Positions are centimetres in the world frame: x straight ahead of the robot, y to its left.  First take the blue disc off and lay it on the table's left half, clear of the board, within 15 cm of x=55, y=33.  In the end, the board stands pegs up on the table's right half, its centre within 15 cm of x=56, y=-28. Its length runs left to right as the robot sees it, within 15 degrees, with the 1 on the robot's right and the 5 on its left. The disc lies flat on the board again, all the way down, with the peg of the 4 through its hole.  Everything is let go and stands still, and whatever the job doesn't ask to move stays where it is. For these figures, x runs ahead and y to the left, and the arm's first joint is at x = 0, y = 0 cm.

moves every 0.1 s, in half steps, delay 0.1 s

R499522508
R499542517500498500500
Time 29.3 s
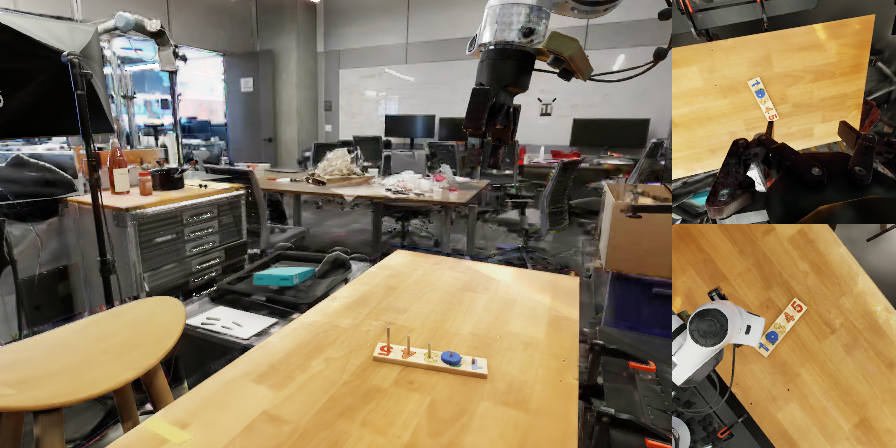C513 R553517411485599496439487422088e677440378

R499570528501494498500
R497588536503488497500
R499596543503486497500
R499598548506484496500
R500596550506482496500
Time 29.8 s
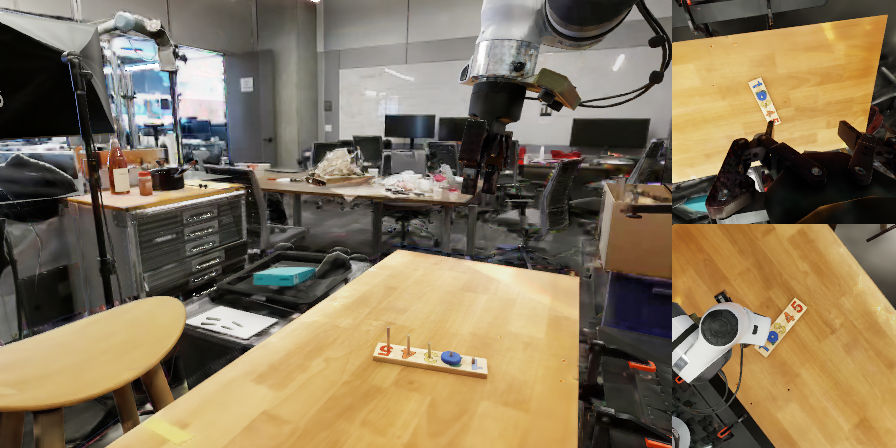C513 R553529414487599495441489420088e673438380

R500596550507480494500
R500574544506482496500
R500576544506482496500
R500578544506482496500
R501586548506480496500
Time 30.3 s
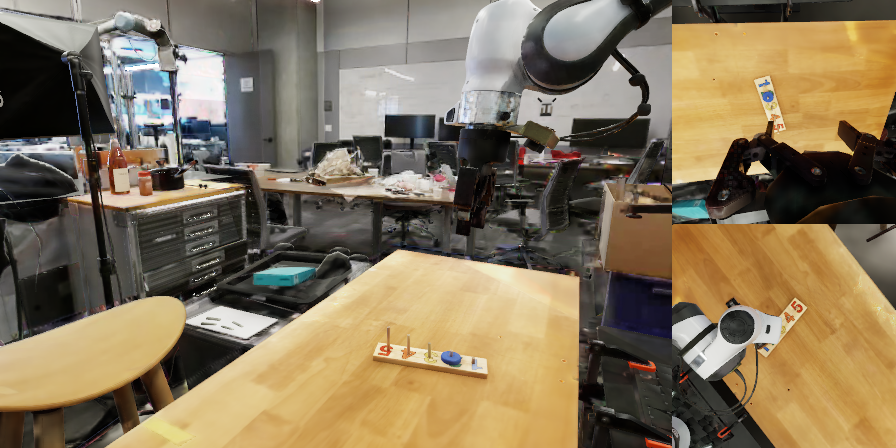C513 R552545419491600496449492414088e664437385

R501574542506484496500
R499578541506484496500
R499580543506482496500
R500588546506480496500
R502574540506484496500
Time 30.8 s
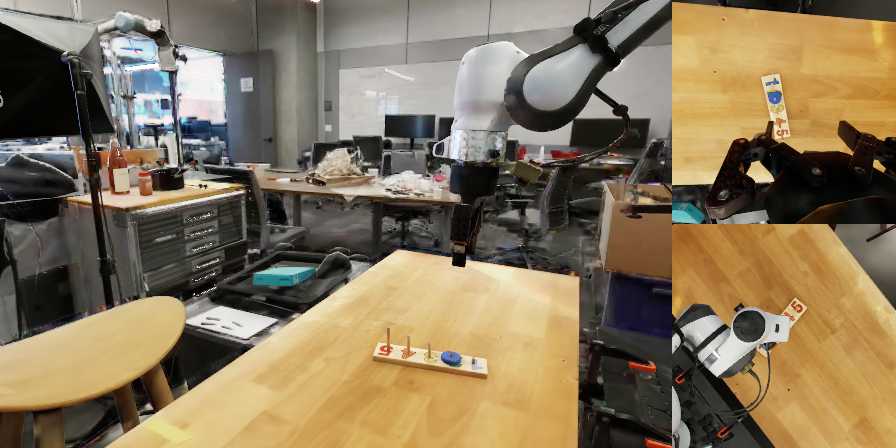C513 R552559425495600497457495410088e654437391

R501580542504484495500
R499582541504482495500
R499590543504480495500
R498574539503482497500
R496572535503486497500
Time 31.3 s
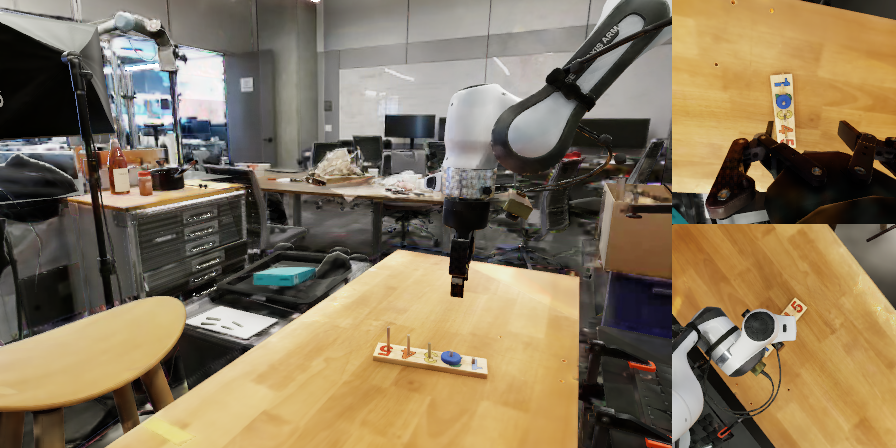C513 R553576430499600498466498406088e642439397

R494564534503488499500
R493558532503490499500
R493552530503490499500
R492544529504492500500
R493530525504492500500
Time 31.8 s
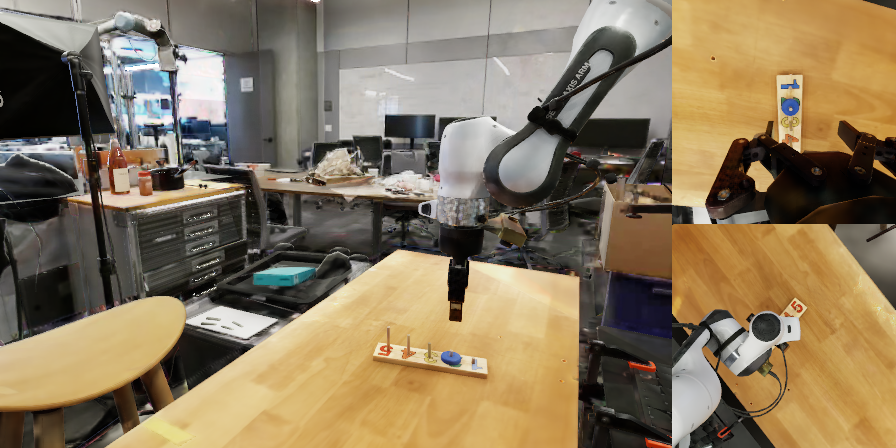C513 R553587433501600498470499404088e634442403

R493524521504494502500
R494518519
R496518520
R496518518
R498520519
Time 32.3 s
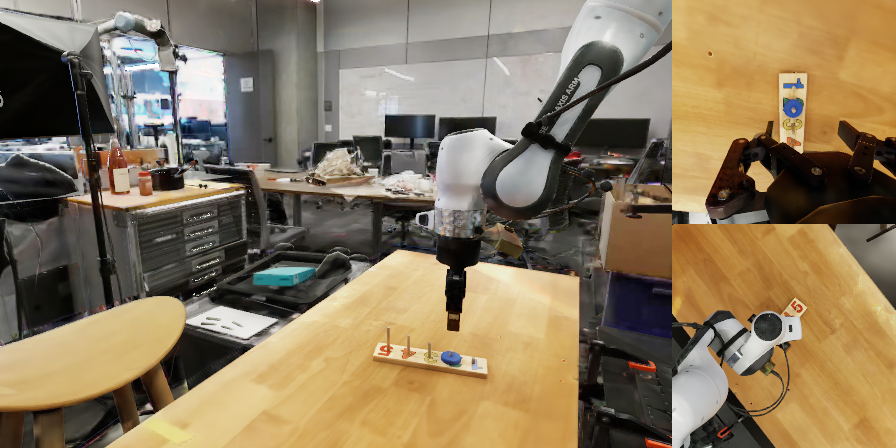C513 R552590433501600499472499404088e630444405

R498520519
R496516518
R496510518
R496504518
R497500516
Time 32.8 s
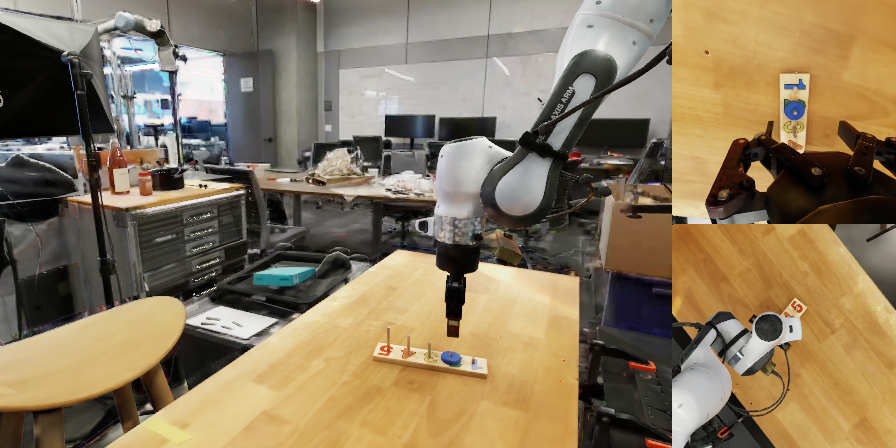C513 R552593434501600499472499404088e628445406

R497500516
R498500514
R500500509
R500500504
hold
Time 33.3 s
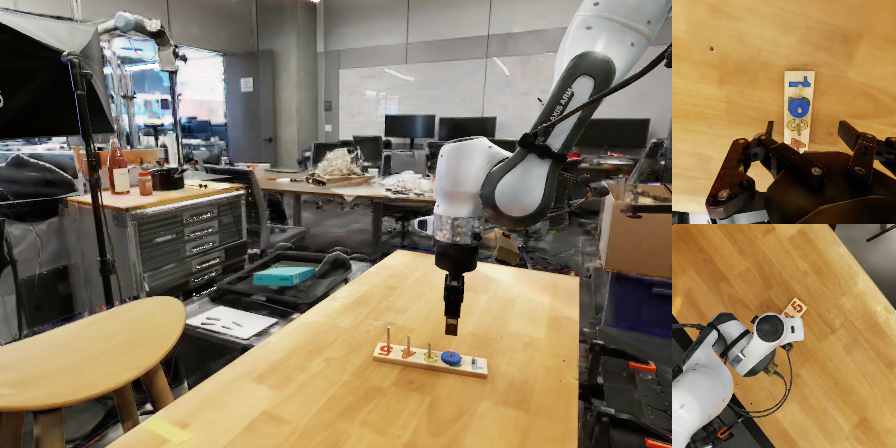C513 R552593436500600500473500404088e628445406

hold
hold
R503522497500500500474
R506544496500500500474
R506544496498502499477
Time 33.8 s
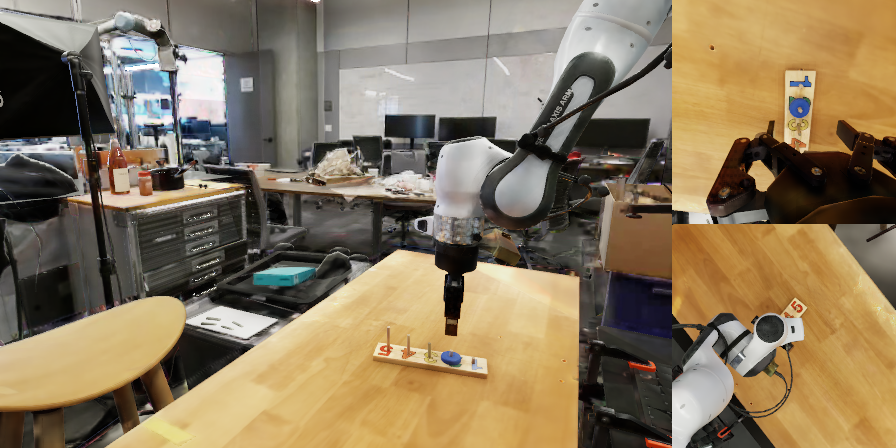C513 R552594436500600500473500404081e627445407

R506550496499502497487
R505546498
R501542498
R498536499
R497530497
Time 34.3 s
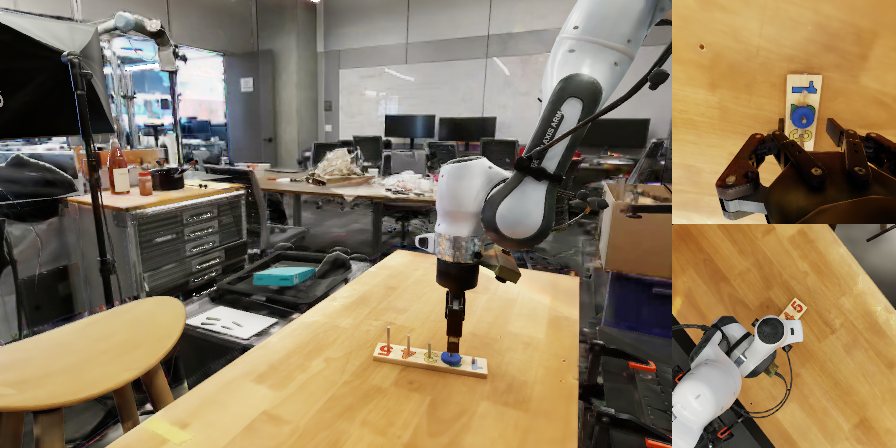C513 R553602436500600499474500403062e622449410

R495524496
R495520496
R495520496
R497516497
R497514497
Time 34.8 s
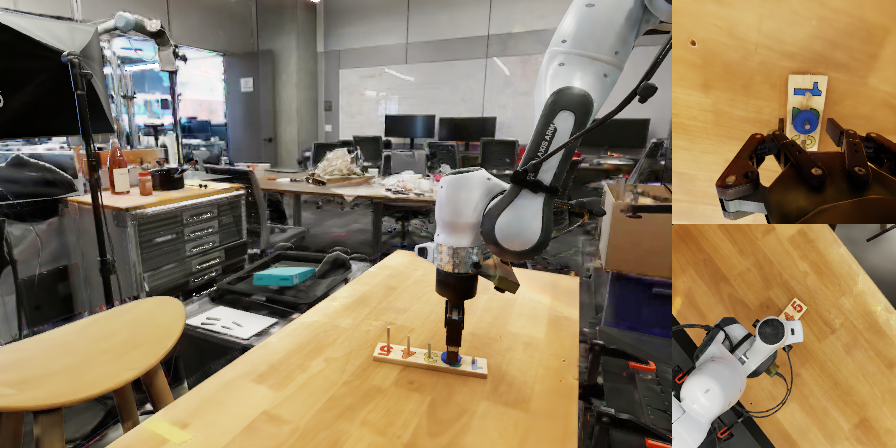C513 R553607436500600499475499403062e619451412

R498512495
R496508494502506501500
R496506494
R496502494
R499500493
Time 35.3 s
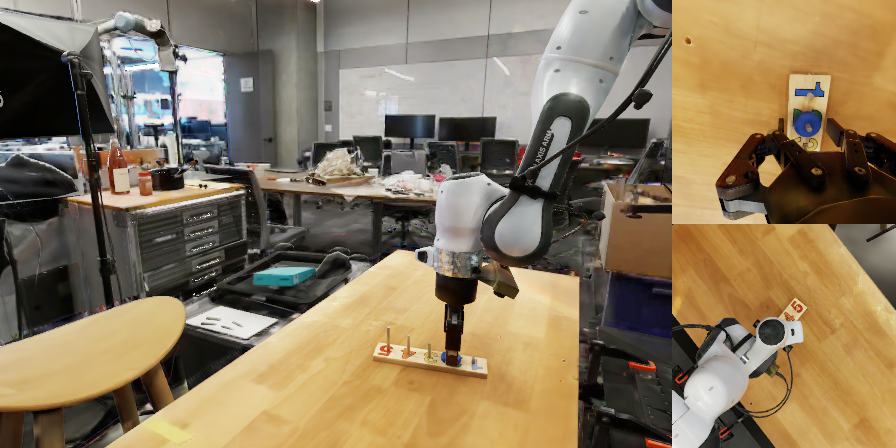C513 R553609436500600499475499403062e617452413

R498500495
R498500495
R498500495
R500498496
hold
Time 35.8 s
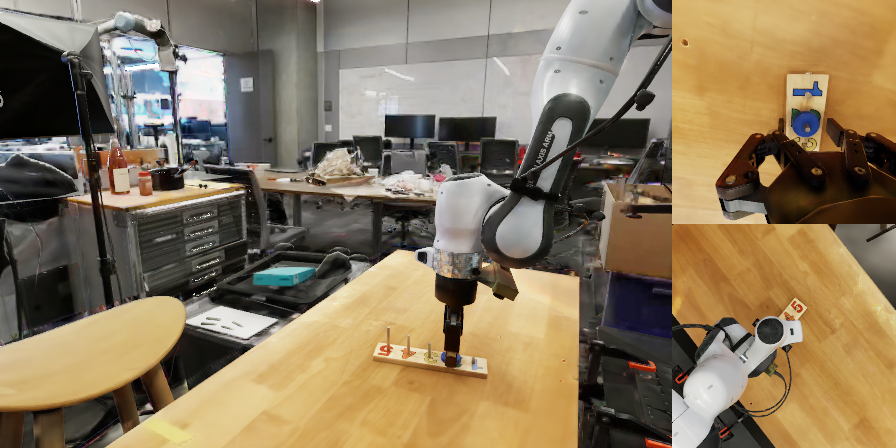C513 R553609435500600500473500404062e617452412

hold
hold
hold
hold
R501498498500500500460
R501498498500500500460
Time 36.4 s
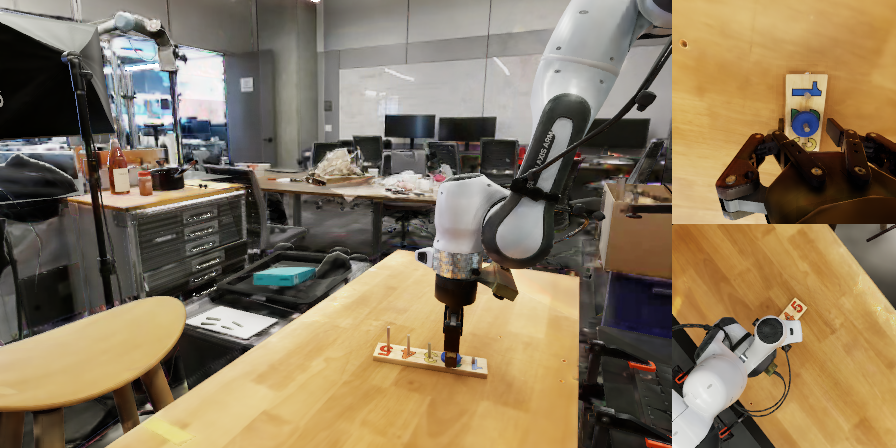C513 R553609435500600500472500404061e617452412

R501498498500500500460
R501498498500500500460
R501498498500500500461
R501498498500500500463
R501498498500500500463
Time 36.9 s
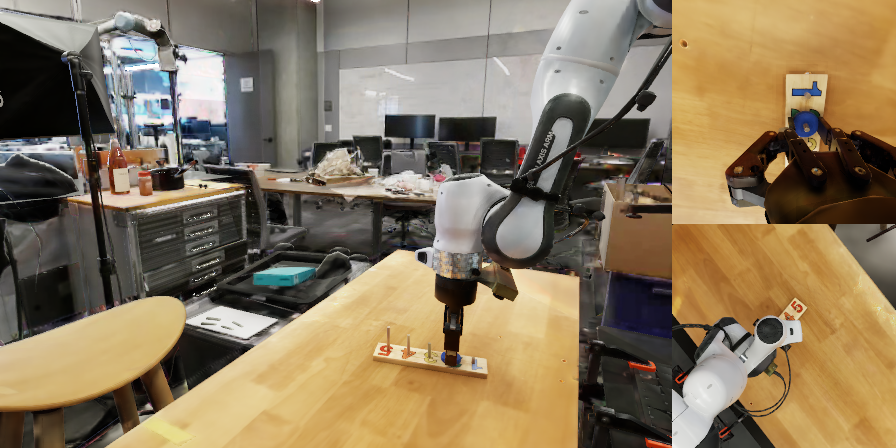C513 R553609435500600500472500404038e617452412

R501498498500500500463
R501498498
R501498498
R501498498
R502498501
R503492499
R505484498
R507476499
R508470497
R510468498
R511466496
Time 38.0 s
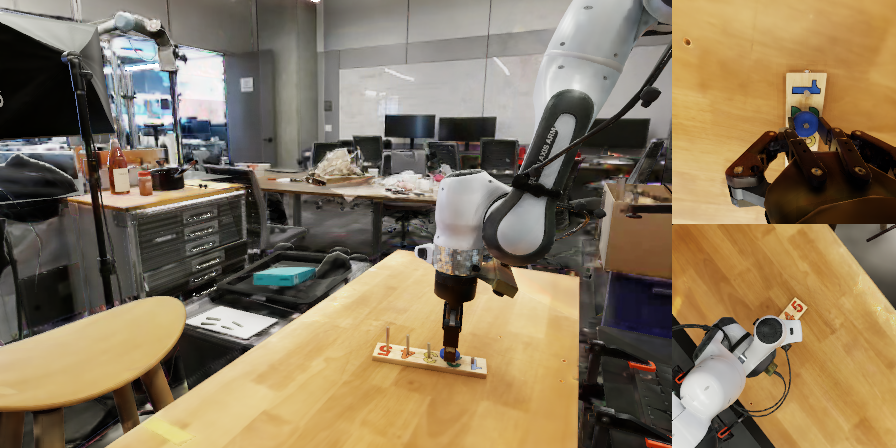C513 R552607436499600501472500404038e618451411

R511464494
R511462494
R512456492
R512452492
R512464492
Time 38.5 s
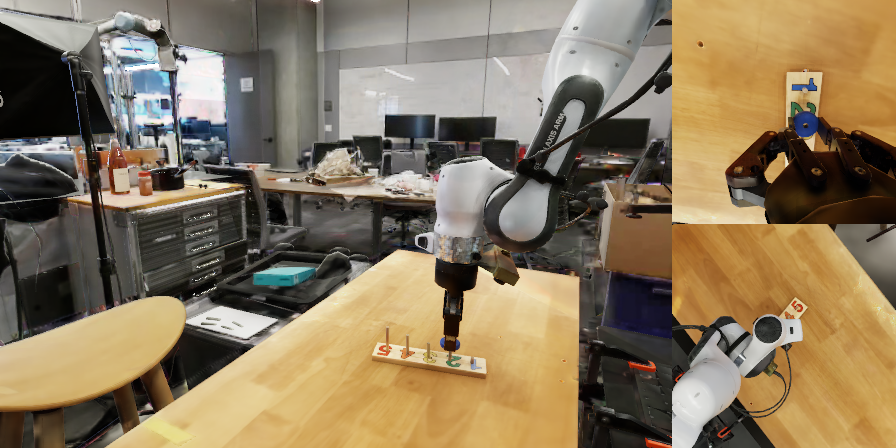C513 R552600436499600502473502404038e623448409

R512476492
R512488492495500498490
R511496494495502498490
R510498493495502498490
R506498496
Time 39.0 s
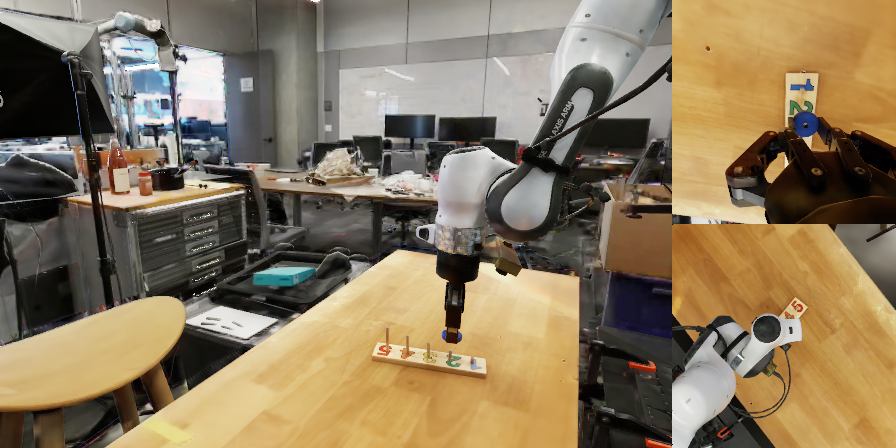C513 R553597436500600502472501404038e625446408

R505496498
R502496501
hold
hold
hold
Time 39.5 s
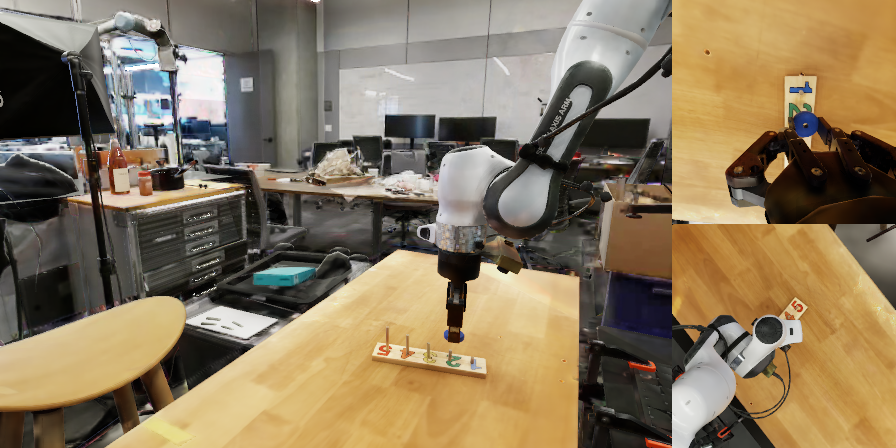C513 R554597435500600500472500404038e626446408

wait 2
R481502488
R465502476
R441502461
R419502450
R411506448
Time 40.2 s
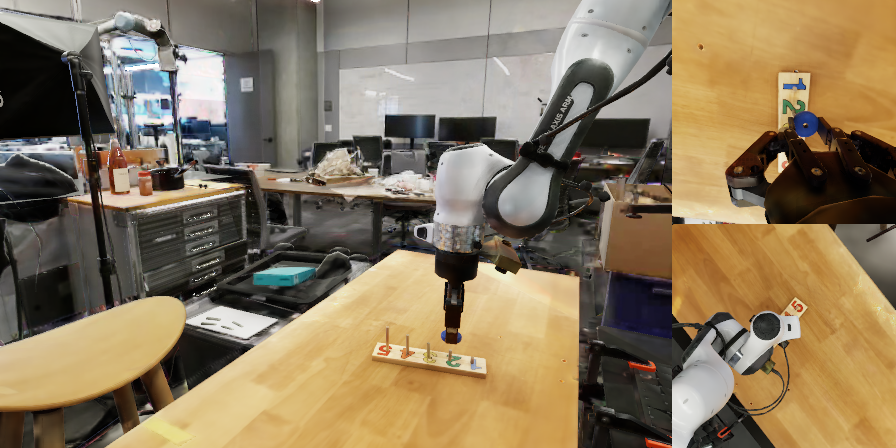C513 R549595431499600500474500404038e625446407

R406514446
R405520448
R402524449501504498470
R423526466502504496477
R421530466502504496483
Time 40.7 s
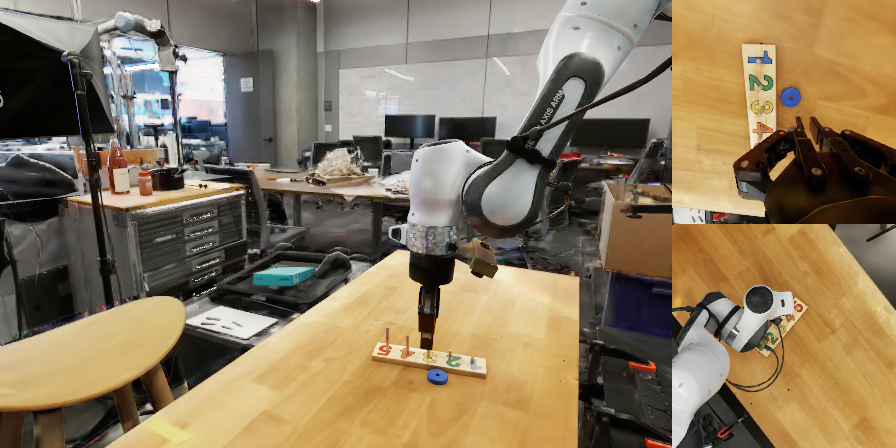C513 R536594421499600499474498404015e620448405

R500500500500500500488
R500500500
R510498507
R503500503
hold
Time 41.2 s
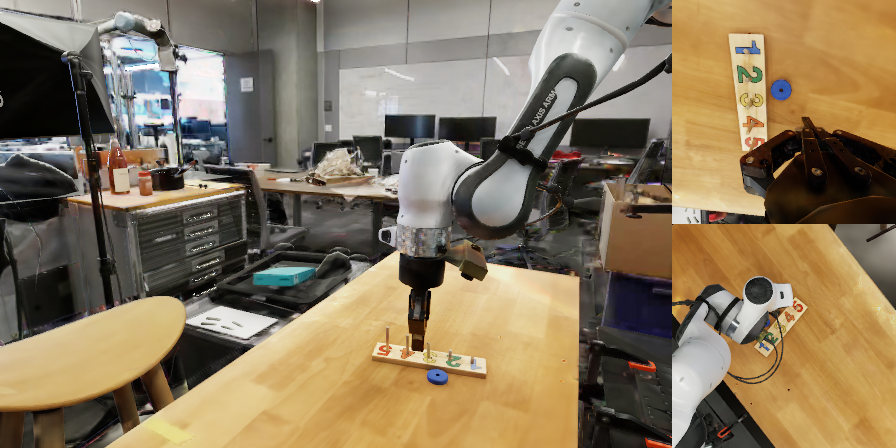C513 R533594419499600498474498404000e618450405

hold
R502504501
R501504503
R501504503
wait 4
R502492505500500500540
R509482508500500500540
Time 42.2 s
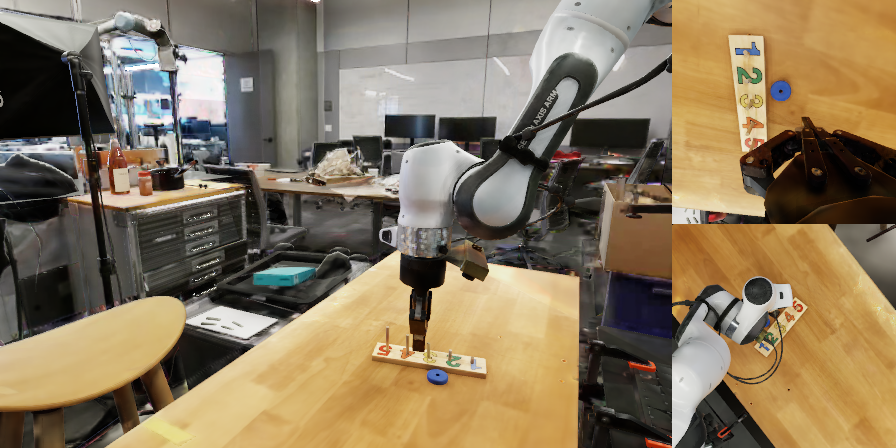C513 R534594418499600498474498404002e619449405

R514482508500514500540
R518482508500528500540
R518488504501542498540
R517492501501550498531
R515494500499554497522
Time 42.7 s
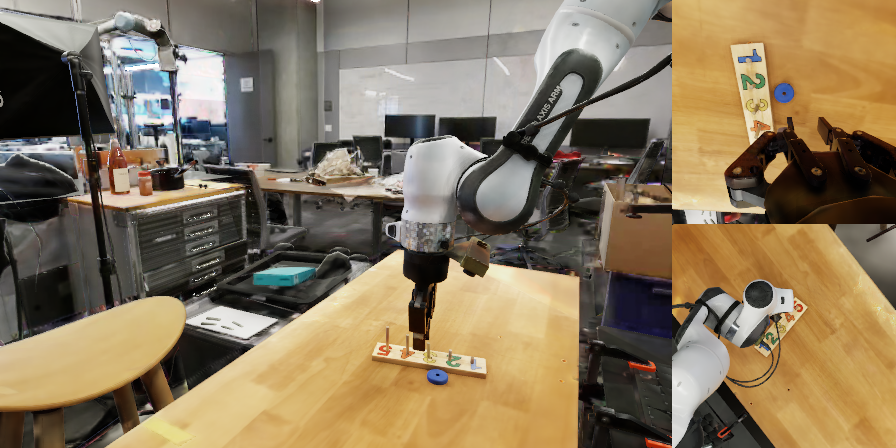C513 R535593420499600499462498407045e620448405

R513496499499556497513
R510496498499556497500
R511494496498556499500
R509494495500556500500
R509494495500558500500
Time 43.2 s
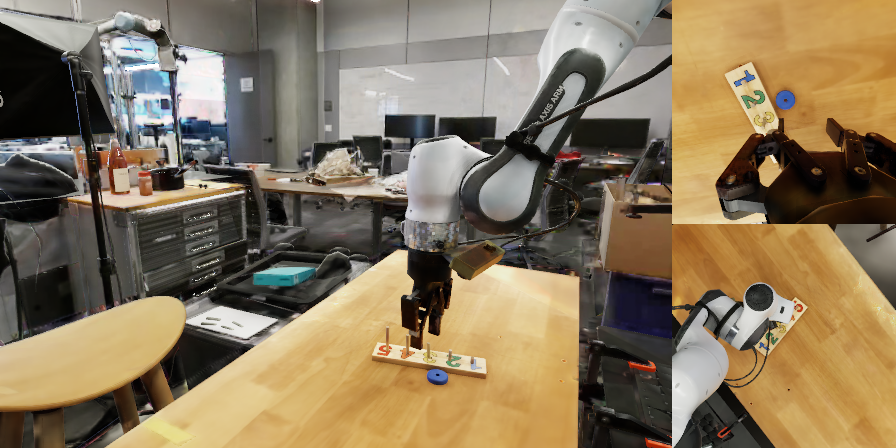C513 R538593422500600499433499426062e621448404

R509494495500558500500
R509494495500558500500
R509496495498556499500
R508496497498556499500
R508496497499556502500
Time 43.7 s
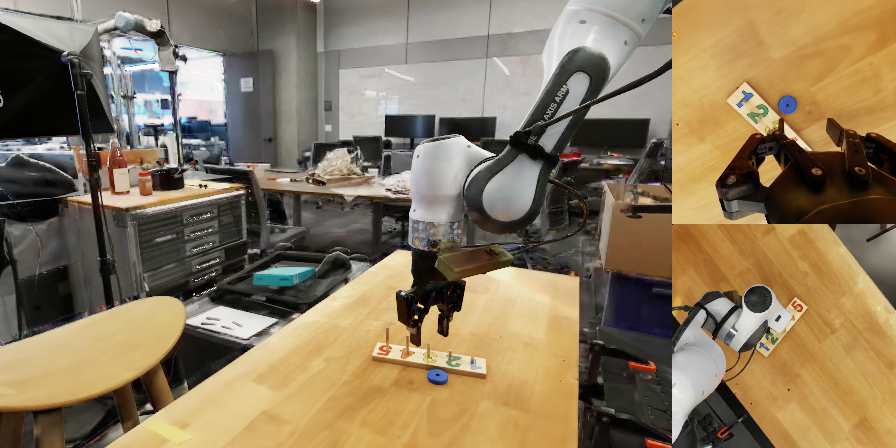C513 R539592422500600500412500452062e622447403

R508496497500558500500
R509496495499558502500
R509494495499558502500
R511496496499556502500
R512496499498554499500
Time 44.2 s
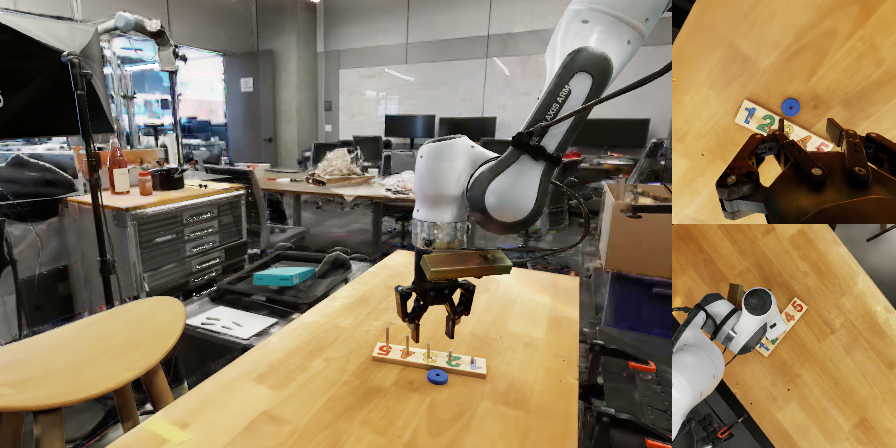C513 R541592423500600501401500483062e623447402

R513498499497540501500
R513502499497526501500
R515504500497514501500
R514504497499508502500
R509502495499506502500
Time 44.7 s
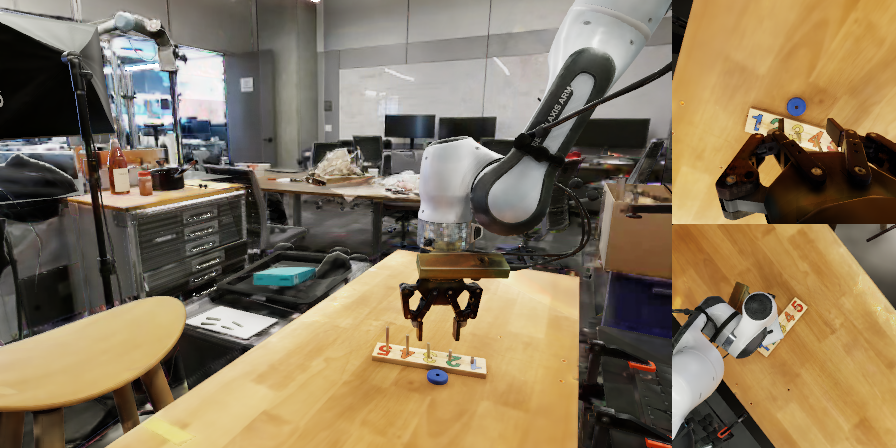C513 R543593425500600501400500498062e623446402

R504498495499506502500
R501496494500506500500
R500494496498506499500
R498494495
R500496496
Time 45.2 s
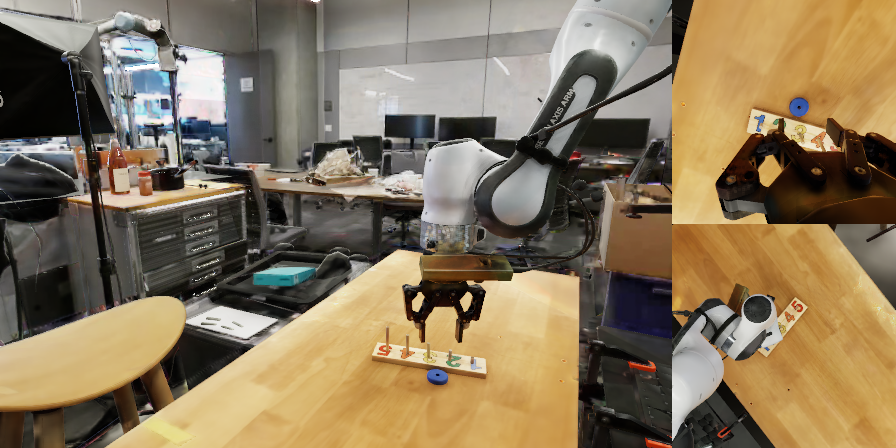C513 R544594425500600501400500498062e623446401

R498496495
R501496494
R502498496
hold
hold
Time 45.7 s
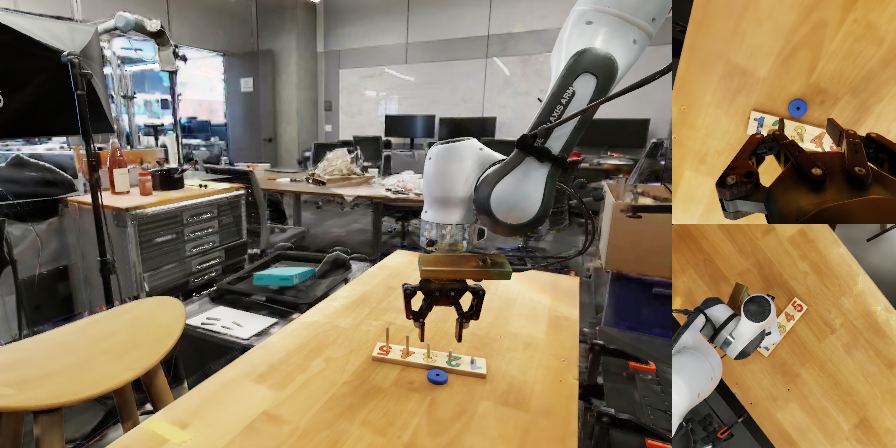C513 R544593424500600500400500500062e624446401

hold
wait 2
R496518500
R496536500
R496558500
R493574501
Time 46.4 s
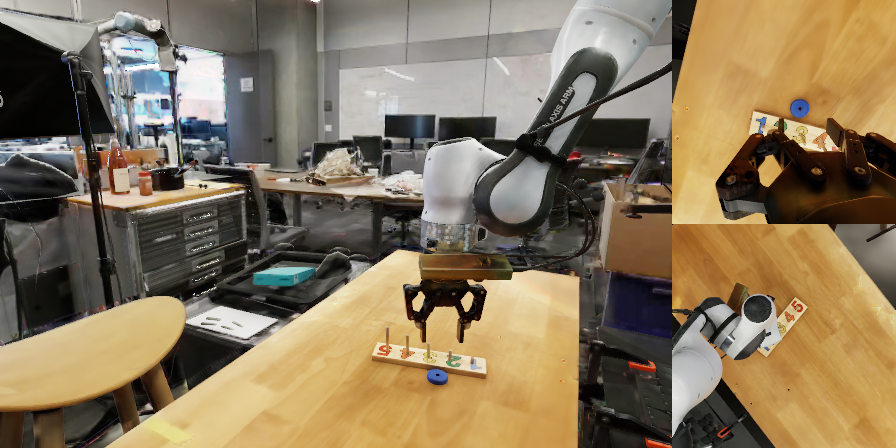C513 R545594424501600500400501501062e623446401

R488580501
R486568503
R484560502
R481550503
R480544502
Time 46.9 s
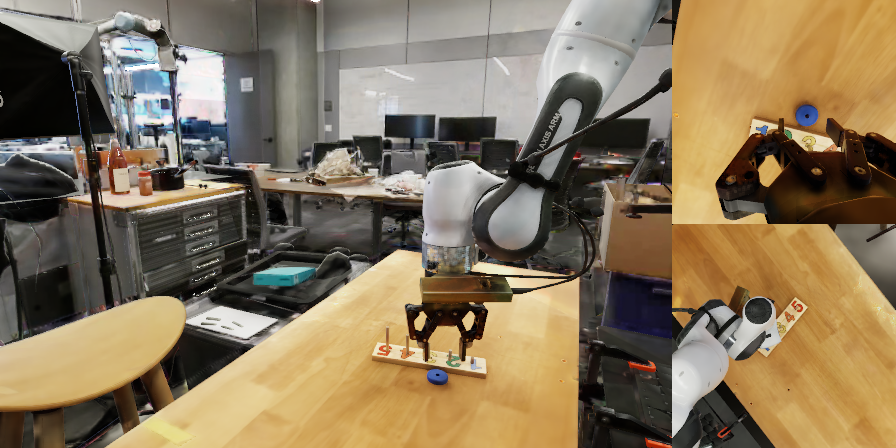C513 R546603424502600500400502501062e617450402

R482542501
R482536501
R483536499
R483536499
R483532499
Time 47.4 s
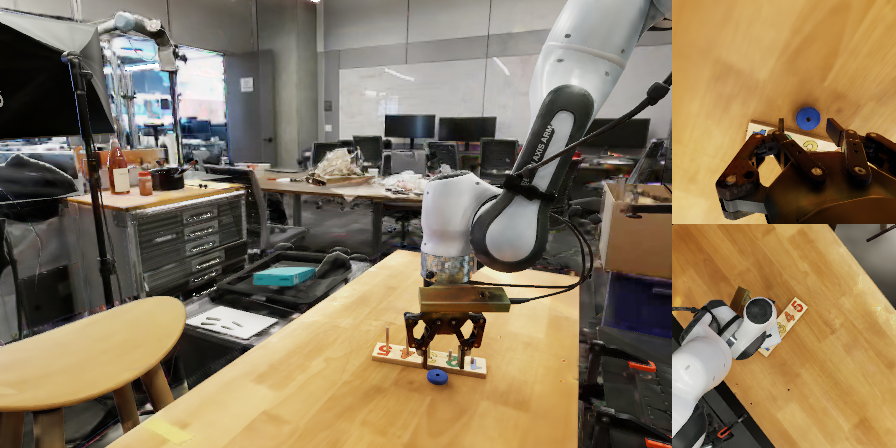C513 R546607424502600500400502502062e614452403

R483532499
R483530499
R484526497
R486524498
R486520498500496504500
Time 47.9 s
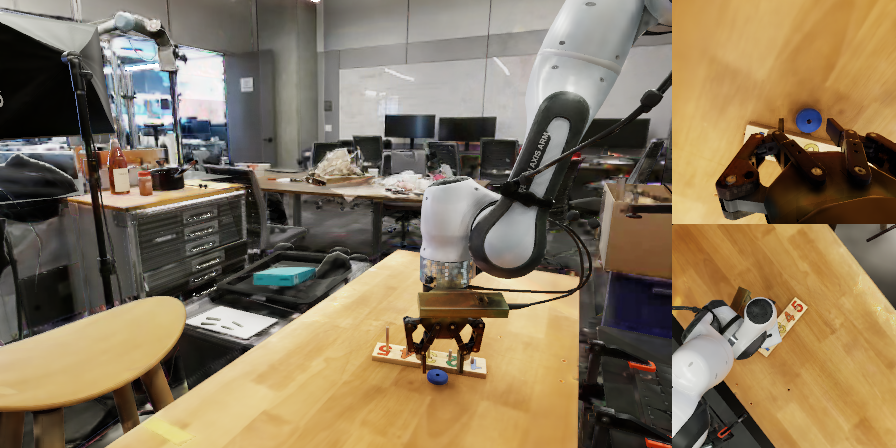C513 R546609424502600500400502502062e612454404

R486520498500496504500
R486518498
R486518498
R488518497
R492514499
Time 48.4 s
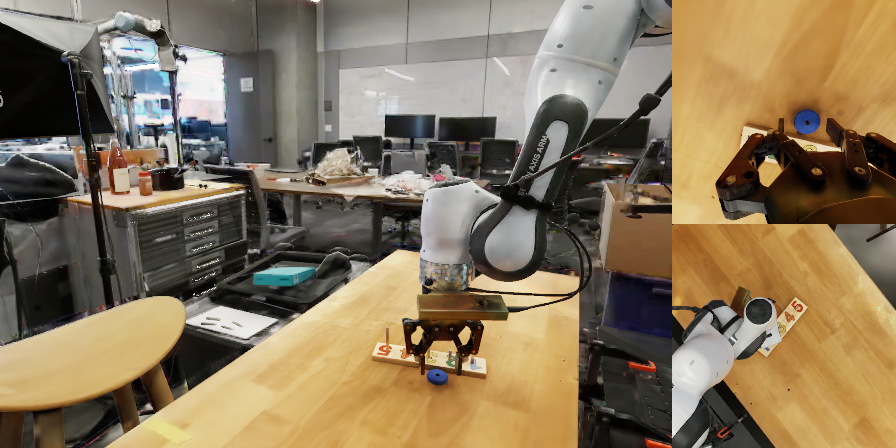C513 R545611424501600500400501501062e611454404

R494508499
hold
R499496502
R501494503
R504496502
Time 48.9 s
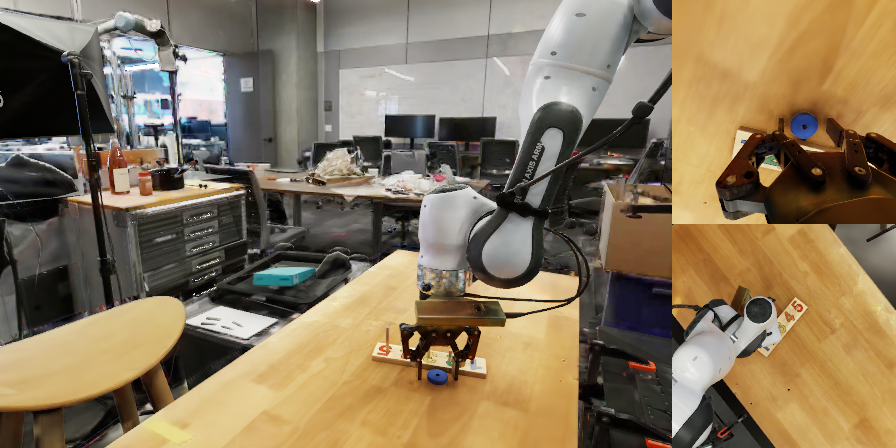C513 R543612424500600500400500500062e609456404

R504496502
R504496500
R503496499
R503496499
R503496499
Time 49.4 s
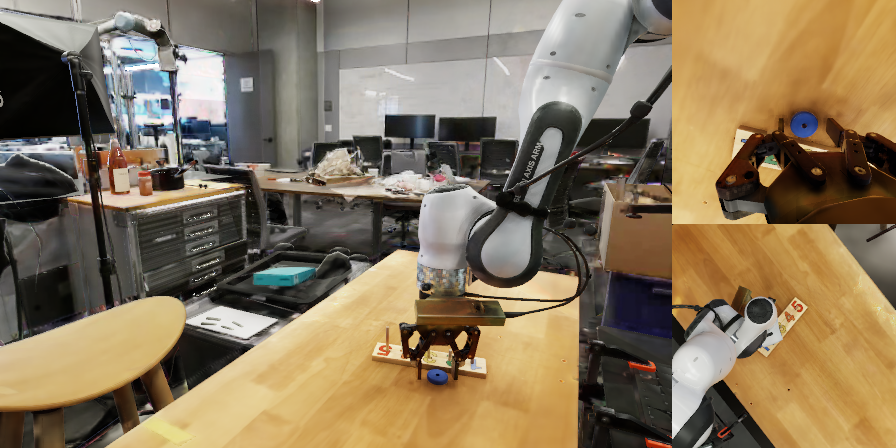C513 R543612424500600500400500500062e609456404

R503496499
R503496499500500500460
R503496499500500500460
R503496499500500500460
R504496500500500500460
R504496500500500500461
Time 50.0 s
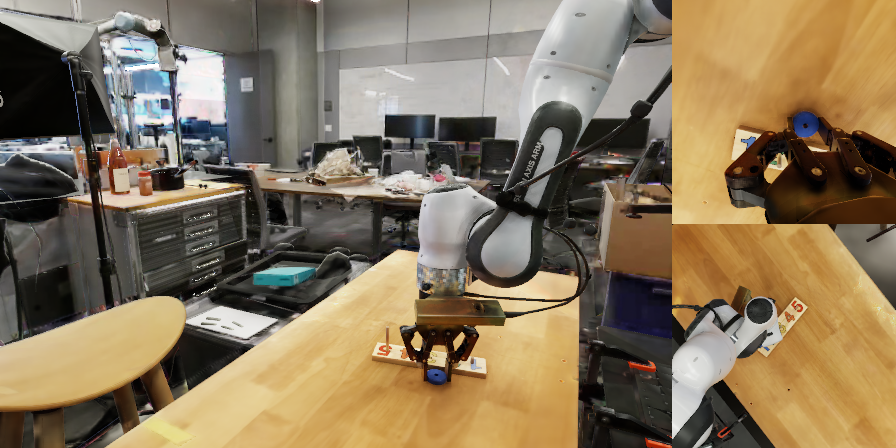C513 R543612424500600500400500500038e609456404

R505498498500500500464
R505498498500500500464
R503500499500500500464
hold
hold
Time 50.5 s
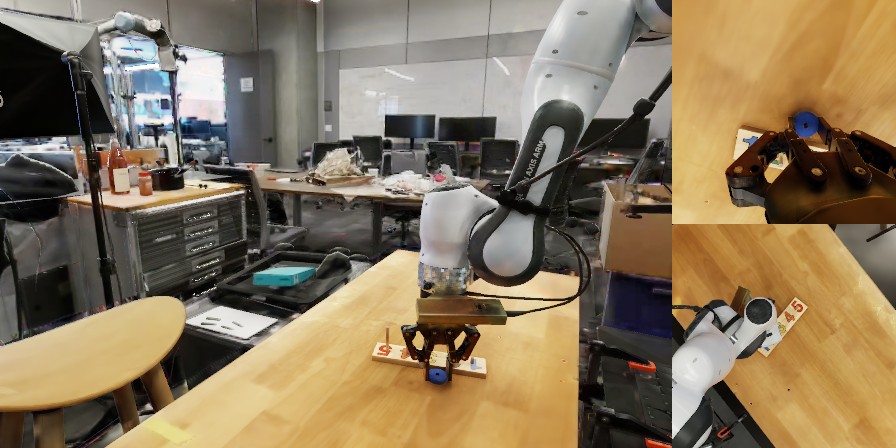C513 R544612424500600500400500500037e611455404

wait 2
R500478500
R500456500
R500440500
R504430500
R507446499
R509468500
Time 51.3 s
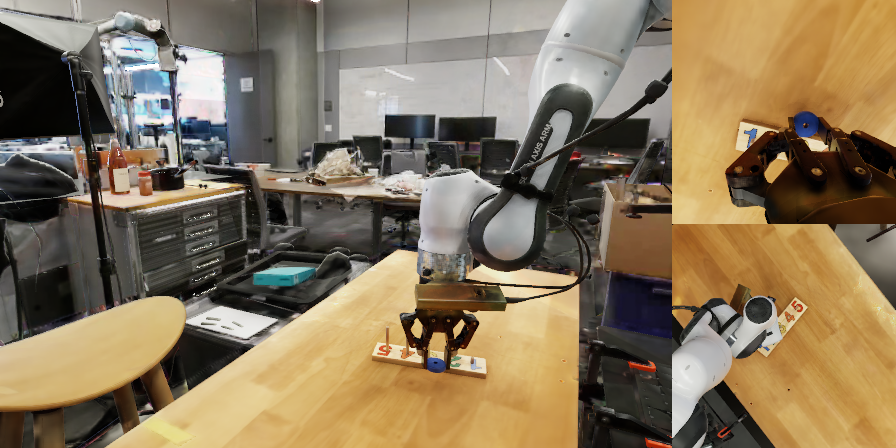C513 R543603424499600500400499500037e614452403

R511486500
R508500501
R508504501
R505502502
R503502503
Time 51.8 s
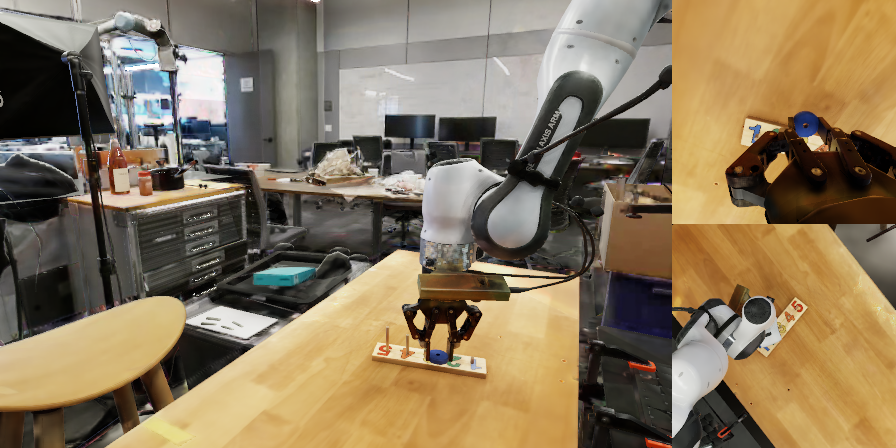C513 R544602424499600500400499500037e617450402

hold
R498500504
R498500504
R497500503
R496500500
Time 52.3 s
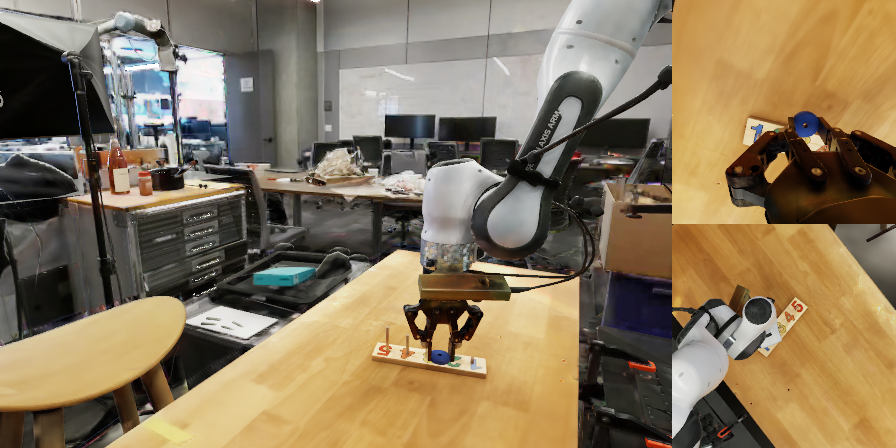C513 R544602424500600500400500501037e617450402

R496500500
R496500500
hold
hold
hold
hold
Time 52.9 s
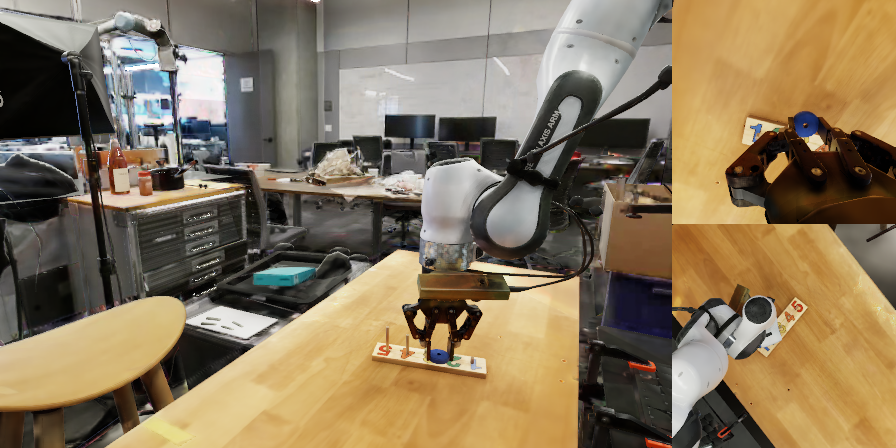C513 R544602424500600500400500500037e617450402

hold
R482502490
R465502480
R440502467
R421506457
R424510458
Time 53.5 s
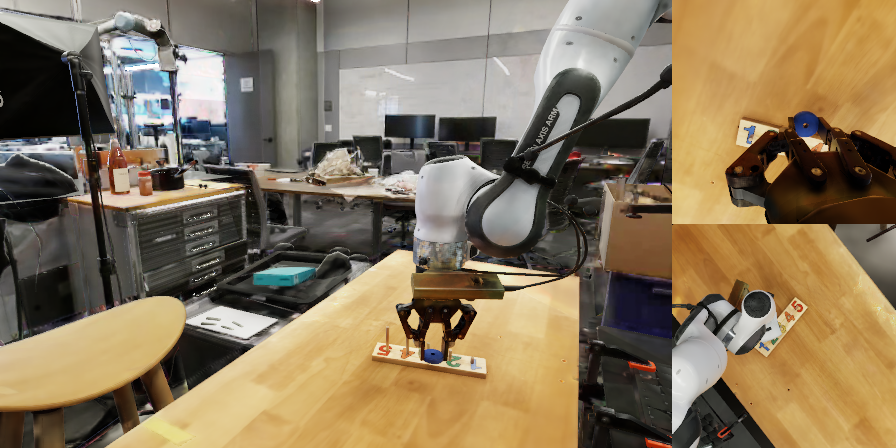C513 R540600422499600500400499499037e616450401

R418516458
R416518457
R413520455
R411526454
R416532457
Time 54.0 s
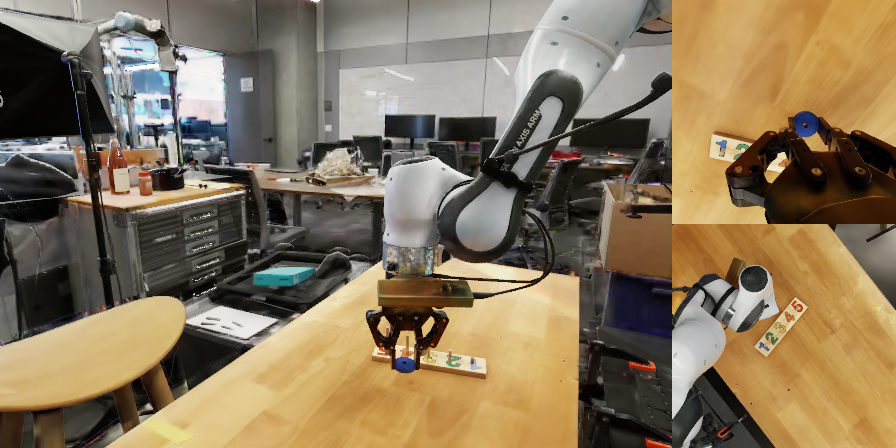C513 R524600413499600501400499499037e609455398

R425536461
R441534470
R456538476
R469538482
R476538485
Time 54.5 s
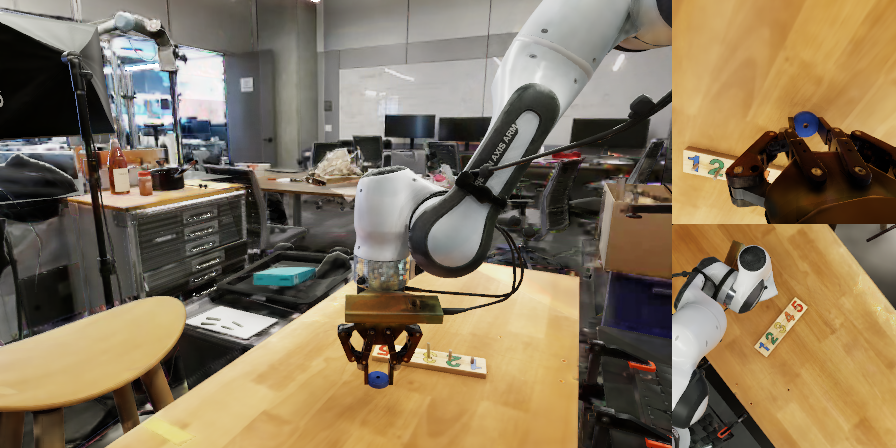C513 R515604408500600501400500499037e602461397

R480536485
R484530486
R488528488
R491528490
R491528490
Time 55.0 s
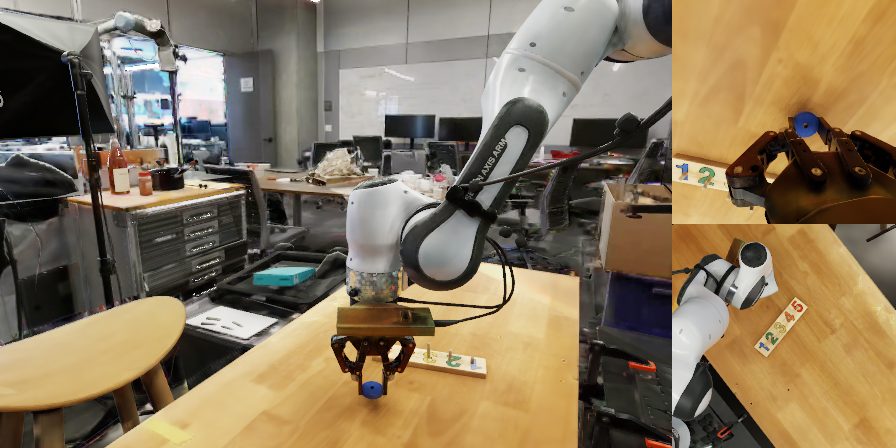C513 R513608408501600501400501499037e599464397

R493526490
R491526490
R491520490
R491518490
R491514490
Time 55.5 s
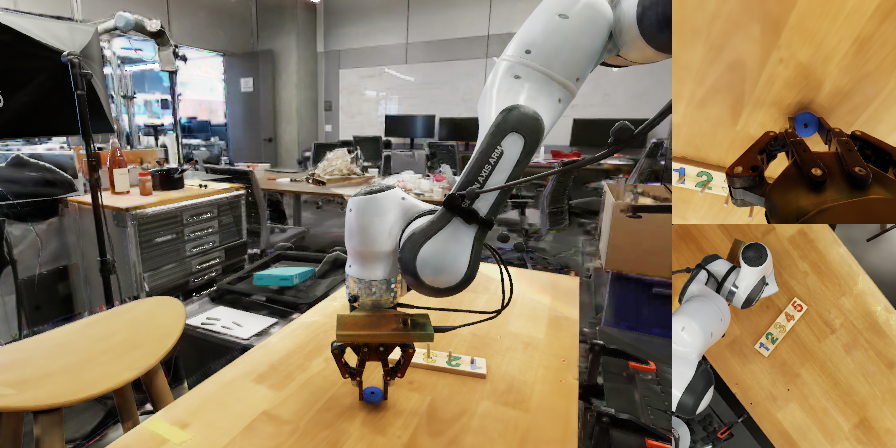C513 R513610408502600501400502499037e598466397

R491512490
R490512489
R490512489
R491512492498504504521
R495510496497502501521
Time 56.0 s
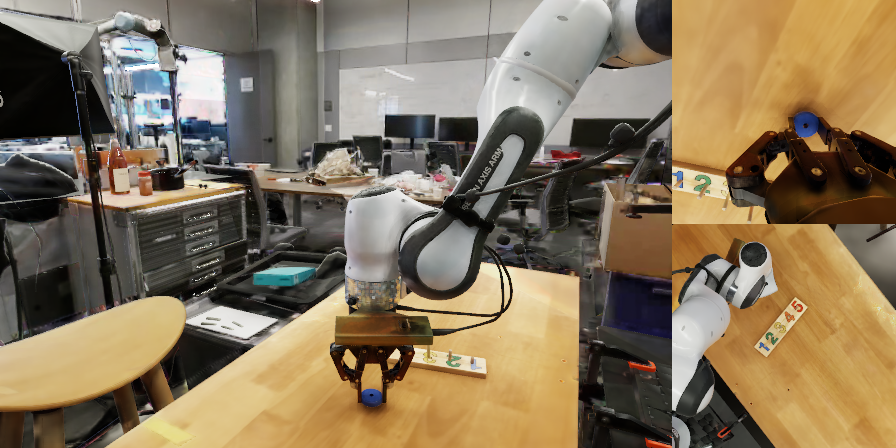C513 R512611407501600501400501499037e597466397

R497506501497502501521
R498500504497502501513
R498498504
hold
R501496498
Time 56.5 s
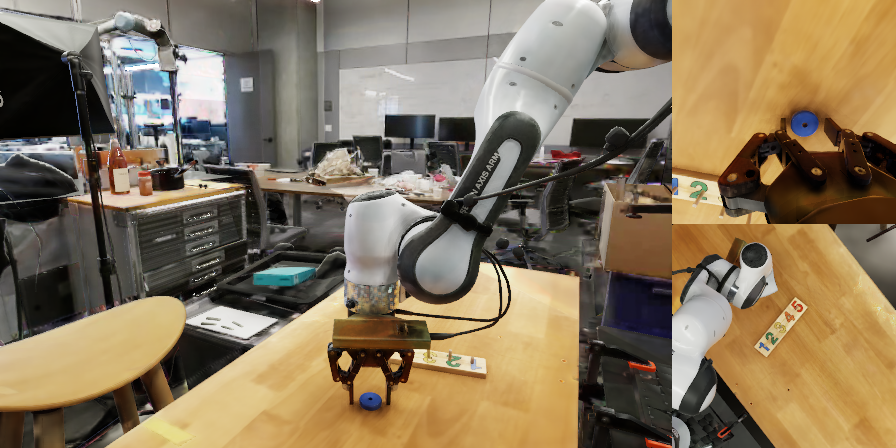C513 R512612407500600500400500501057e597467397

R502498496
R503498497
R503498497
R503498499
R503498499
R503498499
R503498499
R503498499
R503498499
R503498499
R503498499
R503498499
R503498499
R503498499
R503498499
R503498499
R503498499
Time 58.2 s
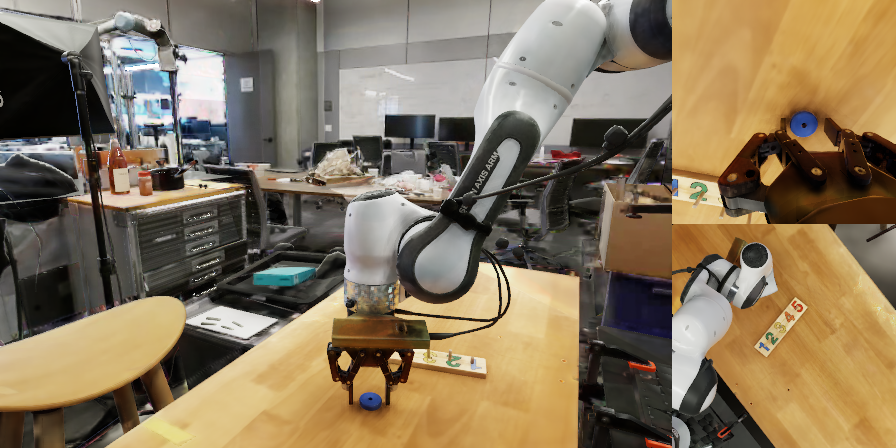C513 R512612407500600499400500501057e597467398

R504498500
R504476500
R504452500
R507426503501490498523
R514406508501480498523
R523412517501466498519
R533428525503456499510
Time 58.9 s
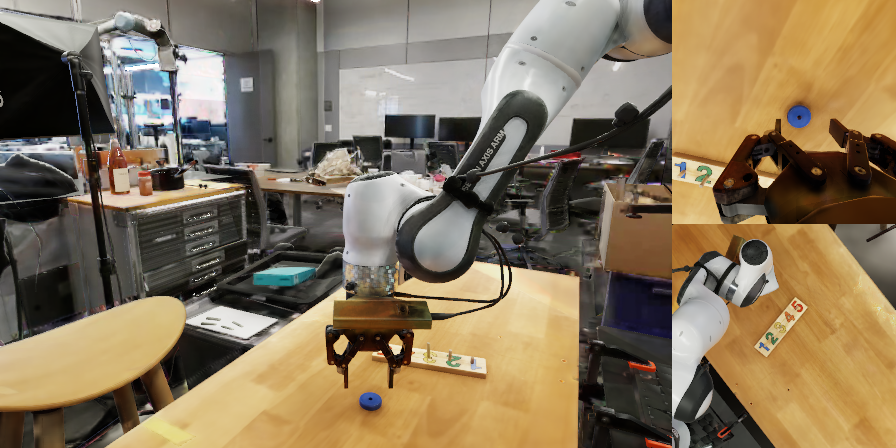C513 R511603407499600499400499495074e601463398

R541450535503450499500
R545466542503446499500
R546476544503444499500
R547480547503442497500
R545484548503442499500
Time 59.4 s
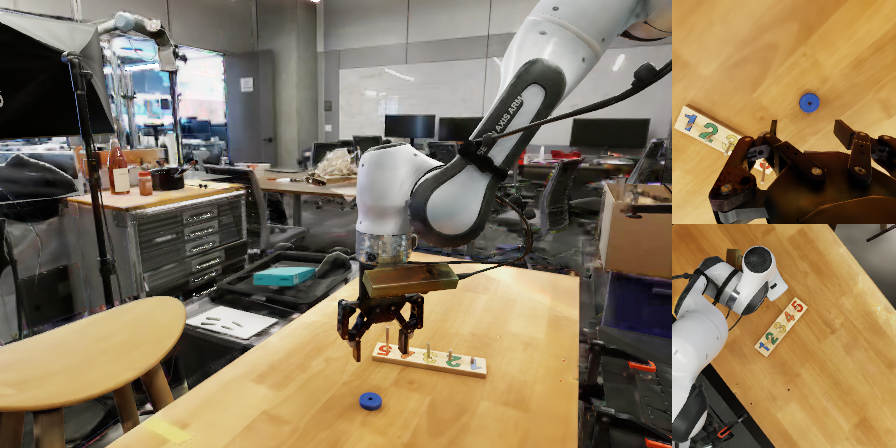C513 R517595412499600498406499465080e608456400

R545486548504442500500
R545488548504442500500
R543490547504442500500
R541492546504442502500
R538492547504442502500
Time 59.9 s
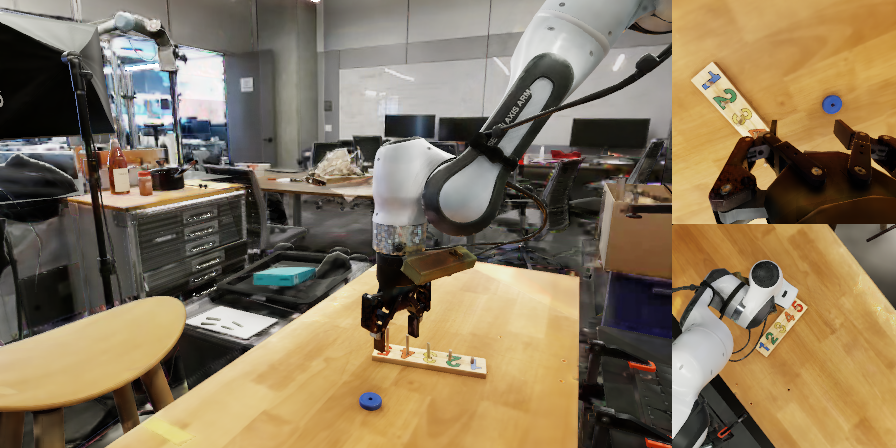C513 R526593420501600498427499432080e614452404

R537494549505442504500
R535494550505442504500
R535496550505442504500
R535496550505442504500
R536494553505452504500
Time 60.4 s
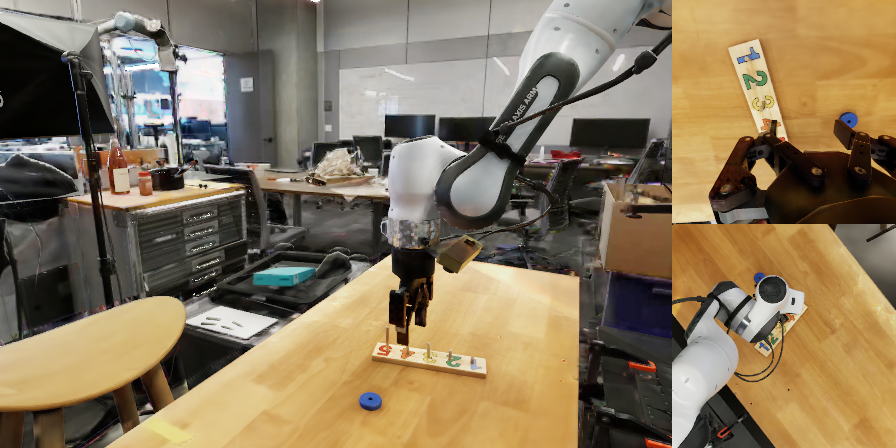C513 R533593426502600497451499413080e617450407

R535494550505464504500
R530494546507474505500
R524494541507480505500
R515494531507484505500
R510496526505490504500
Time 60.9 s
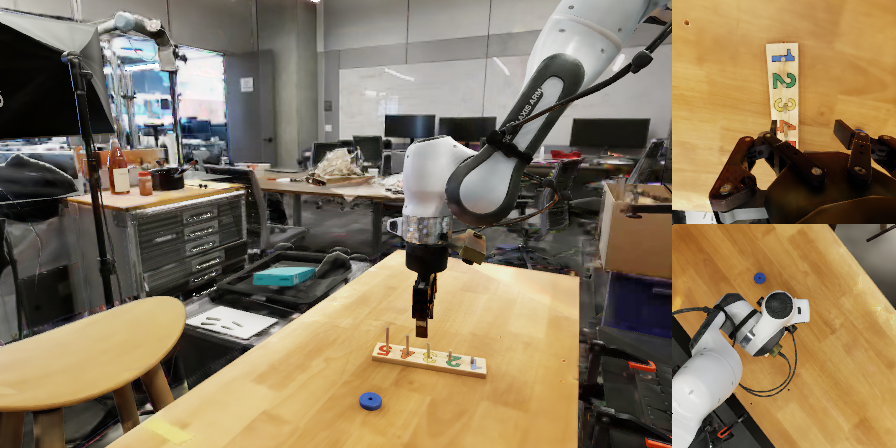C513 R540593434502600498470498405080e621449409

R507496525505494504500
R507496525505496504500
R507496525505496504500
R506496527505496504500
R505496524505498504500
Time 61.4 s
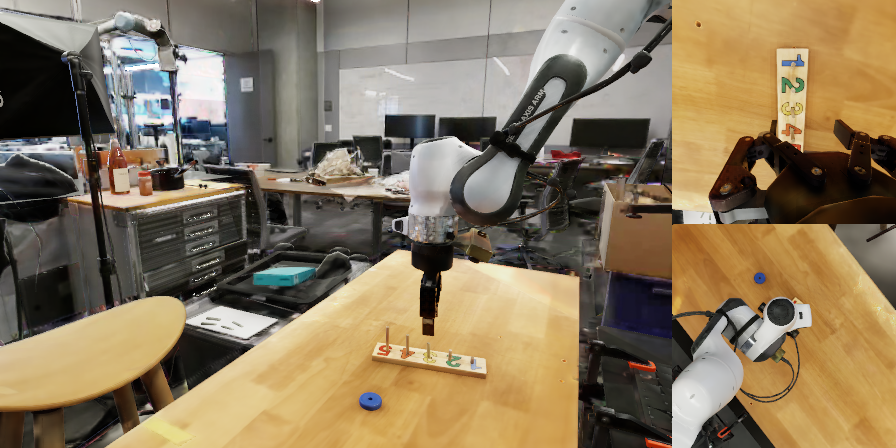C513 R542593436502600498472498404080e622448409

R502496520505498504500
R497496516505498504500
R494494515505498504500
R492494514505498504500
R492494514505498504500
R492494514505498504500
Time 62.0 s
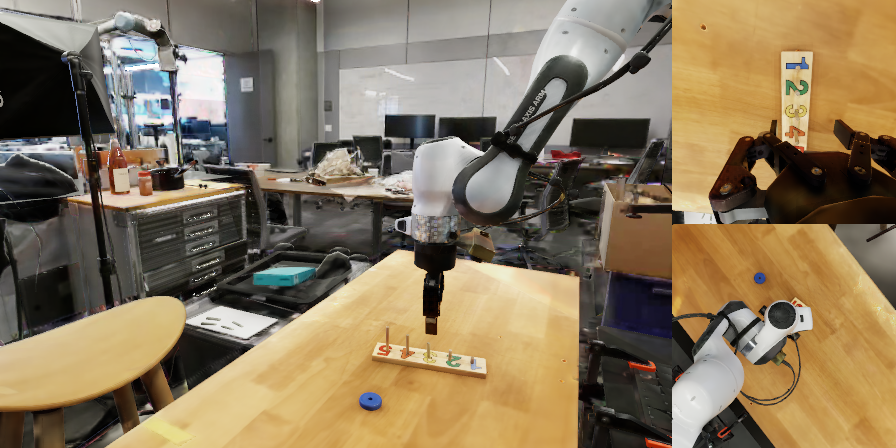C513 R543594437502600498472498404080e623448410

R495496511
R497498507
hold
hold
hold
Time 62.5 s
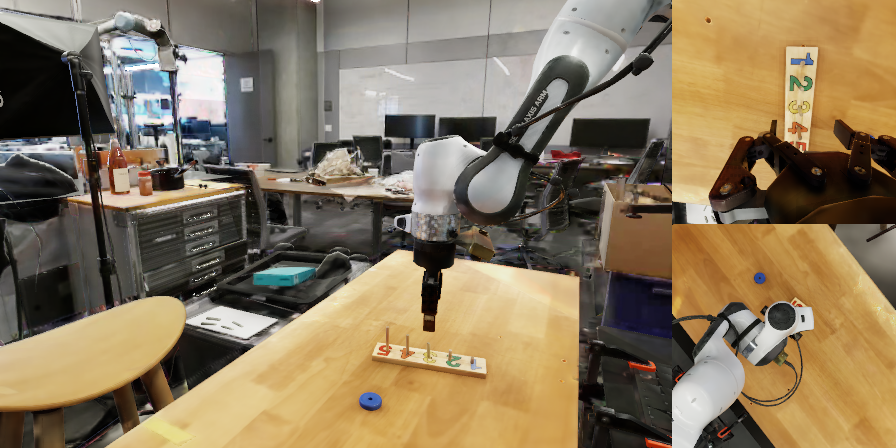C513 R543593439500600500473500404080e623448410

hold
R500518500
R500538500
R500560500
R497574501
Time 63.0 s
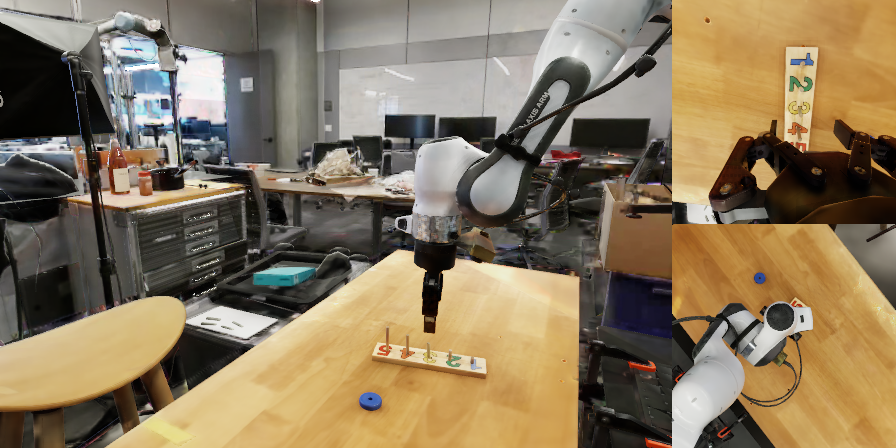C513 R543594438499600500473500404080e623448410

R495580502
R493566506
R492558508
R489548510
R488542512
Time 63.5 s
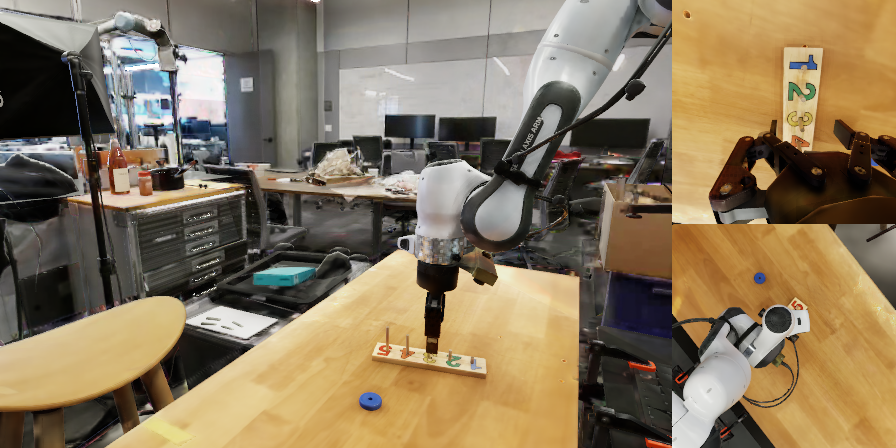C513 R544604437499600499473499404080e617452414

R486540511
R486534511
R486534511
R487534510
R487532510
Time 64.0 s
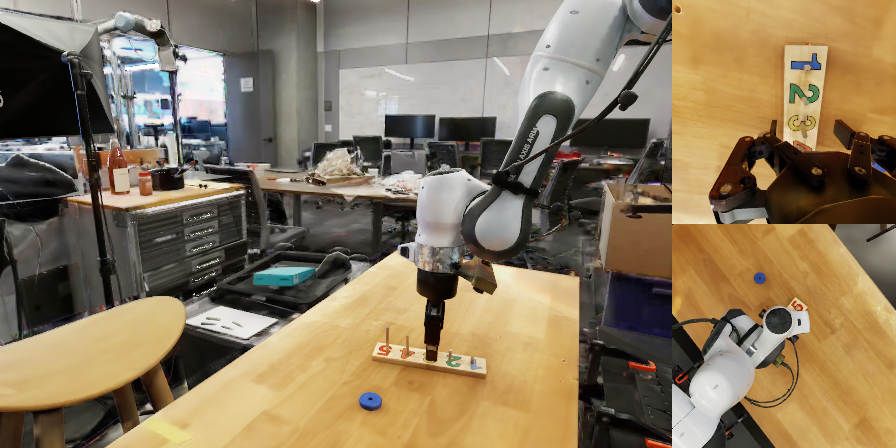C513 R544608437499600499473499404080e615454415

R487532510
R487530510
R487528510
R487524510
R487520510
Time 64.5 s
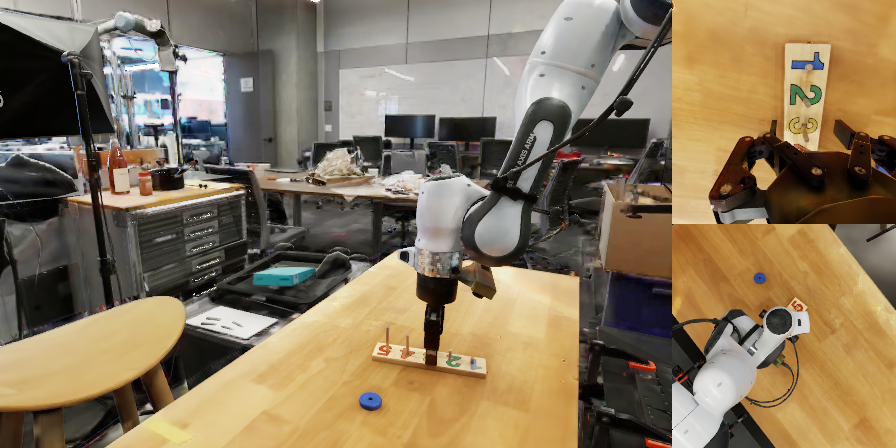C513 R544610437499600499473499404080e614456416

R489518510
R489518510
R490518507
R492514503
R495508502
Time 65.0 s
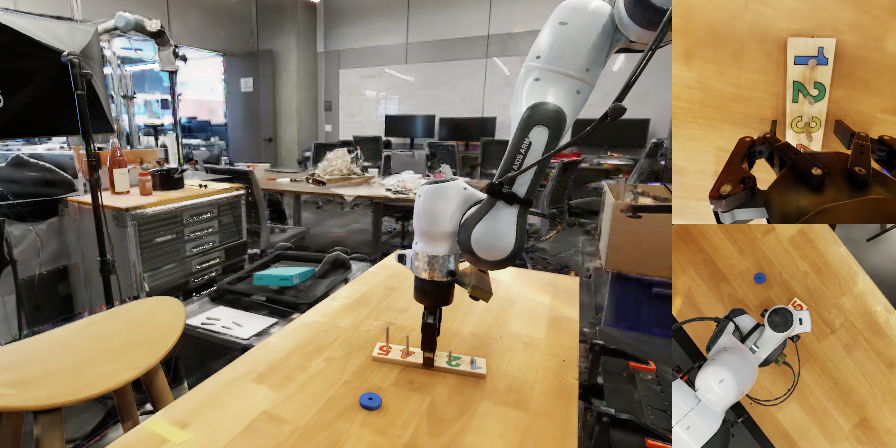C513 R543611438500600500473500404080e612457416

hold
hold
R504496502
R504496500
R505496498
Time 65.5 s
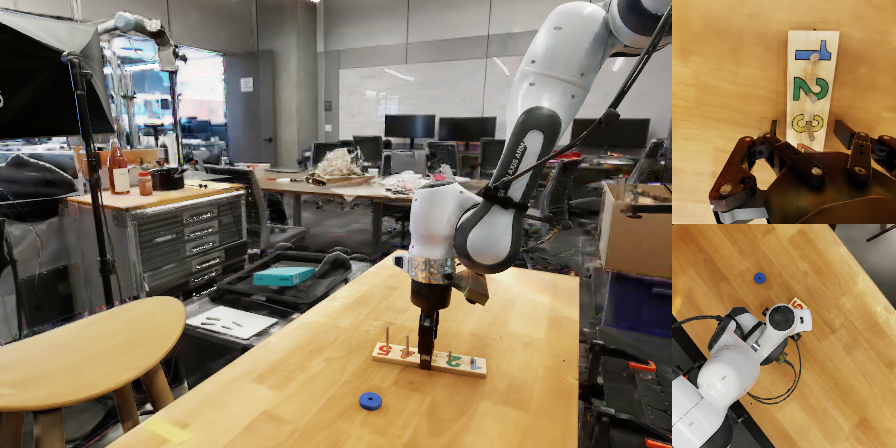C513 R542613439500600500472500404080e611458416

R505496498
R505496498
R505496498
R505496498
R505496498
R505496498501500498460
R505496498501500498460
R505496498501500498460
R504496500500500500460
R503496499500500500460
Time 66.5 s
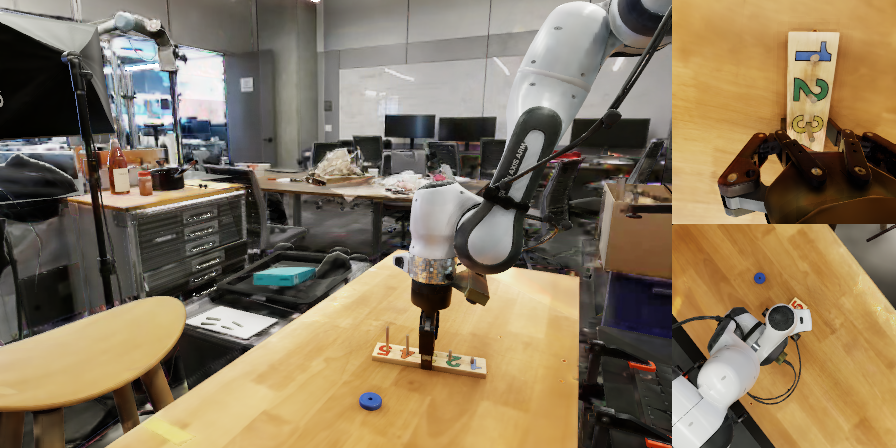C513 R542613439500600500473500404056e611458416

R503496499500500500460
R500496500500500500460
R500496500500500500460
hold
hold
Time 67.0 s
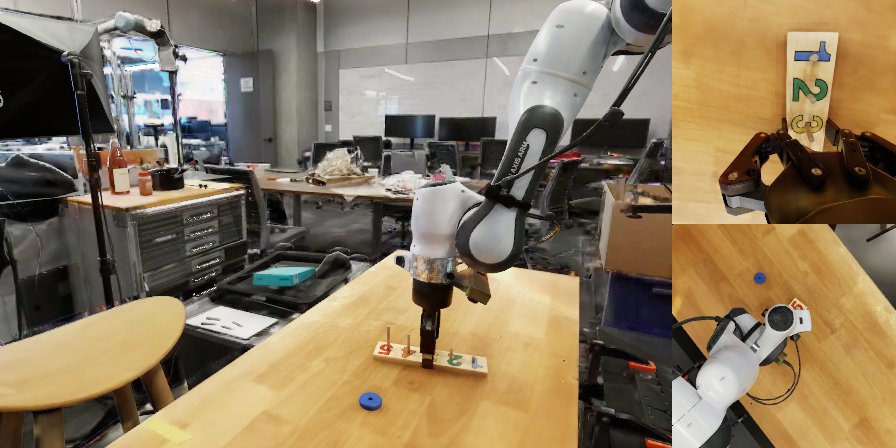C513 R543612439500600500473500404054e612457416

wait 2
R498480499
R498458499
R498440499
R499432497
R501448494
R501468492
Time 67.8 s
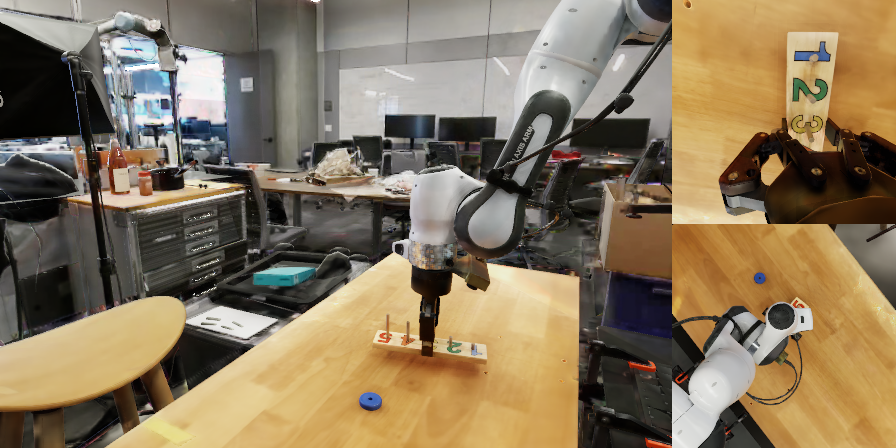C513 R542605440501600501473502404054e615454414

R502488490
R500500491
R499504493
R497504492
R495502496
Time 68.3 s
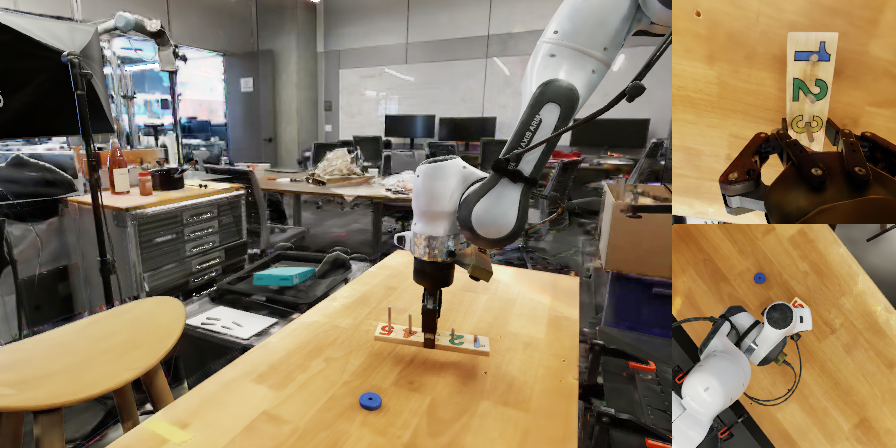C513 R543602439501600501472501404054e618452412

R496502498
R496502500
R497502501
R497502501
R497502501
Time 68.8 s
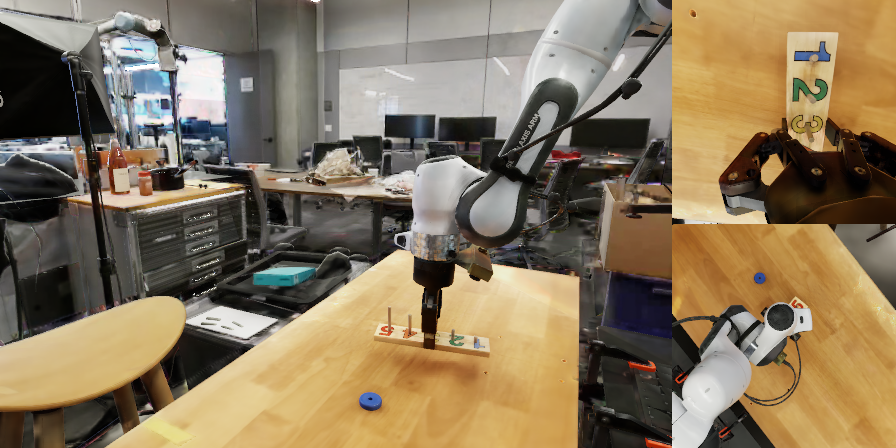C513 R543602439500600500472500404054e618452413

R497502501
R497502501
R497502501
R497502501
R497502501
R504492517500498500490
R509482534500494500490
R521480562500480500490
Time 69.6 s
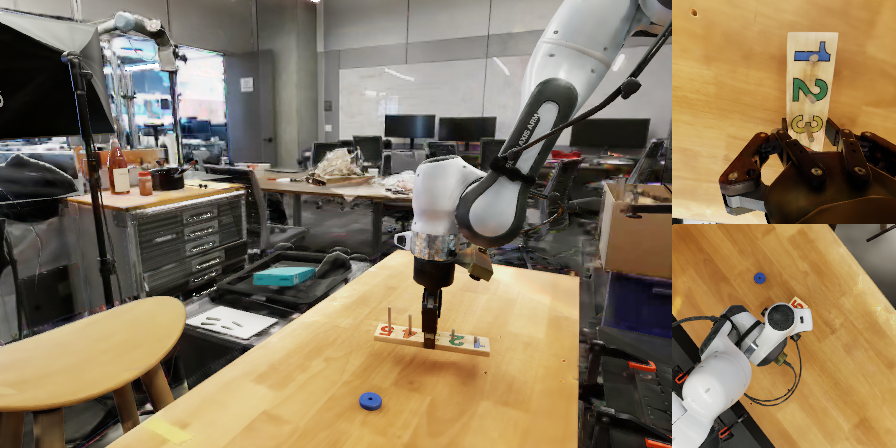C513 R543602439500600500473500404054e618452413

R530478581500468500490
R526480566501472498490
R528480565501466498490
R528482560501458498490
R531482568501450498490
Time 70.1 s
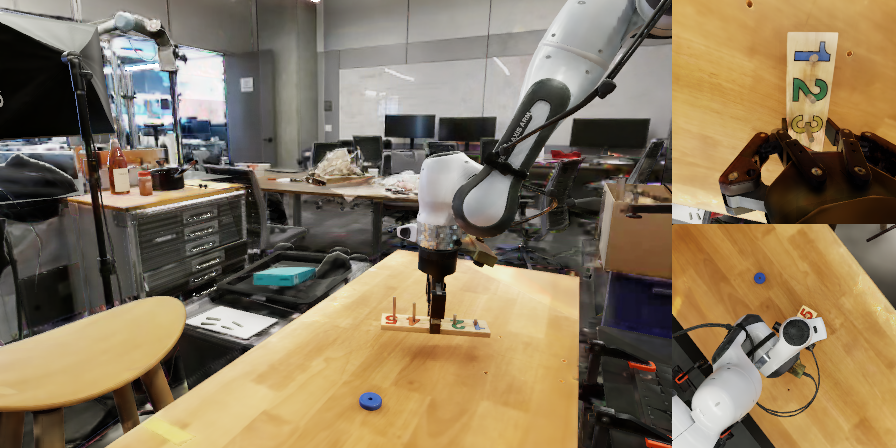C513 R547600452499600500490500400054e621452418

R535484579501446498490
R537486584502444496490
R535488585502442496490
R533492584502442496490
R531494583502442496490
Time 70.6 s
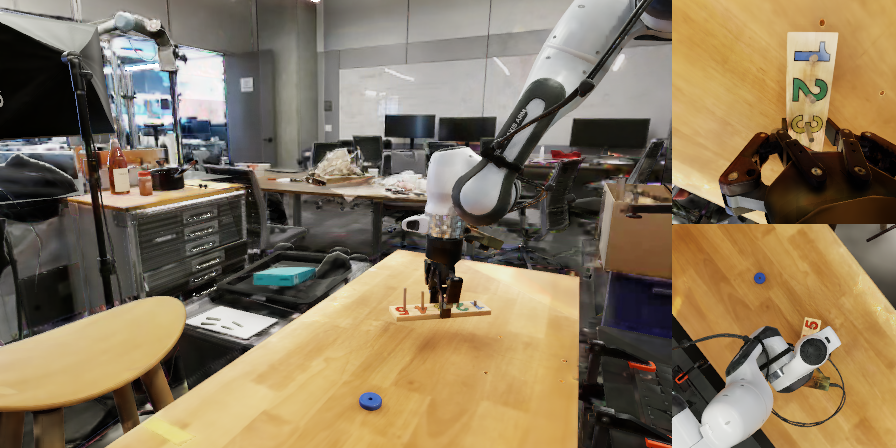C513 R554599466499600499523500403054e625452423

R530500585502442496490
R530504587502440496490
R529508589502440496490
R529510589502440496490
R529514589502442496490
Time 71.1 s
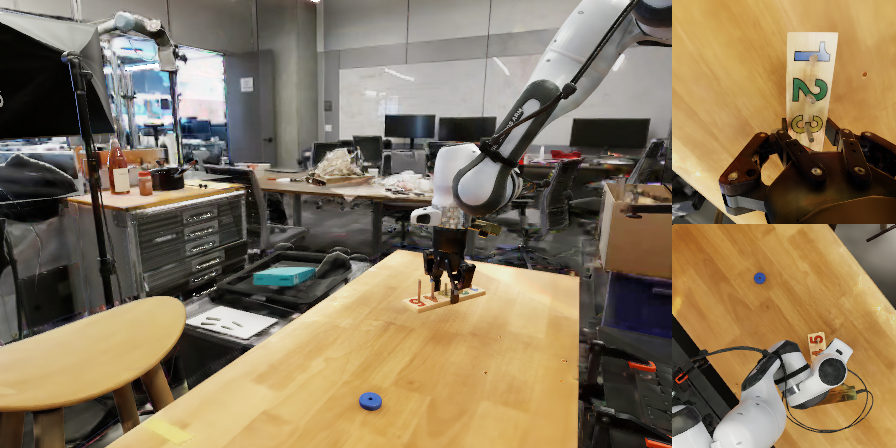C513 R560598482498600499556500417054e629453429

R529518589502442496490
R527526588502444496490
R525532583502448496490
R518532569502458496490
R512540553502472496490
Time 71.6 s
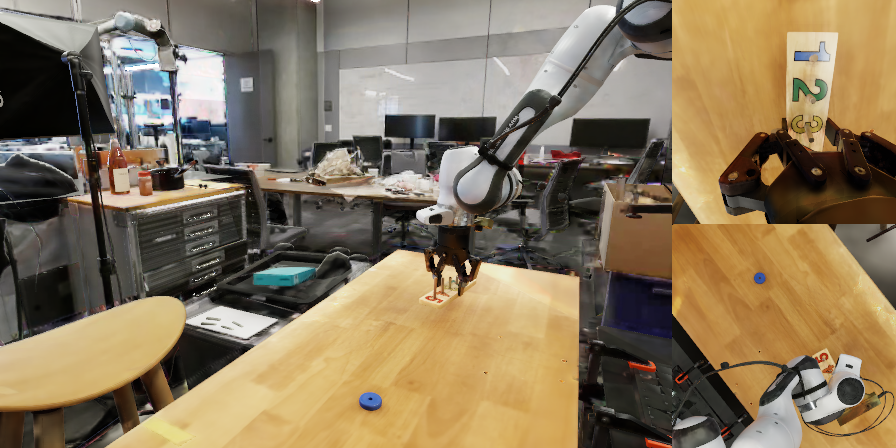C513 R567601497498600500580501440054e631457437

R507542540500482496490
R502542529502488496490
R501538527502490496490
R503530523502492496490
R502526520503494497490
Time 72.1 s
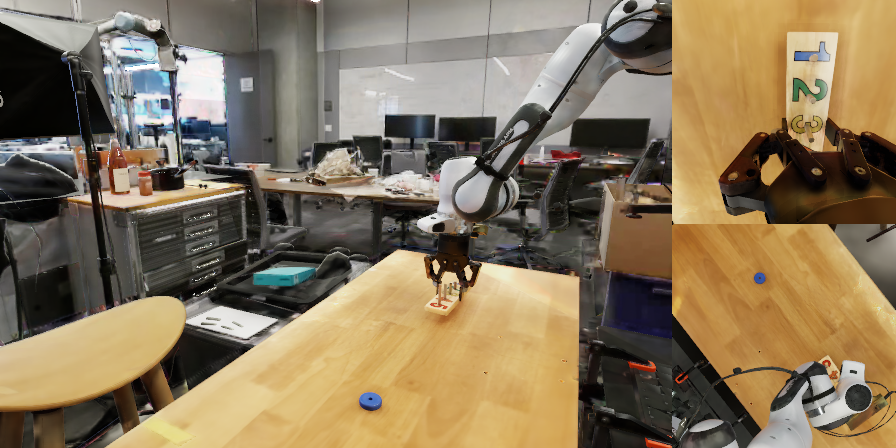C513 R568607502499600498585500448054e631462443

R503524519503496497490
R502526516503498497490
R502524516505498498490
R502524516505498498490
R502522516506498496490
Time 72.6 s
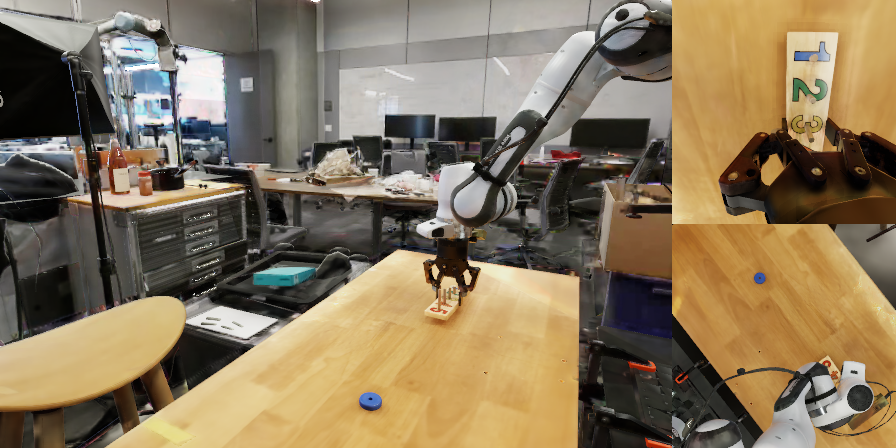C513 R568610502499600497586499449054e630465445

R502518516506498496490
R502512516506498496490
R502510516505498498490
R503508514507498499490
R503506514507498499490
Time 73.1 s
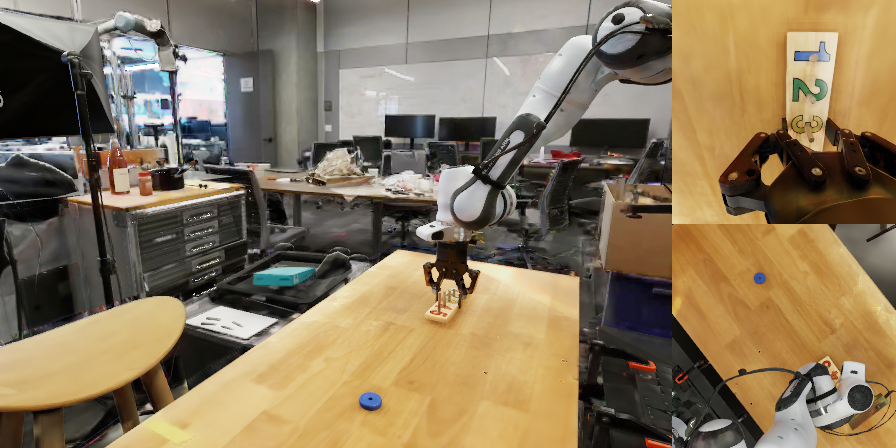C513 R568612503499600497586499449054e630466446

R501506512505500498490
R499506506503502497521
R497504503503502499521
R496500500501502498521
R498500499500502500514
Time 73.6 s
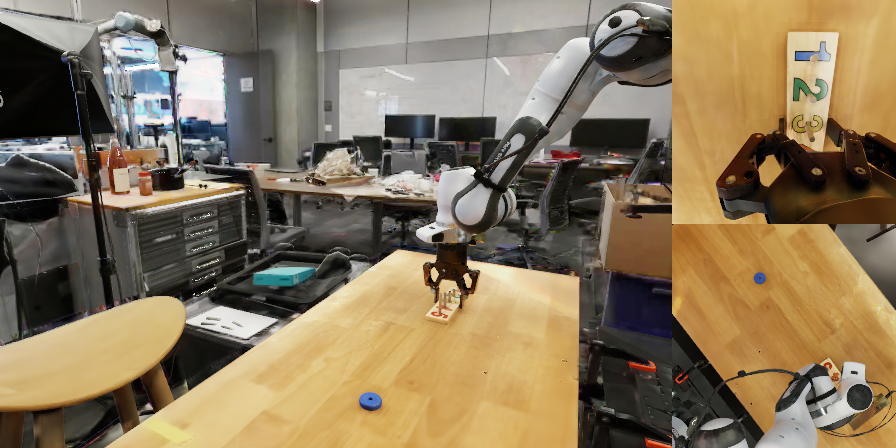C513 R569613505500600500587500450066e629467447

R501500498500502500505
hold
hold
hold
hold
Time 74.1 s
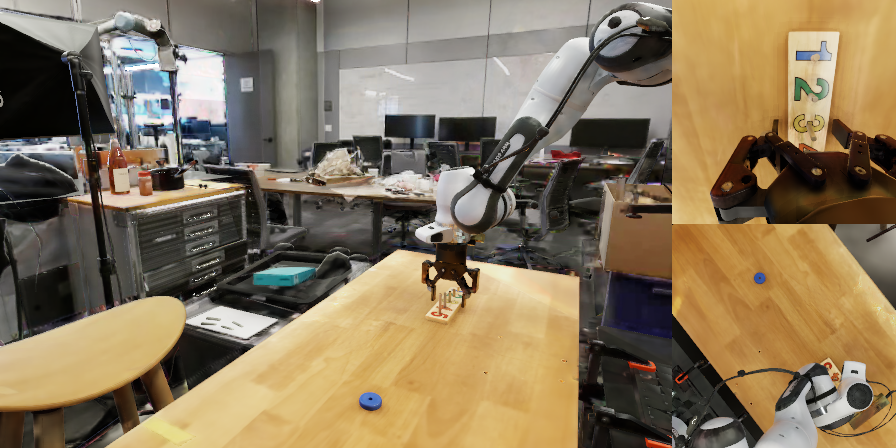C513 R569613505500600500586500449076e629466446

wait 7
R501478498
R500456500
R495418491
R491384481
R484384452
R477398427
R475420408
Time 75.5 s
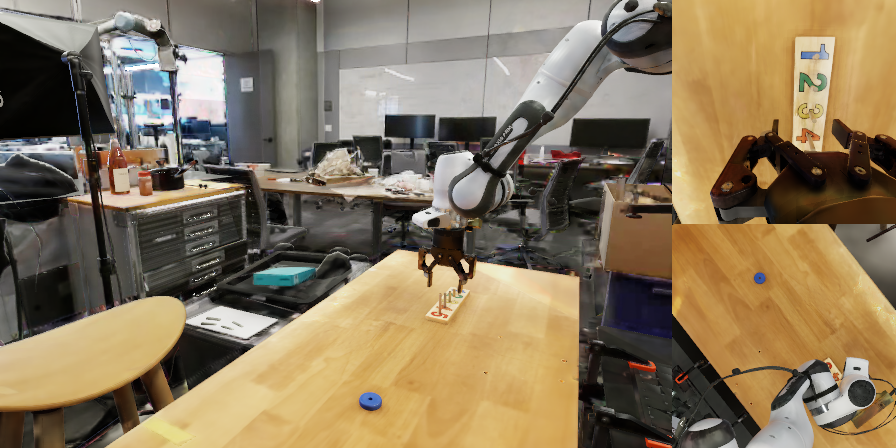C513 R565601504499600502587502450076e631461442

R485448424495502498500
R482464420495502498486
R477472418495502498486
R468474409495502498489
R474476425
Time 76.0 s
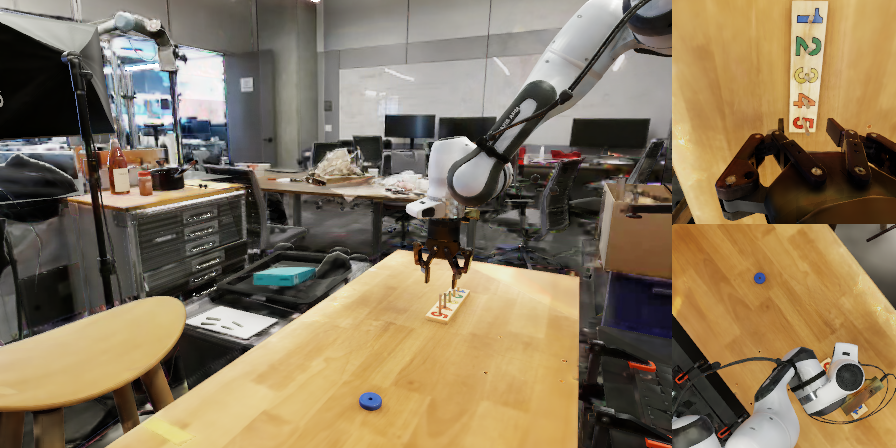C513 R558594490500600502587501450062e631455434

R472478424
R471478422
R466480413
R475480428
R472480424
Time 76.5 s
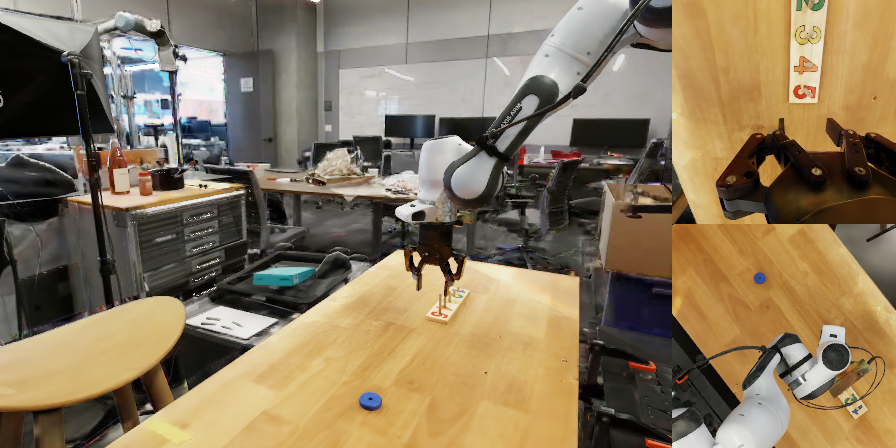C513 R551594478500600501587500451062e628454430

R472482424
R465482415
R475482432
R471482431
R470482428
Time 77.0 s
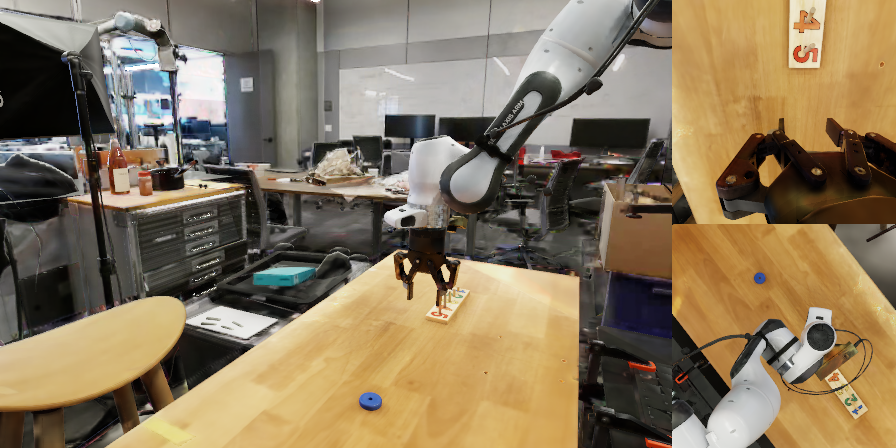C513 R544594464500600500587500450062e625453426

R465482421
R473484436
R471484433
R470484430
R464484423
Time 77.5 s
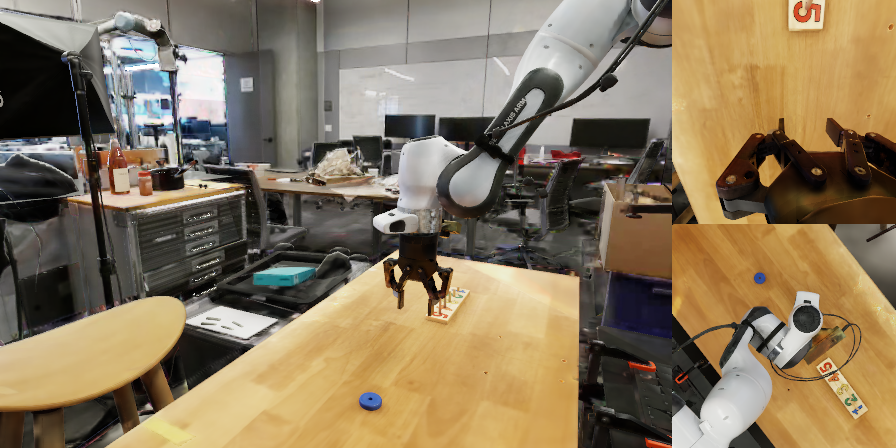C513 R538593452500600500587500450062e623453422

R472484440
R468486438
R466486437
R459486430
R465488445
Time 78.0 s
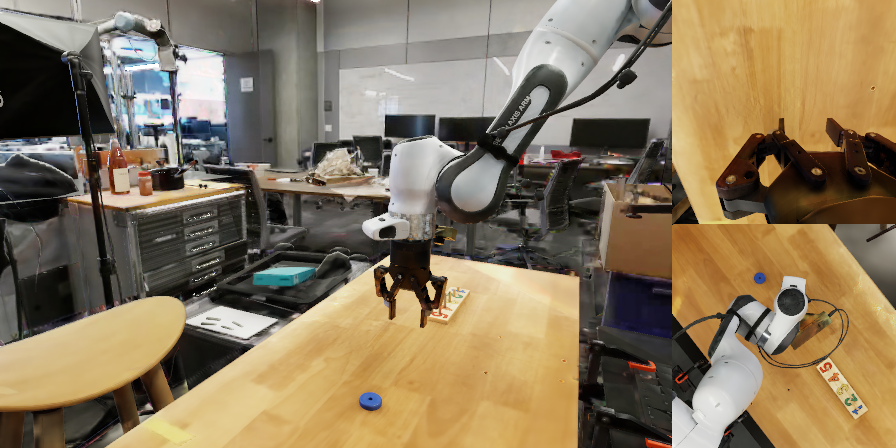C513 R531593439499600499586500449062e620453419

R460490441
R457494438
R451496428
R459498443
R456504441
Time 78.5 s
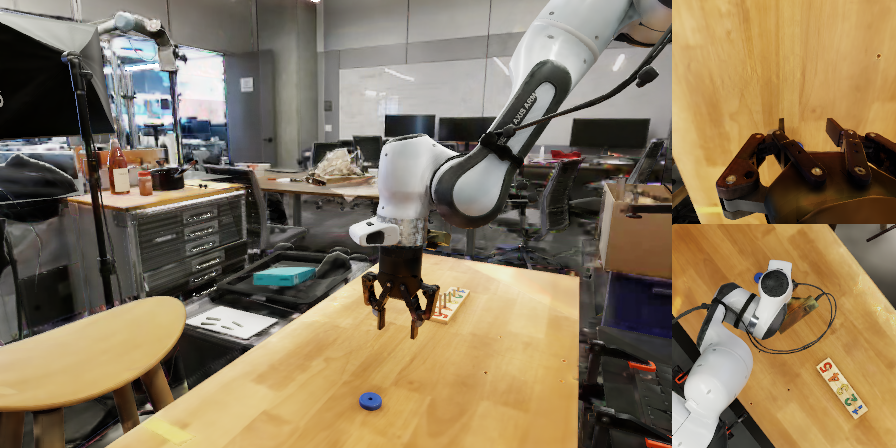C513 R525592426499600500586501450062e617454415

R454508441
R448512434
R456510446
R461516450
R465520461
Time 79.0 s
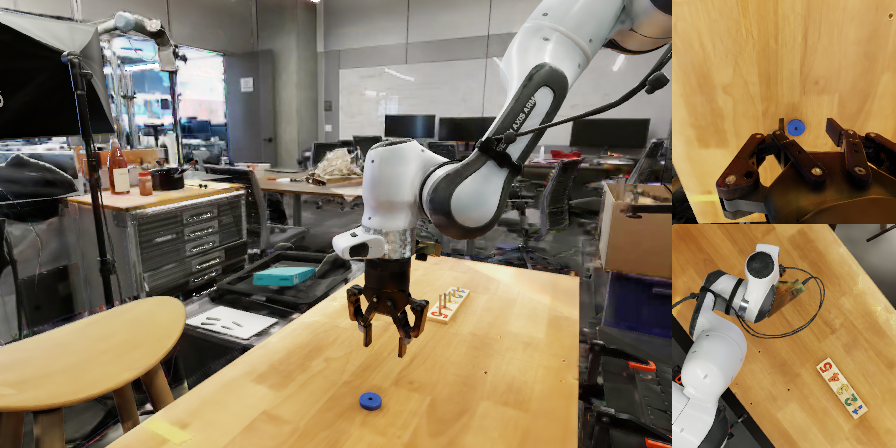C513 R518594414499600500586501450062e612456413

R468524469
R471524472
R472520479
R478512490
R483512499
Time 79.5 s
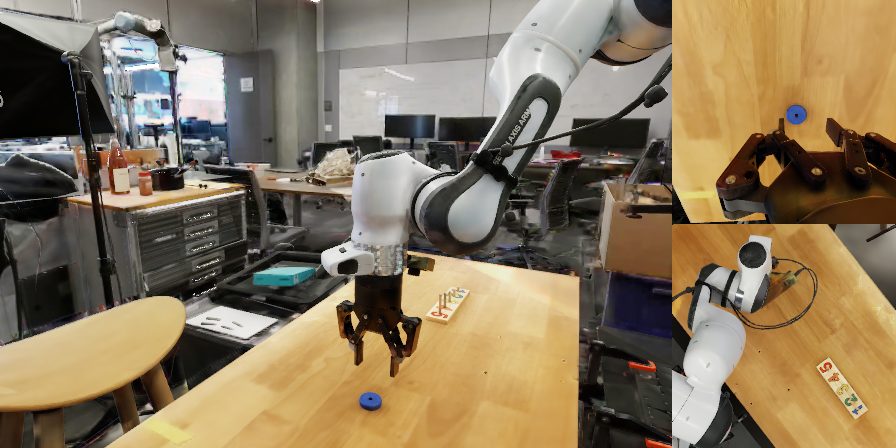C513 R514598407499600499586500450062e607460412

R488514503
R489516504
R488518503
R486518503
R486516503
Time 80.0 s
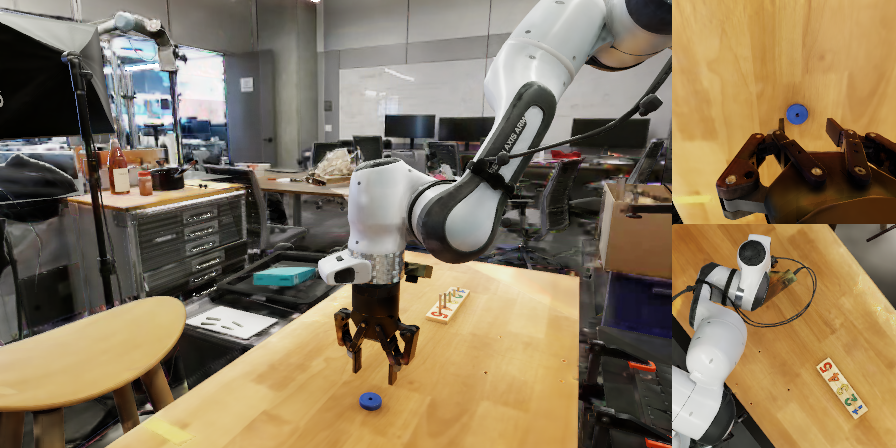C513 R514601406501600499586499450062e605462413

R486512503
R487506505
R487502505
R486500507
R486498507
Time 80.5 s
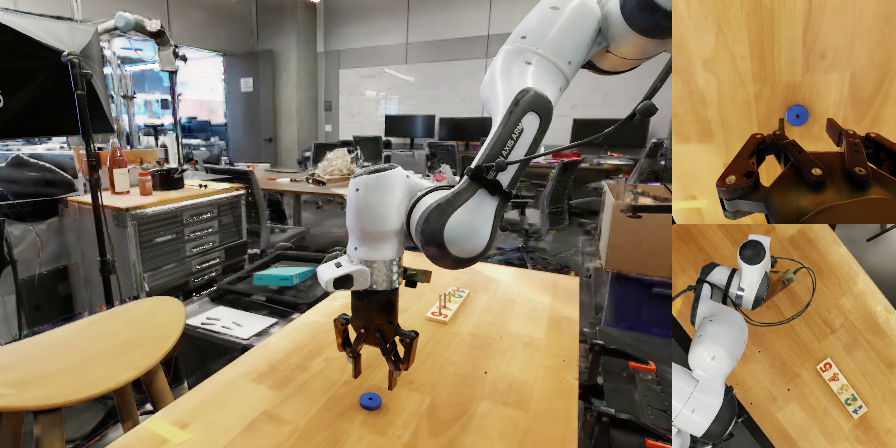C513 R514603406501600499586499450062e604463413

R487498505
R488500503
R493500501
hold
hold
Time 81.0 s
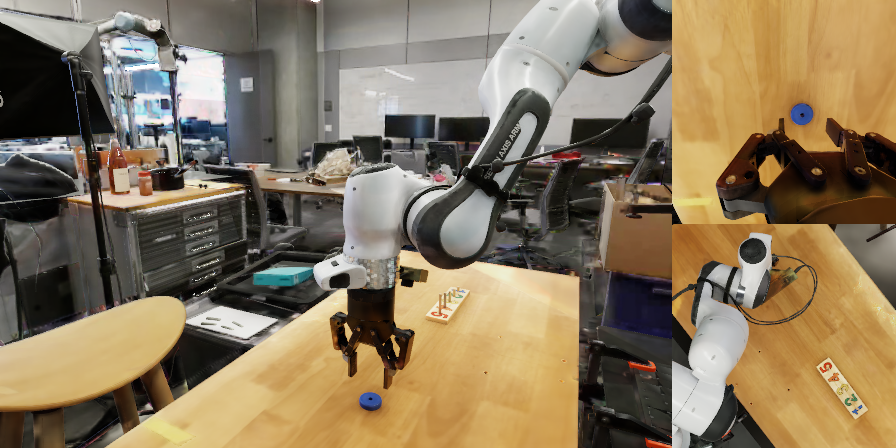C513 R512602406500600500586500450062e603464413

hold
hold
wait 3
R504514500
R505526498
R505530498
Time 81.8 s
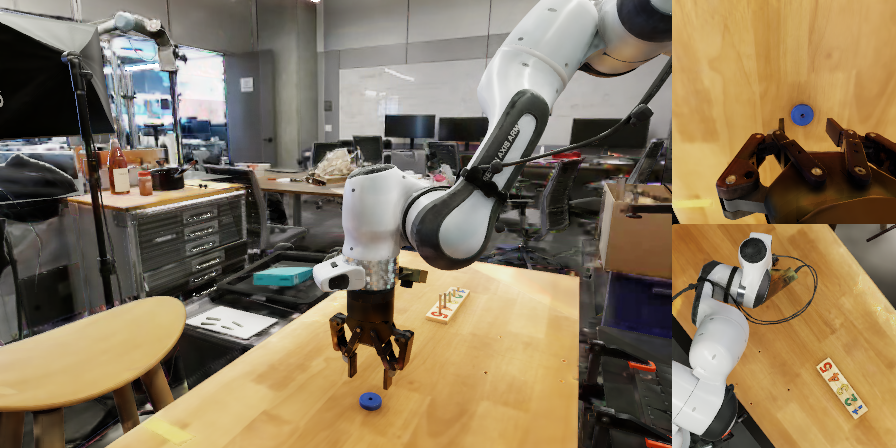C513 R512603406501600500586499450062e603464413

R503534497
R497530497
R493528497
R490524498
R490522498
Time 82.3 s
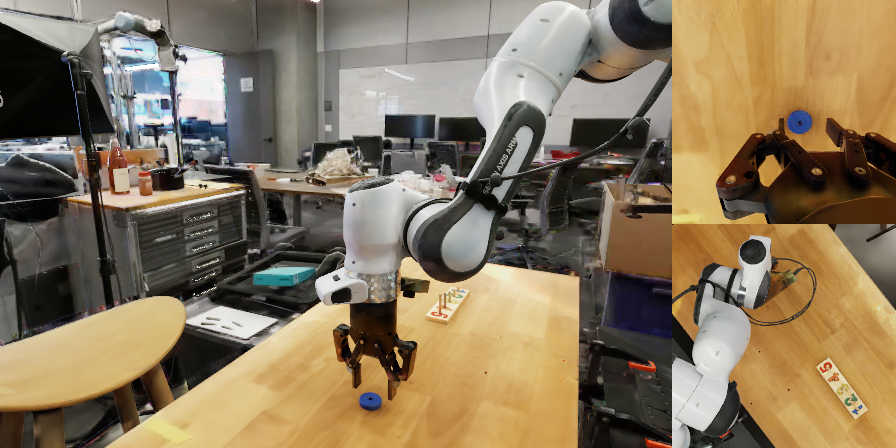C513 R514608406503600501586498450062e601466413

R490522498
R490520498
R491518496
R491512496
R491508496
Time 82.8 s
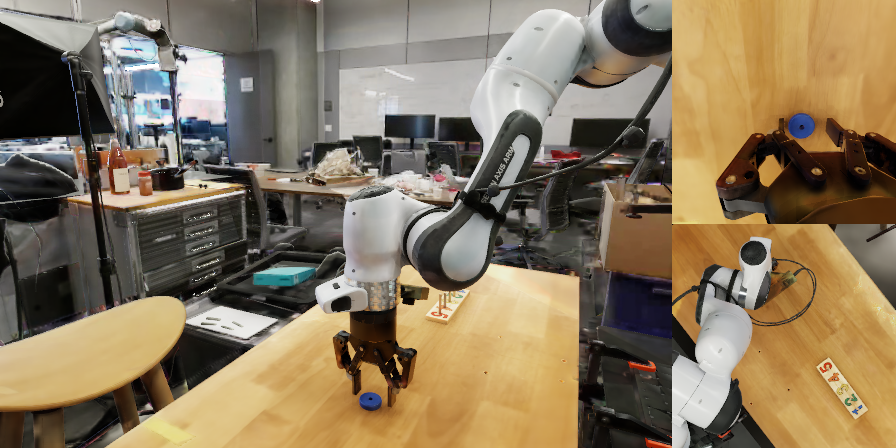C513 R514611406503600501586498450062e600468413

R490506498
R490504498
R492504499
R496504498
hold
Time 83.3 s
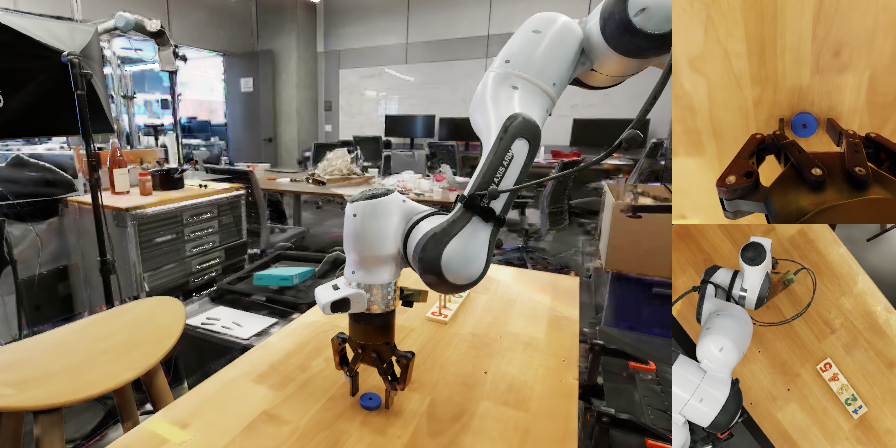C513 R513612406501600500586499450062e599469413

hold
hold
hold
hold
R500498500500500500460
R500498500500500500460
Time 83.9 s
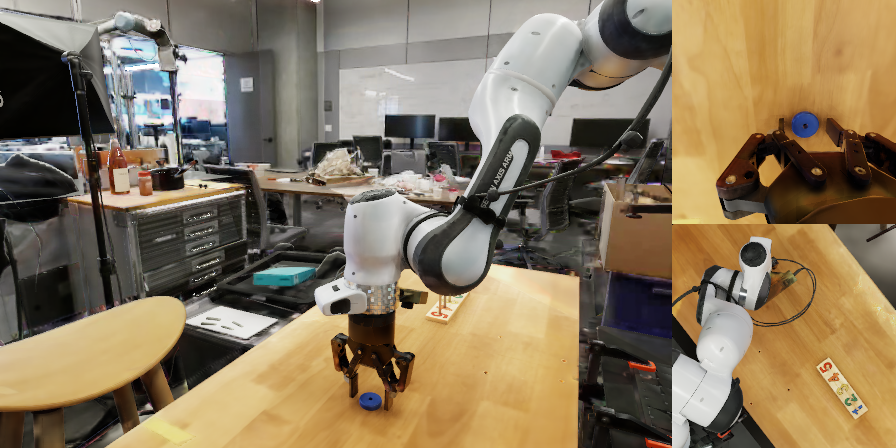C513 R512612406501600500586499450060e599469414

R500498500500500500460
R500498500500500500460
R500498500500500500462
R502498501500500500463
R502498501500500500463
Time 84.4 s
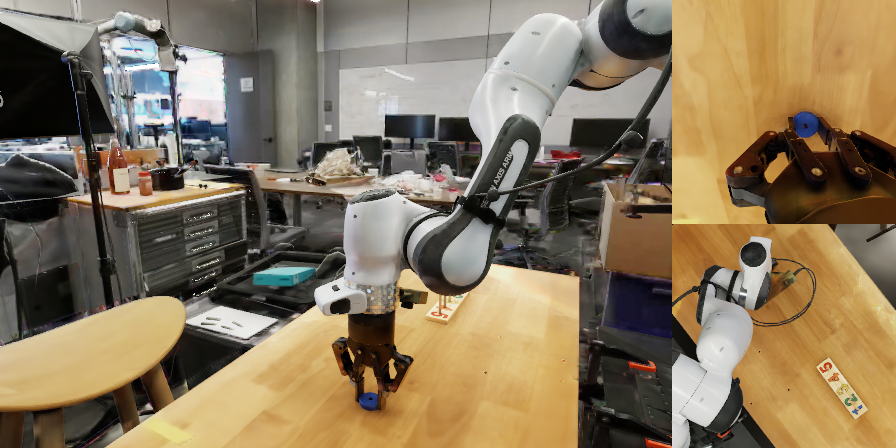C513 R512612406501600500586499450037e599469413

R502498501500500500463
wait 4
R502476501
R502454501
R502438501
R505426498
R513442495
R520460494
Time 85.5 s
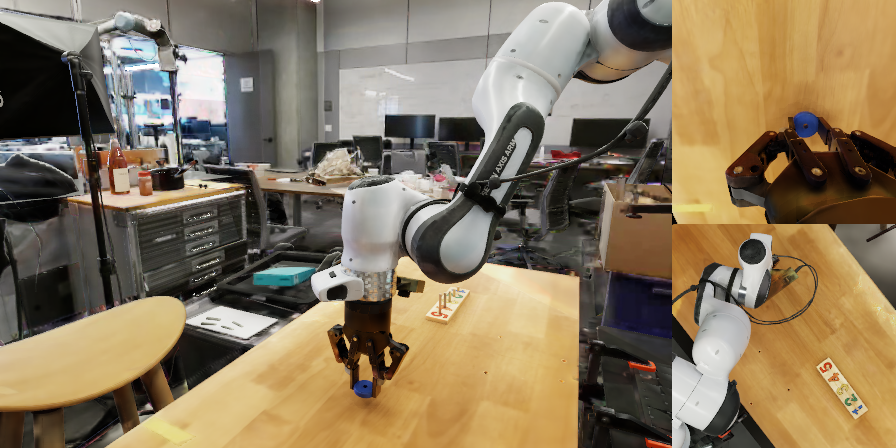C513 R509604407498600502587503450037e601466413

R524480491495500496490
R526492492495500496490
R524494491493500495490
R519494491495500496490
R516492494
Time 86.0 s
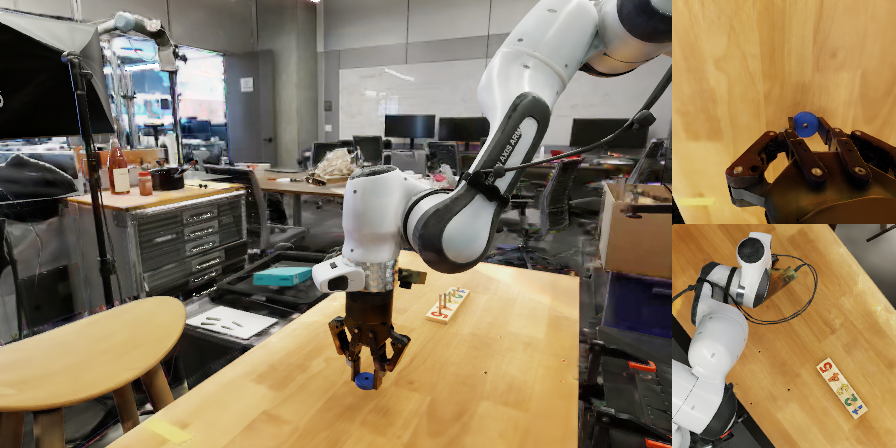C513 R511603407499600502586502449037e603464412

R511490496
R508492497
R503496499
hold
hold
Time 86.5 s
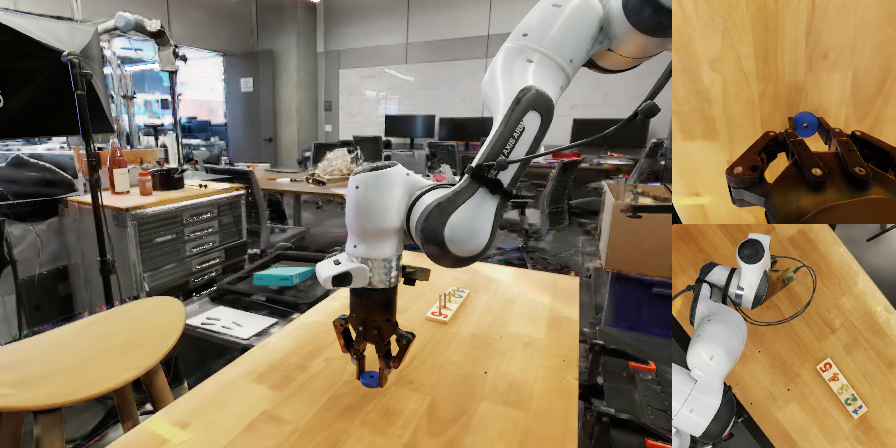C513 R513602406500600500587500450037e604463412

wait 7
R500482504
R501460507
R517436536
R534414563
R549422583
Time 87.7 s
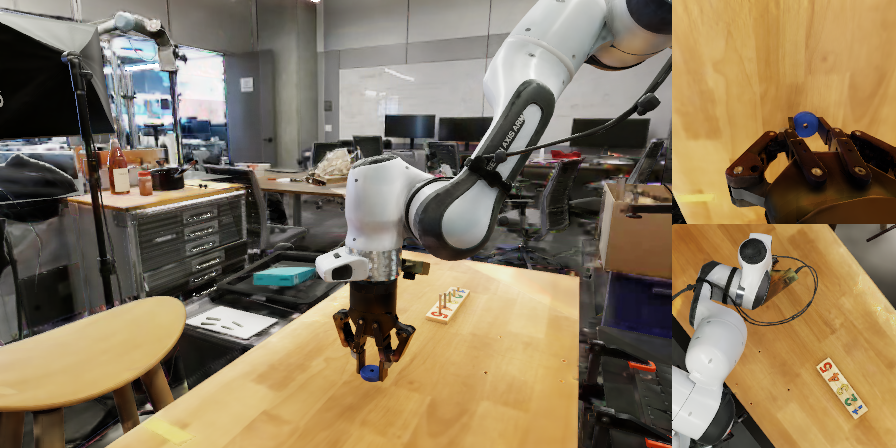C513 R513598408500600500587500450037e606461412

R561438590
R567458586
R554474556
R551482553
R548486556
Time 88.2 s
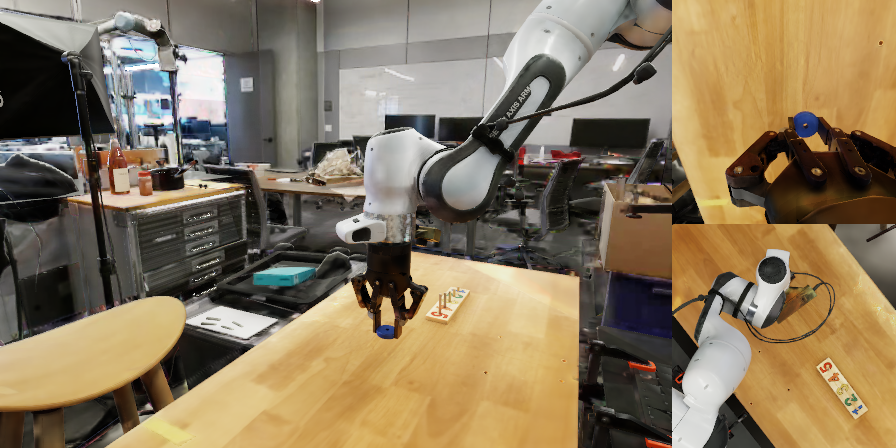C513 R522589425501600500586499450037e616454415

R549486567
R541488557
R541488561
R542490564
R544490574
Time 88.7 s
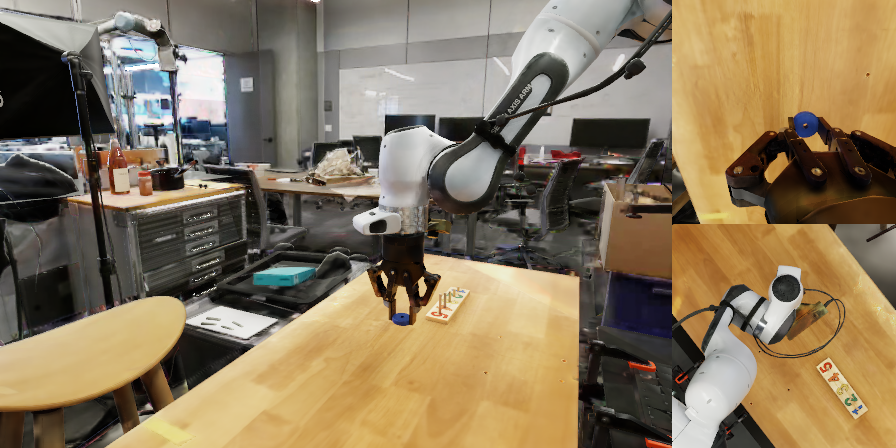C513 R530589436502600500586498450037e620452417

R534490561
R537490566
R538490569
R543490578
R534490563
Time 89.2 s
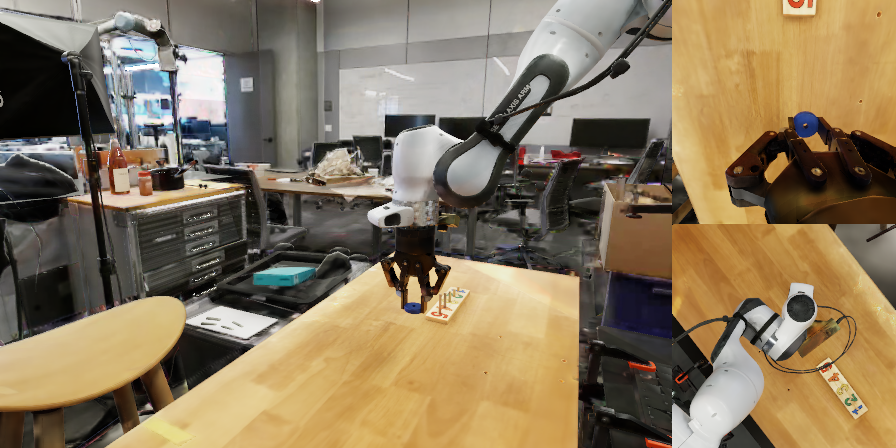C513 R537589449502600499587497450037e624451419

R535490565
R536492568
R541492577
R533492565
R536492568
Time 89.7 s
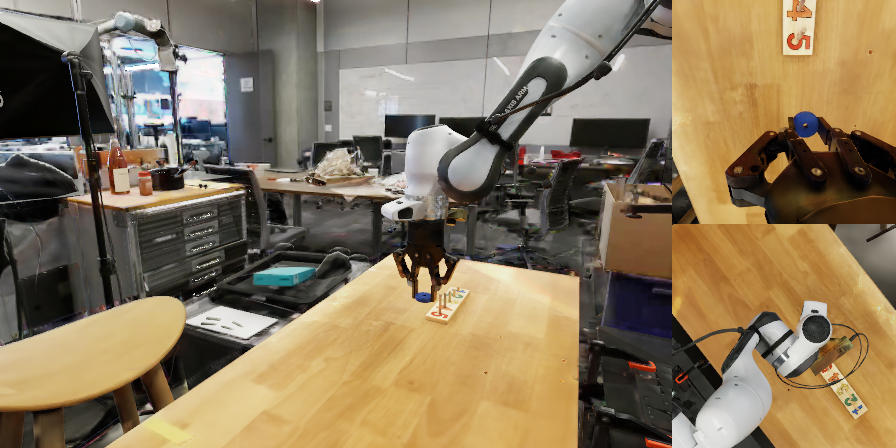C513 R546589463502600499586498450037e627450422

R535492570
R540492579
R531490564
R531492568
R530494572
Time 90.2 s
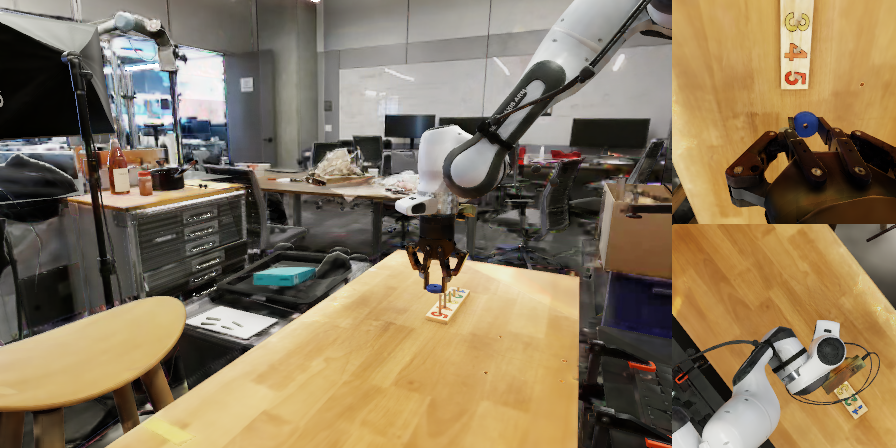C513 R553589474502600499586498450037e630450425

R532496582
R523496571
R519504567
R513510560
R509516554
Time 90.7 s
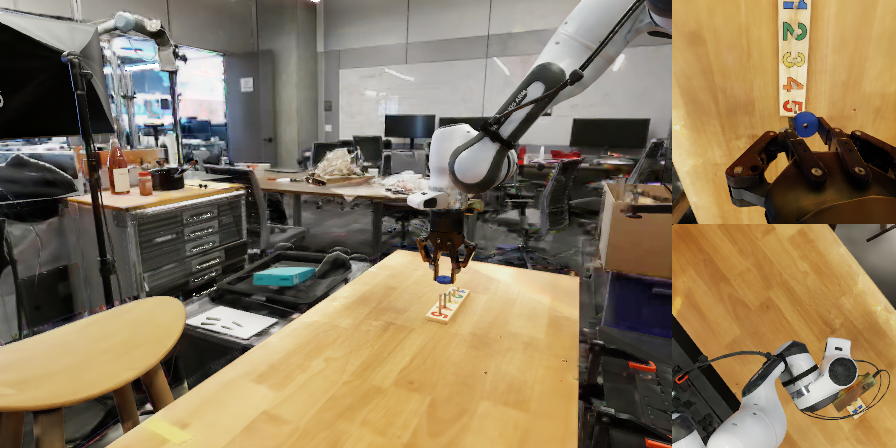C513 R561588486502600500586498450037e633451428

R506518551
R503518547
R497514538
R491516531
R489520526
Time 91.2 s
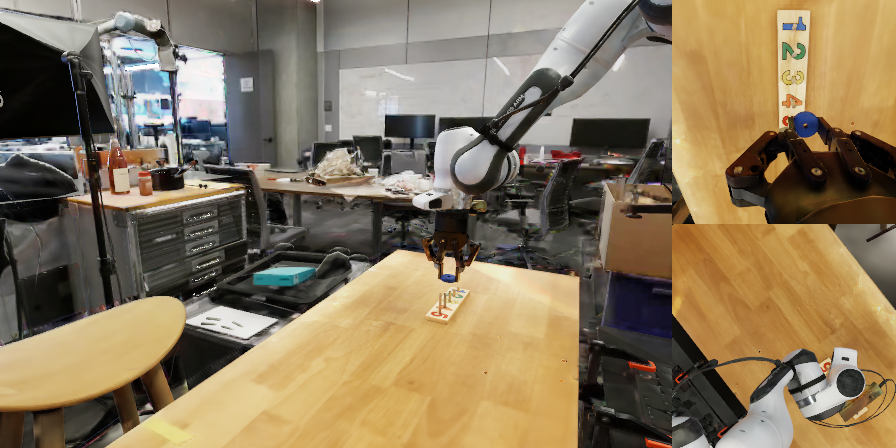C513 R565590492502600499586498450037e633452431

R488522523
R490526524
R490526524
R490524524
R490518522
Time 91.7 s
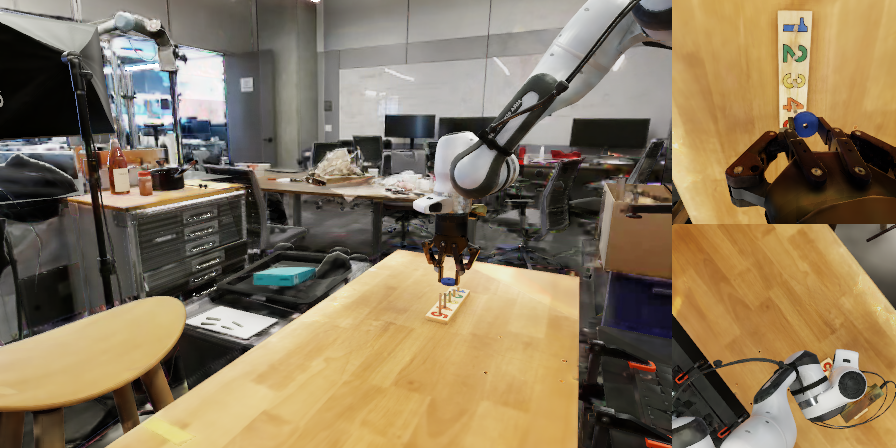C513 R565593493501600499586498450037e633453432

R489512521
R489508519
R488506519
R488506519
R488506519
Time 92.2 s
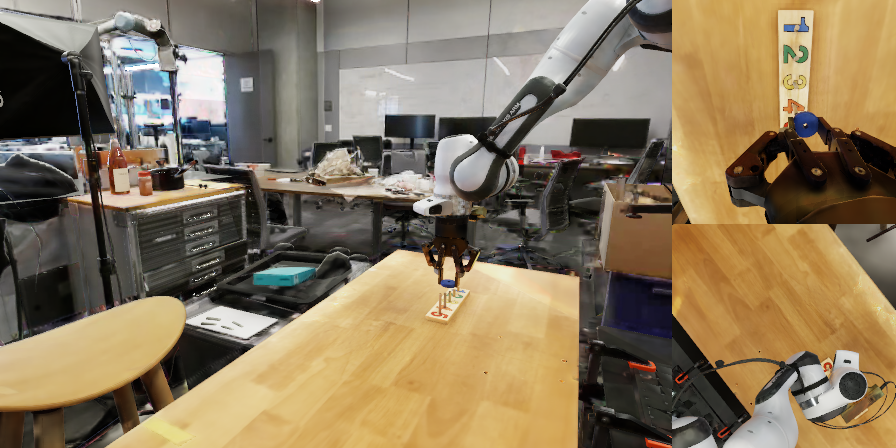C513 R565594494501600499586498449037e632454433

R491506516
R495506511
R497504507
hold
hold
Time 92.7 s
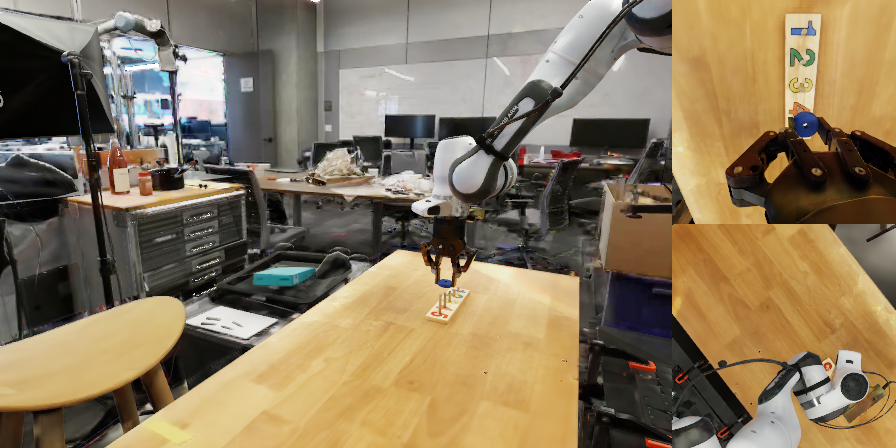C513 R564595496500600500587500450037e632455435

hold
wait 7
R503502497
R505508498
R505512498
R505518498
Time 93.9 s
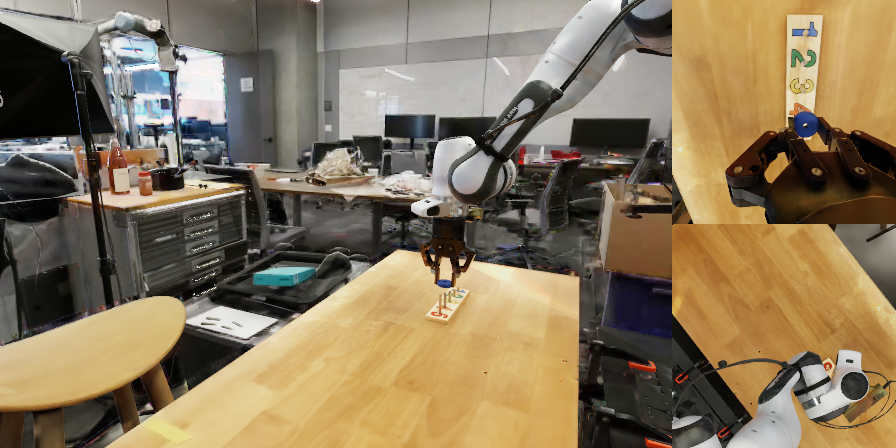C513 R564595496500600500587500450037e631455435

R504522495
R502524496
R500526496
R500526496
R500524496
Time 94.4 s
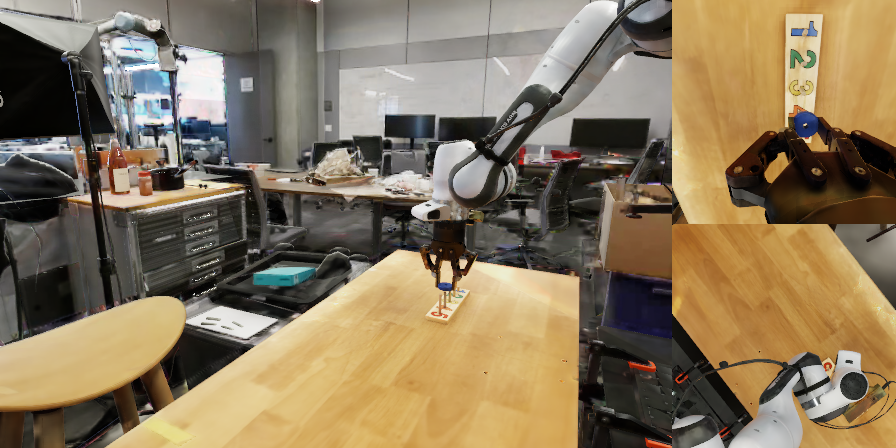C513 R564598496500600500587500450037e631457436

R499524497
R499518497
R499514497
R499510497
R500508500
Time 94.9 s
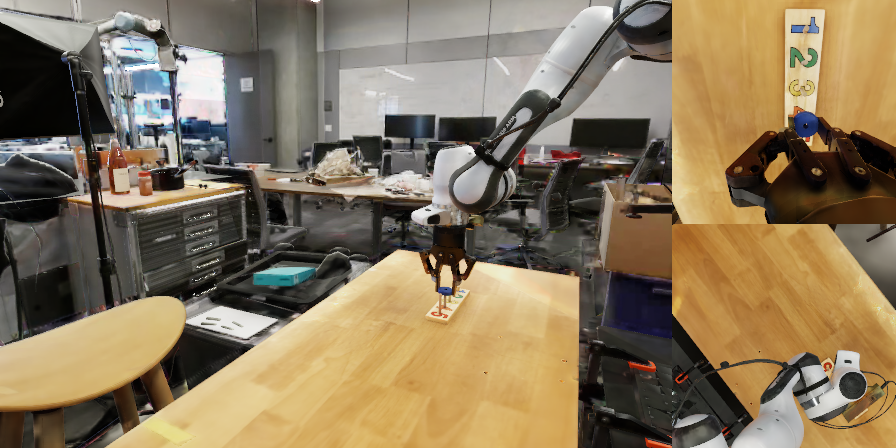C513 R564600496500600500587500450037e630458437

R500508500
R501506498
R501506498
hold
hold
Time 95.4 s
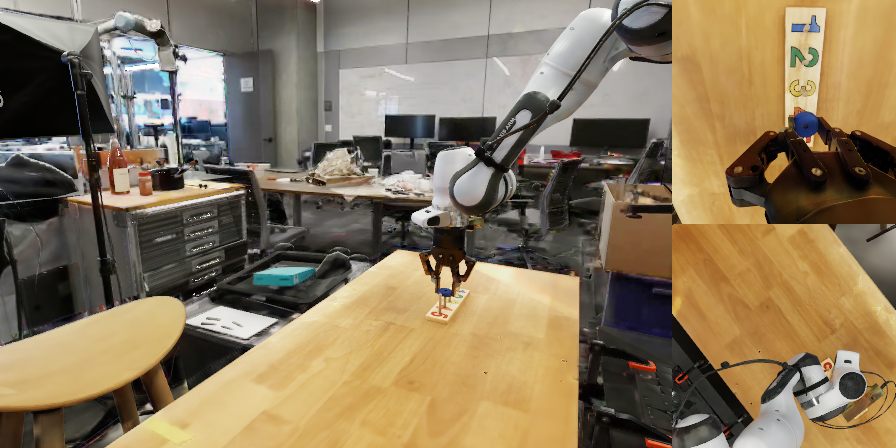C513 R564601496500600500587500450037e630458437

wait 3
R500506500
R500514500
R500522500
R500530500
R500524500
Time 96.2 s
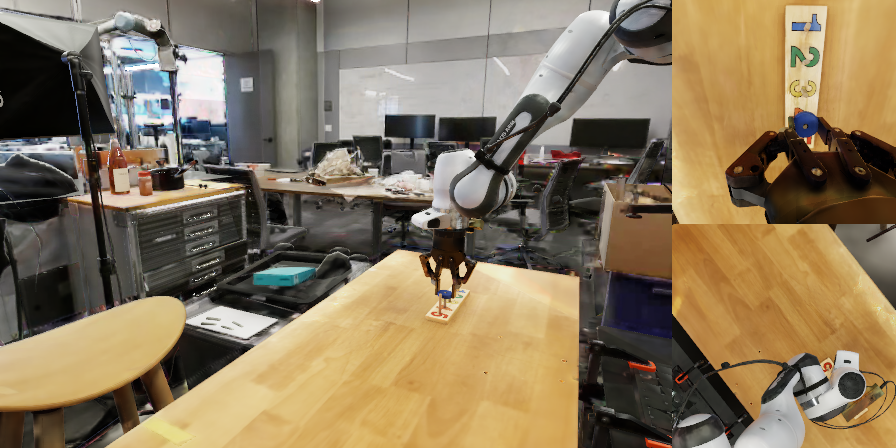C513 R564602496500600500587500450037e630459438

R498522499
R497520501
R497518501
R497518503
R497520503
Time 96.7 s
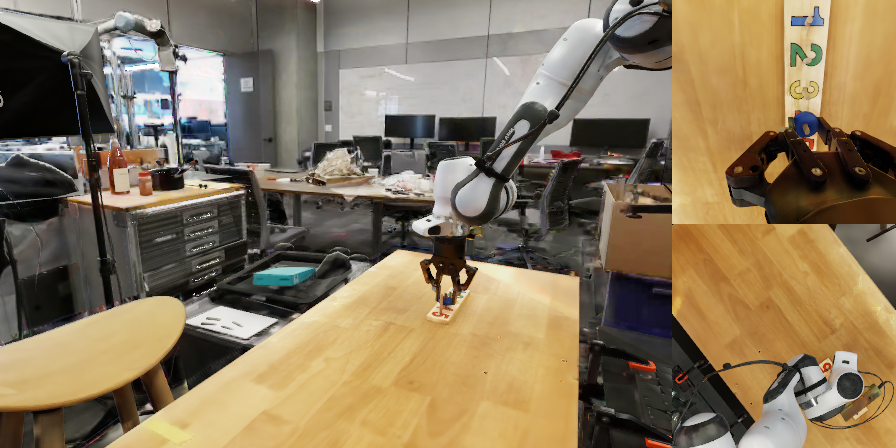C513 R565606495500600500587500450037e629461440

R497520503
R496514505
R494510504
R493504506
R493502506
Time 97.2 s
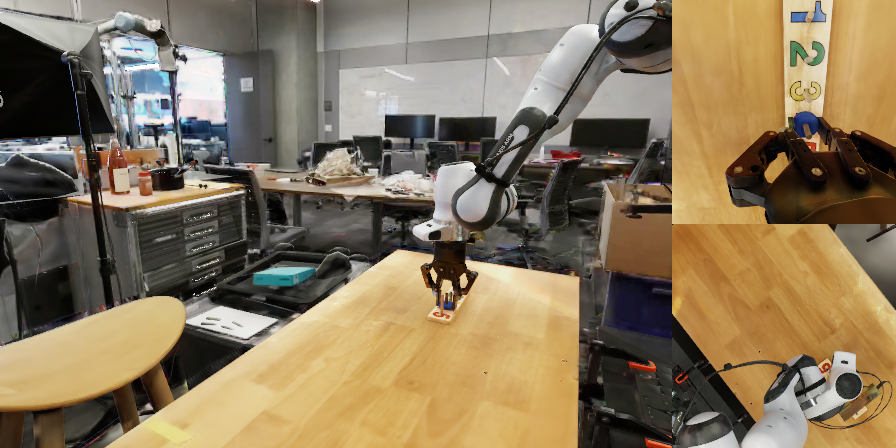C513 R565609495500600500587500450037e628462441

R493502506
R495502507
R495502507
R496502505
hold
hold
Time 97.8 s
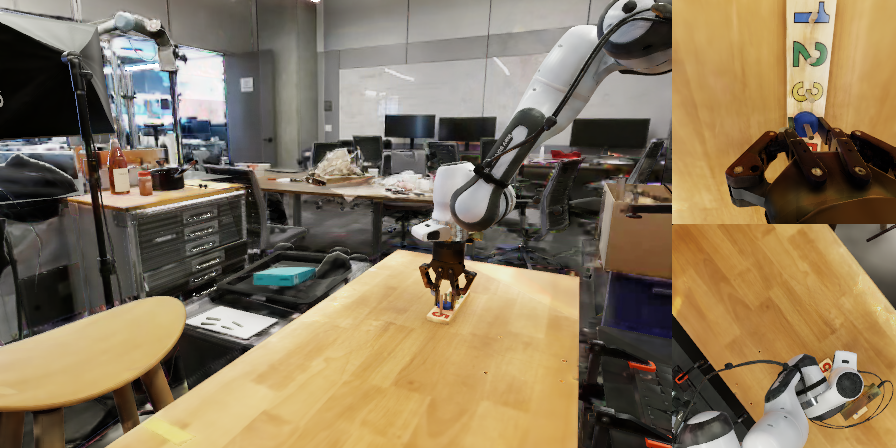C513 R564609496500600501587501450037e627462441

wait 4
R503498499
R503498499
hold
hold
R503498499498500499521
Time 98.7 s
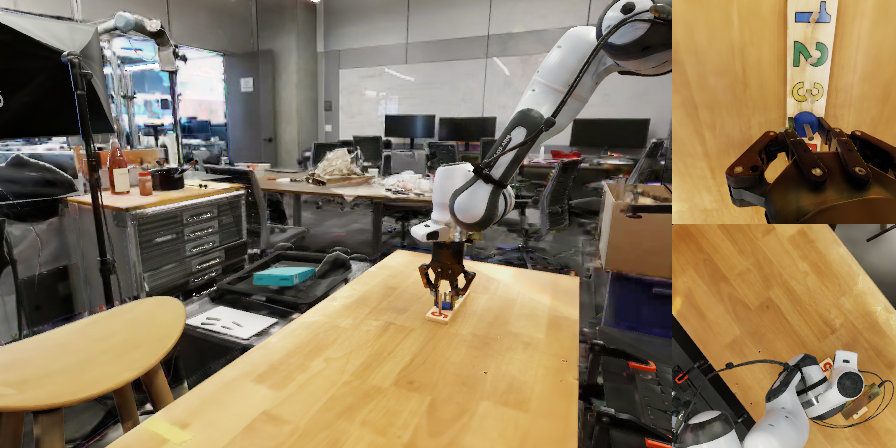C513 R564609496500600500587500450037e627463441

R501498498498500499521
R501498498498500499521
R500498500500498500513
hold
hold
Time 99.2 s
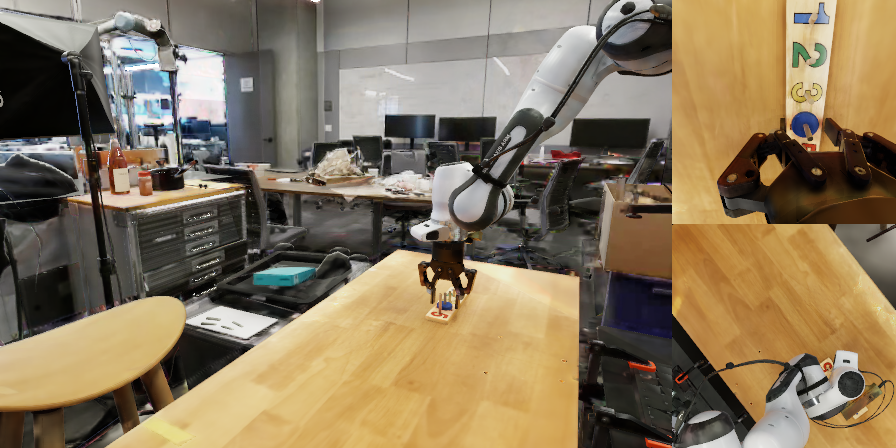C513 R564609496501600500587499450058e627463441

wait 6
R499480497
R499460497
R499422497499500502531
R503392497498502499531
R506372496497502501527
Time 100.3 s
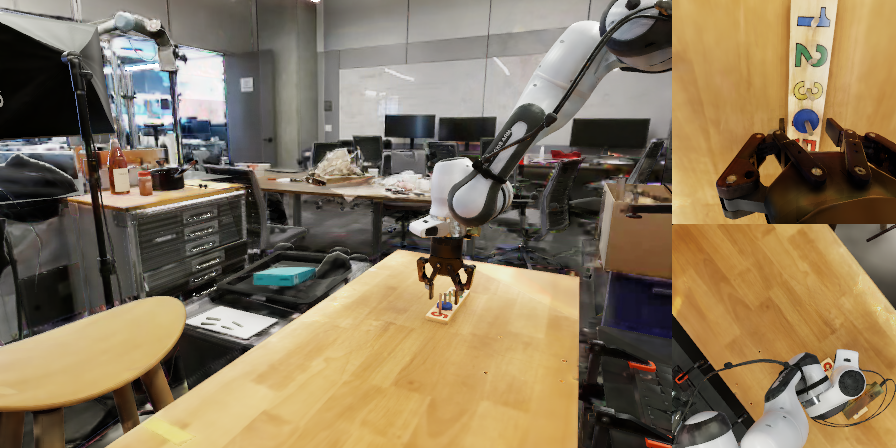C513 R563605497501600501587500451066e628461439

R508366492497502501518
R508386491497502503509
R511410485
R512448483495502502500
R510478482495502502500
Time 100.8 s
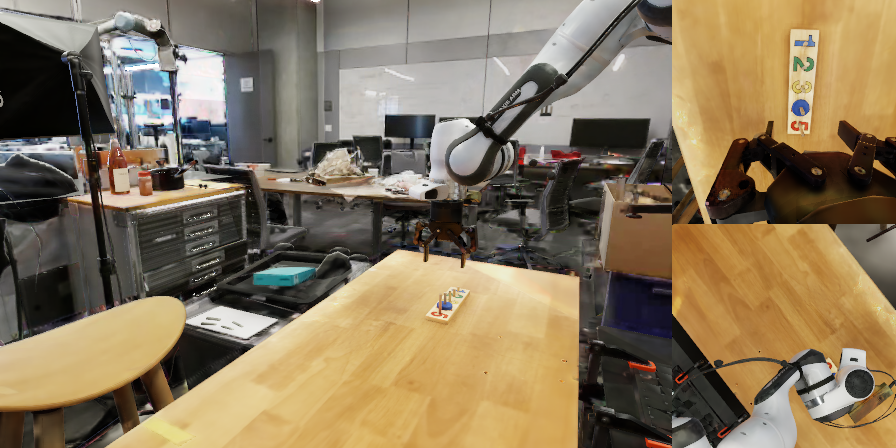C513 R563583498502600502587500451088e634452431

R510496482495504502500
R507502484494504504500
R506502485494504504500
R503498488494504504500
R503498493
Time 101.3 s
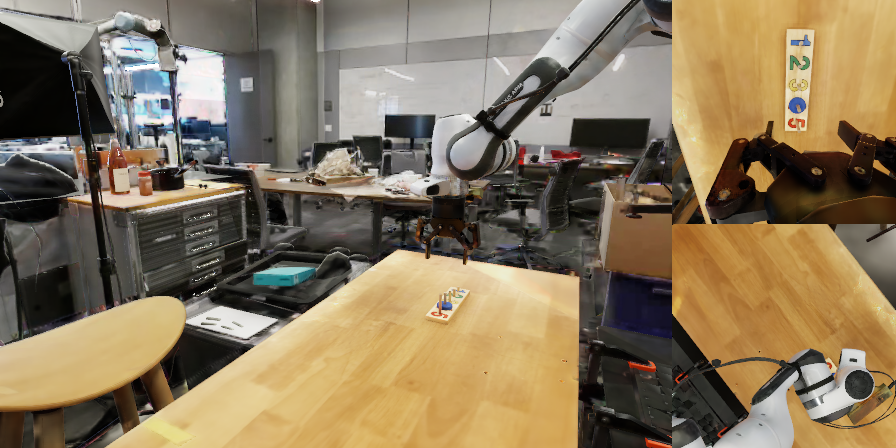C513 R564583497502600501587499451088e635451429

R502496495
R502496496
R502496496
R501496498
hold
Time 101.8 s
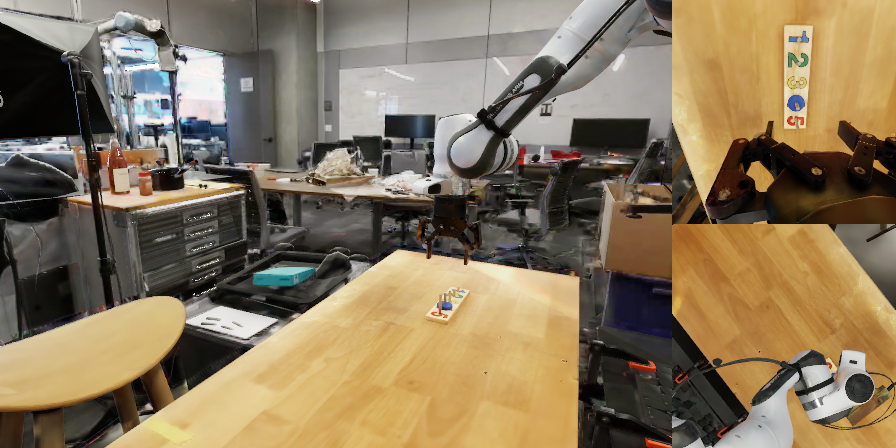C513 R564582496500600499587499450088e635450429

hold
hold
hold
hold
hold
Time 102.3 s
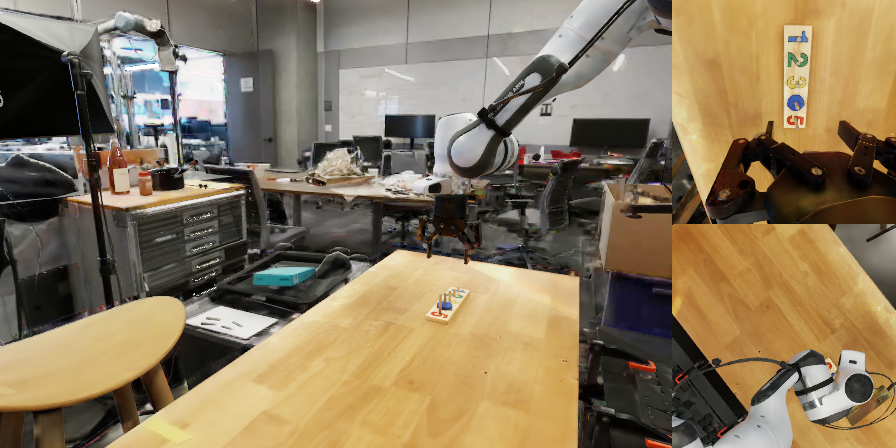C513 R564582496500600499587499450088e635450429

hold
hold
hold
hold
hold
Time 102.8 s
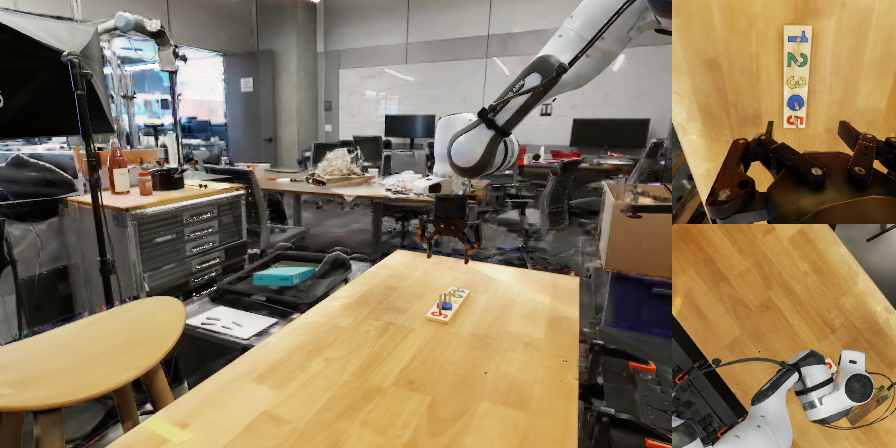C513 R564582496500600499587499450088e635450429

hold
hold
hold
hold
hold
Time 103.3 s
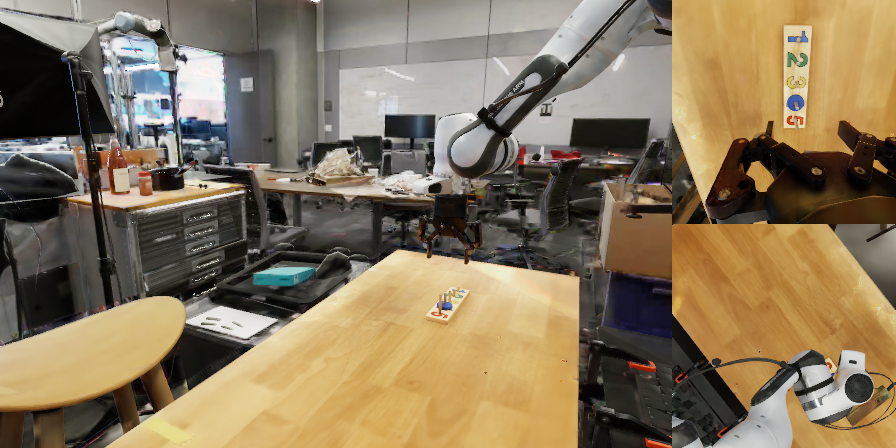C513 R564582496500600499587499450088e635450429

done
